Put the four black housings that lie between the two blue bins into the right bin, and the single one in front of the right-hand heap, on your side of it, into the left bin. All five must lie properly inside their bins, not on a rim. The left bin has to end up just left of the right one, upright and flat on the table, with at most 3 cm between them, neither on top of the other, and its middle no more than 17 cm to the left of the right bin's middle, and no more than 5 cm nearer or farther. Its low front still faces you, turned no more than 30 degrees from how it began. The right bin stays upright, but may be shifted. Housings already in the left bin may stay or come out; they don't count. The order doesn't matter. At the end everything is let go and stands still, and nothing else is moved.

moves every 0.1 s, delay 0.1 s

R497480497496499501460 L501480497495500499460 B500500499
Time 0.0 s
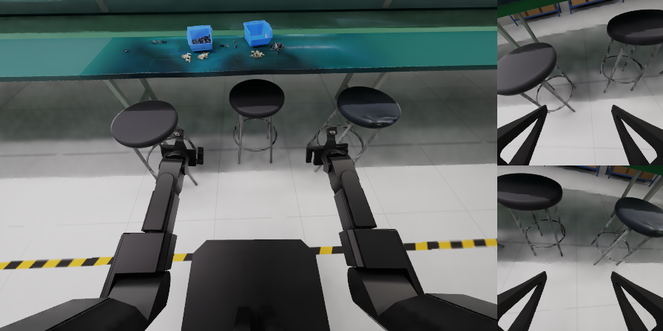C560 R574633351509556583599486499099e581607234 L437632350490553584599515502099e432608232

R492458494492497502460 L503459494491500498460
R491433499496495502460 L505433500496500497460
R494425503498496501469 L502427503497500498470
R495426502497497501485 L499430501496500498486
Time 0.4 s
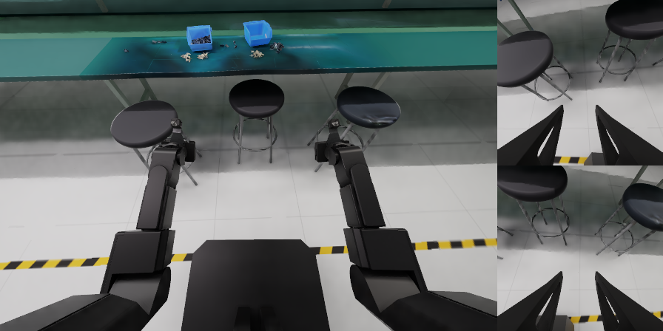C560 R572622348504571570599489506039e584608240 L440620346492569572599510501039e433609237

R493430500496496502500 L499434498495499498500
R494432499496496502500 L499436498495499498500
R495433499497496501500 L502436499496500498500
R494433499497496501500 L499436498495499499500
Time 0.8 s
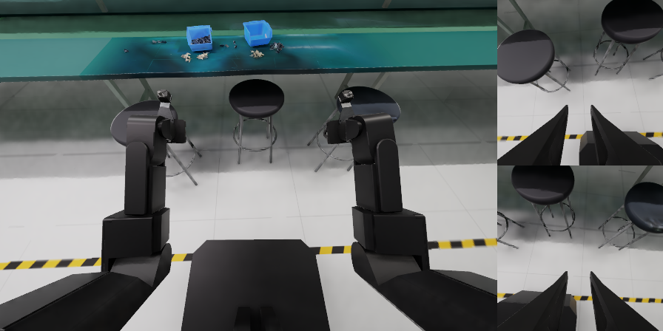C560 R569601346498581559599494512034e594598253 L441600344495579561600506500034e424600251

R494435497496496501500e634381560 L500437497495499498500
R506439491492493490500e625354560 L487443487488502509500e354324569
R500438488490494494500e576360553 L491445481483500505500e404325560
R491438489491493496500 L492443478482499504500e443340546
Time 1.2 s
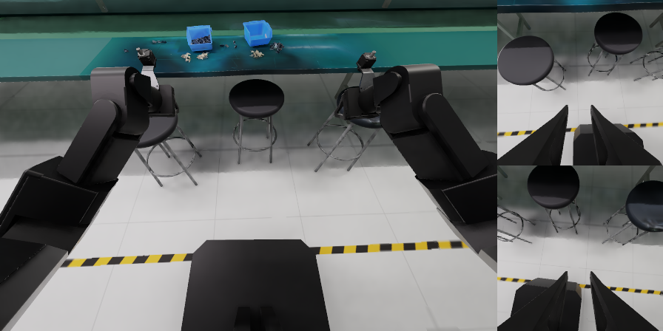C560 R567579344491588547599502514034e622565271 L445579345504583555600496499034e395566269

R492440492494493496500 L487439480484497504500e466358528
R493468494497496499500 L483454490494497505500e483414509
R497489498501497498500 L492480500503500505500
R498504496 L504512494497502501500
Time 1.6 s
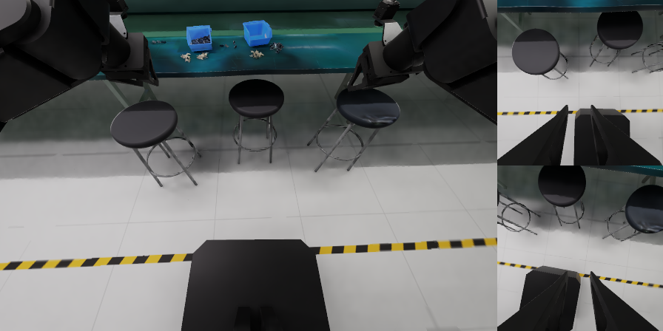C560 R565562343491590543598500519034e629537280 L441560342499589546600499504034e384529278

R498504497 L505511494497502501500
R498502497 L504504497
R498502497 L505504497
R498502497 L504504497
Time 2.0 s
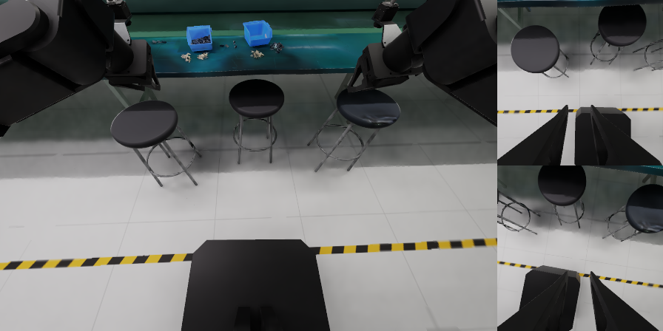C560 R565563342491590542598500519034e630537280 L441562341499590544600500503034e384530278

R498501498 L502503498
L500502499
hold
hold
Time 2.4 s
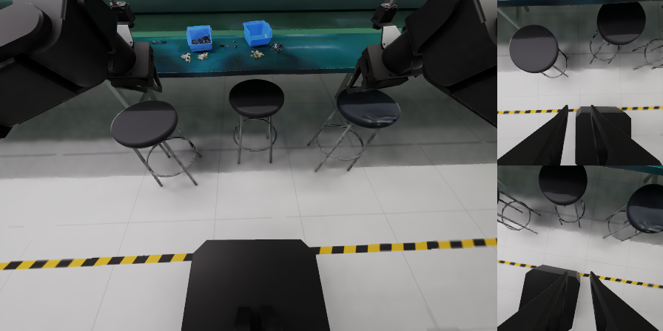C560 R565563342491590542598500520034e630537281 L442563340499590544600500502034e384530279

B505501500
B510502500
B514503500
B518504500
B520505500
B520505500
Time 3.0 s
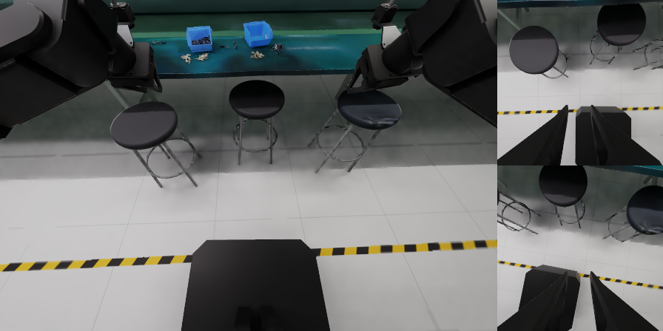C560 R564558344491590542598500520034e628532282 L441557343499590544600500502034e382525282

B520505500
B520505500
B520505500
B520505500
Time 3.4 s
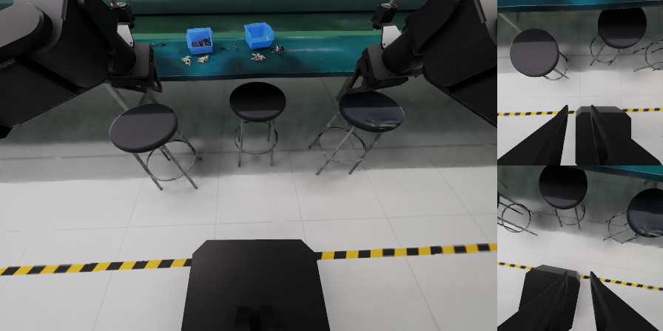C560 R564560340492590543598500518034e627534277 L441560341500590544600500500034e381527280

B520505500
B521505500
B521505500
B521505500
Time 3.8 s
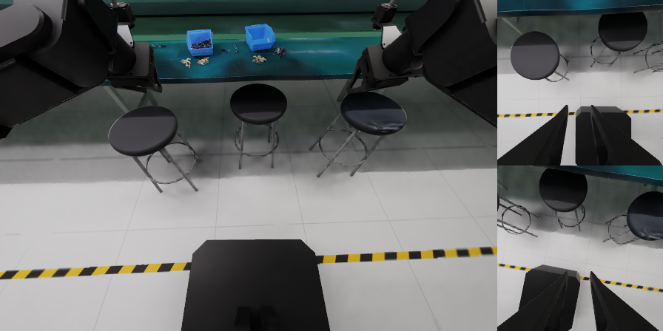C560 R564562340491590542598500520034e629536278 L441561339499590544600500502034e383529276

B520505500
B520505500
B520505500
B520506500
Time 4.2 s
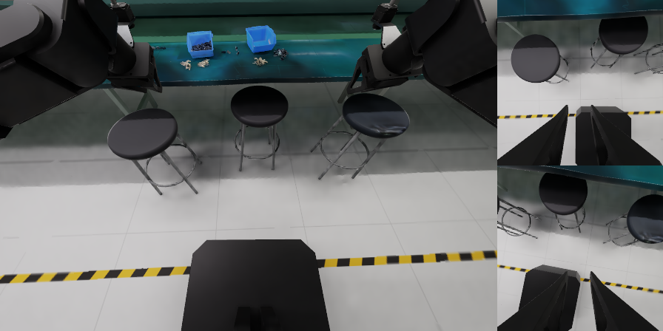C560 R565560339491590542598500519034e629534276 L443560339500590544600500501034e383528278

B520506500
B520506500
B520505500
B520505500
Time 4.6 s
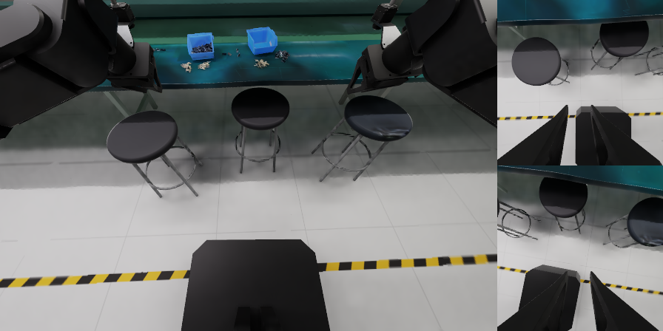C560 R562561340492590543598500518034e626535277 L440560342500590544600500500034e380528281

B520505500
B520505500
B520505500
B521505500
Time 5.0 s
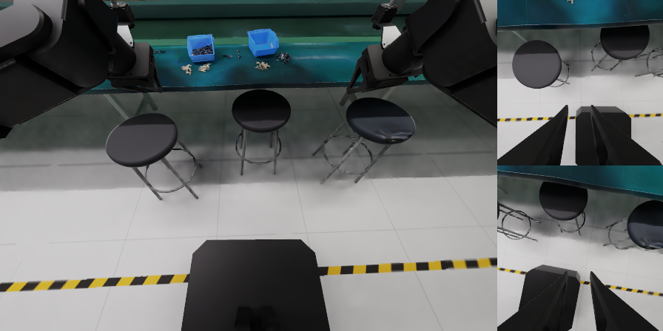C559 R565562337491590542598500520034e629536275 L442561337500590544600500501034e384529275

B521505500
B521505500
B520505500
B520505500
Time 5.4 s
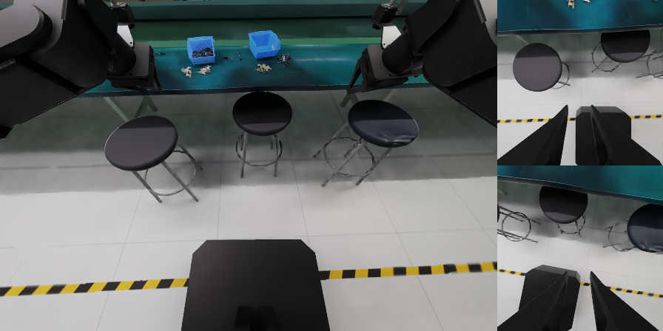C559 R564561340491590542598500520034e628535278 L441560340500590544600500501034e382528278

B520505500
B520505500
B520505500
B520505500
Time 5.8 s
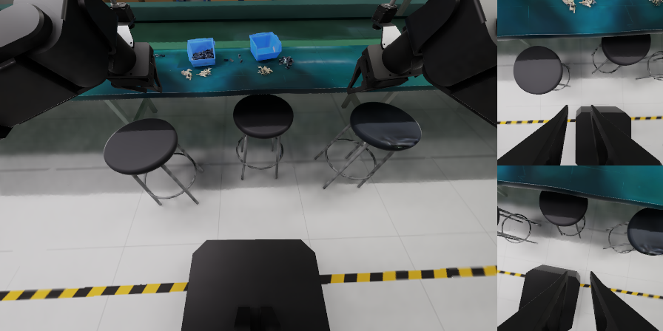C559 R564560341491590542598500519034e628534278 L441560341500590544600500501034e382527280

B520505500
B520505500
B520505500
B520505500
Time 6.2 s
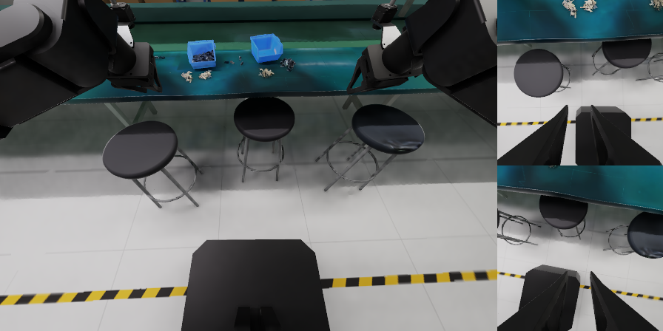C559 R564562345491590542598500520034e628536283 L441561344500590544600500501034e383529282

B520505500
B520505500
B521505500
B521505500
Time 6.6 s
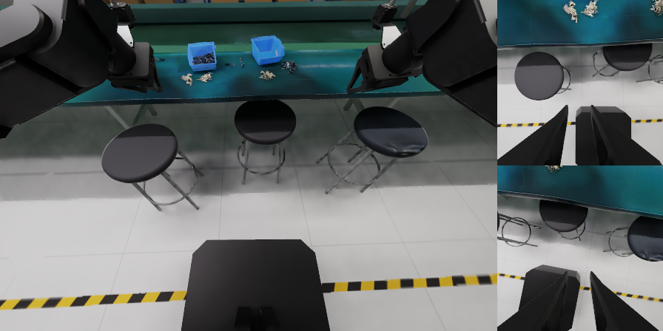C559 R564559341491590542598500519034e628533278 L441558341500590544600500501034e382526280

B521506500
B520506500
B520506500
B520505500
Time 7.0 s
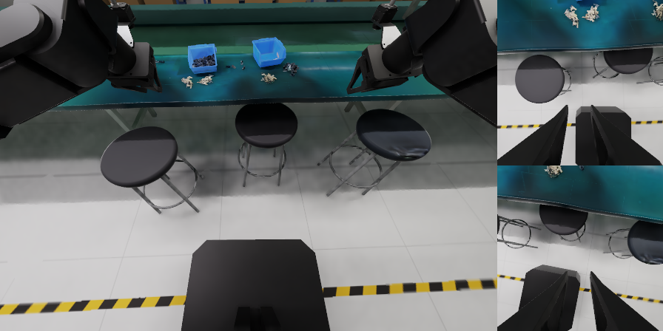C559 R566561343491590542598500519034e630535280 L443560343500590544600500501034e384528281

B520505500
B520505500
B520505500
B520505500
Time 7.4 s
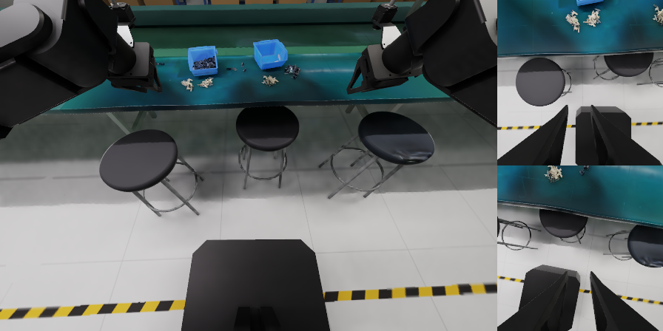C559 R562557342491590542598500519034e626531280 L439556343500590544600500501034e380524281

B520505500
B520505500
B520505500
B520505500
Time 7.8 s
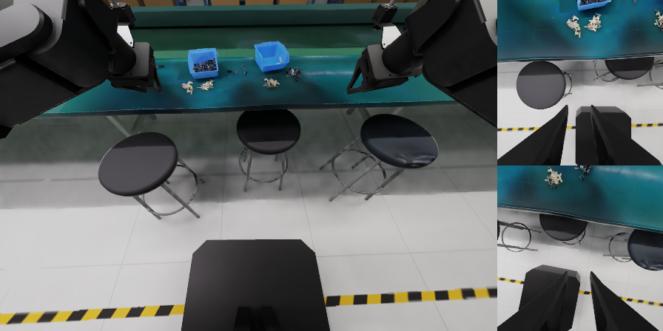C560 R564562338492590543598500518034e628536275 L441562339500590544600500500034e382529278

B521505500
B521505500
B521505500
B520505500
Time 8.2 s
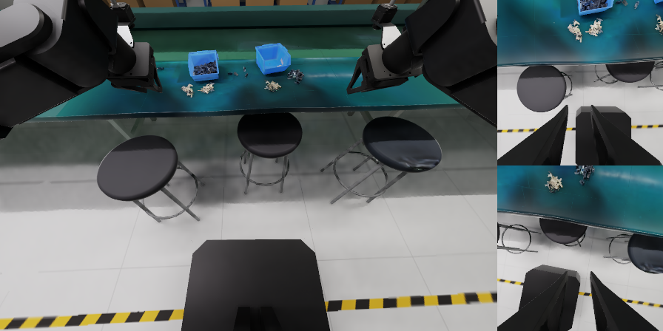C559 R565560341491590542598500520034e630534280 L442560341500590544600500502034e384527279

B520505500
B520505500
B520505500
B520505500
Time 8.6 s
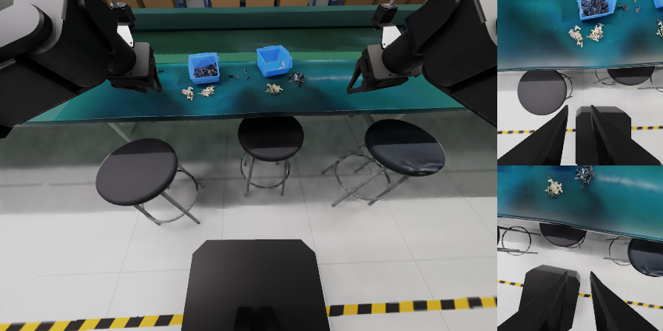C560 R563566341491590542598500520034e628540279 L441565341499590544600500502034e382533279

B520505500
B520505500
B520505500
B520505500
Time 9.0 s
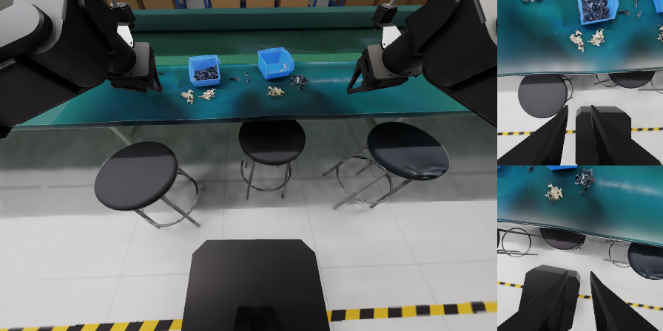C560 R563558343491590542598500519034e627532281 L441557344500590544600500501034e381525282

B520505500
B520505500
B520506500
B521506500
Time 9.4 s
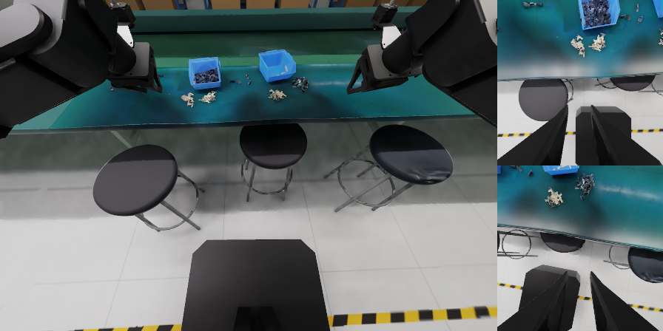C559 R564559342491590542598500519034e628533279 L442558343500590544600500501034e382526281

B521506500
B521505500
B520505500
B520505500
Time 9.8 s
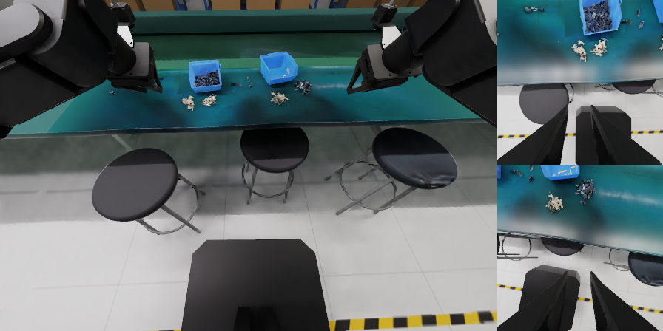C559 R563560340491590542598500519034e627533278 L440559340500590544600500501034e381527279

B520505500
B520505500
B520505500
B520505500
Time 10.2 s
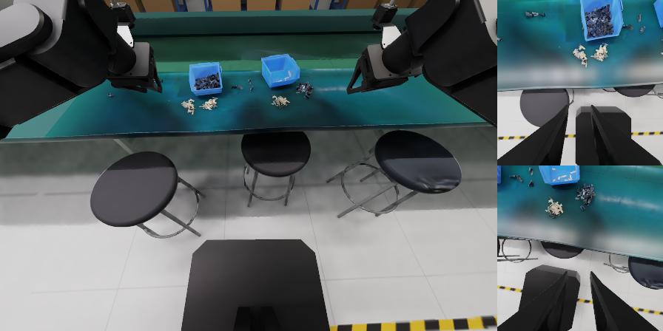C559 R564560338491590542598500519034e628534276 L441560338500590544600500501034e383527277

B520505500
B520505499
B520505500
B520505500
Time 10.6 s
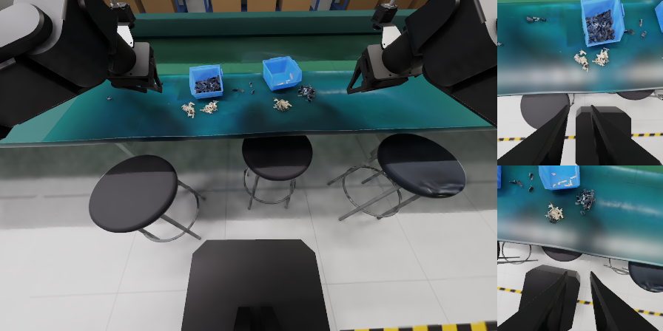C559 R569561342491590542598500520034e633535280 L446561342500590544600500501034e387528280

B520505500
B521505500
B521505500
B521505500
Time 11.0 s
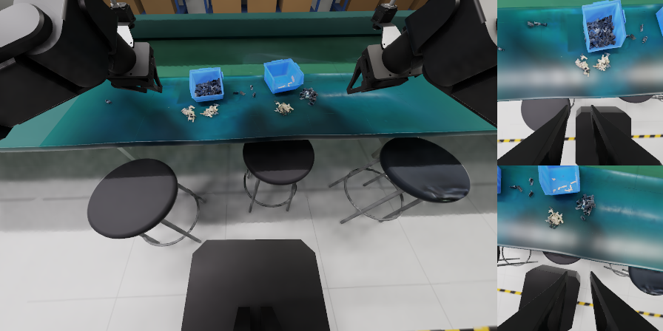C559 R564559340491590542598500520034e629533278 L441558340500590544600500501034e383526278

B520505500
B520505500
B520505500
B520505500
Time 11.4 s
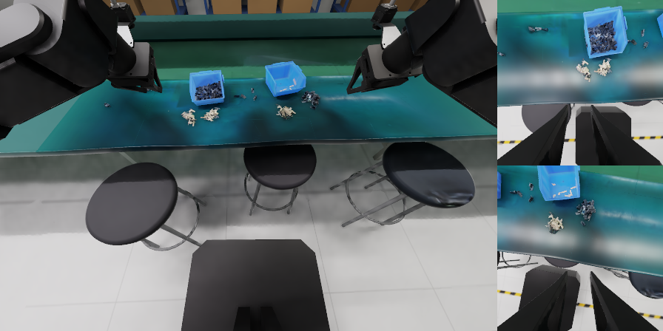C560 R564563340491590542598500519034e628537278 L442562341500590544600500501034e383530279

B520505500
B520505500
B520505500
B520505500
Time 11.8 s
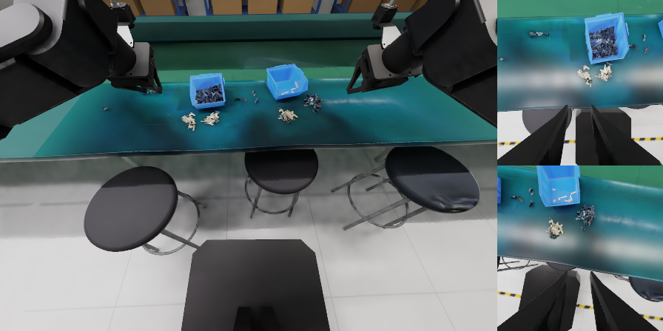C559 R564559339491590542598500519034e628533277 L441558339500590544600500501034e382526278

B520506500
B520506500
B520506500
B521505500
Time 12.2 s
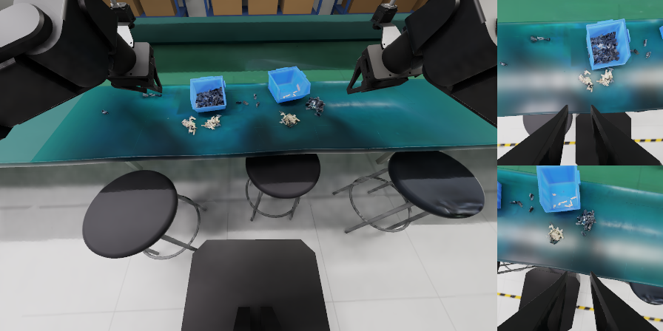C559 R562559342491590542598500521034e628533281 L440559340499590544600500503034e382526278

B521505500
B521505500
B520505500
B520505500
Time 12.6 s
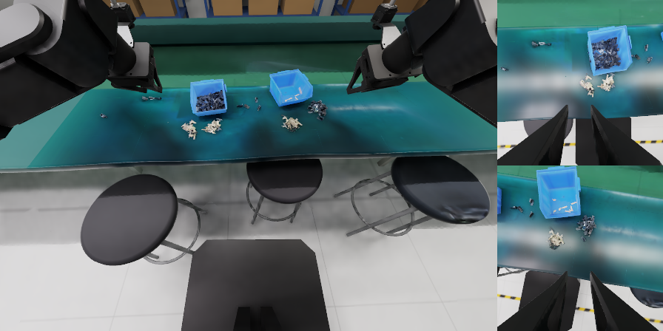C559 R566564343491590542598500519034e630538281 L443563343500590544600500501034e385531281

B520505500
B520505500
B520505500
B520505500
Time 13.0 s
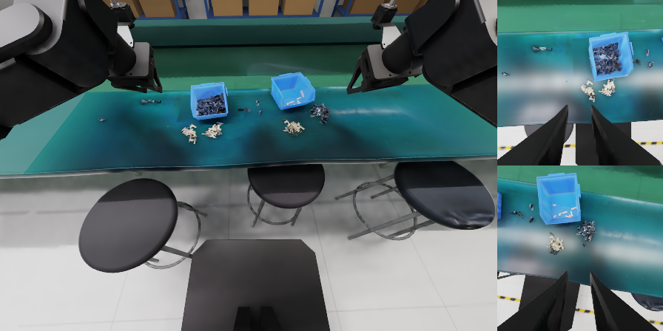C559 R564561340491590542598500520034e628535278 L441560340500590544600500501034e382528278

B520505500
B520505500
B520505499
B520505500
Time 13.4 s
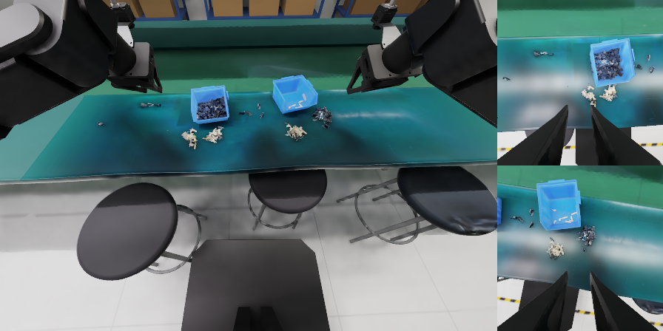C560 R565560341491590542598500519034e630534279 L443560341500590544600500501034e384527279

B520505500
B521505500
B521505500
B521505500
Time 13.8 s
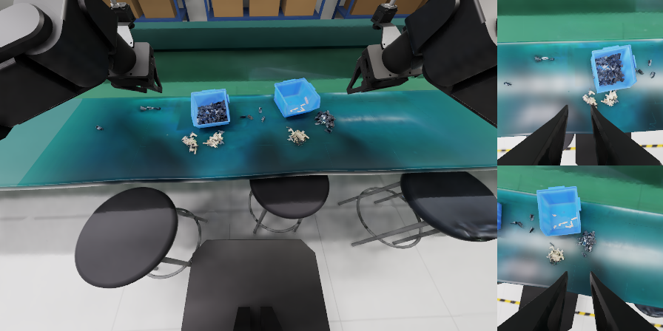C560 R567558335491590542598500520034e632532273 L444558333499590544600500502034e386525271

B520505500
B520505500
B520505500
B520506500
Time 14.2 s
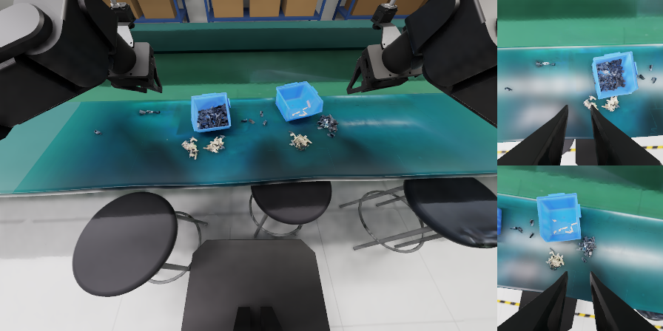C559 R564559337491590542598500520034e629533275 L441559336499590544600500502034e383526273

B516505500
B512504501
B509503501
B505502501
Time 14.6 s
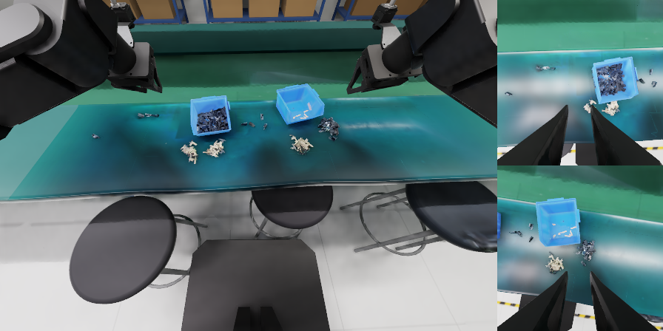C559 R565561338492590542598500519034e629535275 L442561339500590544600500500034e383529278

hold
hold
hold
R488506505498501499500
R475512510496501499500
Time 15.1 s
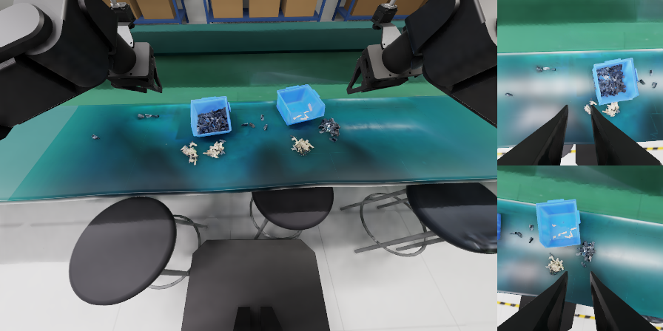C559 R565563337492591541599501517034e627535278 L442561339500590544600500500034e383529277

R464513515495500499500
R465511518496501499500e469489536
R470512518496502498500
R471512517495502498500
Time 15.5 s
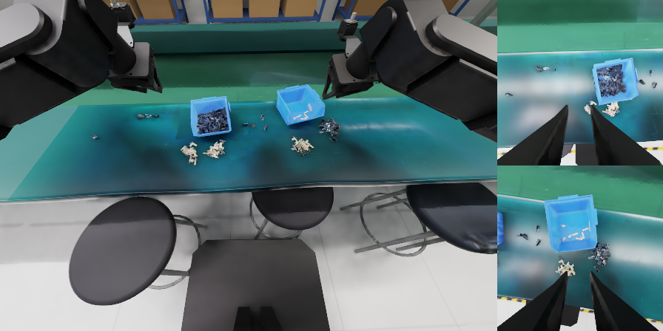C559 R551569342493594535598501517034e617534289 L442561339500590544600500500034e383529277

R469514517495502498500
R469513518495502498500e466488527
R470511518496503498500e466484526
R472508519497503497500
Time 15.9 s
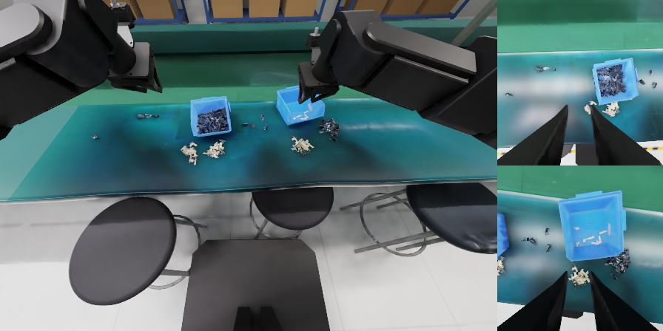C559 R538576346495596526599501516034e604533299 L442561339500590544600500500034e383529277

R470512518496502498500
R469515517495502499500
R470515517494503499500e462490518
R471515516494503499500e461486517
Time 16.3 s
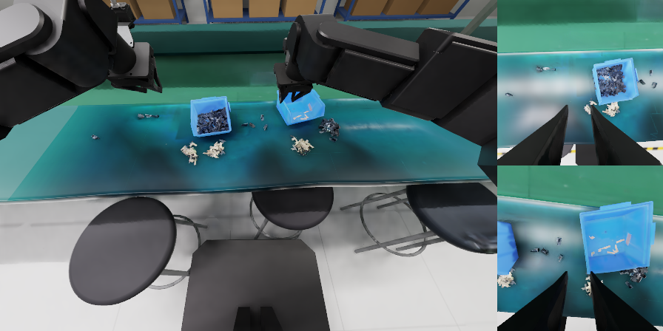C559 R524582351494598518599503514034e591531306 L442561339500590544600500500034e383529277

R476509519498503496500
R483503515498503498500
R490509511498503499500
R495512509498503499500e486492504
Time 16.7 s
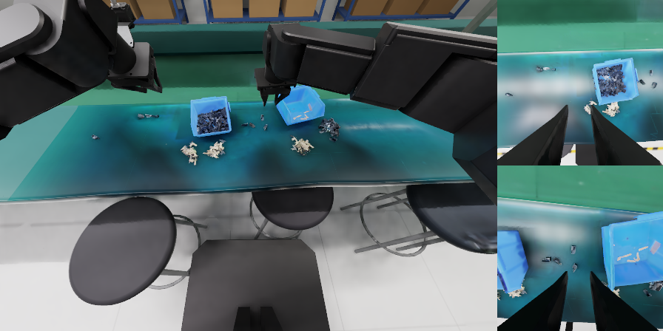C559 R516585356498599516599500512034e579530310 L442561339500590544600500500034e383529277

R497514507497502499500e487490504
R498509508499501497500
R496502509
R496502508500502500500
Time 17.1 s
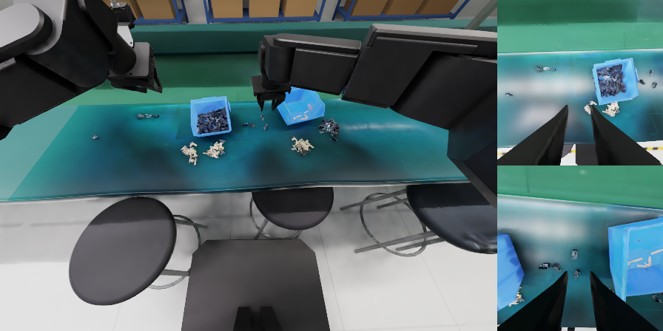C559 R515591357499599512599500510034e575529311 L442561339500590544600500500034e383529277

R496504505e490492503
R496505504499501499500e489490503
R499502507500500497500
R498499509
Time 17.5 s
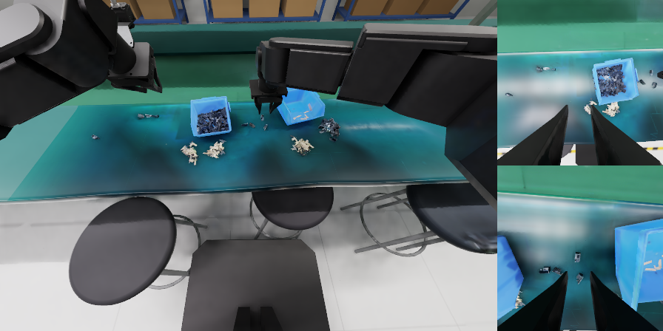C559 R513594357499600509599500510034e573528312 L442561339500590544600500500034e383529277

R500499506
R501498504
R500498504
R500498504
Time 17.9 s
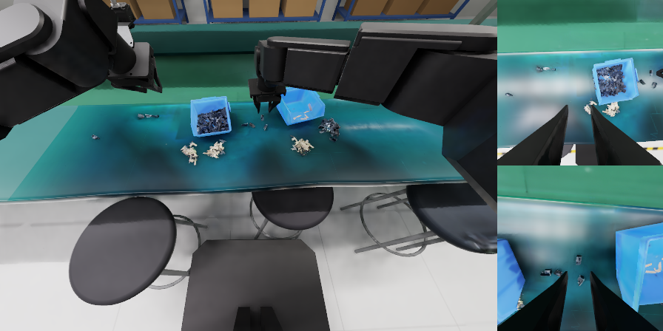C559 R513594358499600509600500510034e572528312 L442561339500590544600500500034e383529277

R500498504
R500498502
R500497502
R500497502
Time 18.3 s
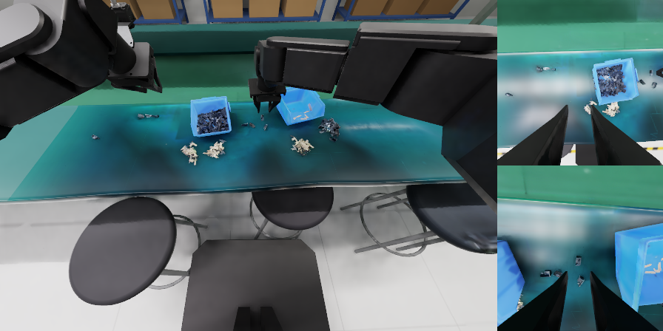C559 R513594358499600509600500509034e572528312 L442561339500590544600500500034e383529277

hold
hold
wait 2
R499510501500502500500
R499517501500503500500
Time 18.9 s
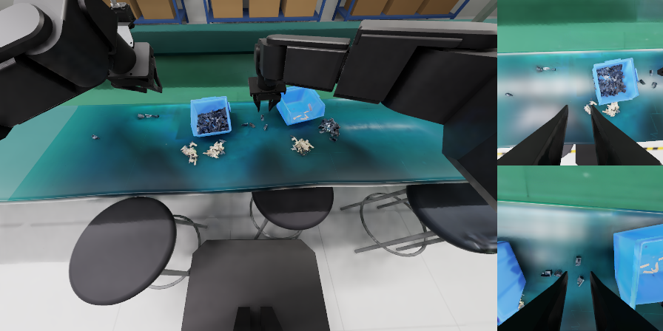C559 R513593359499599511600500509034e571528312 L442561339500590544600500500034e383529277

R499517499
R500519496498502500500
R500516499
R499515500499502500500
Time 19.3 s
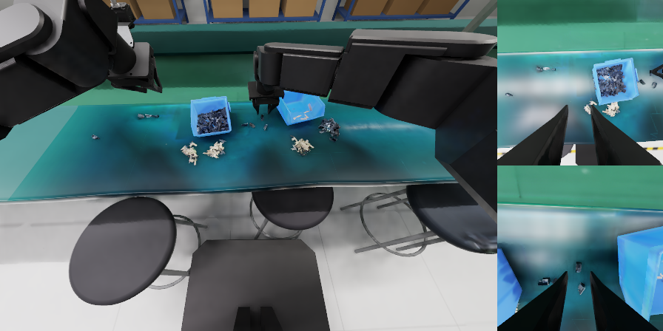C559 R513598360500599511600499506034e570530312 L442561339500590544600500500034e383529277

R499515498
R500511498
R501510498
R501511500
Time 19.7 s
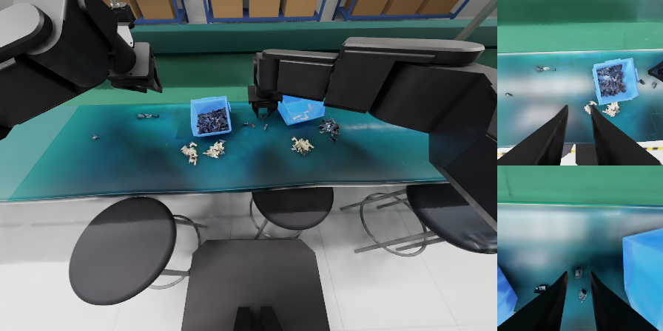C559 R513601360500599510600499505034e569532312 L442561339500590544600500500034e383529277

R500513499
R500513498
R500509497
R500507498
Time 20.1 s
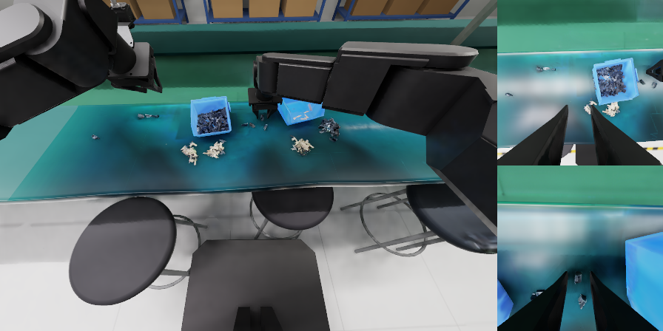C559 R513603360501599510600499505034e568533312 L442561339500590544600500500034e383529277

R500507498
R500507498
R500507498
R500507498
R500507497
R500507497
R500506497
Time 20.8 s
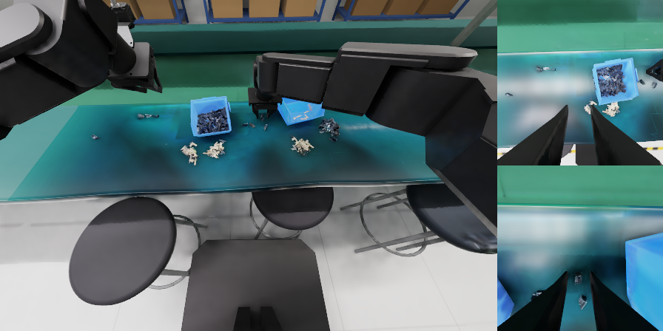C559 R513603360500599510600499505034e568534312 L442561339500590544600500500034e383529277

R500506497
R500506497
R500506497
R500506497
R500506497499501500466
R500506497499501500466
R501506496498500500479
R501506496499500500492
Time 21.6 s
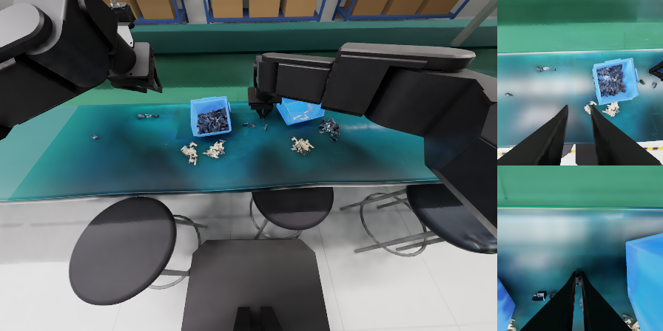C559 R512603361500599511600500504009e568534312 L442561339500590544600500500034e383529277

R501506497499500500492
R501506496499500500492
R501485494
R501464492
R499443494
R500429500503498501492
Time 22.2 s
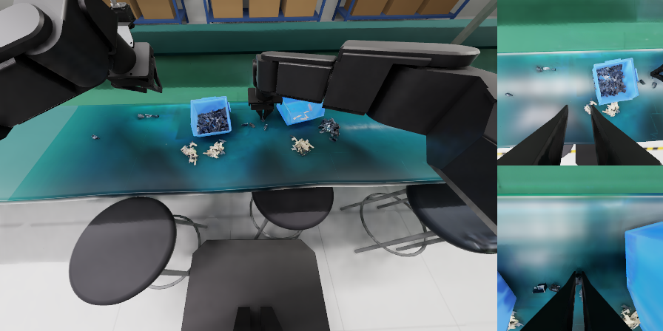C559 R513597357501600507600499503009e570529312 L442561339500590544600500500034e383529277

R516435503504498501492
R528448502503498501492
R540469503e536467490
R540482505e533474490
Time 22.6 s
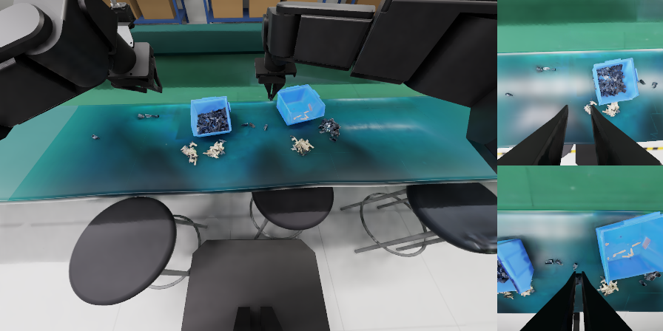C559 R521580358499600507600501503009e578517311 L442561339500590544600500500034e383529277

R536484506
R534492505
R536498505
R534500504
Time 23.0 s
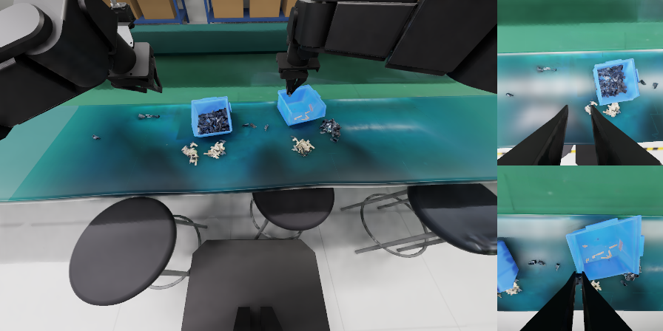C559 R535578364500600509600500505009e588512312 L443560341499590544600500502034e384527279

R526512504e515499494
R516524503e507507497
R513527501
R510515503
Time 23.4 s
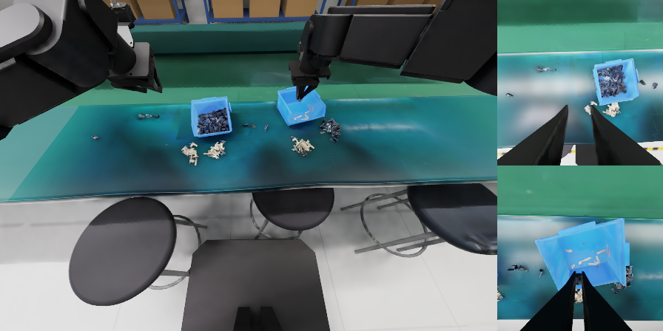C559 R542587365499600509600500507009e593514310 L443560341499590544600500502034e384527279

R507509505
R504507507
R504509506
R503509503
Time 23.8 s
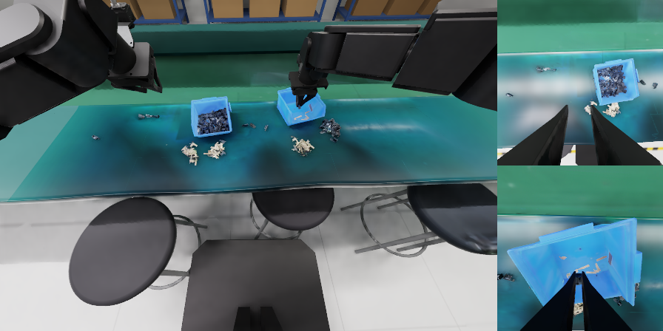C559 R544593366500600509600500506009e593519311 L443560341499590544600500502034e384527279

R501504504
R499501505
R499501505
R499501504
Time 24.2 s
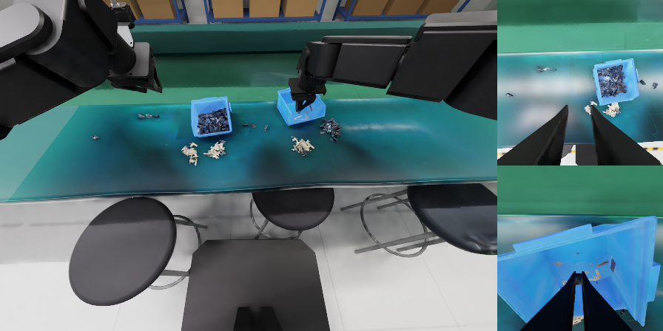C559 R544597366500600509600500505009e593522311 L443560341499590544600500502034e384527279

R500501504
R500500504
R500497504
R499494504
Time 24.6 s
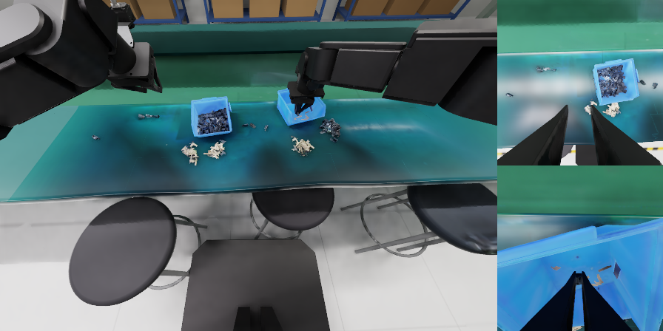C559 R544599366500600508600500505009e592523311 L443560341499590544600500502034e384527279

R499493504
R499493504
R499493504
R499493503
R499494503
R499495502
R499496502
R499498501
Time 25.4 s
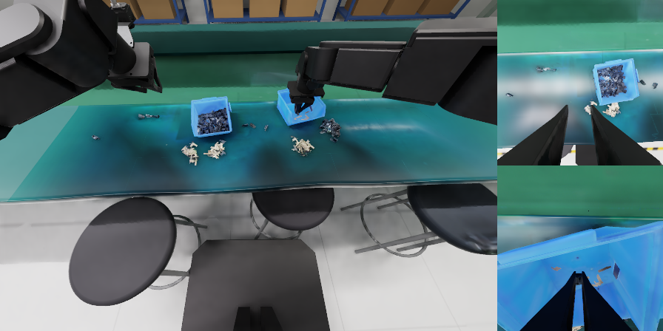C559 R544598367500600509600499505009e592523311 L443560341499590544600500502034e384527279

hold
hold
R500499500500500500527
R500499500500500500527
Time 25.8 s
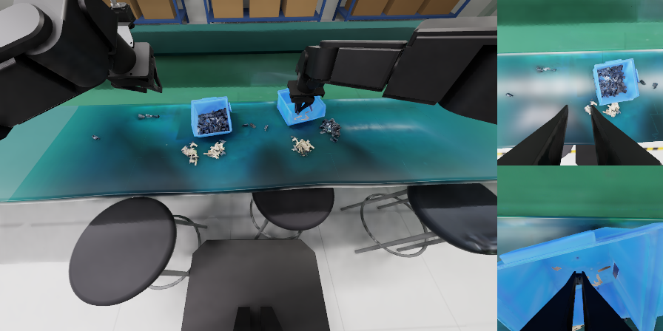C559 R544598367500600509600499505013e592522311 L443560341499590544600500502034e384527279

R500500499500500500522
hold
hold
hold
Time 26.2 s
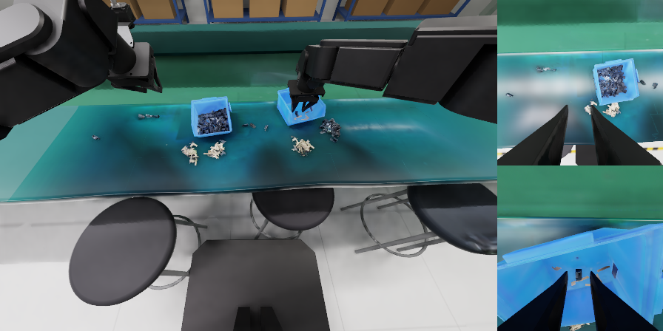C559 R544598367500600510600499505034e592520311 L443560341499590544600500502034e384527279

hold
R501480498499501500500
R501459496499502500500
R494442495502502501500
R493442491502502502500
R483463483500501502500
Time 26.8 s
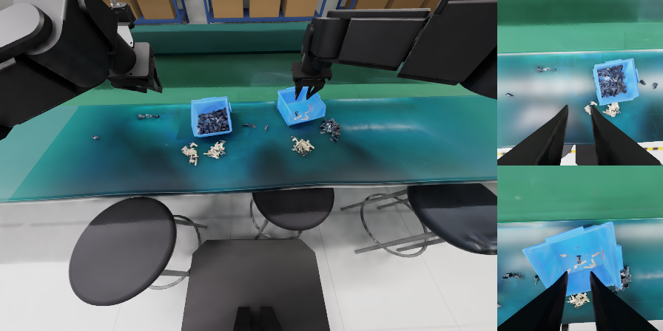C559 R543579366501599511600499500034e592513310 L443560341499590544600500502034e384527279

R475478479499501501500
R471487478498500501500
R463496477
R461499478499499502500
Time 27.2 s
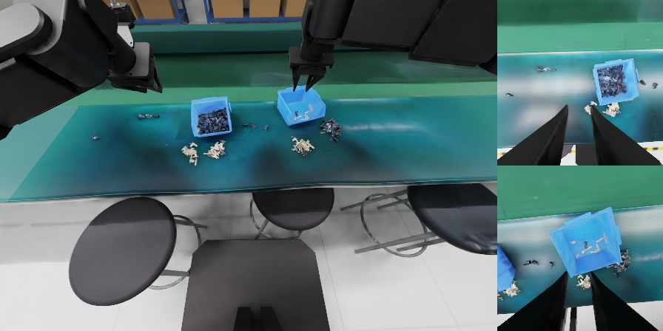C559 R536573360502599511600498495034e590508311 L443560341499590544600500502034e384527279

R463504478
R466516480498499501500e480510508
R470527480497500501500e480519508
R475530481497500500500
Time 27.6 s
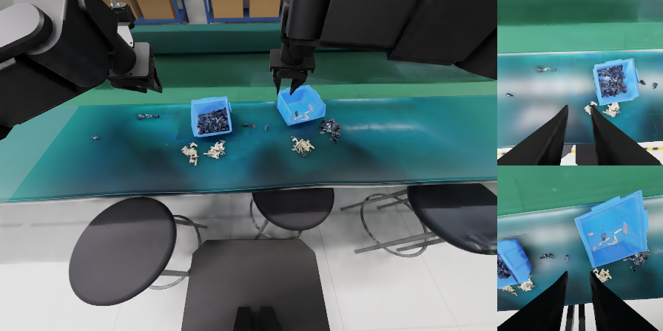C559 R524575355502599512600499492034e583510313 L443560341499590544600500502034e384527279

R483522485
R488517490
R491516494499500501500
R491519493
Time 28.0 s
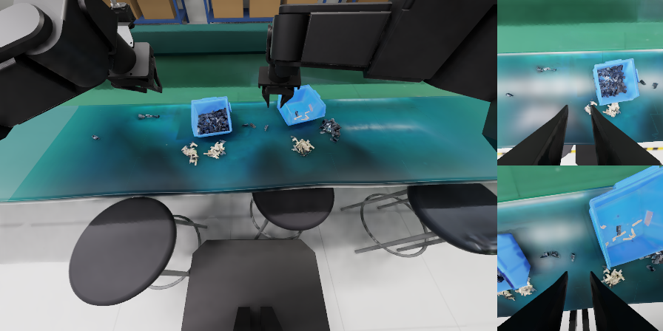C559 R520581352502599511600499492034e579515315 L443560341499590544600500502034e384527279

R491519493
R493514495
R495510498500501501500
R497511498
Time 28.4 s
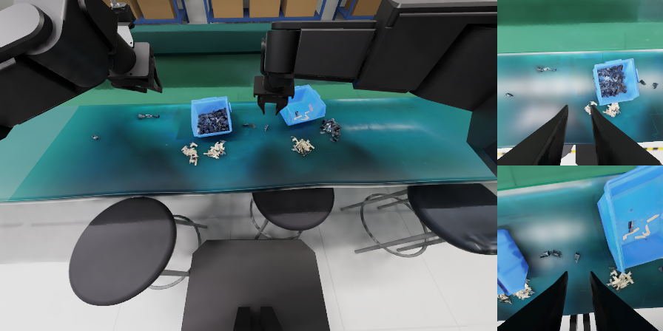C559 R517586350501599511600500493034e577519316 L443560341499590544600500502034e384527279

R496513497
R496512497
R496510498
R498508499
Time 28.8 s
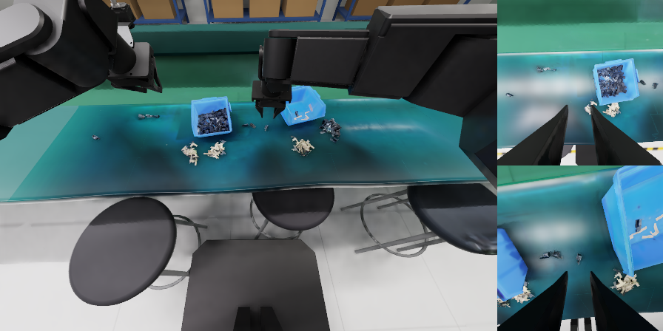C559 R516589349501599510600500493034e576522316 L443560341499590544600500502034e384527279

R500506500
R500505500
R500504500
R500504500
R500504500
R500504499
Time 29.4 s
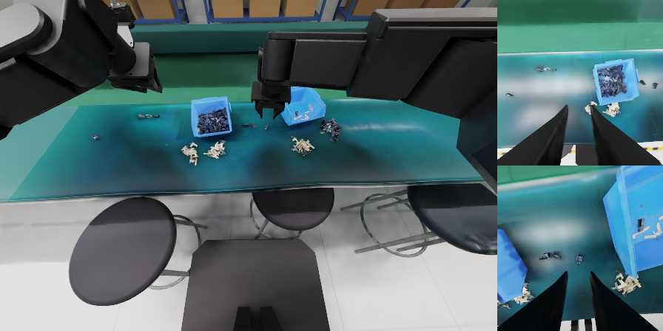C559 R516589349501600510600500492034e576523316 L443560341499590544600500502034e384527279

R500503499
hold
hold
hold
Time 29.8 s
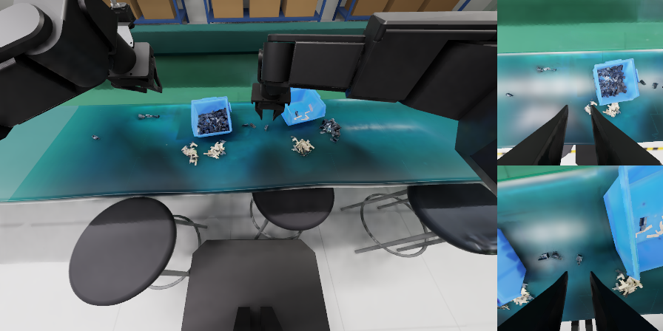C559 R516590349501600509600500492034e576524316 L443560341499590544600500502034e384527279

R500509501500503500500
R500517501500504500500
R499517499498503500500
R500514499499502499500
R501510502500503500500
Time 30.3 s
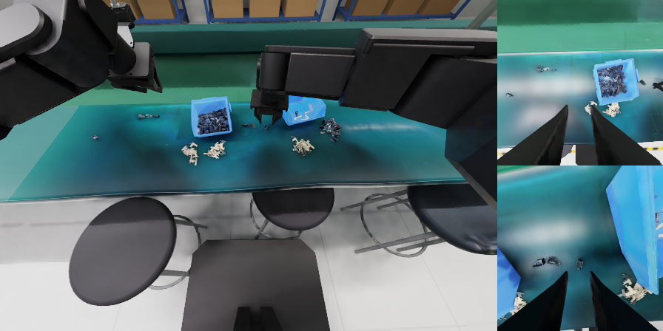C559 R516596350502600509599500488034e575528315 L443560341499590544600500502034e384527279

R501510501
R501512499499502500500
R501508500
R500506500
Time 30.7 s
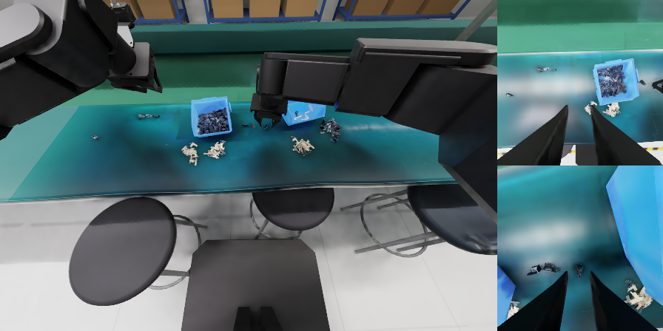C559 R516599350502600509599500485034e574531315 L443560341499590544600500502034e384527279

R500506500
R500508500
R500508500
R500505500
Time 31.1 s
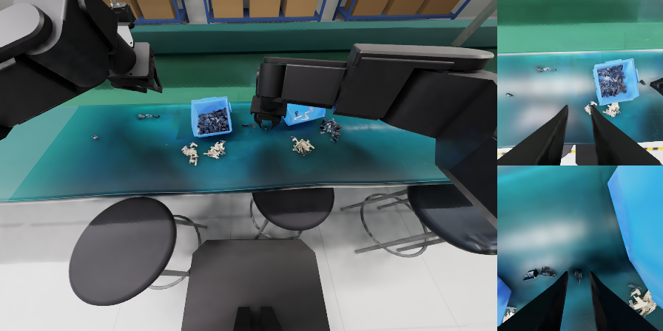C559 R516601350502600509599499485034e574533315 L443560341499590544600500502034e384527279

R500502500
hold
hold
R500501500500500500466
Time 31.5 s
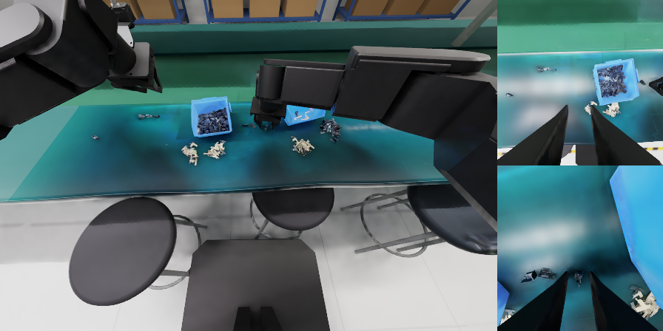C559 R516602350502600509599500485034e574533315 L443560341499590544600500502034e384527279

R500501500500500500466
R500500500500500500479
R501502498499500500490
R501502498499500499489
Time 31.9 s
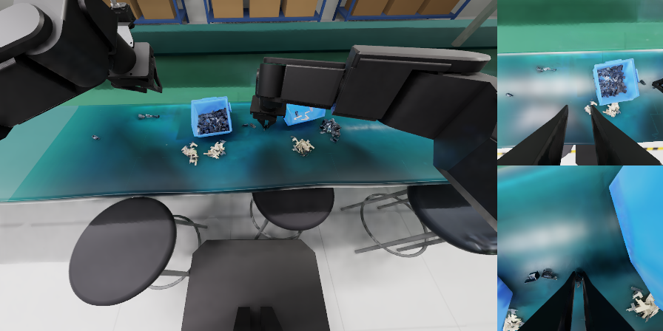C559 R516601351501599510599500484012e574533315 L443560341499590544600500502034e384527279

R501502498499500499489
R500501500500500500489
R504479501500498500490
R509458502500496500490
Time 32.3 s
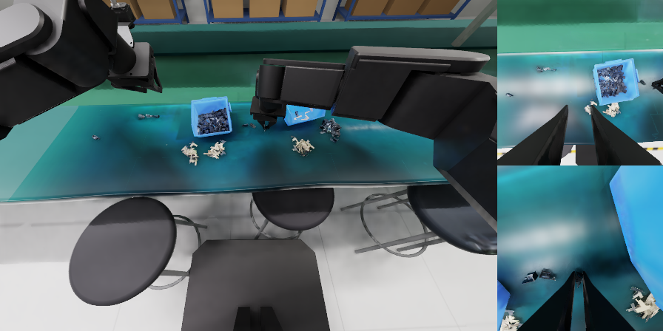C559 R516601350502600508599499485012e575529315 L443560341499590544600500502034e384527279

R512441507503493500490
R514436509504493501490
R517444506503493501490
R520450505502492500490
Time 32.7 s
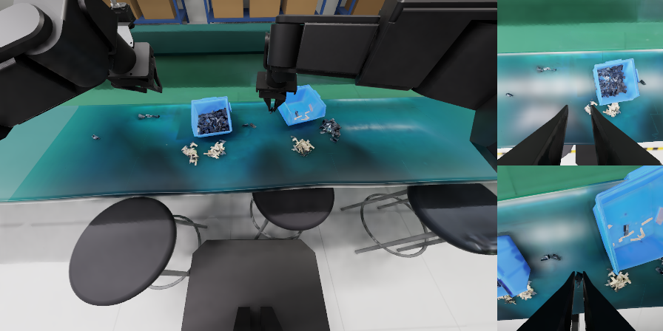C559 R520580353500600510600501493012e580515315 L443560341499590544600500502034e384527279

R528466511501494500490
R533480518502495500490
R534493517501497499490
R534507519501499499490
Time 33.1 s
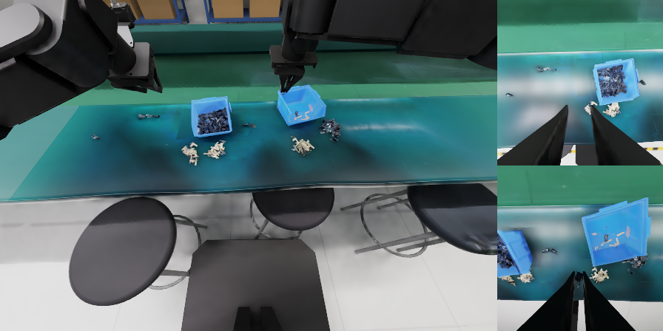C559 R529571357498600509600501504012e587506312 L443560341499590544600500502034e384527279

R531513523502498499490
R528517521501499499490
R524529515500499499490
R519533512501499500490
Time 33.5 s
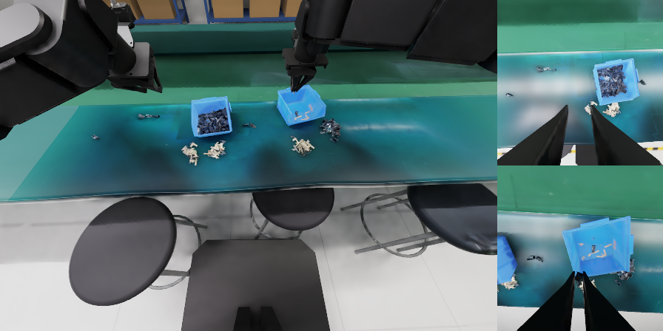C559 R536577364497599511599501511012e591509311 L443560341499590544600500502034e384527279

R516532510500499500490
R514521507
R513515508501501499490
R511513509
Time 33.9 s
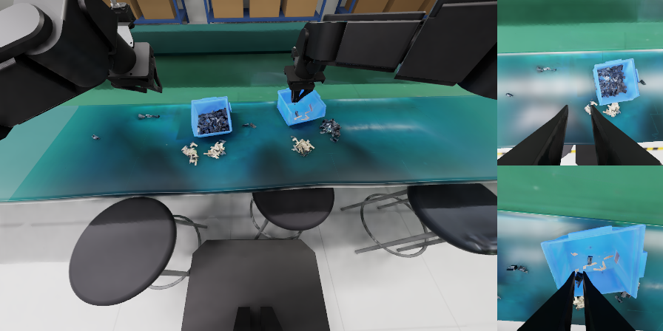C559 R539587367497599511599502514011e592515311 L443560341499590544600500502034e384527279

R511515507500500499490
R510515505
R508510505501500499490
R507508505
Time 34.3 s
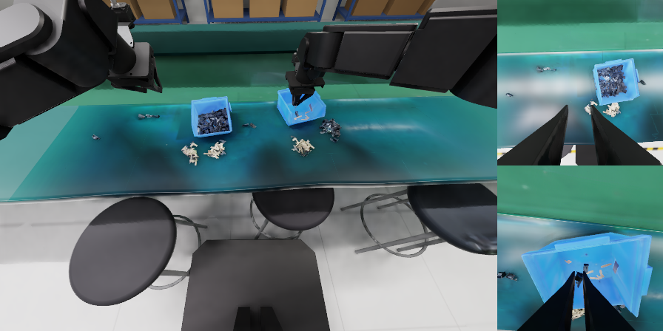C559 R541592368497599511599502515011e591518311 L443560341499590544600500502034e384527279

R507508504
R507508504501500499490
R506508503
R505507503
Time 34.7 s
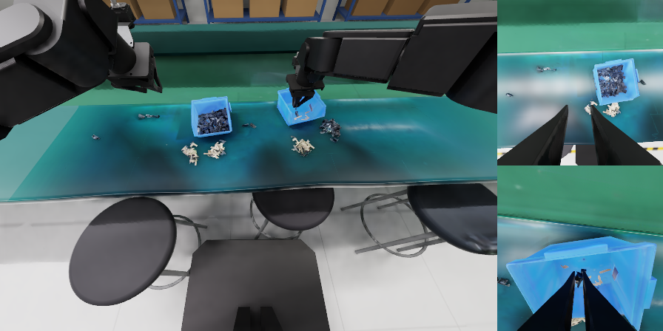C559 R542595369497599511599501515011e591519311 L443560341499590544600500502034e384527279

R505504502
R503502502
R502500502
R502500502
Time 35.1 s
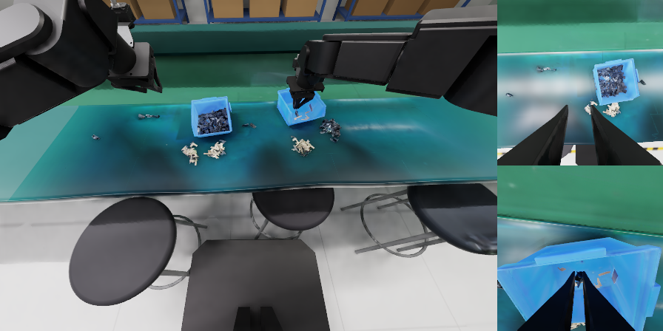C559 R543596370497599511599501515011e591520311 L443560341499590544600500502034e384527279

R502500501
R502500501
hold
hold
R501500500500499500524
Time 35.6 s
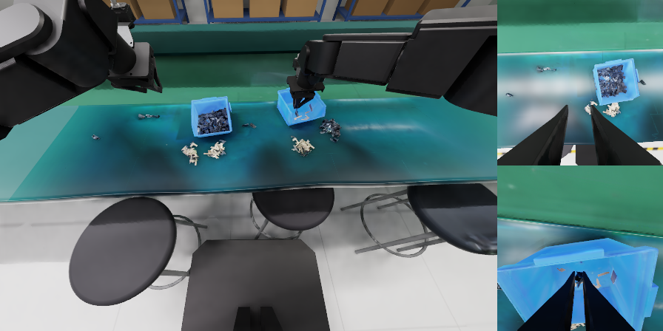C559 R543596370497599512599501515011e591520311 L443560341499590544600500502034e384527279

R501500500500499500524
R501500500500500500520
hold
hold
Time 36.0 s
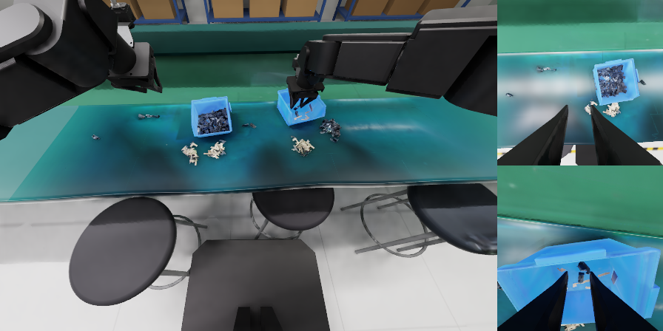C559 R543596370497599512599501516033e591520311 L443560341499590544600500502034e384527279

hold
hold
R500480498501492501500
R501461496502485502500
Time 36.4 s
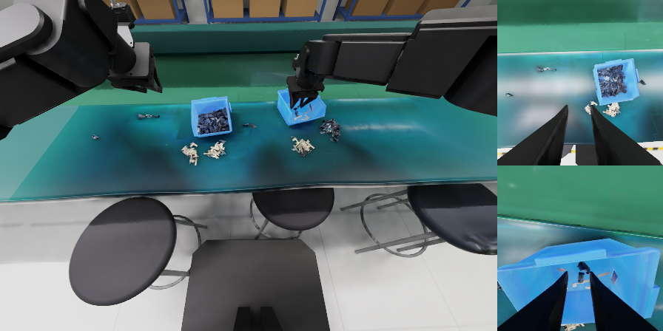C559 R542595369496599511598502520033e593517310 L443560341499590544600500502034e384527279

R501449495505482502500
R495449494506481502500
R480465484504480503500
R471476480503480503500
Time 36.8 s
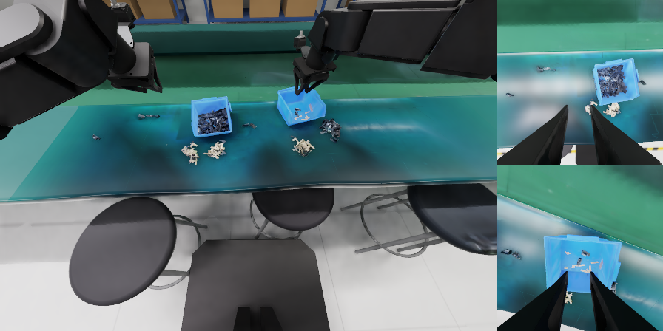C559 R541579368491598515590502543033e598510308 L443560341500590544600500502034e384527279

R467486477503481502500
R465489479503483502500
R467492482502486503500
R465498483503485503500
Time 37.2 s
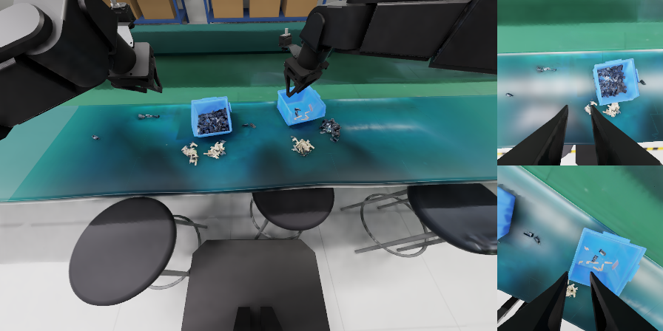C559 R532577360486598514579503561033e598508308 L443560341499590544600500502034e384527279

R461503482504483502500
R467504482502486502500
R467514482501485502500e489516507
R471520485501485502500e489520507
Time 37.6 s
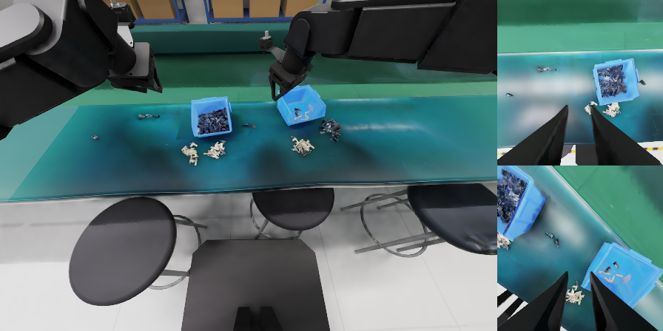C559 R521577357482597517566499575033e594510310 L443560341499590544600500502034e384527279

R472521485499487503500
R478516492501490501500
R485512497501493501500
R490513499500495501500
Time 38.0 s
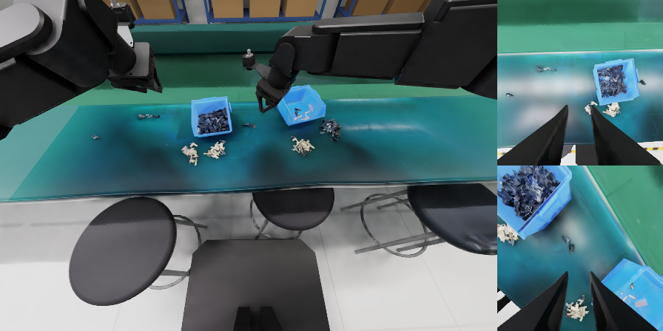C559 R512584352476596515553500585033e591515311 L443560341499590544600500502034e384527279

R493514499500496500500
R494511499500497500500
R493508499500497500500
R493508500500497500500
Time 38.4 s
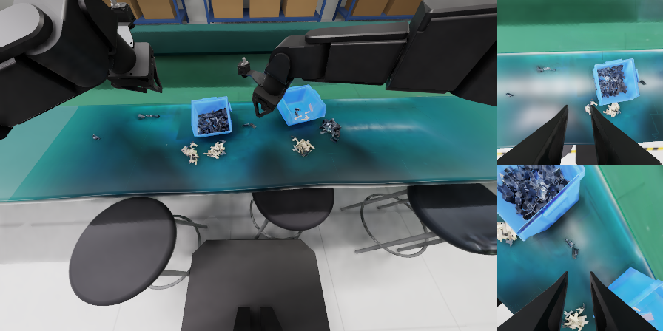C559 R510587352475596514548500588033e588517312 L443560341499590544600500502034e384527279

R493509500500497500500
R494509499500498500500
R496507499
R497504499
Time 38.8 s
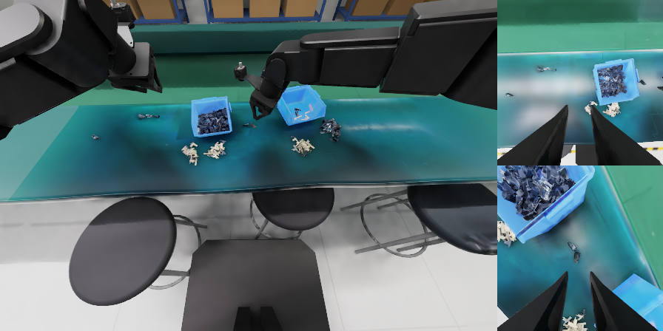C559 R508590352474596513545500589033e587518313 L443560341499590544600500502034e384527279

R498503500
R498502500
R498502500
R498502500
R499502500
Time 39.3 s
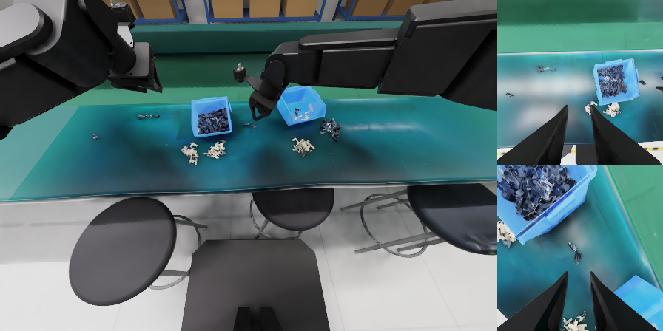C559 R507590352474596513545500589033e586518313 L443560341499590544600500502034e384527279

hold
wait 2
R497509500500502500500
R494516501500505500500
R494515498499504500500
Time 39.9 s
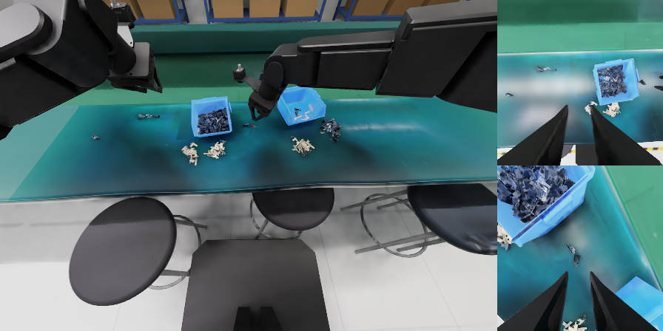C559 R506593352475596515549500587033e585520313 L443560341499590544600500502034e384527279

R495513497499503500500
R497509501501504500500
R497509501501503500500
R496510498499502500500
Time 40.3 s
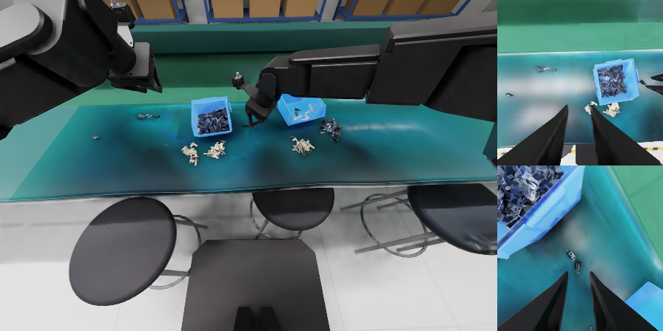C559 R505597352475596516553499585033e583523314 L443560341499590544600500502034e384527279

R498506499
R498505501
R498506502
R498508502
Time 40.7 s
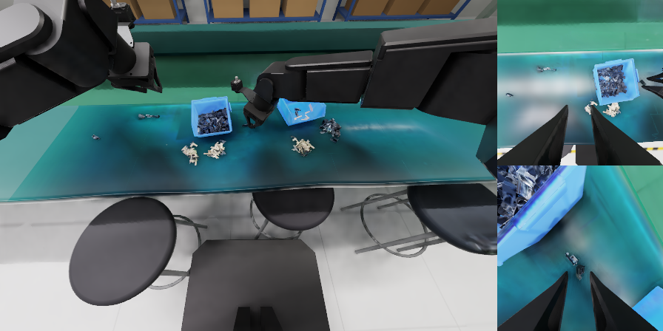C559 R504599352475596516554500584033e582525314 L443560341499590544600500502034e384527279

R499507500
R500504500
hold
hold
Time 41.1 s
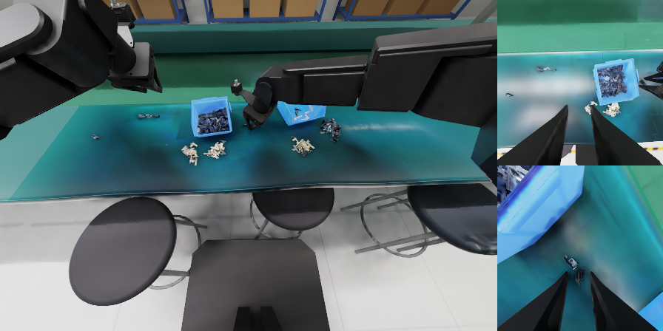C559 R504601352476596516554500584033e581526314 L443560341499590544600500502034e384527279

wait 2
R500500500500500500466
R499500500500500500466
R499500500500500500480
R500500500500500500488
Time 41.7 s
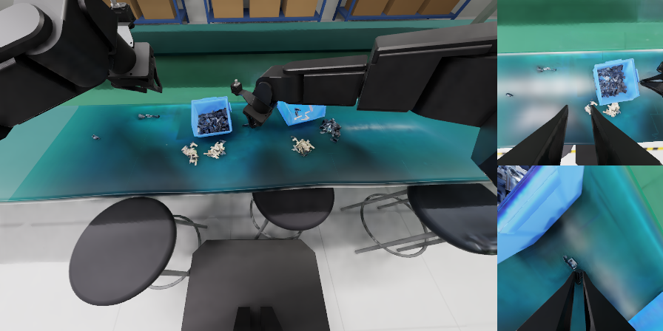C559 R504601352476596516554500584012e581526314 L443560341499590544600500502034e384527279

R500500501500500500488
R501500500500500500488
R511481500500496499490
R522461498500492498490
R531444503502492498490
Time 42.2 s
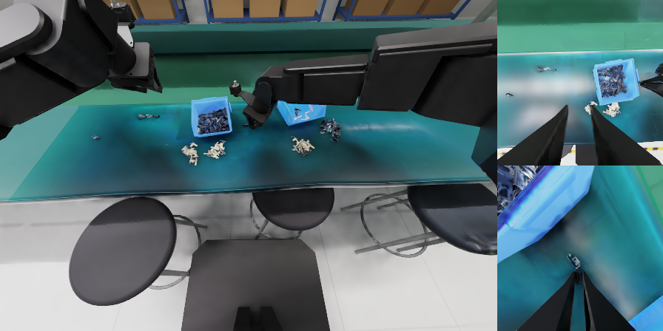C559 R506598351477597512548500588012e584522313 L443560341499590544600500502034e384527279

R532439503502492499490
R530446500500490499490e532474486
R532453500500488499490e530480485
R535467508500492500490
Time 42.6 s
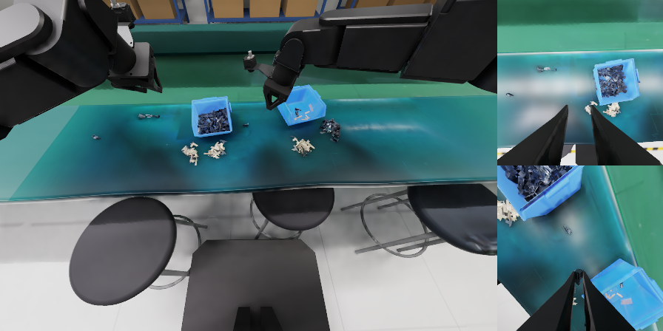C559 R519578352479597509534499594012e594512310 L443560341499590544600500502034e384527279

R538478514501495499490
R537486518501496499490
R539494519500496499490
R540499522501496498490
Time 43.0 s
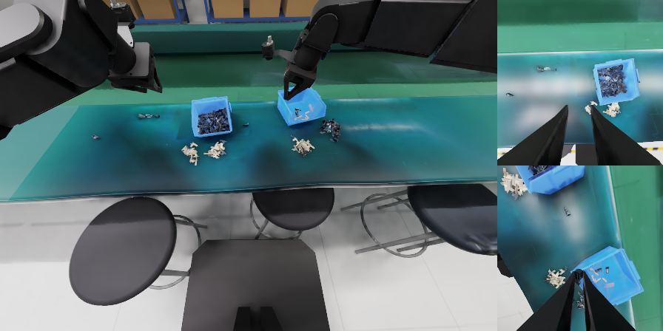C559 R531574355479598505521500598012e600509307 L443560341499590544600500502034e384527279

R540503523501497497490
R529516517500497498490
R519527513501496498490
R511534506499495498490
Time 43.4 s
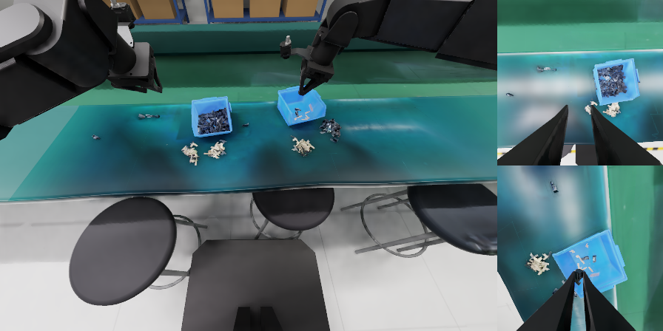C559 R543578362482598506513496599012e600510306 L443560341499590544600500502034e384527279

R504525502498497498490
R498517502499498499490
R497514503500497500490
R498516501499497499490
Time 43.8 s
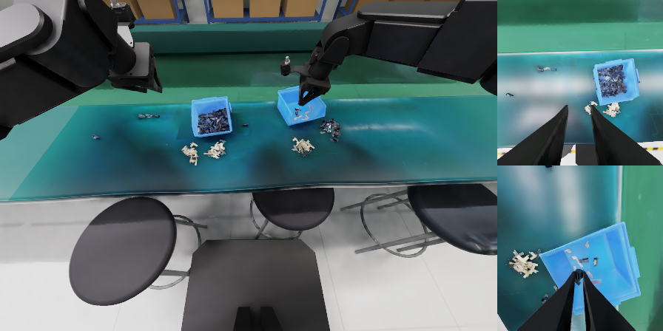C559 R543587363484599504507497600012e598515308 L443560341499590544600500502034e384527279

R498516500
R498512500500499500490
R499508501500499500490
R499508500500499500490
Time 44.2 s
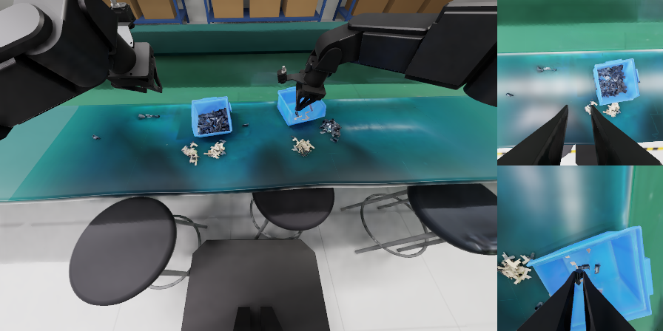C559 R543592362485599503505498600012e596517309 L443560341499590544600500502034e384527279

R498508501500499500490
R497508499499498500490
R498507500
R499504501e500507500
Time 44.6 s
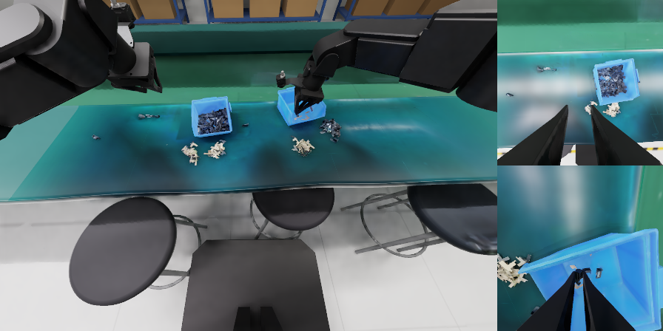C559 R542595363485599502503498600012e595519310 L443560341499590544600500502034e384527279

R500502500e501506499
hold
R499498501
R499498501
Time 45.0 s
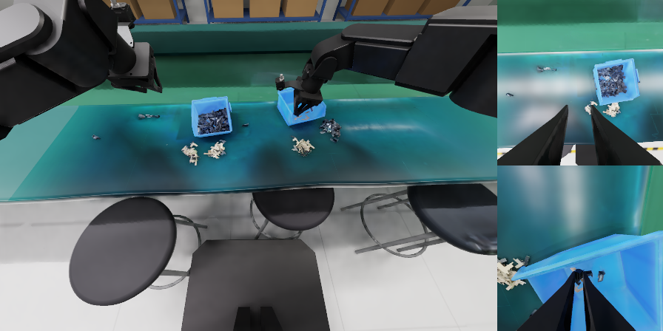C559 R542596362485599502503499600012e594520310 L443560341499590544600500502034e384527279

R499498501
hold
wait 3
R501499500500500500523
R501499500500500500523
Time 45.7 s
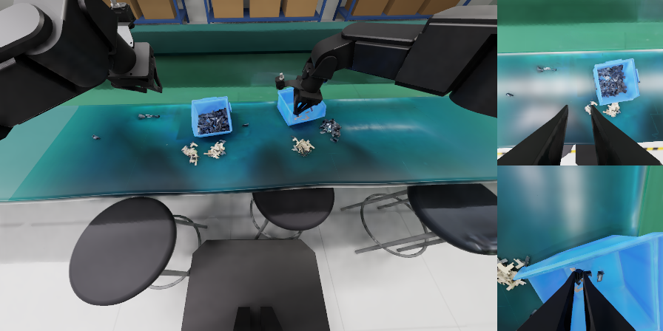C559 R542596362485599502503499600014e594520310 L443560341499590544600500502034e384527279

R500500500500500500520
hold
hold
hold
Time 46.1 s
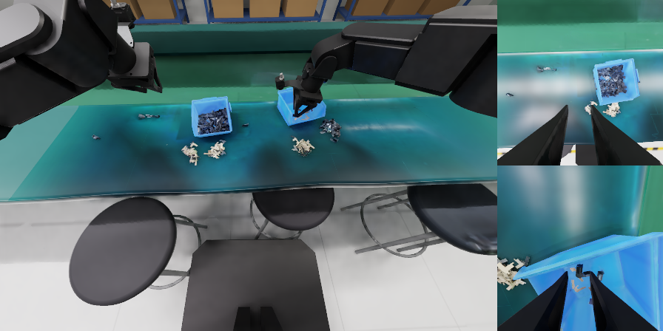C559 R542596362485599502503499600033e595518310 L443560341499590544600500502034e384527279

hold
R503477500500498499500
R507454499500497499500
R494441501502496499500
R484443497503495499500
R468472489501493499500
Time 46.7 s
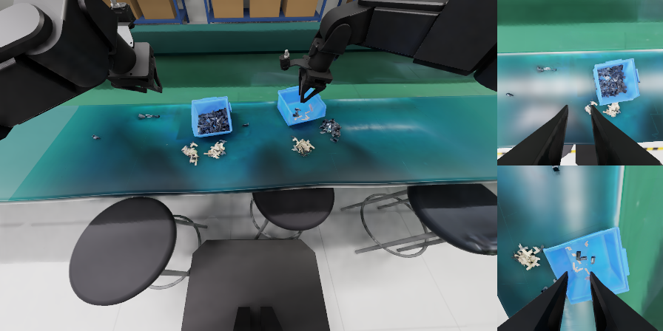C559 R542576363486599502501498600033e594511309 L443560341499590544600500502034e384527279

R459494486499493499500
R454503484498493499500
R469503488499494499500
R472504488499495499500
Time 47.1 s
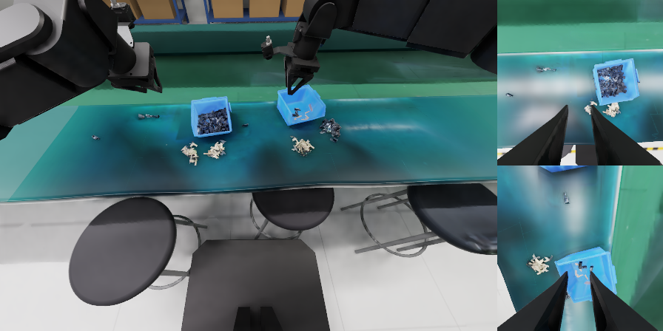C559 R528574360487599502494498600033e588507311 L443560341499590544600500502034e384527279

R468505489499496499500
R460506487498495499500
R468506487498495499500
R473513489499496499500
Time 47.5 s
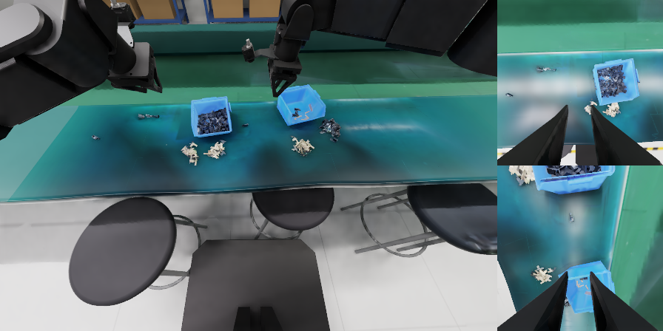C559 R516574358488599501491498600033e581507314 L443560341499590544600500502034e384527279

R475521491499497499500e477505506
R471526489498496498500e472508507
R476520490499496497500
R485517496
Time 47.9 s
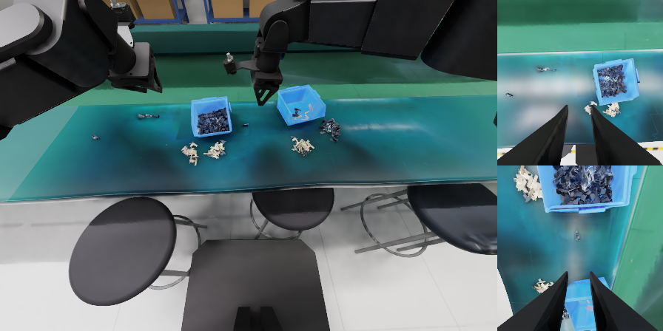C559 R505580354489599499486499599033e573509316 L443560341499590544600500502034e384527279

R492517499500500499500
R492519499499499499500
R490518497
R491515497
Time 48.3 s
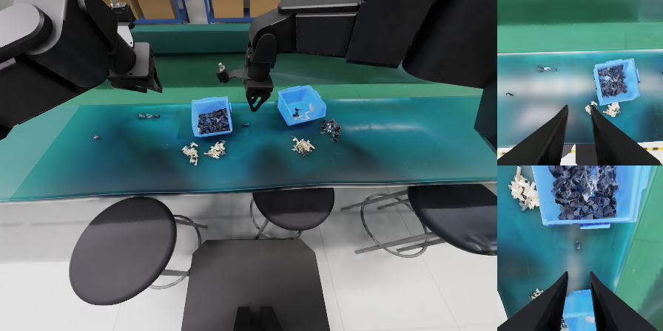C559 R503585354489599499486499599033e569512317 L443560341499590544600500502034e384527279

R495512499
R496511499500499499500
R496512499
R494512498
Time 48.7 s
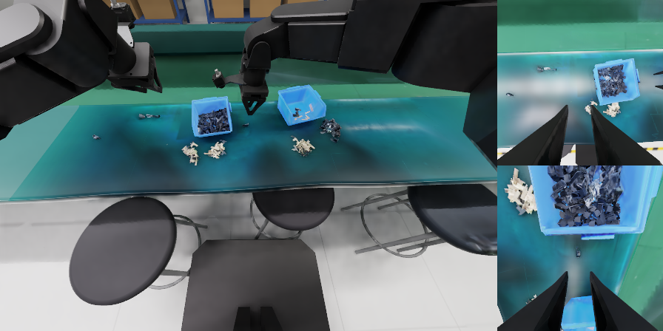C559 R501587354489599500485499599033e567513317 L443560341499590544600500502034e384527279

R495512498
R497509498
R499507499
R500505500
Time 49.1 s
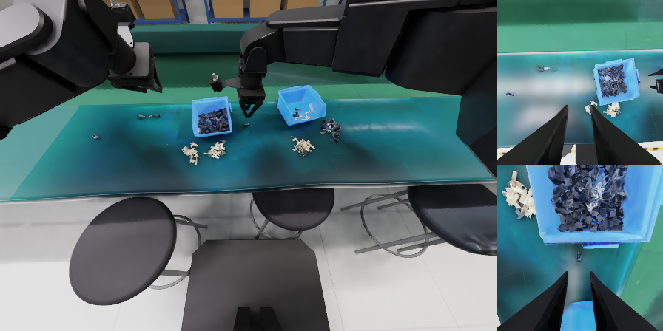C559 R499588353489599499485499599033e565515317 L443560341499590544600500502034e384527279

R500505499
R500505499
R500506499
R500505499
R500503499
hold
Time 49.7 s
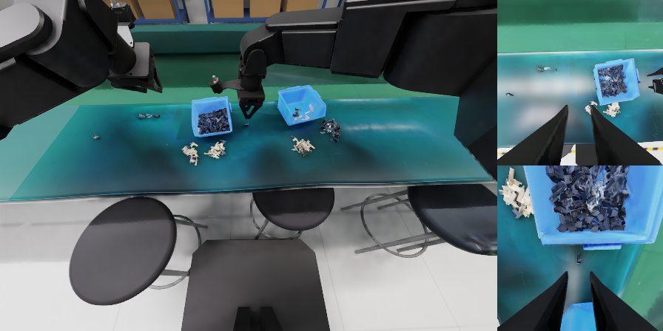C559 R499590353490599499485499599033e565515317 L443560341499590544600500502034e384527279

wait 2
R499509500500501499500
R499517500
R498516498
R499514498499501500500
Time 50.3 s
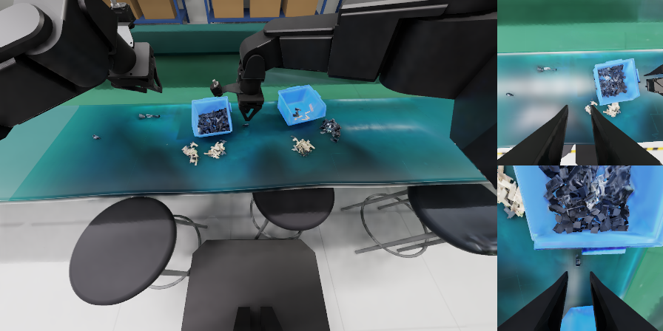C559 R499594353491600499485500599033e564517317 L443560341499590544600500502034e384527279

R499511501500502500500
R499511501
R499511499
R499507499
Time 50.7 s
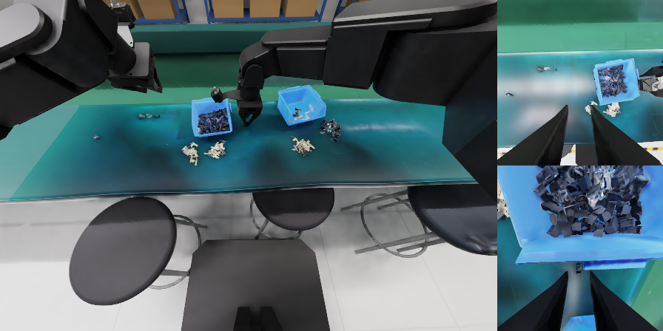C559 R499598353491600499487500599033e563520317 L443560341499590544600500502034e384527279

R500506500
R499507500
R499509500
R499508499
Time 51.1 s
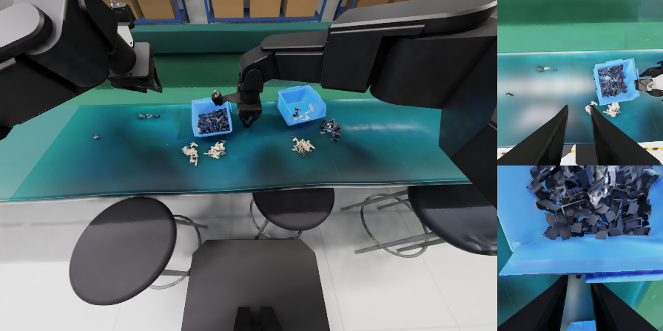C559 R498600353491600499487499599033e562521318 L443560341499590544600500502034e384527279

R500505500
hold
hold
hold
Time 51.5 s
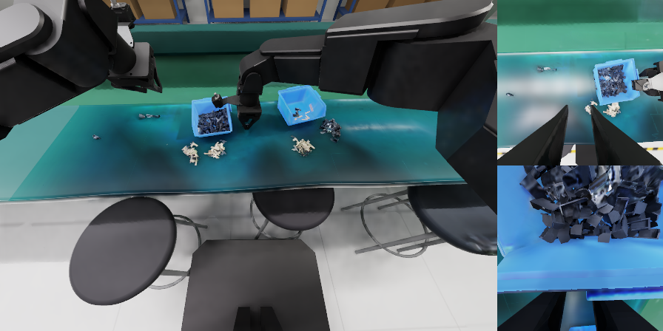C559 R498601353491600499487499599033e562522318 L443560341499590544600500502034e384527279

hold
R499501500500501500466
R499501500500501500466
R499500499499500500480
R500500499499500500493
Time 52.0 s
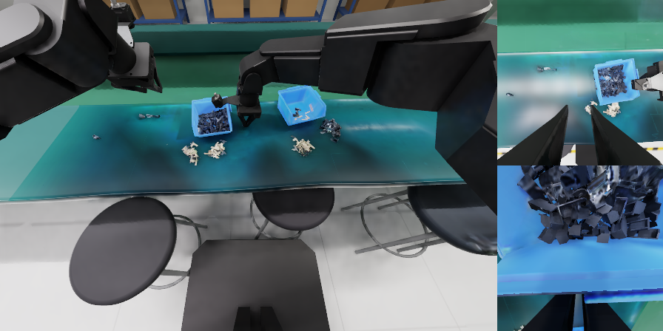C559 R498602353491600499487499599008e561522318 L443560341499590544600500502034e384527279

R500500500500501500493
R500500500500501501493
R509479501500498500493
R519458503500497499493
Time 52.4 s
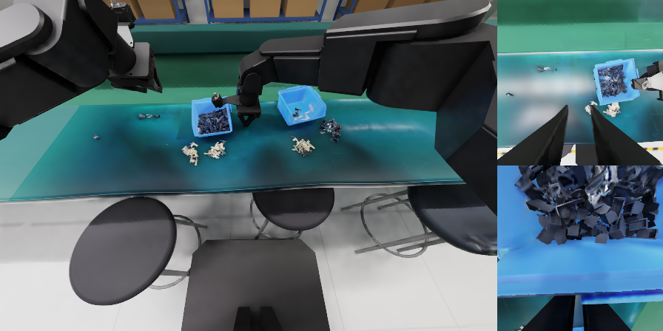C559 R498601352491600498487501599008e563519317 L443560341499590544600500502034e384527279

R526440511502497500493
R528434514504497500493
R532445512503497500493
R536456509502495500493
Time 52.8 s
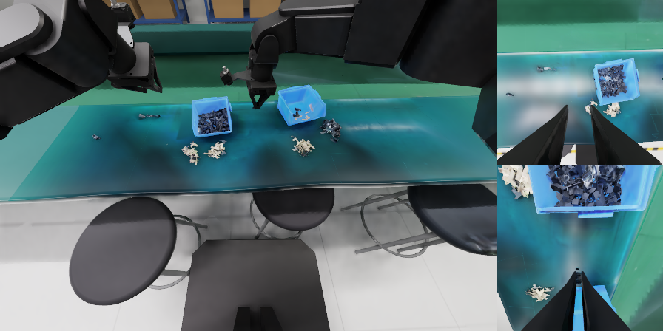C559 R510580356493600498482500598008e571510316 L443560341499590544600500502034e384527279

R540472512502497500493
R539483514
R537490514502500500493
R526492512
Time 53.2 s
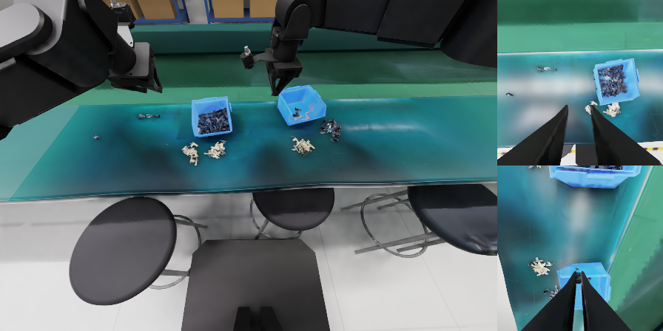C559 R524575358495600498476501597008e578505314 L443560341499590544600500502034e384527279

R527495514502501500493
R531498514
R539501517502501500493
R530501512
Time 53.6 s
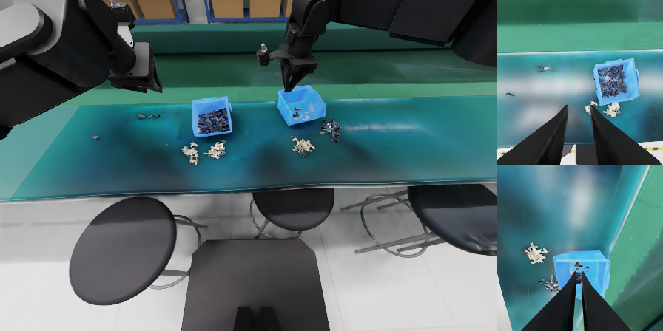C559 R534574363496600500472499596008e582506313 L443560341499590544600500502034e384527279

R519515508500502501493
R512526506501499500493
R511533505500500500493
R507522502
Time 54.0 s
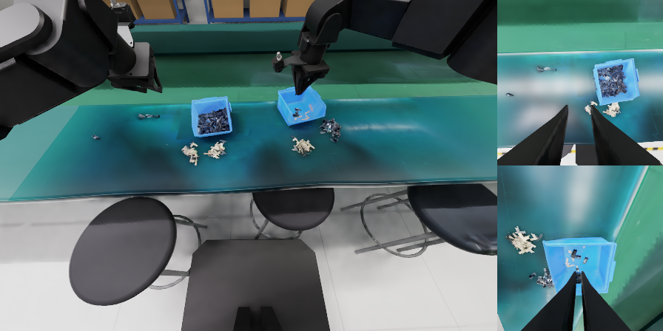C559 R541583365497600500472499596008e585511313 L443560341499590544600500502034e384527279

R502514503500500502493
R499511505
R497514503
R497516500500500500493e495506502
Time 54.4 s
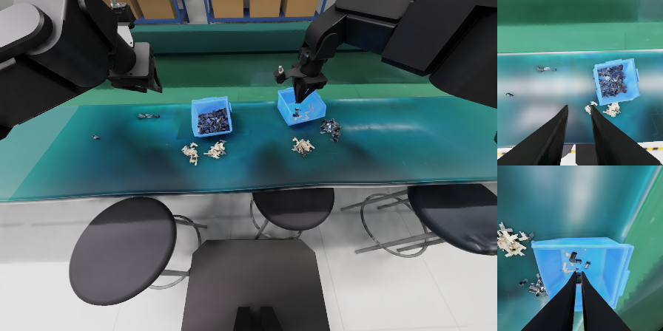C559 R542590366496600500472499596008e585517313 L443560341499590544600500502034e384527279

R497511501e495501501
R501507502502499498493
R500504503
R499504501
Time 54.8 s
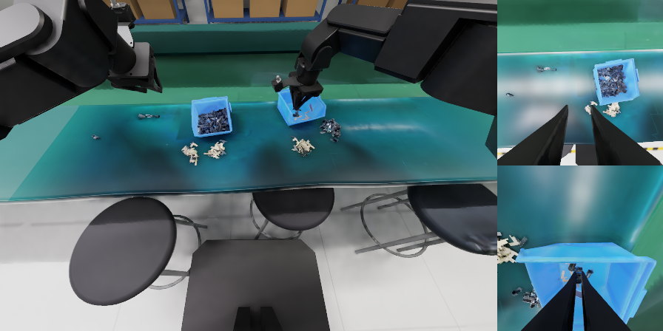C559 R542594366497600501471498596008e584519314 L443560341499590544600500502034e384527279

R498507500
R497508500500499500493e494500502
R496504501e494496502
R501500502
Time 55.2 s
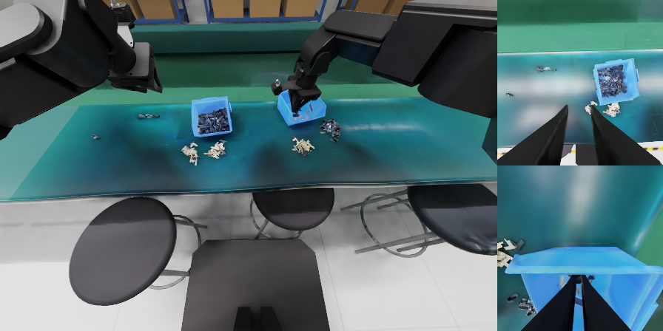C559 R541598364496600499470500595008e584520314 L443560341499590544600500502034e384527279

R502494505
R502494506
R502494505
R503494506
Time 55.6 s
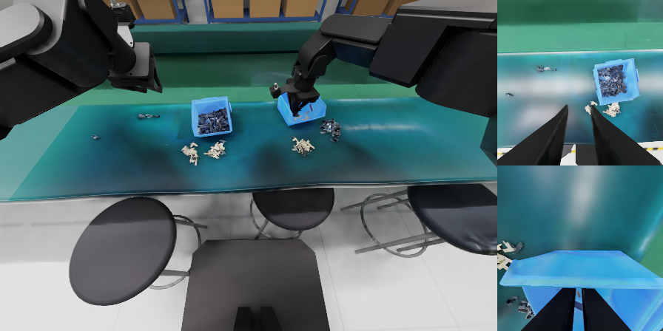C559 R541598365496600499470500595008e583520314 L443560341499590544600500502034e384527279

R502495504
R502498502
hold
hold
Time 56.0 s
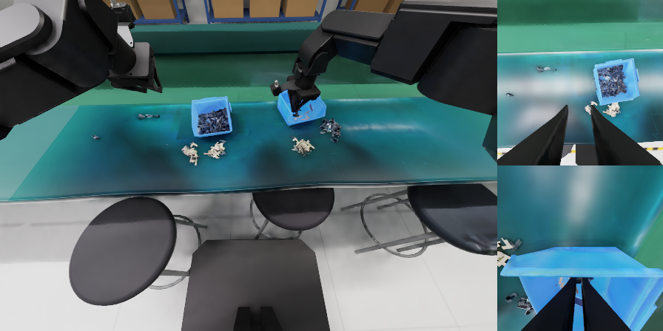C559 R541596365496600500470498595008e583519314 L443560341499590544600500502034e386527280

R499500500500500500533 L508511504494498499500
R499500500500500500533 L515520508489495498500
R503486497501494499526 L520525512487495499500
R507471494502489497506 L517519514489495500500
R505468496503490497500 L509513511492496500500
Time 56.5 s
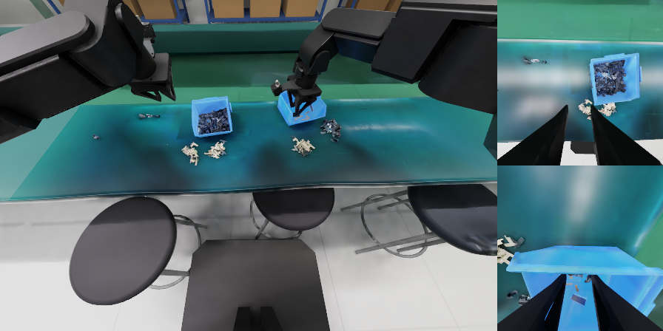C559 R543592365499600501465499594038e585516313 L450568343500596528600498507034e391527287

R510476487503489498500e518477492 L508514511491495500500
R517489474501486497500e527483488 L512517510489495500500e520490520
R520496472500487495500 L511514512492496501500e519489518
R517498473501489497500 L510512512493496501500
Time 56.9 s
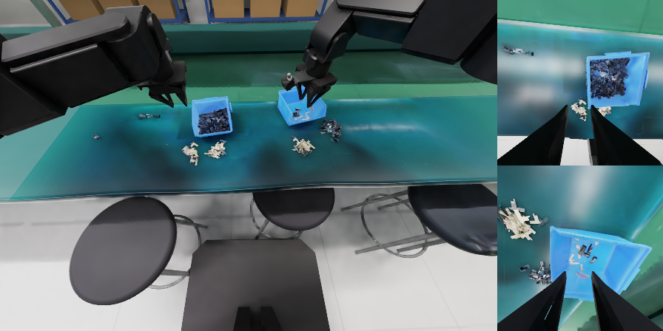C559 R549585360502600504453497588038e592510310 L454575346500599515599498512034e398525294

R517500470502488497500 L509514511492495500500
R518500468501488498500 L510516511491495500500
R519502469501488498500e528494484 L506510506494497500500e513490510
R516505469501488498500e524494484 L501505503e505485505
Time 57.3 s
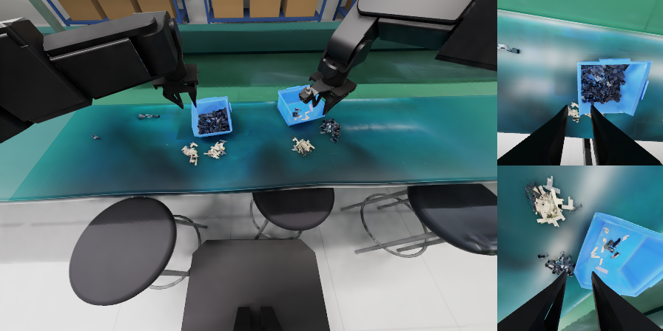C559 R558585351505600507442497581038e603508305 L459581348502600503598498517034e404524299

R517504469501487496500 L496496505502500502500
R509503479500491498500 L498495504
R505506482499494500500 L499498501
R504509484500494500500e507495494 Le502485501
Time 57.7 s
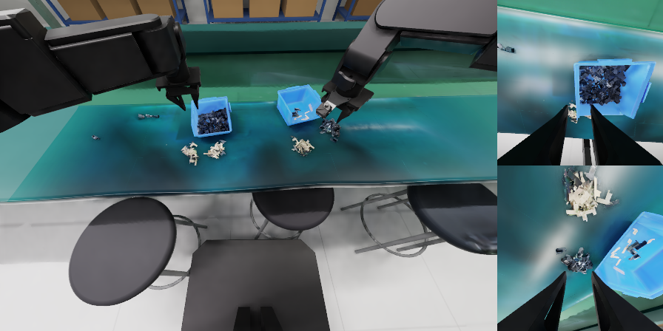C559 R564585344509599510433499575038e610507300 L458580349500600505599499517034e405520300

R506511482499493500500e507493493 Le502481501
R511507483499493497500 L494496505502500503500
R505503488501496499500 L498500501
R503503490501496500500 L499502501
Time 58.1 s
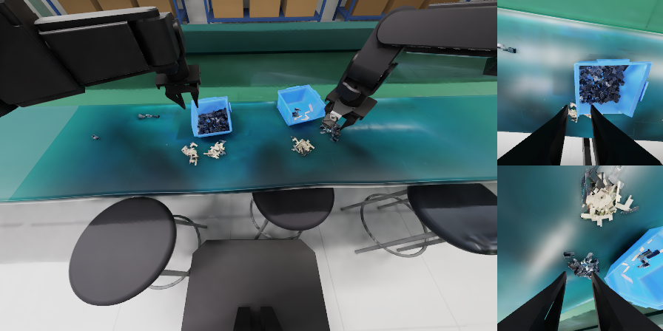C559 R567589340510599510429499571038e612505298 L458579349500600505599500517034e405517300

R503504490500496500500e501491497 L499503500e502488501
R503505490499496500500e500489498 L499502499e502486501
R506502490500495497500 L496497503502500502500
R501502491500497499500 L500497501
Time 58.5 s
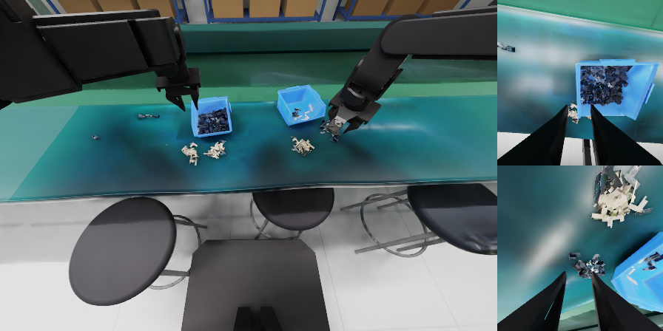C559 R569590338510599511427500568038e613503297 L458580349499600505598500517034e406515300

R500502492
R500502494
R499502495
R499502495
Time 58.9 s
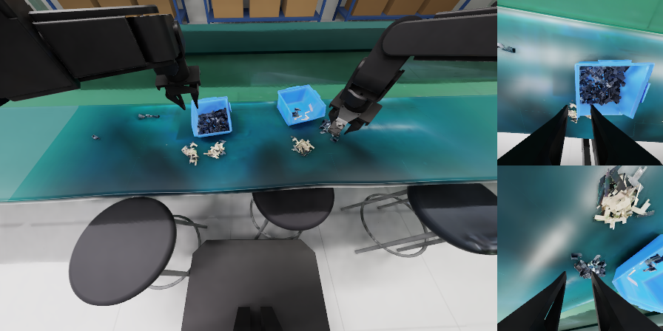C559 R569590337510599512426500567038e613503297 L458579349500600505598499518034e406514300

R499502496e499496500
R499502497e499497500
hold
R497498500
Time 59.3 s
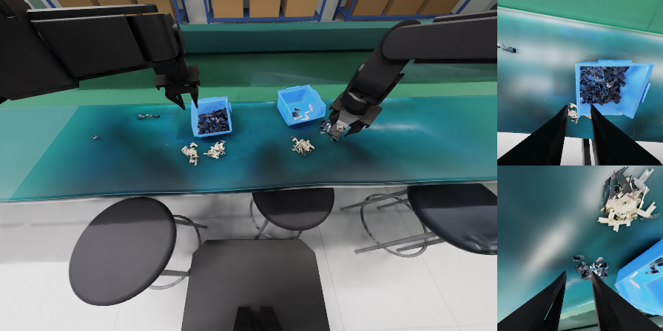C559 R570591336511599511426500567038e613503297 L458579349500600505598499518034e406514300

R497499500
R498499501
hold
hold
hold
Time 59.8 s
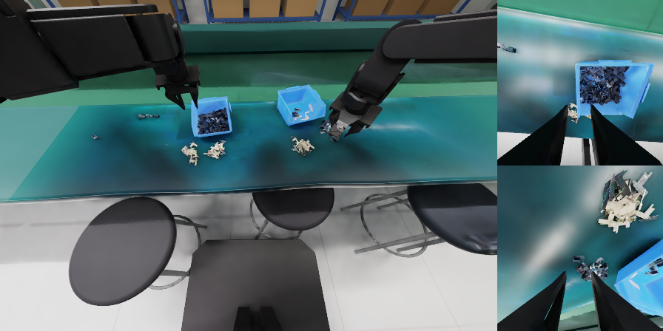C559 R569590336510599511426500567038e613503297 L458579349500600505598499518034e406514300

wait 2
R501509501500500500506 L500511500
R503517502500501500506 L500519501
R503517500 L500520498
R505519497 L501521497
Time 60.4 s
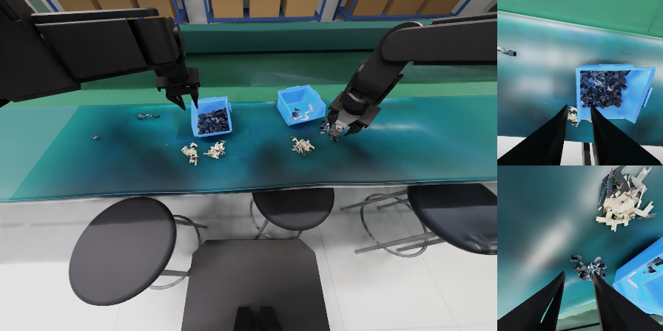C559 R569593336510599512425499567043e613504297 L457583350499600505598500518034e406516300

R505516500 L503518499
R505516501e497505504 L503518499
R506515501499503499500e496504503 L504516498
R507513501499502498500 L504512499
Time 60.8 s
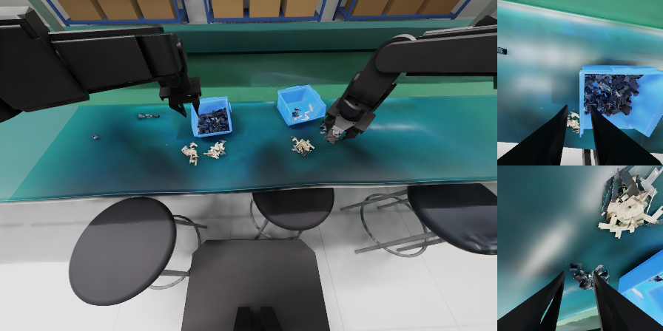C559 R569597336509599512426499567043e613506298 L456588350499600505598500519034e406519300

R504511502 L505508499
R504513501 L505505499
R505515501 L506503499
R505515500 L506503499
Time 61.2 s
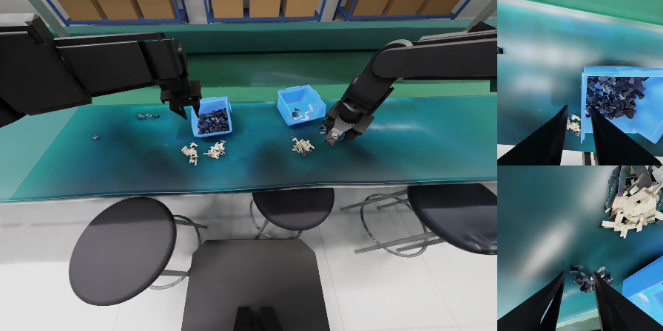C559 R570599337509599512426498567043e613506298 L456589350499600504598500519034e406520300

R504511501 L506503499
R504509501 L506503499
R503507501 L505503499
R504507500 L504502499
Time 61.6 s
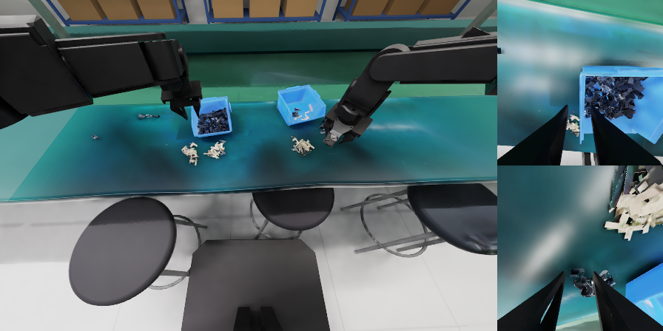C559 R570600337509599512426498567043e612507298 L457590350499600504598500518034e406520300

R503507500 L502501500
R503507500
R503506500
R502503500
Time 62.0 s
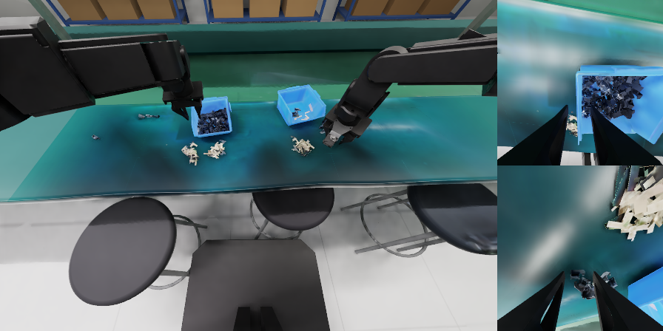C559 R570601337510599511426500568043e612508299 L457590350500600505598500518034e406521301

R501501501
hold
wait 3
R500501500500500500460 L500500500500500501465
R500501500500500500460 L500500500500500501466
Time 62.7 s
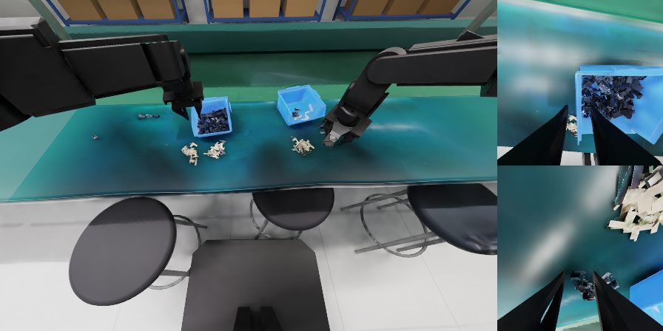C559 R571601337510599511426500568030e612508299 L457590350499600505598500518020e406521301

R500501500500500500470 L500500500500500500480
R500500500500500500480
R500500500500500500480
R500500500500500500480
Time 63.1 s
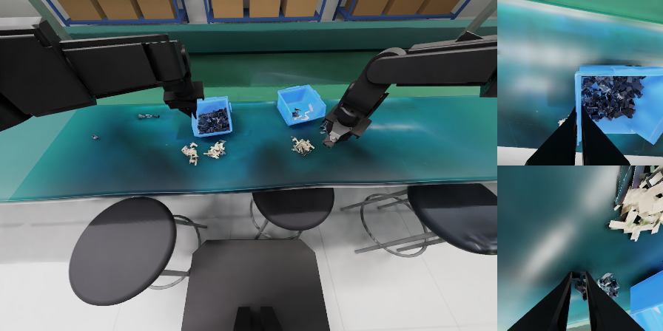C559 R571601337510599511426500568021e612508299 L457590350499600505598500518004e407521301

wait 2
R496492504500508502490 L506491501
R491483509499516505490 L513482502500499500496
R490478515500517506490 L528484505501499500496
R491474520502517505490 L539488508502499500496
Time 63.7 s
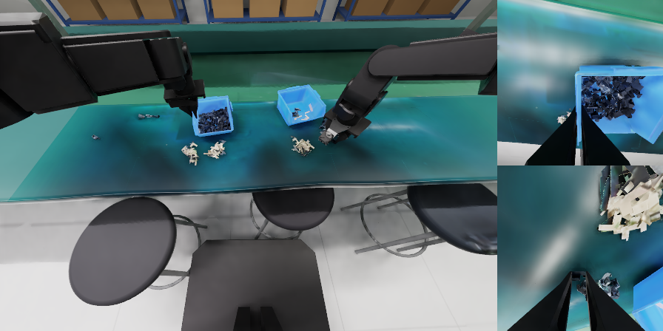C559 R568599337507600505439500579021e611507299 L461587350499600504598501520004e410520303

R493478516502512504490 L536496506
R494480514502512503490 L534496507501499499496
R493481511500515504490 L533496508501497499496
R496482512501511503490 L530498507
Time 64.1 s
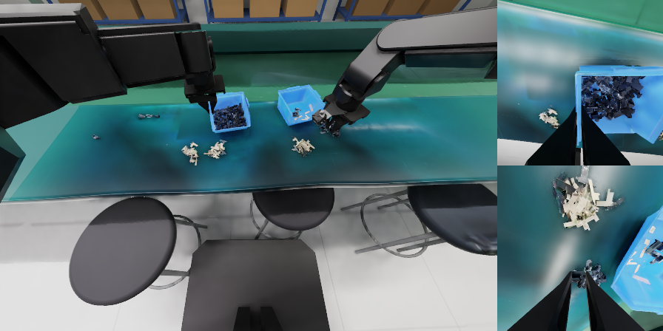C559 R564592341502600505456497590021e610503299 L473586352498600505597501523004e421520309

R495480513501512504490 L536498506500499499496
R493480511500515504490 L535499506500497499496
R495482512501511503490e501496498 L532499506
R495482511501510503490e503498498 L530500503500498498496
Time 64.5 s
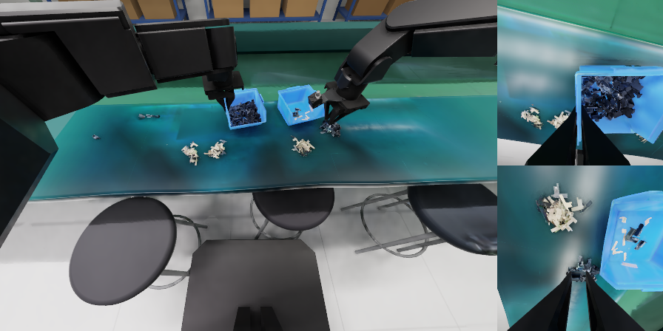C559 R563586345500600505472495596021e609500300 L487586354498600505597501524004e432521313

R492484508500511505490 L525501504500497499496
R496488506500509503490 L524501504
R497488506500508503490 L522500503
R499488506501506502490 L514500502500499499496
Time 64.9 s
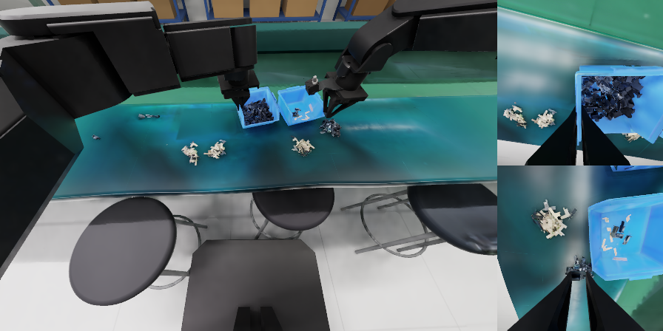C559 R559582347495600503485496599021e609499299 L495586356498600505597500525004e439522315

R498488506501506502490 L508503501
R497488505500506503490e504500497 L505506501
R498487506501506502490e504501497 L506508500
R495488507501507504490 L507507500
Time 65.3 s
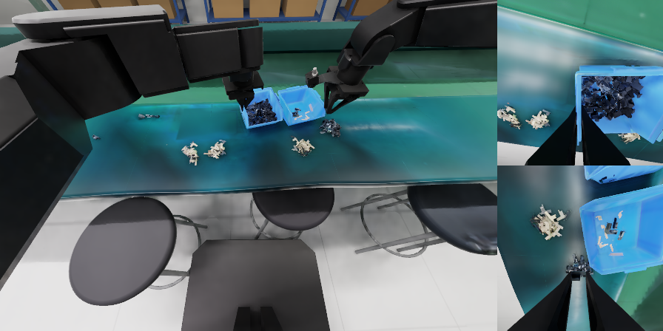C559 R558579349494600505492495600021e609499299 L496588356498600505596501527004e442523315

R496492503500506503490 L507505500
R498492503500506503490 L506505501
R498491503500505503490 L505504501
R500493502 L505503500e505499501
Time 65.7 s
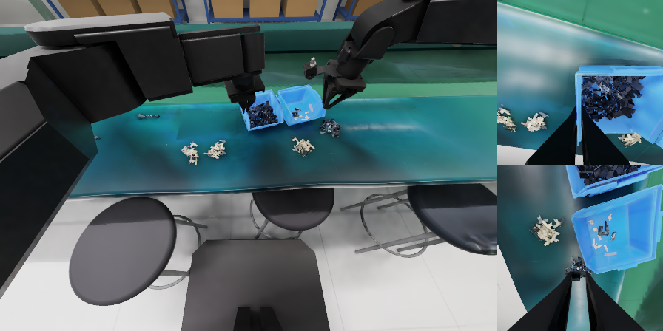C559 R557578349491600504500496600021e609498299 L497590356498600505596500528004e443525315

R501494502 L505503499e504498501
R501494502 L504500499
R501494502 L503500499
R501494502 L503501498
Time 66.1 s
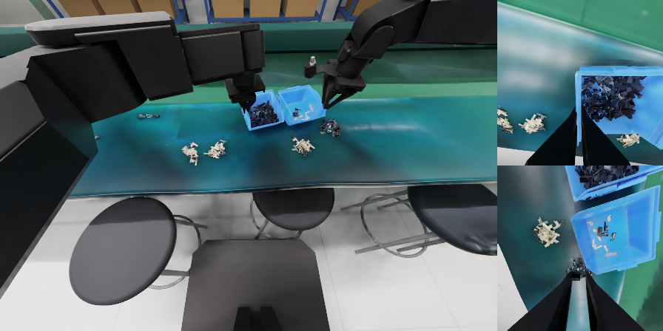C559 R557578349491599504500496600021e609498299 L498590357499600505596499528004e443524315

R502495502 L503501498
R502496502 L503501498
R501498501 L502501499
L502501499
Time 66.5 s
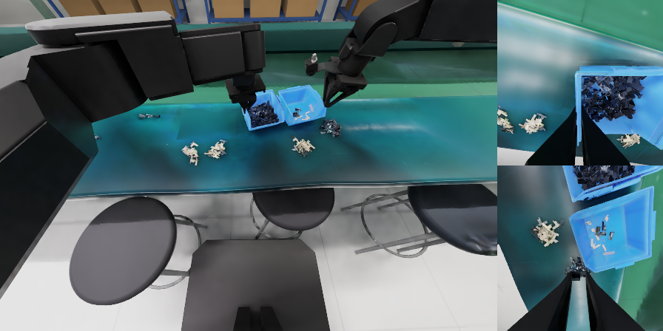C559 R557577350490599505501495600021e609498299 L498590357499600506596499528004e444524315

L502501499
L502501499
L502501499
hold
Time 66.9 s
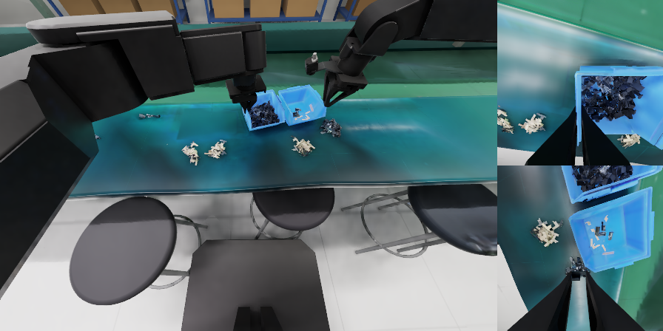C559 R557576350490599505501495600021e609498299 L499590356499600506596500527004e444524315

hold
L498500501
L498500501
hold
L498500500500499500526
L498500500500499500526
L499500501500499500520
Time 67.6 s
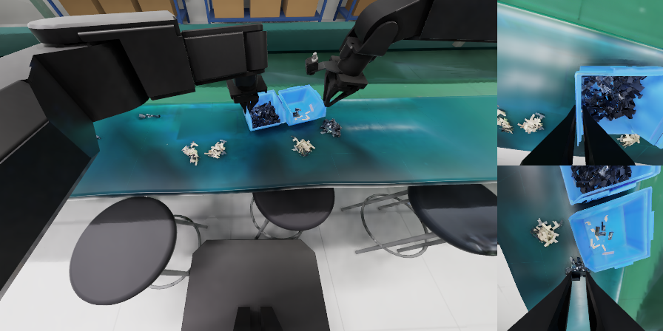C559 R557576350490599505501495600020e609498299 L499590356499600506596500527026e444524315

hold
hold
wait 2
L498486499
L498471498
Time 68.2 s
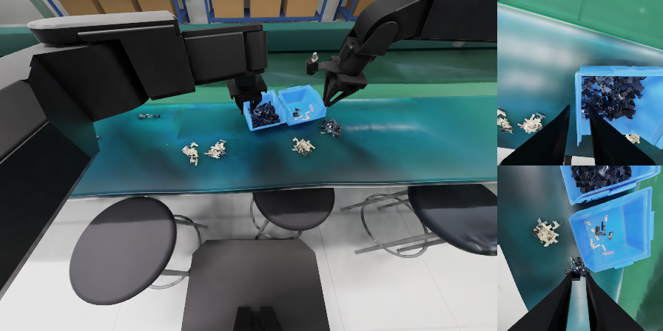C559 R557576350490599505501495600020e609498298 L499590356499600504596500528029e444522315

L500460501
R485501502 L488463500503502500500
R470503504500502500490 L476474495
R461504504500501500490 L469482492
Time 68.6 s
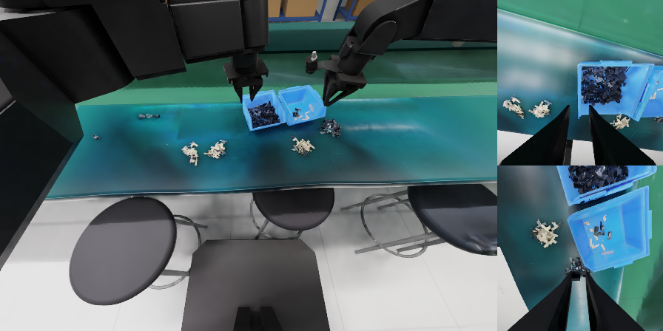C559 R555576351490599506506495600020e607498300 L496577355500600505596499527029e440514315

R456506502499500500490 L468485492
R458508502498501500490 L468484491
R462511502498501500490e477514516 L468487490
R462512503499502500488e477516516 L467489490
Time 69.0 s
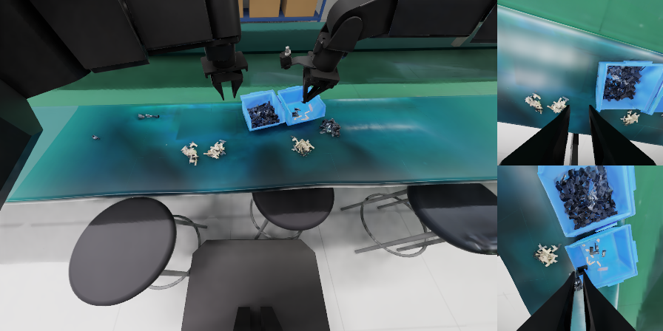C559 R539576353490599506508494600000e598498305 L483573352500600505596499529029e428510311

R460511503499502502500 L467488489
R461509502499501501500 L467488490
R500500500 L500500500500500500500
R500500500500500500500 L500500500
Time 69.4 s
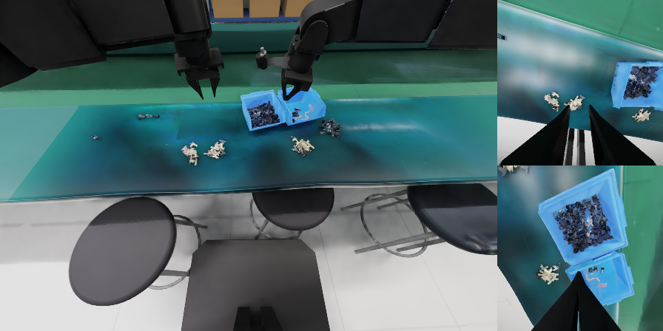C559 R526577354488599506508495600000e592501309 L471570350499600505595499530029e419508307

R503501503 L505500498
R493502499 L497499497
R492502497 L497499499
R493502497 L499499498
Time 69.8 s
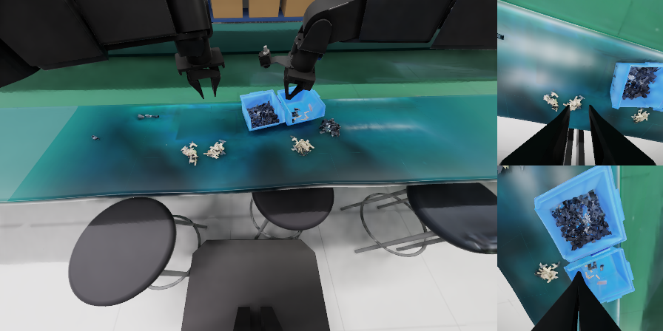C559 R529577355489599507513494599000e592501309 L473570350499600504596499529029e419508307

R495502498 L499500498
R499502499 L499500498
R500502499
hold
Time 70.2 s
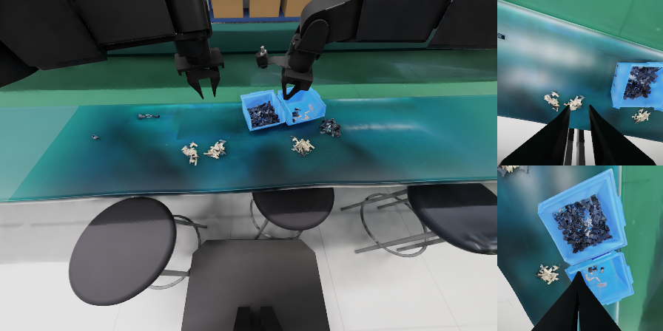C559 R528577355489599507512494599000e592501309 L473571349500600504596499529029e419508307

hold
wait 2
R513506504499496503528
R526511509498493505528
R538515517498497505522
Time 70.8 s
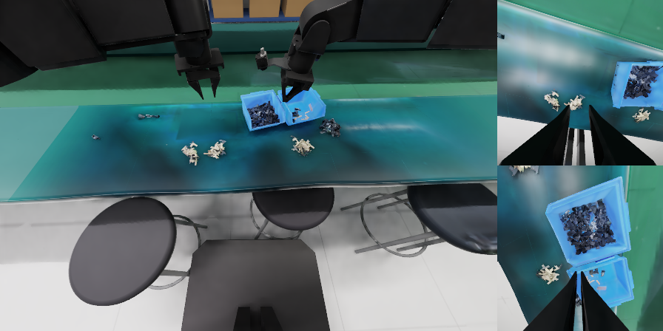C559 R529578354484599504501496600023e593502309 L473571349500600504596499529029e418508307

R535513517499502503500
R527509514499501502500
R520507510499498502500
R521508511499500502500
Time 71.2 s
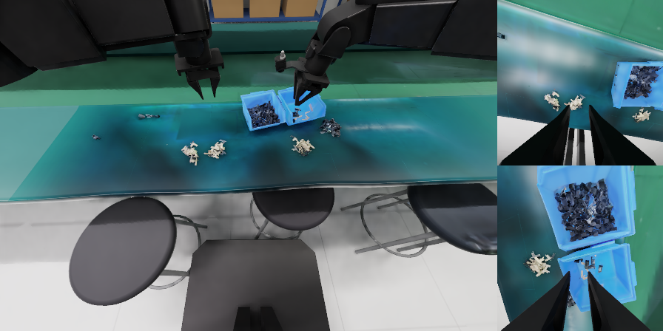C559 R539581358480598501497498600026e596505308 L473571349500600504596499529029e418508307

R519509509499500502500
R517507508499500502500
R516506507
R515505507500501501500
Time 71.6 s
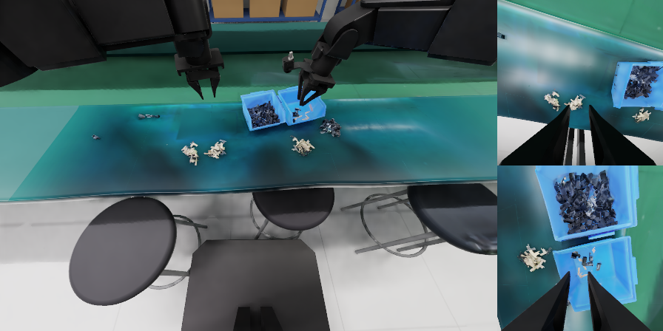C559 R542583360477597499493500600026e596507308 L473571349500600504596499529029e418508307

R515506505
R515506506499501501500
R516506505
R512505506e505509498
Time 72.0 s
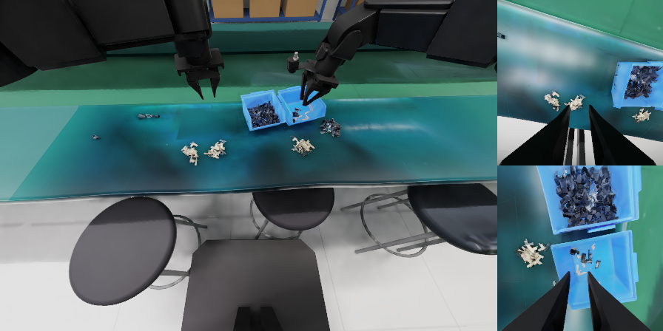C559 R545584361475597497491500600026e596509308 L473571349499600504596499529029e418508307

R508504503e505507498
R506504501
R509504501
R509503501
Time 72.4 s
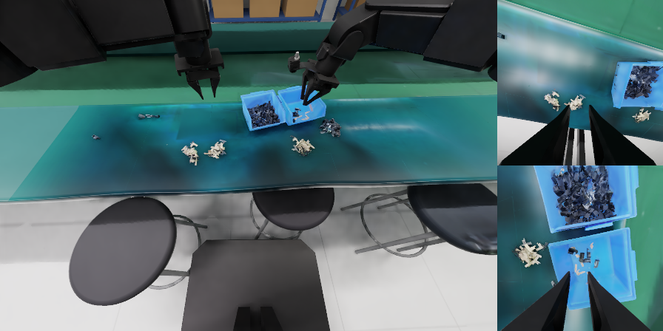C559 R545584361474597497491500600026e597510308 L473571349499600504596499529029e418508307

R509503501
R507503501
R504503501
R502502500
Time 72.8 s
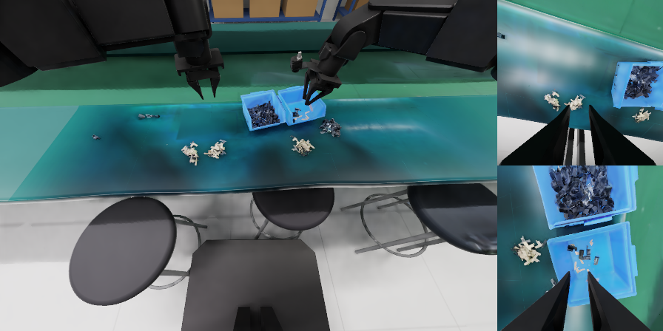C559 R547584362475597498492500600026e597510308 L473571349499600504596499529029e418508307

hold
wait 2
R499501499499508500500
R498502498497516500500
R497503491495516500500
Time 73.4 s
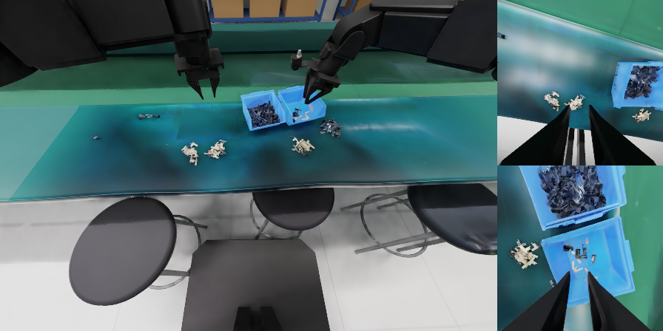C559 R548585364475597500508502600026e598510308 L473571349499600504596499529029e418508307

R492502489495515500500
R489501488495514500500
R489500488495514500500
R490499489495514501500
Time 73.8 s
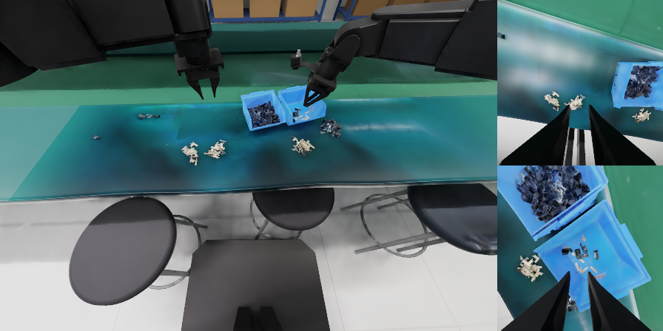C559 R547587362475597501535508593026e602510306 L473571349499600504596499529029e418508307

R490499489496514501500
R491500489496515500500
R490500488495515501500e508506496
R489500488495514501500e506507497
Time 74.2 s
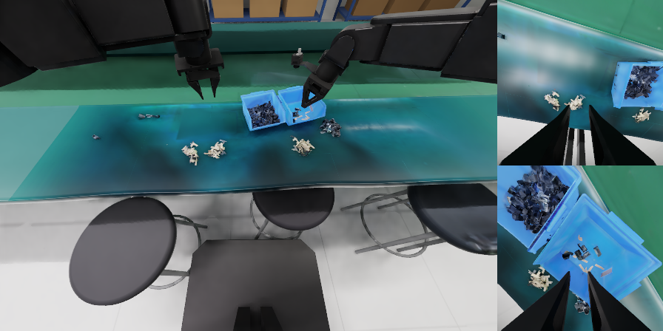C559 R547587361478597503559511580026e604511305 L473571349499600504596499529029e418508307

R486501488495515503500
R487503488495515501500
R486502488495514502500
R487501489495514502500
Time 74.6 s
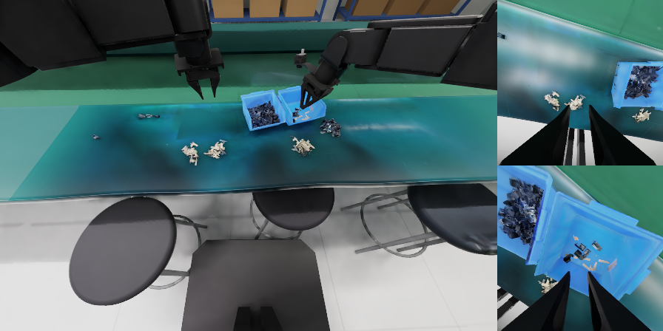C559 R546588360477597504579516560026e605512304 L473571349499600504596499529029e418508307

R487502489495515501500
R486502490495515501500
R484502489495514502500e498510502
R484503490496514502500e498512502
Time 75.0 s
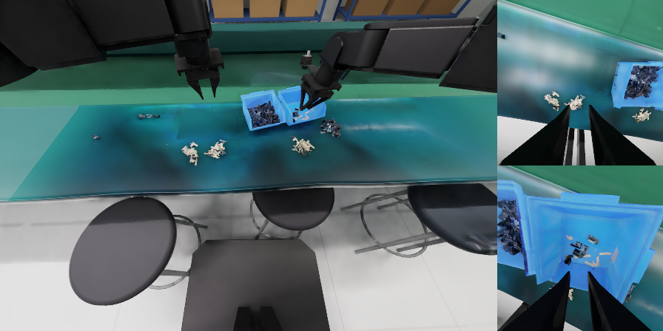C559 R547589360479598504592518534026e605514304 L473571349499600504596499529029e418508307

R481504489496514503500
R482501490497506502500
R482498492499498502500
R486498494499496502500
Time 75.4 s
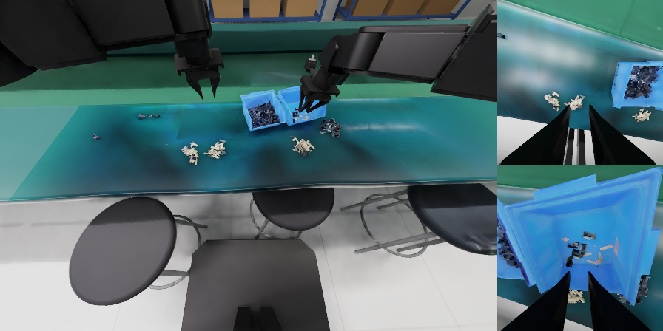C559 R545591358479598504596520518026e605516304 L473571349499600504596499529029e418508307

R487498494499496502500
R489498495
R489498496
R490499496
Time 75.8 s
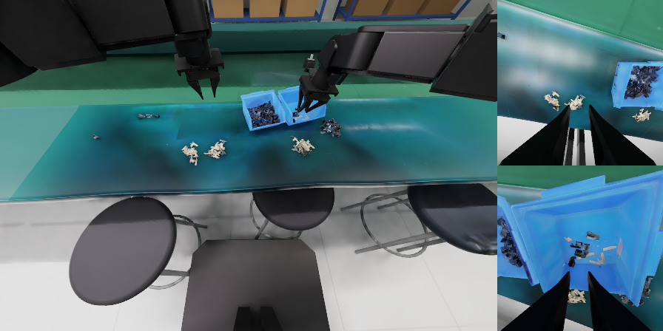C559 R544590358478597504596521520026e605516304 L473571349499600504596499529029e418508307

R493499496
R497500498
hold
hold
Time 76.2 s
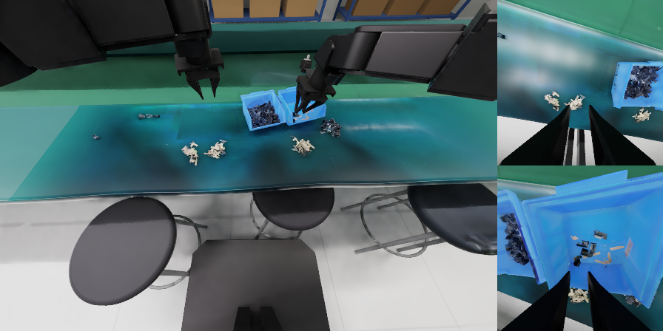C559 R542590357477597503595522521026e604516305 L473571349499600504596499529029e418508307

hold
R498506500500500498494
R496510499500500497494
R494513499500499496495
R498511500500499497500
R502510501500500497500
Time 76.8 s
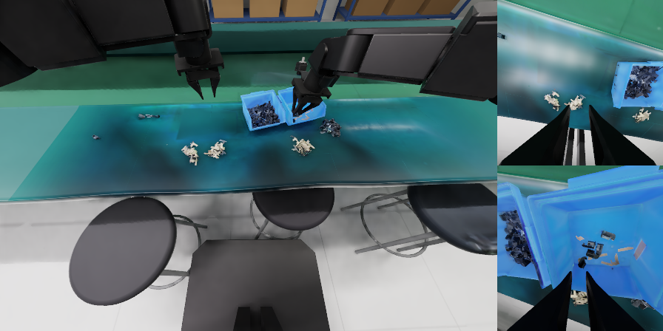C559 R539592356479598502595520523021e602517306 L473571349499600504596499529029e418508307

R503510502501501496500
R502511502501500496500
R499512501500500496500
R502512502500500496500
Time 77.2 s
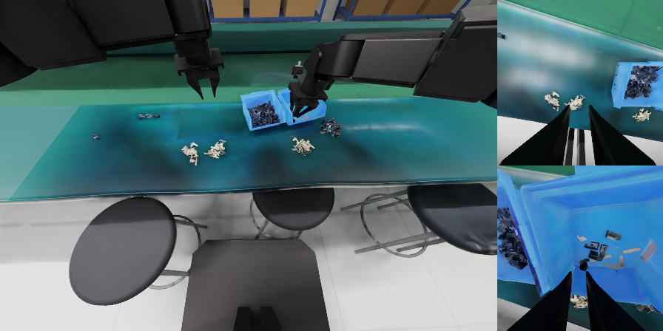C559 R538594355482598502596518523021e600518307 L473571349499600504596499529029e418508307

R503510503501500497500
R505507504
R506505504
R506504504
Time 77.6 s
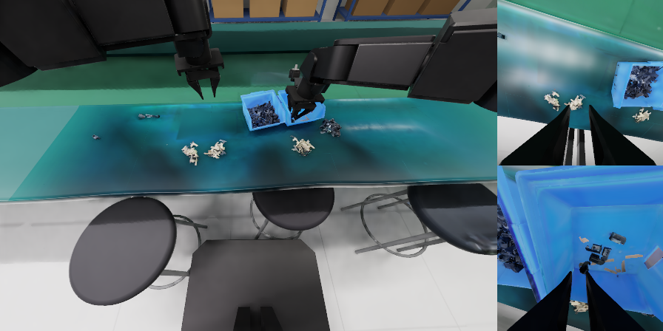C559 R537596355483598501596517524021e599519308 L473571349499600504596499529029e418508307

R506504504
R506504504
R504503503
R503502502
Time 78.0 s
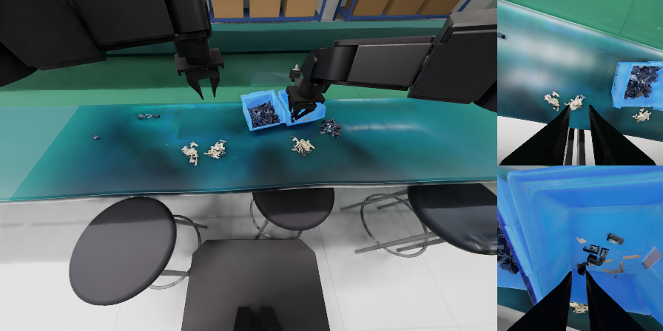C559 R538596356484599502596515523021e599519308 L473571349499600504596499529029e418508307

R501501501
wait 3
R501504501
R502506502
R502506501
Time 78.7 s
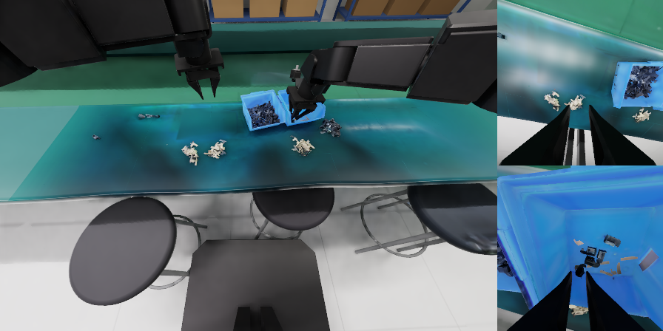C559 R539598356484599503596515523021e599519308 L473571349499600504596499529029e418508307

R501506500
R499506500
R499506500
R499503500
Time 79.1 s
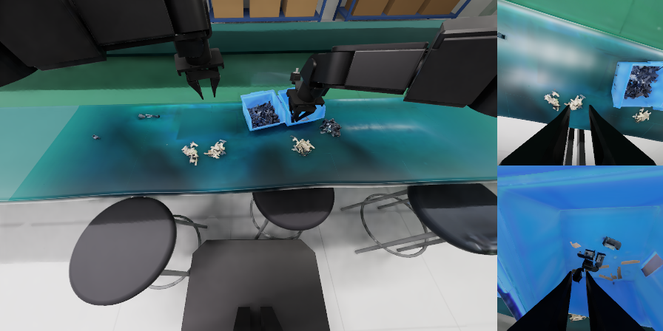C559 R539600357484599503596515523021e598520308 L473571349499600504596499529029e418508307

hold
hold
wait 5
R500501499500501500479
R500501499499501500479
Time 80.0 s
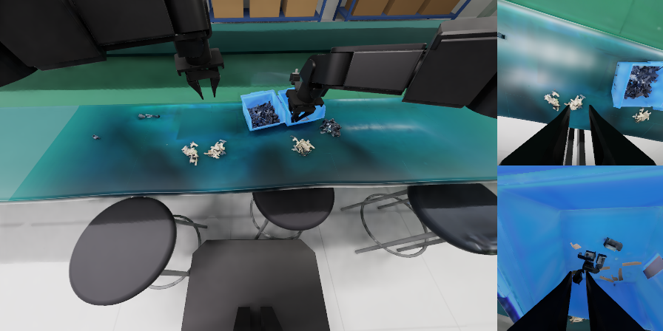C559 R539600357484599503596515523009e598521308 L473571349499600504596499529029e418508307

R499501499499500500491
R499501500500500500492
R500501499500500500492
R503486498
R505471498
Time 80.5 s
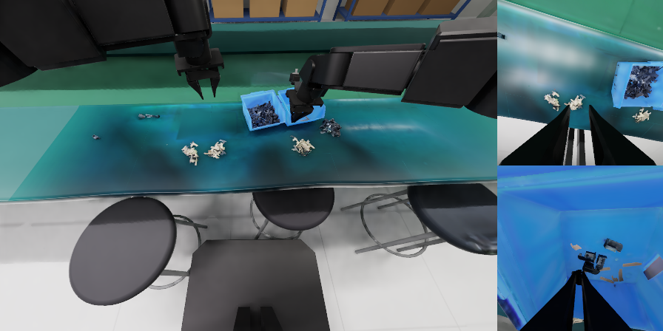C559 R539600357485599502596514522009e598519308 L473571349499600504596499529029e418508307

R505458500
R506450502
R503466501
R500483499
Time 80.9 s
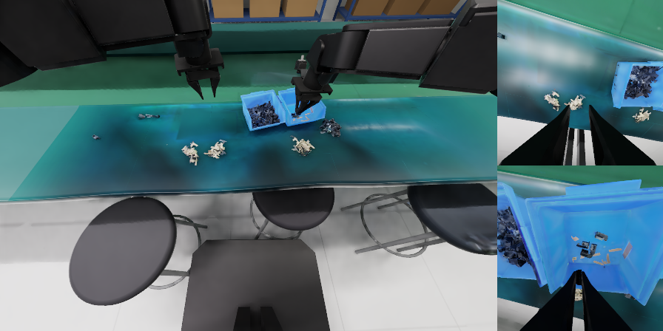C559 R542587357486599503597513522009e600514307 L473571349499600504596499529029e418508307

R498493497
R498494497e505502498
R499494498
R499495499
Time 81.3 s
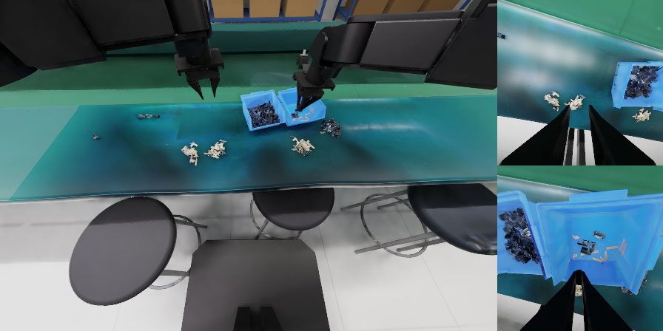C559 R541586357485599502596514522009e601513306 L473571349499600504596499529029e418508307

R501497499
R500497499
R499498500
R499498501
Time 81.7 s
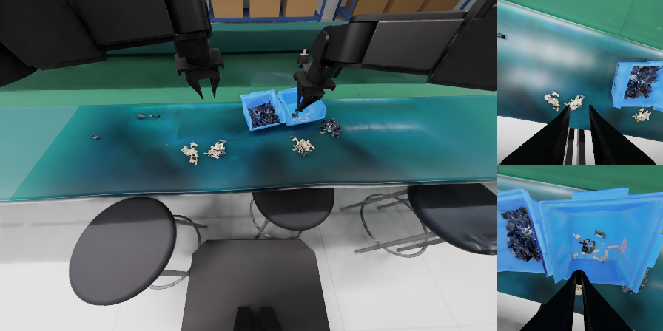C559 R541586356485599502596514523009e602513306 L473571349499600504596499529029e418508307

hold
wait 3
R494480499501500499492
R488460497503501498492
R471463498505499499492
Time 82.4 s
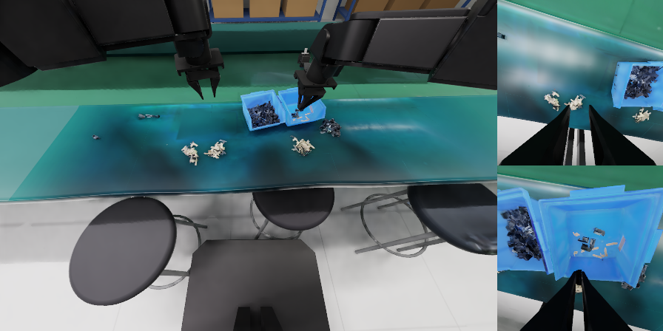C559 R542581356487599503597512519009e600511307 L473571349499600504596499529029e418508307

R458480497504497500492
R451501490500496500492
R455515489499496499492
R463524493500498499492
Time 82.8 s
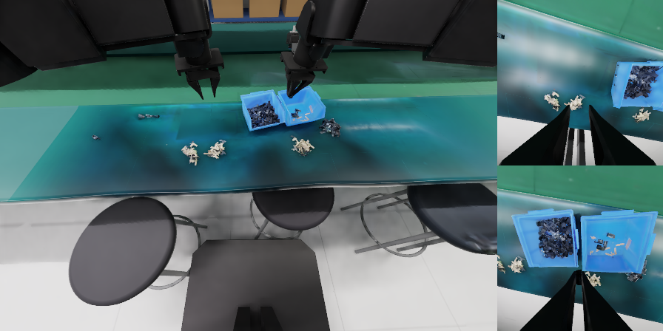C559 R527575355488599509597510522009e593508310 L473571349499600504596499529029e418508307

R468528495e474524512
R479520496499499499492e482520508
R487517501
R491516505501502499492
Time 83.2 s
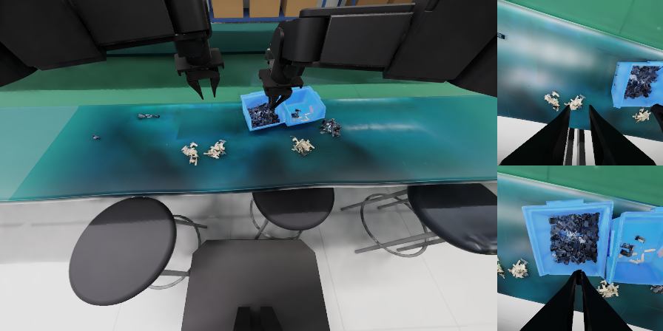C559 R518583353489599508596509525009e585514313 L473571349499600504596499529029e418508307

R491518505
R490519501
R493516502
R496512504
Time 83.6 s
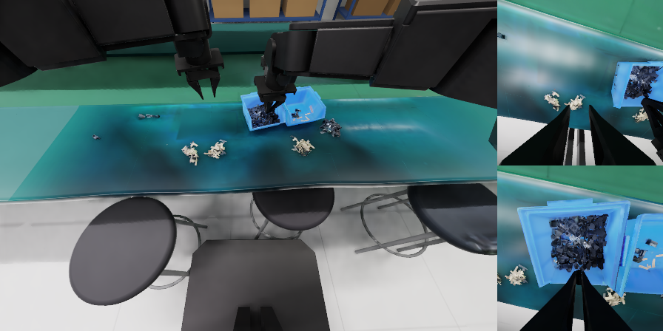C559 R515587353489599509597508523009e583517314 L473571349499600504596499529029e418508307

R496511503501501499492
R495511502
R494512501
R495513502
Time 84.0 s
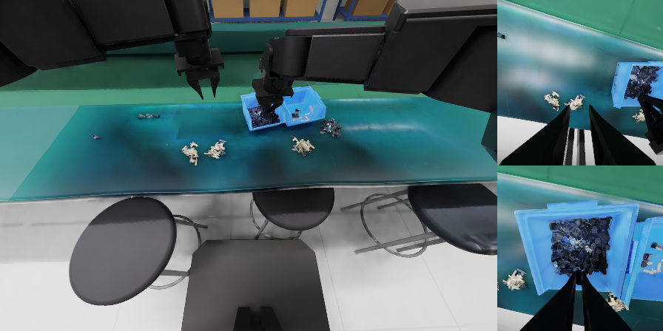C559 R514589354489599511597508524009e581519315 L473571349499600504596499529029e418508307

R497510502
R499507502
R499505502
R499505502
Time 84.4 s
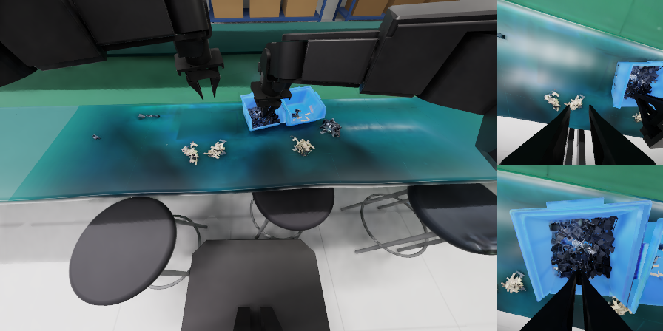C559 R513591354489599510597508523009e580520315 L473571349499600504596499529029e418508307

R499505502
R499505502
R499504501
R500503500
R500502500
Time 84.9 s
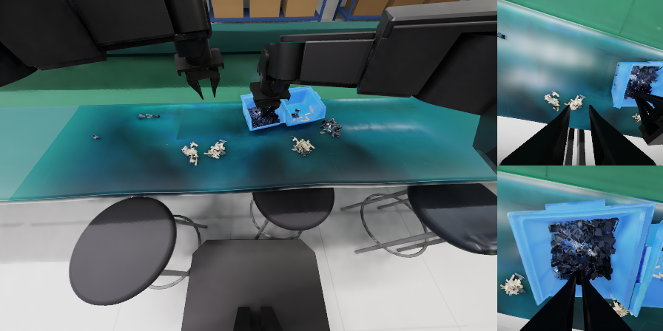C559 R513592354490599510597508523009e579520315 L473571349499600504596499529029e418508307

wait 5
R500500500500500500520
R500500500500500500520
R500500500500500500516
hold
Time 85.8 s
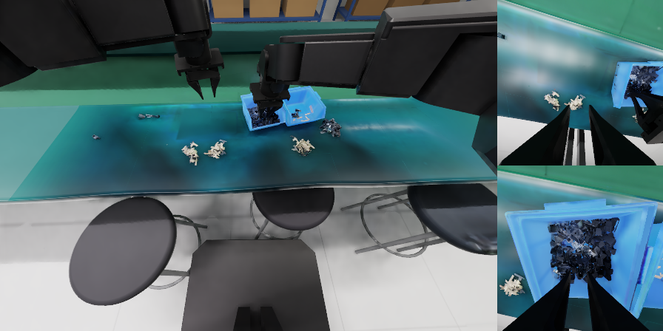C559 R513592354490599510597508523026e579520315 L473571349499600504596499529029e418508307

hold
hold
hold
R511485493504500499500
R523469486507499499500
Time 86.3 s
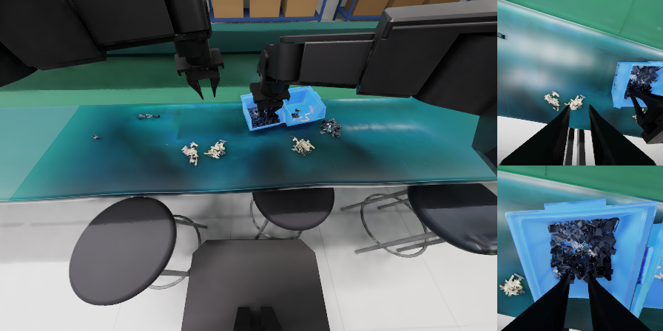C559 R514592355491599512598506521026e582518314 L473571349499600504596499529029e418508307

R530458477509496499500
R534454479511497499500
R530459475509496499500
R529462472509496499500
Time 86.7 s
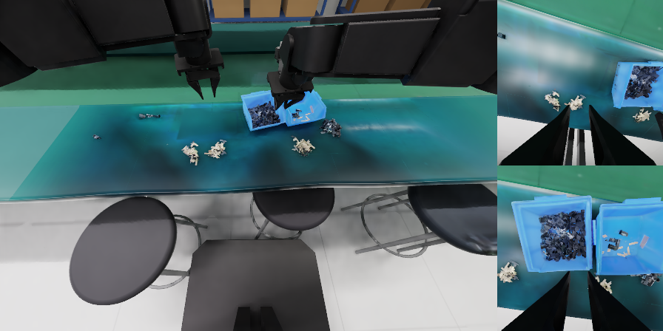C559 R527577348494597523598501522026e594511310 L473571349500600504596499529029e419508307

R517475481506496500500e526489486
R506488489502496501500e513497493
R498499494
R498500493
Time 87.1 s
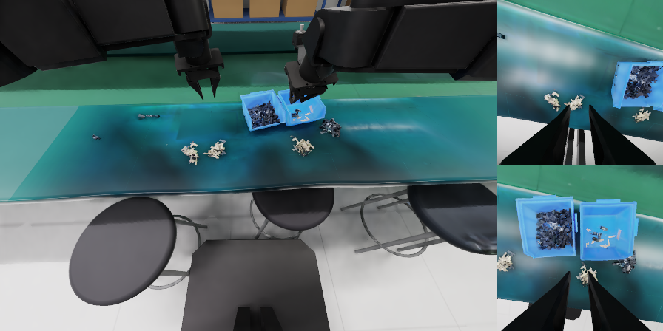C559 R533571345494595530597499523026e601507306 L473571349500600504596499529029e418508307

R498500493
R498499493
R498499495
R499499498
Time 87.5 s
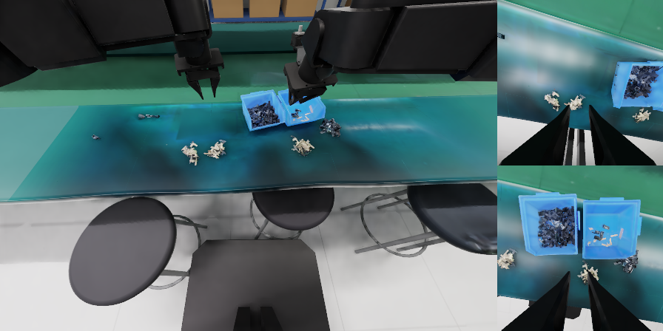C559 R532571344493595529597500525026e601507306 L473571349499600504596499529029e418508307

hold
hold
hold
hold
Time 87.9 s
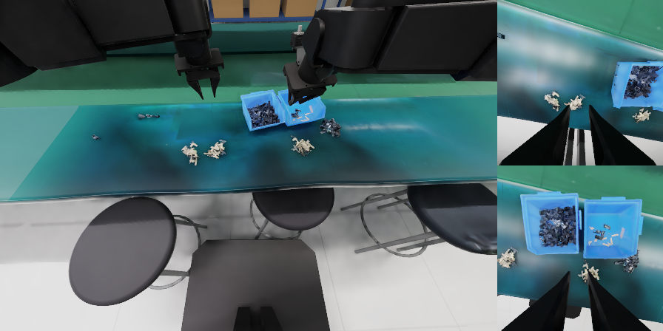C559 R532571344493596529597500525026e601507306 L473571349499600504596499529029e418508307

hold
hold
hold
hold
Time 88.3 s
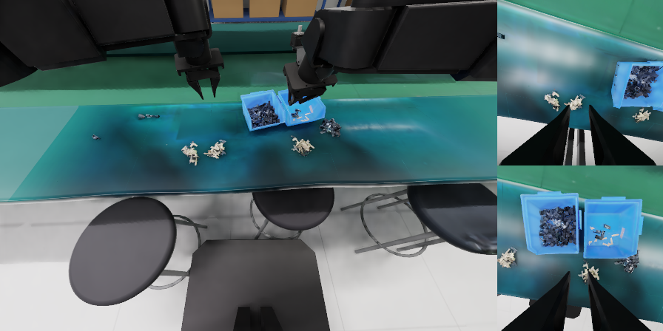C559 R532571344493596529597500525026e601507306 L473571349499600504596499529029e418508307

hold
hold
hold
hold
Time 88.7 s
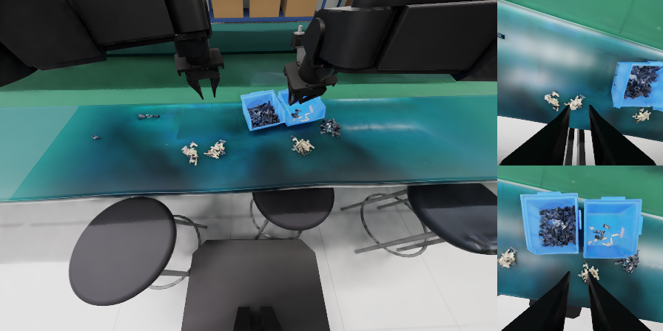C559 R532571344493596529597500525026e601507306 L473571349499600504596499529029e418508307

done
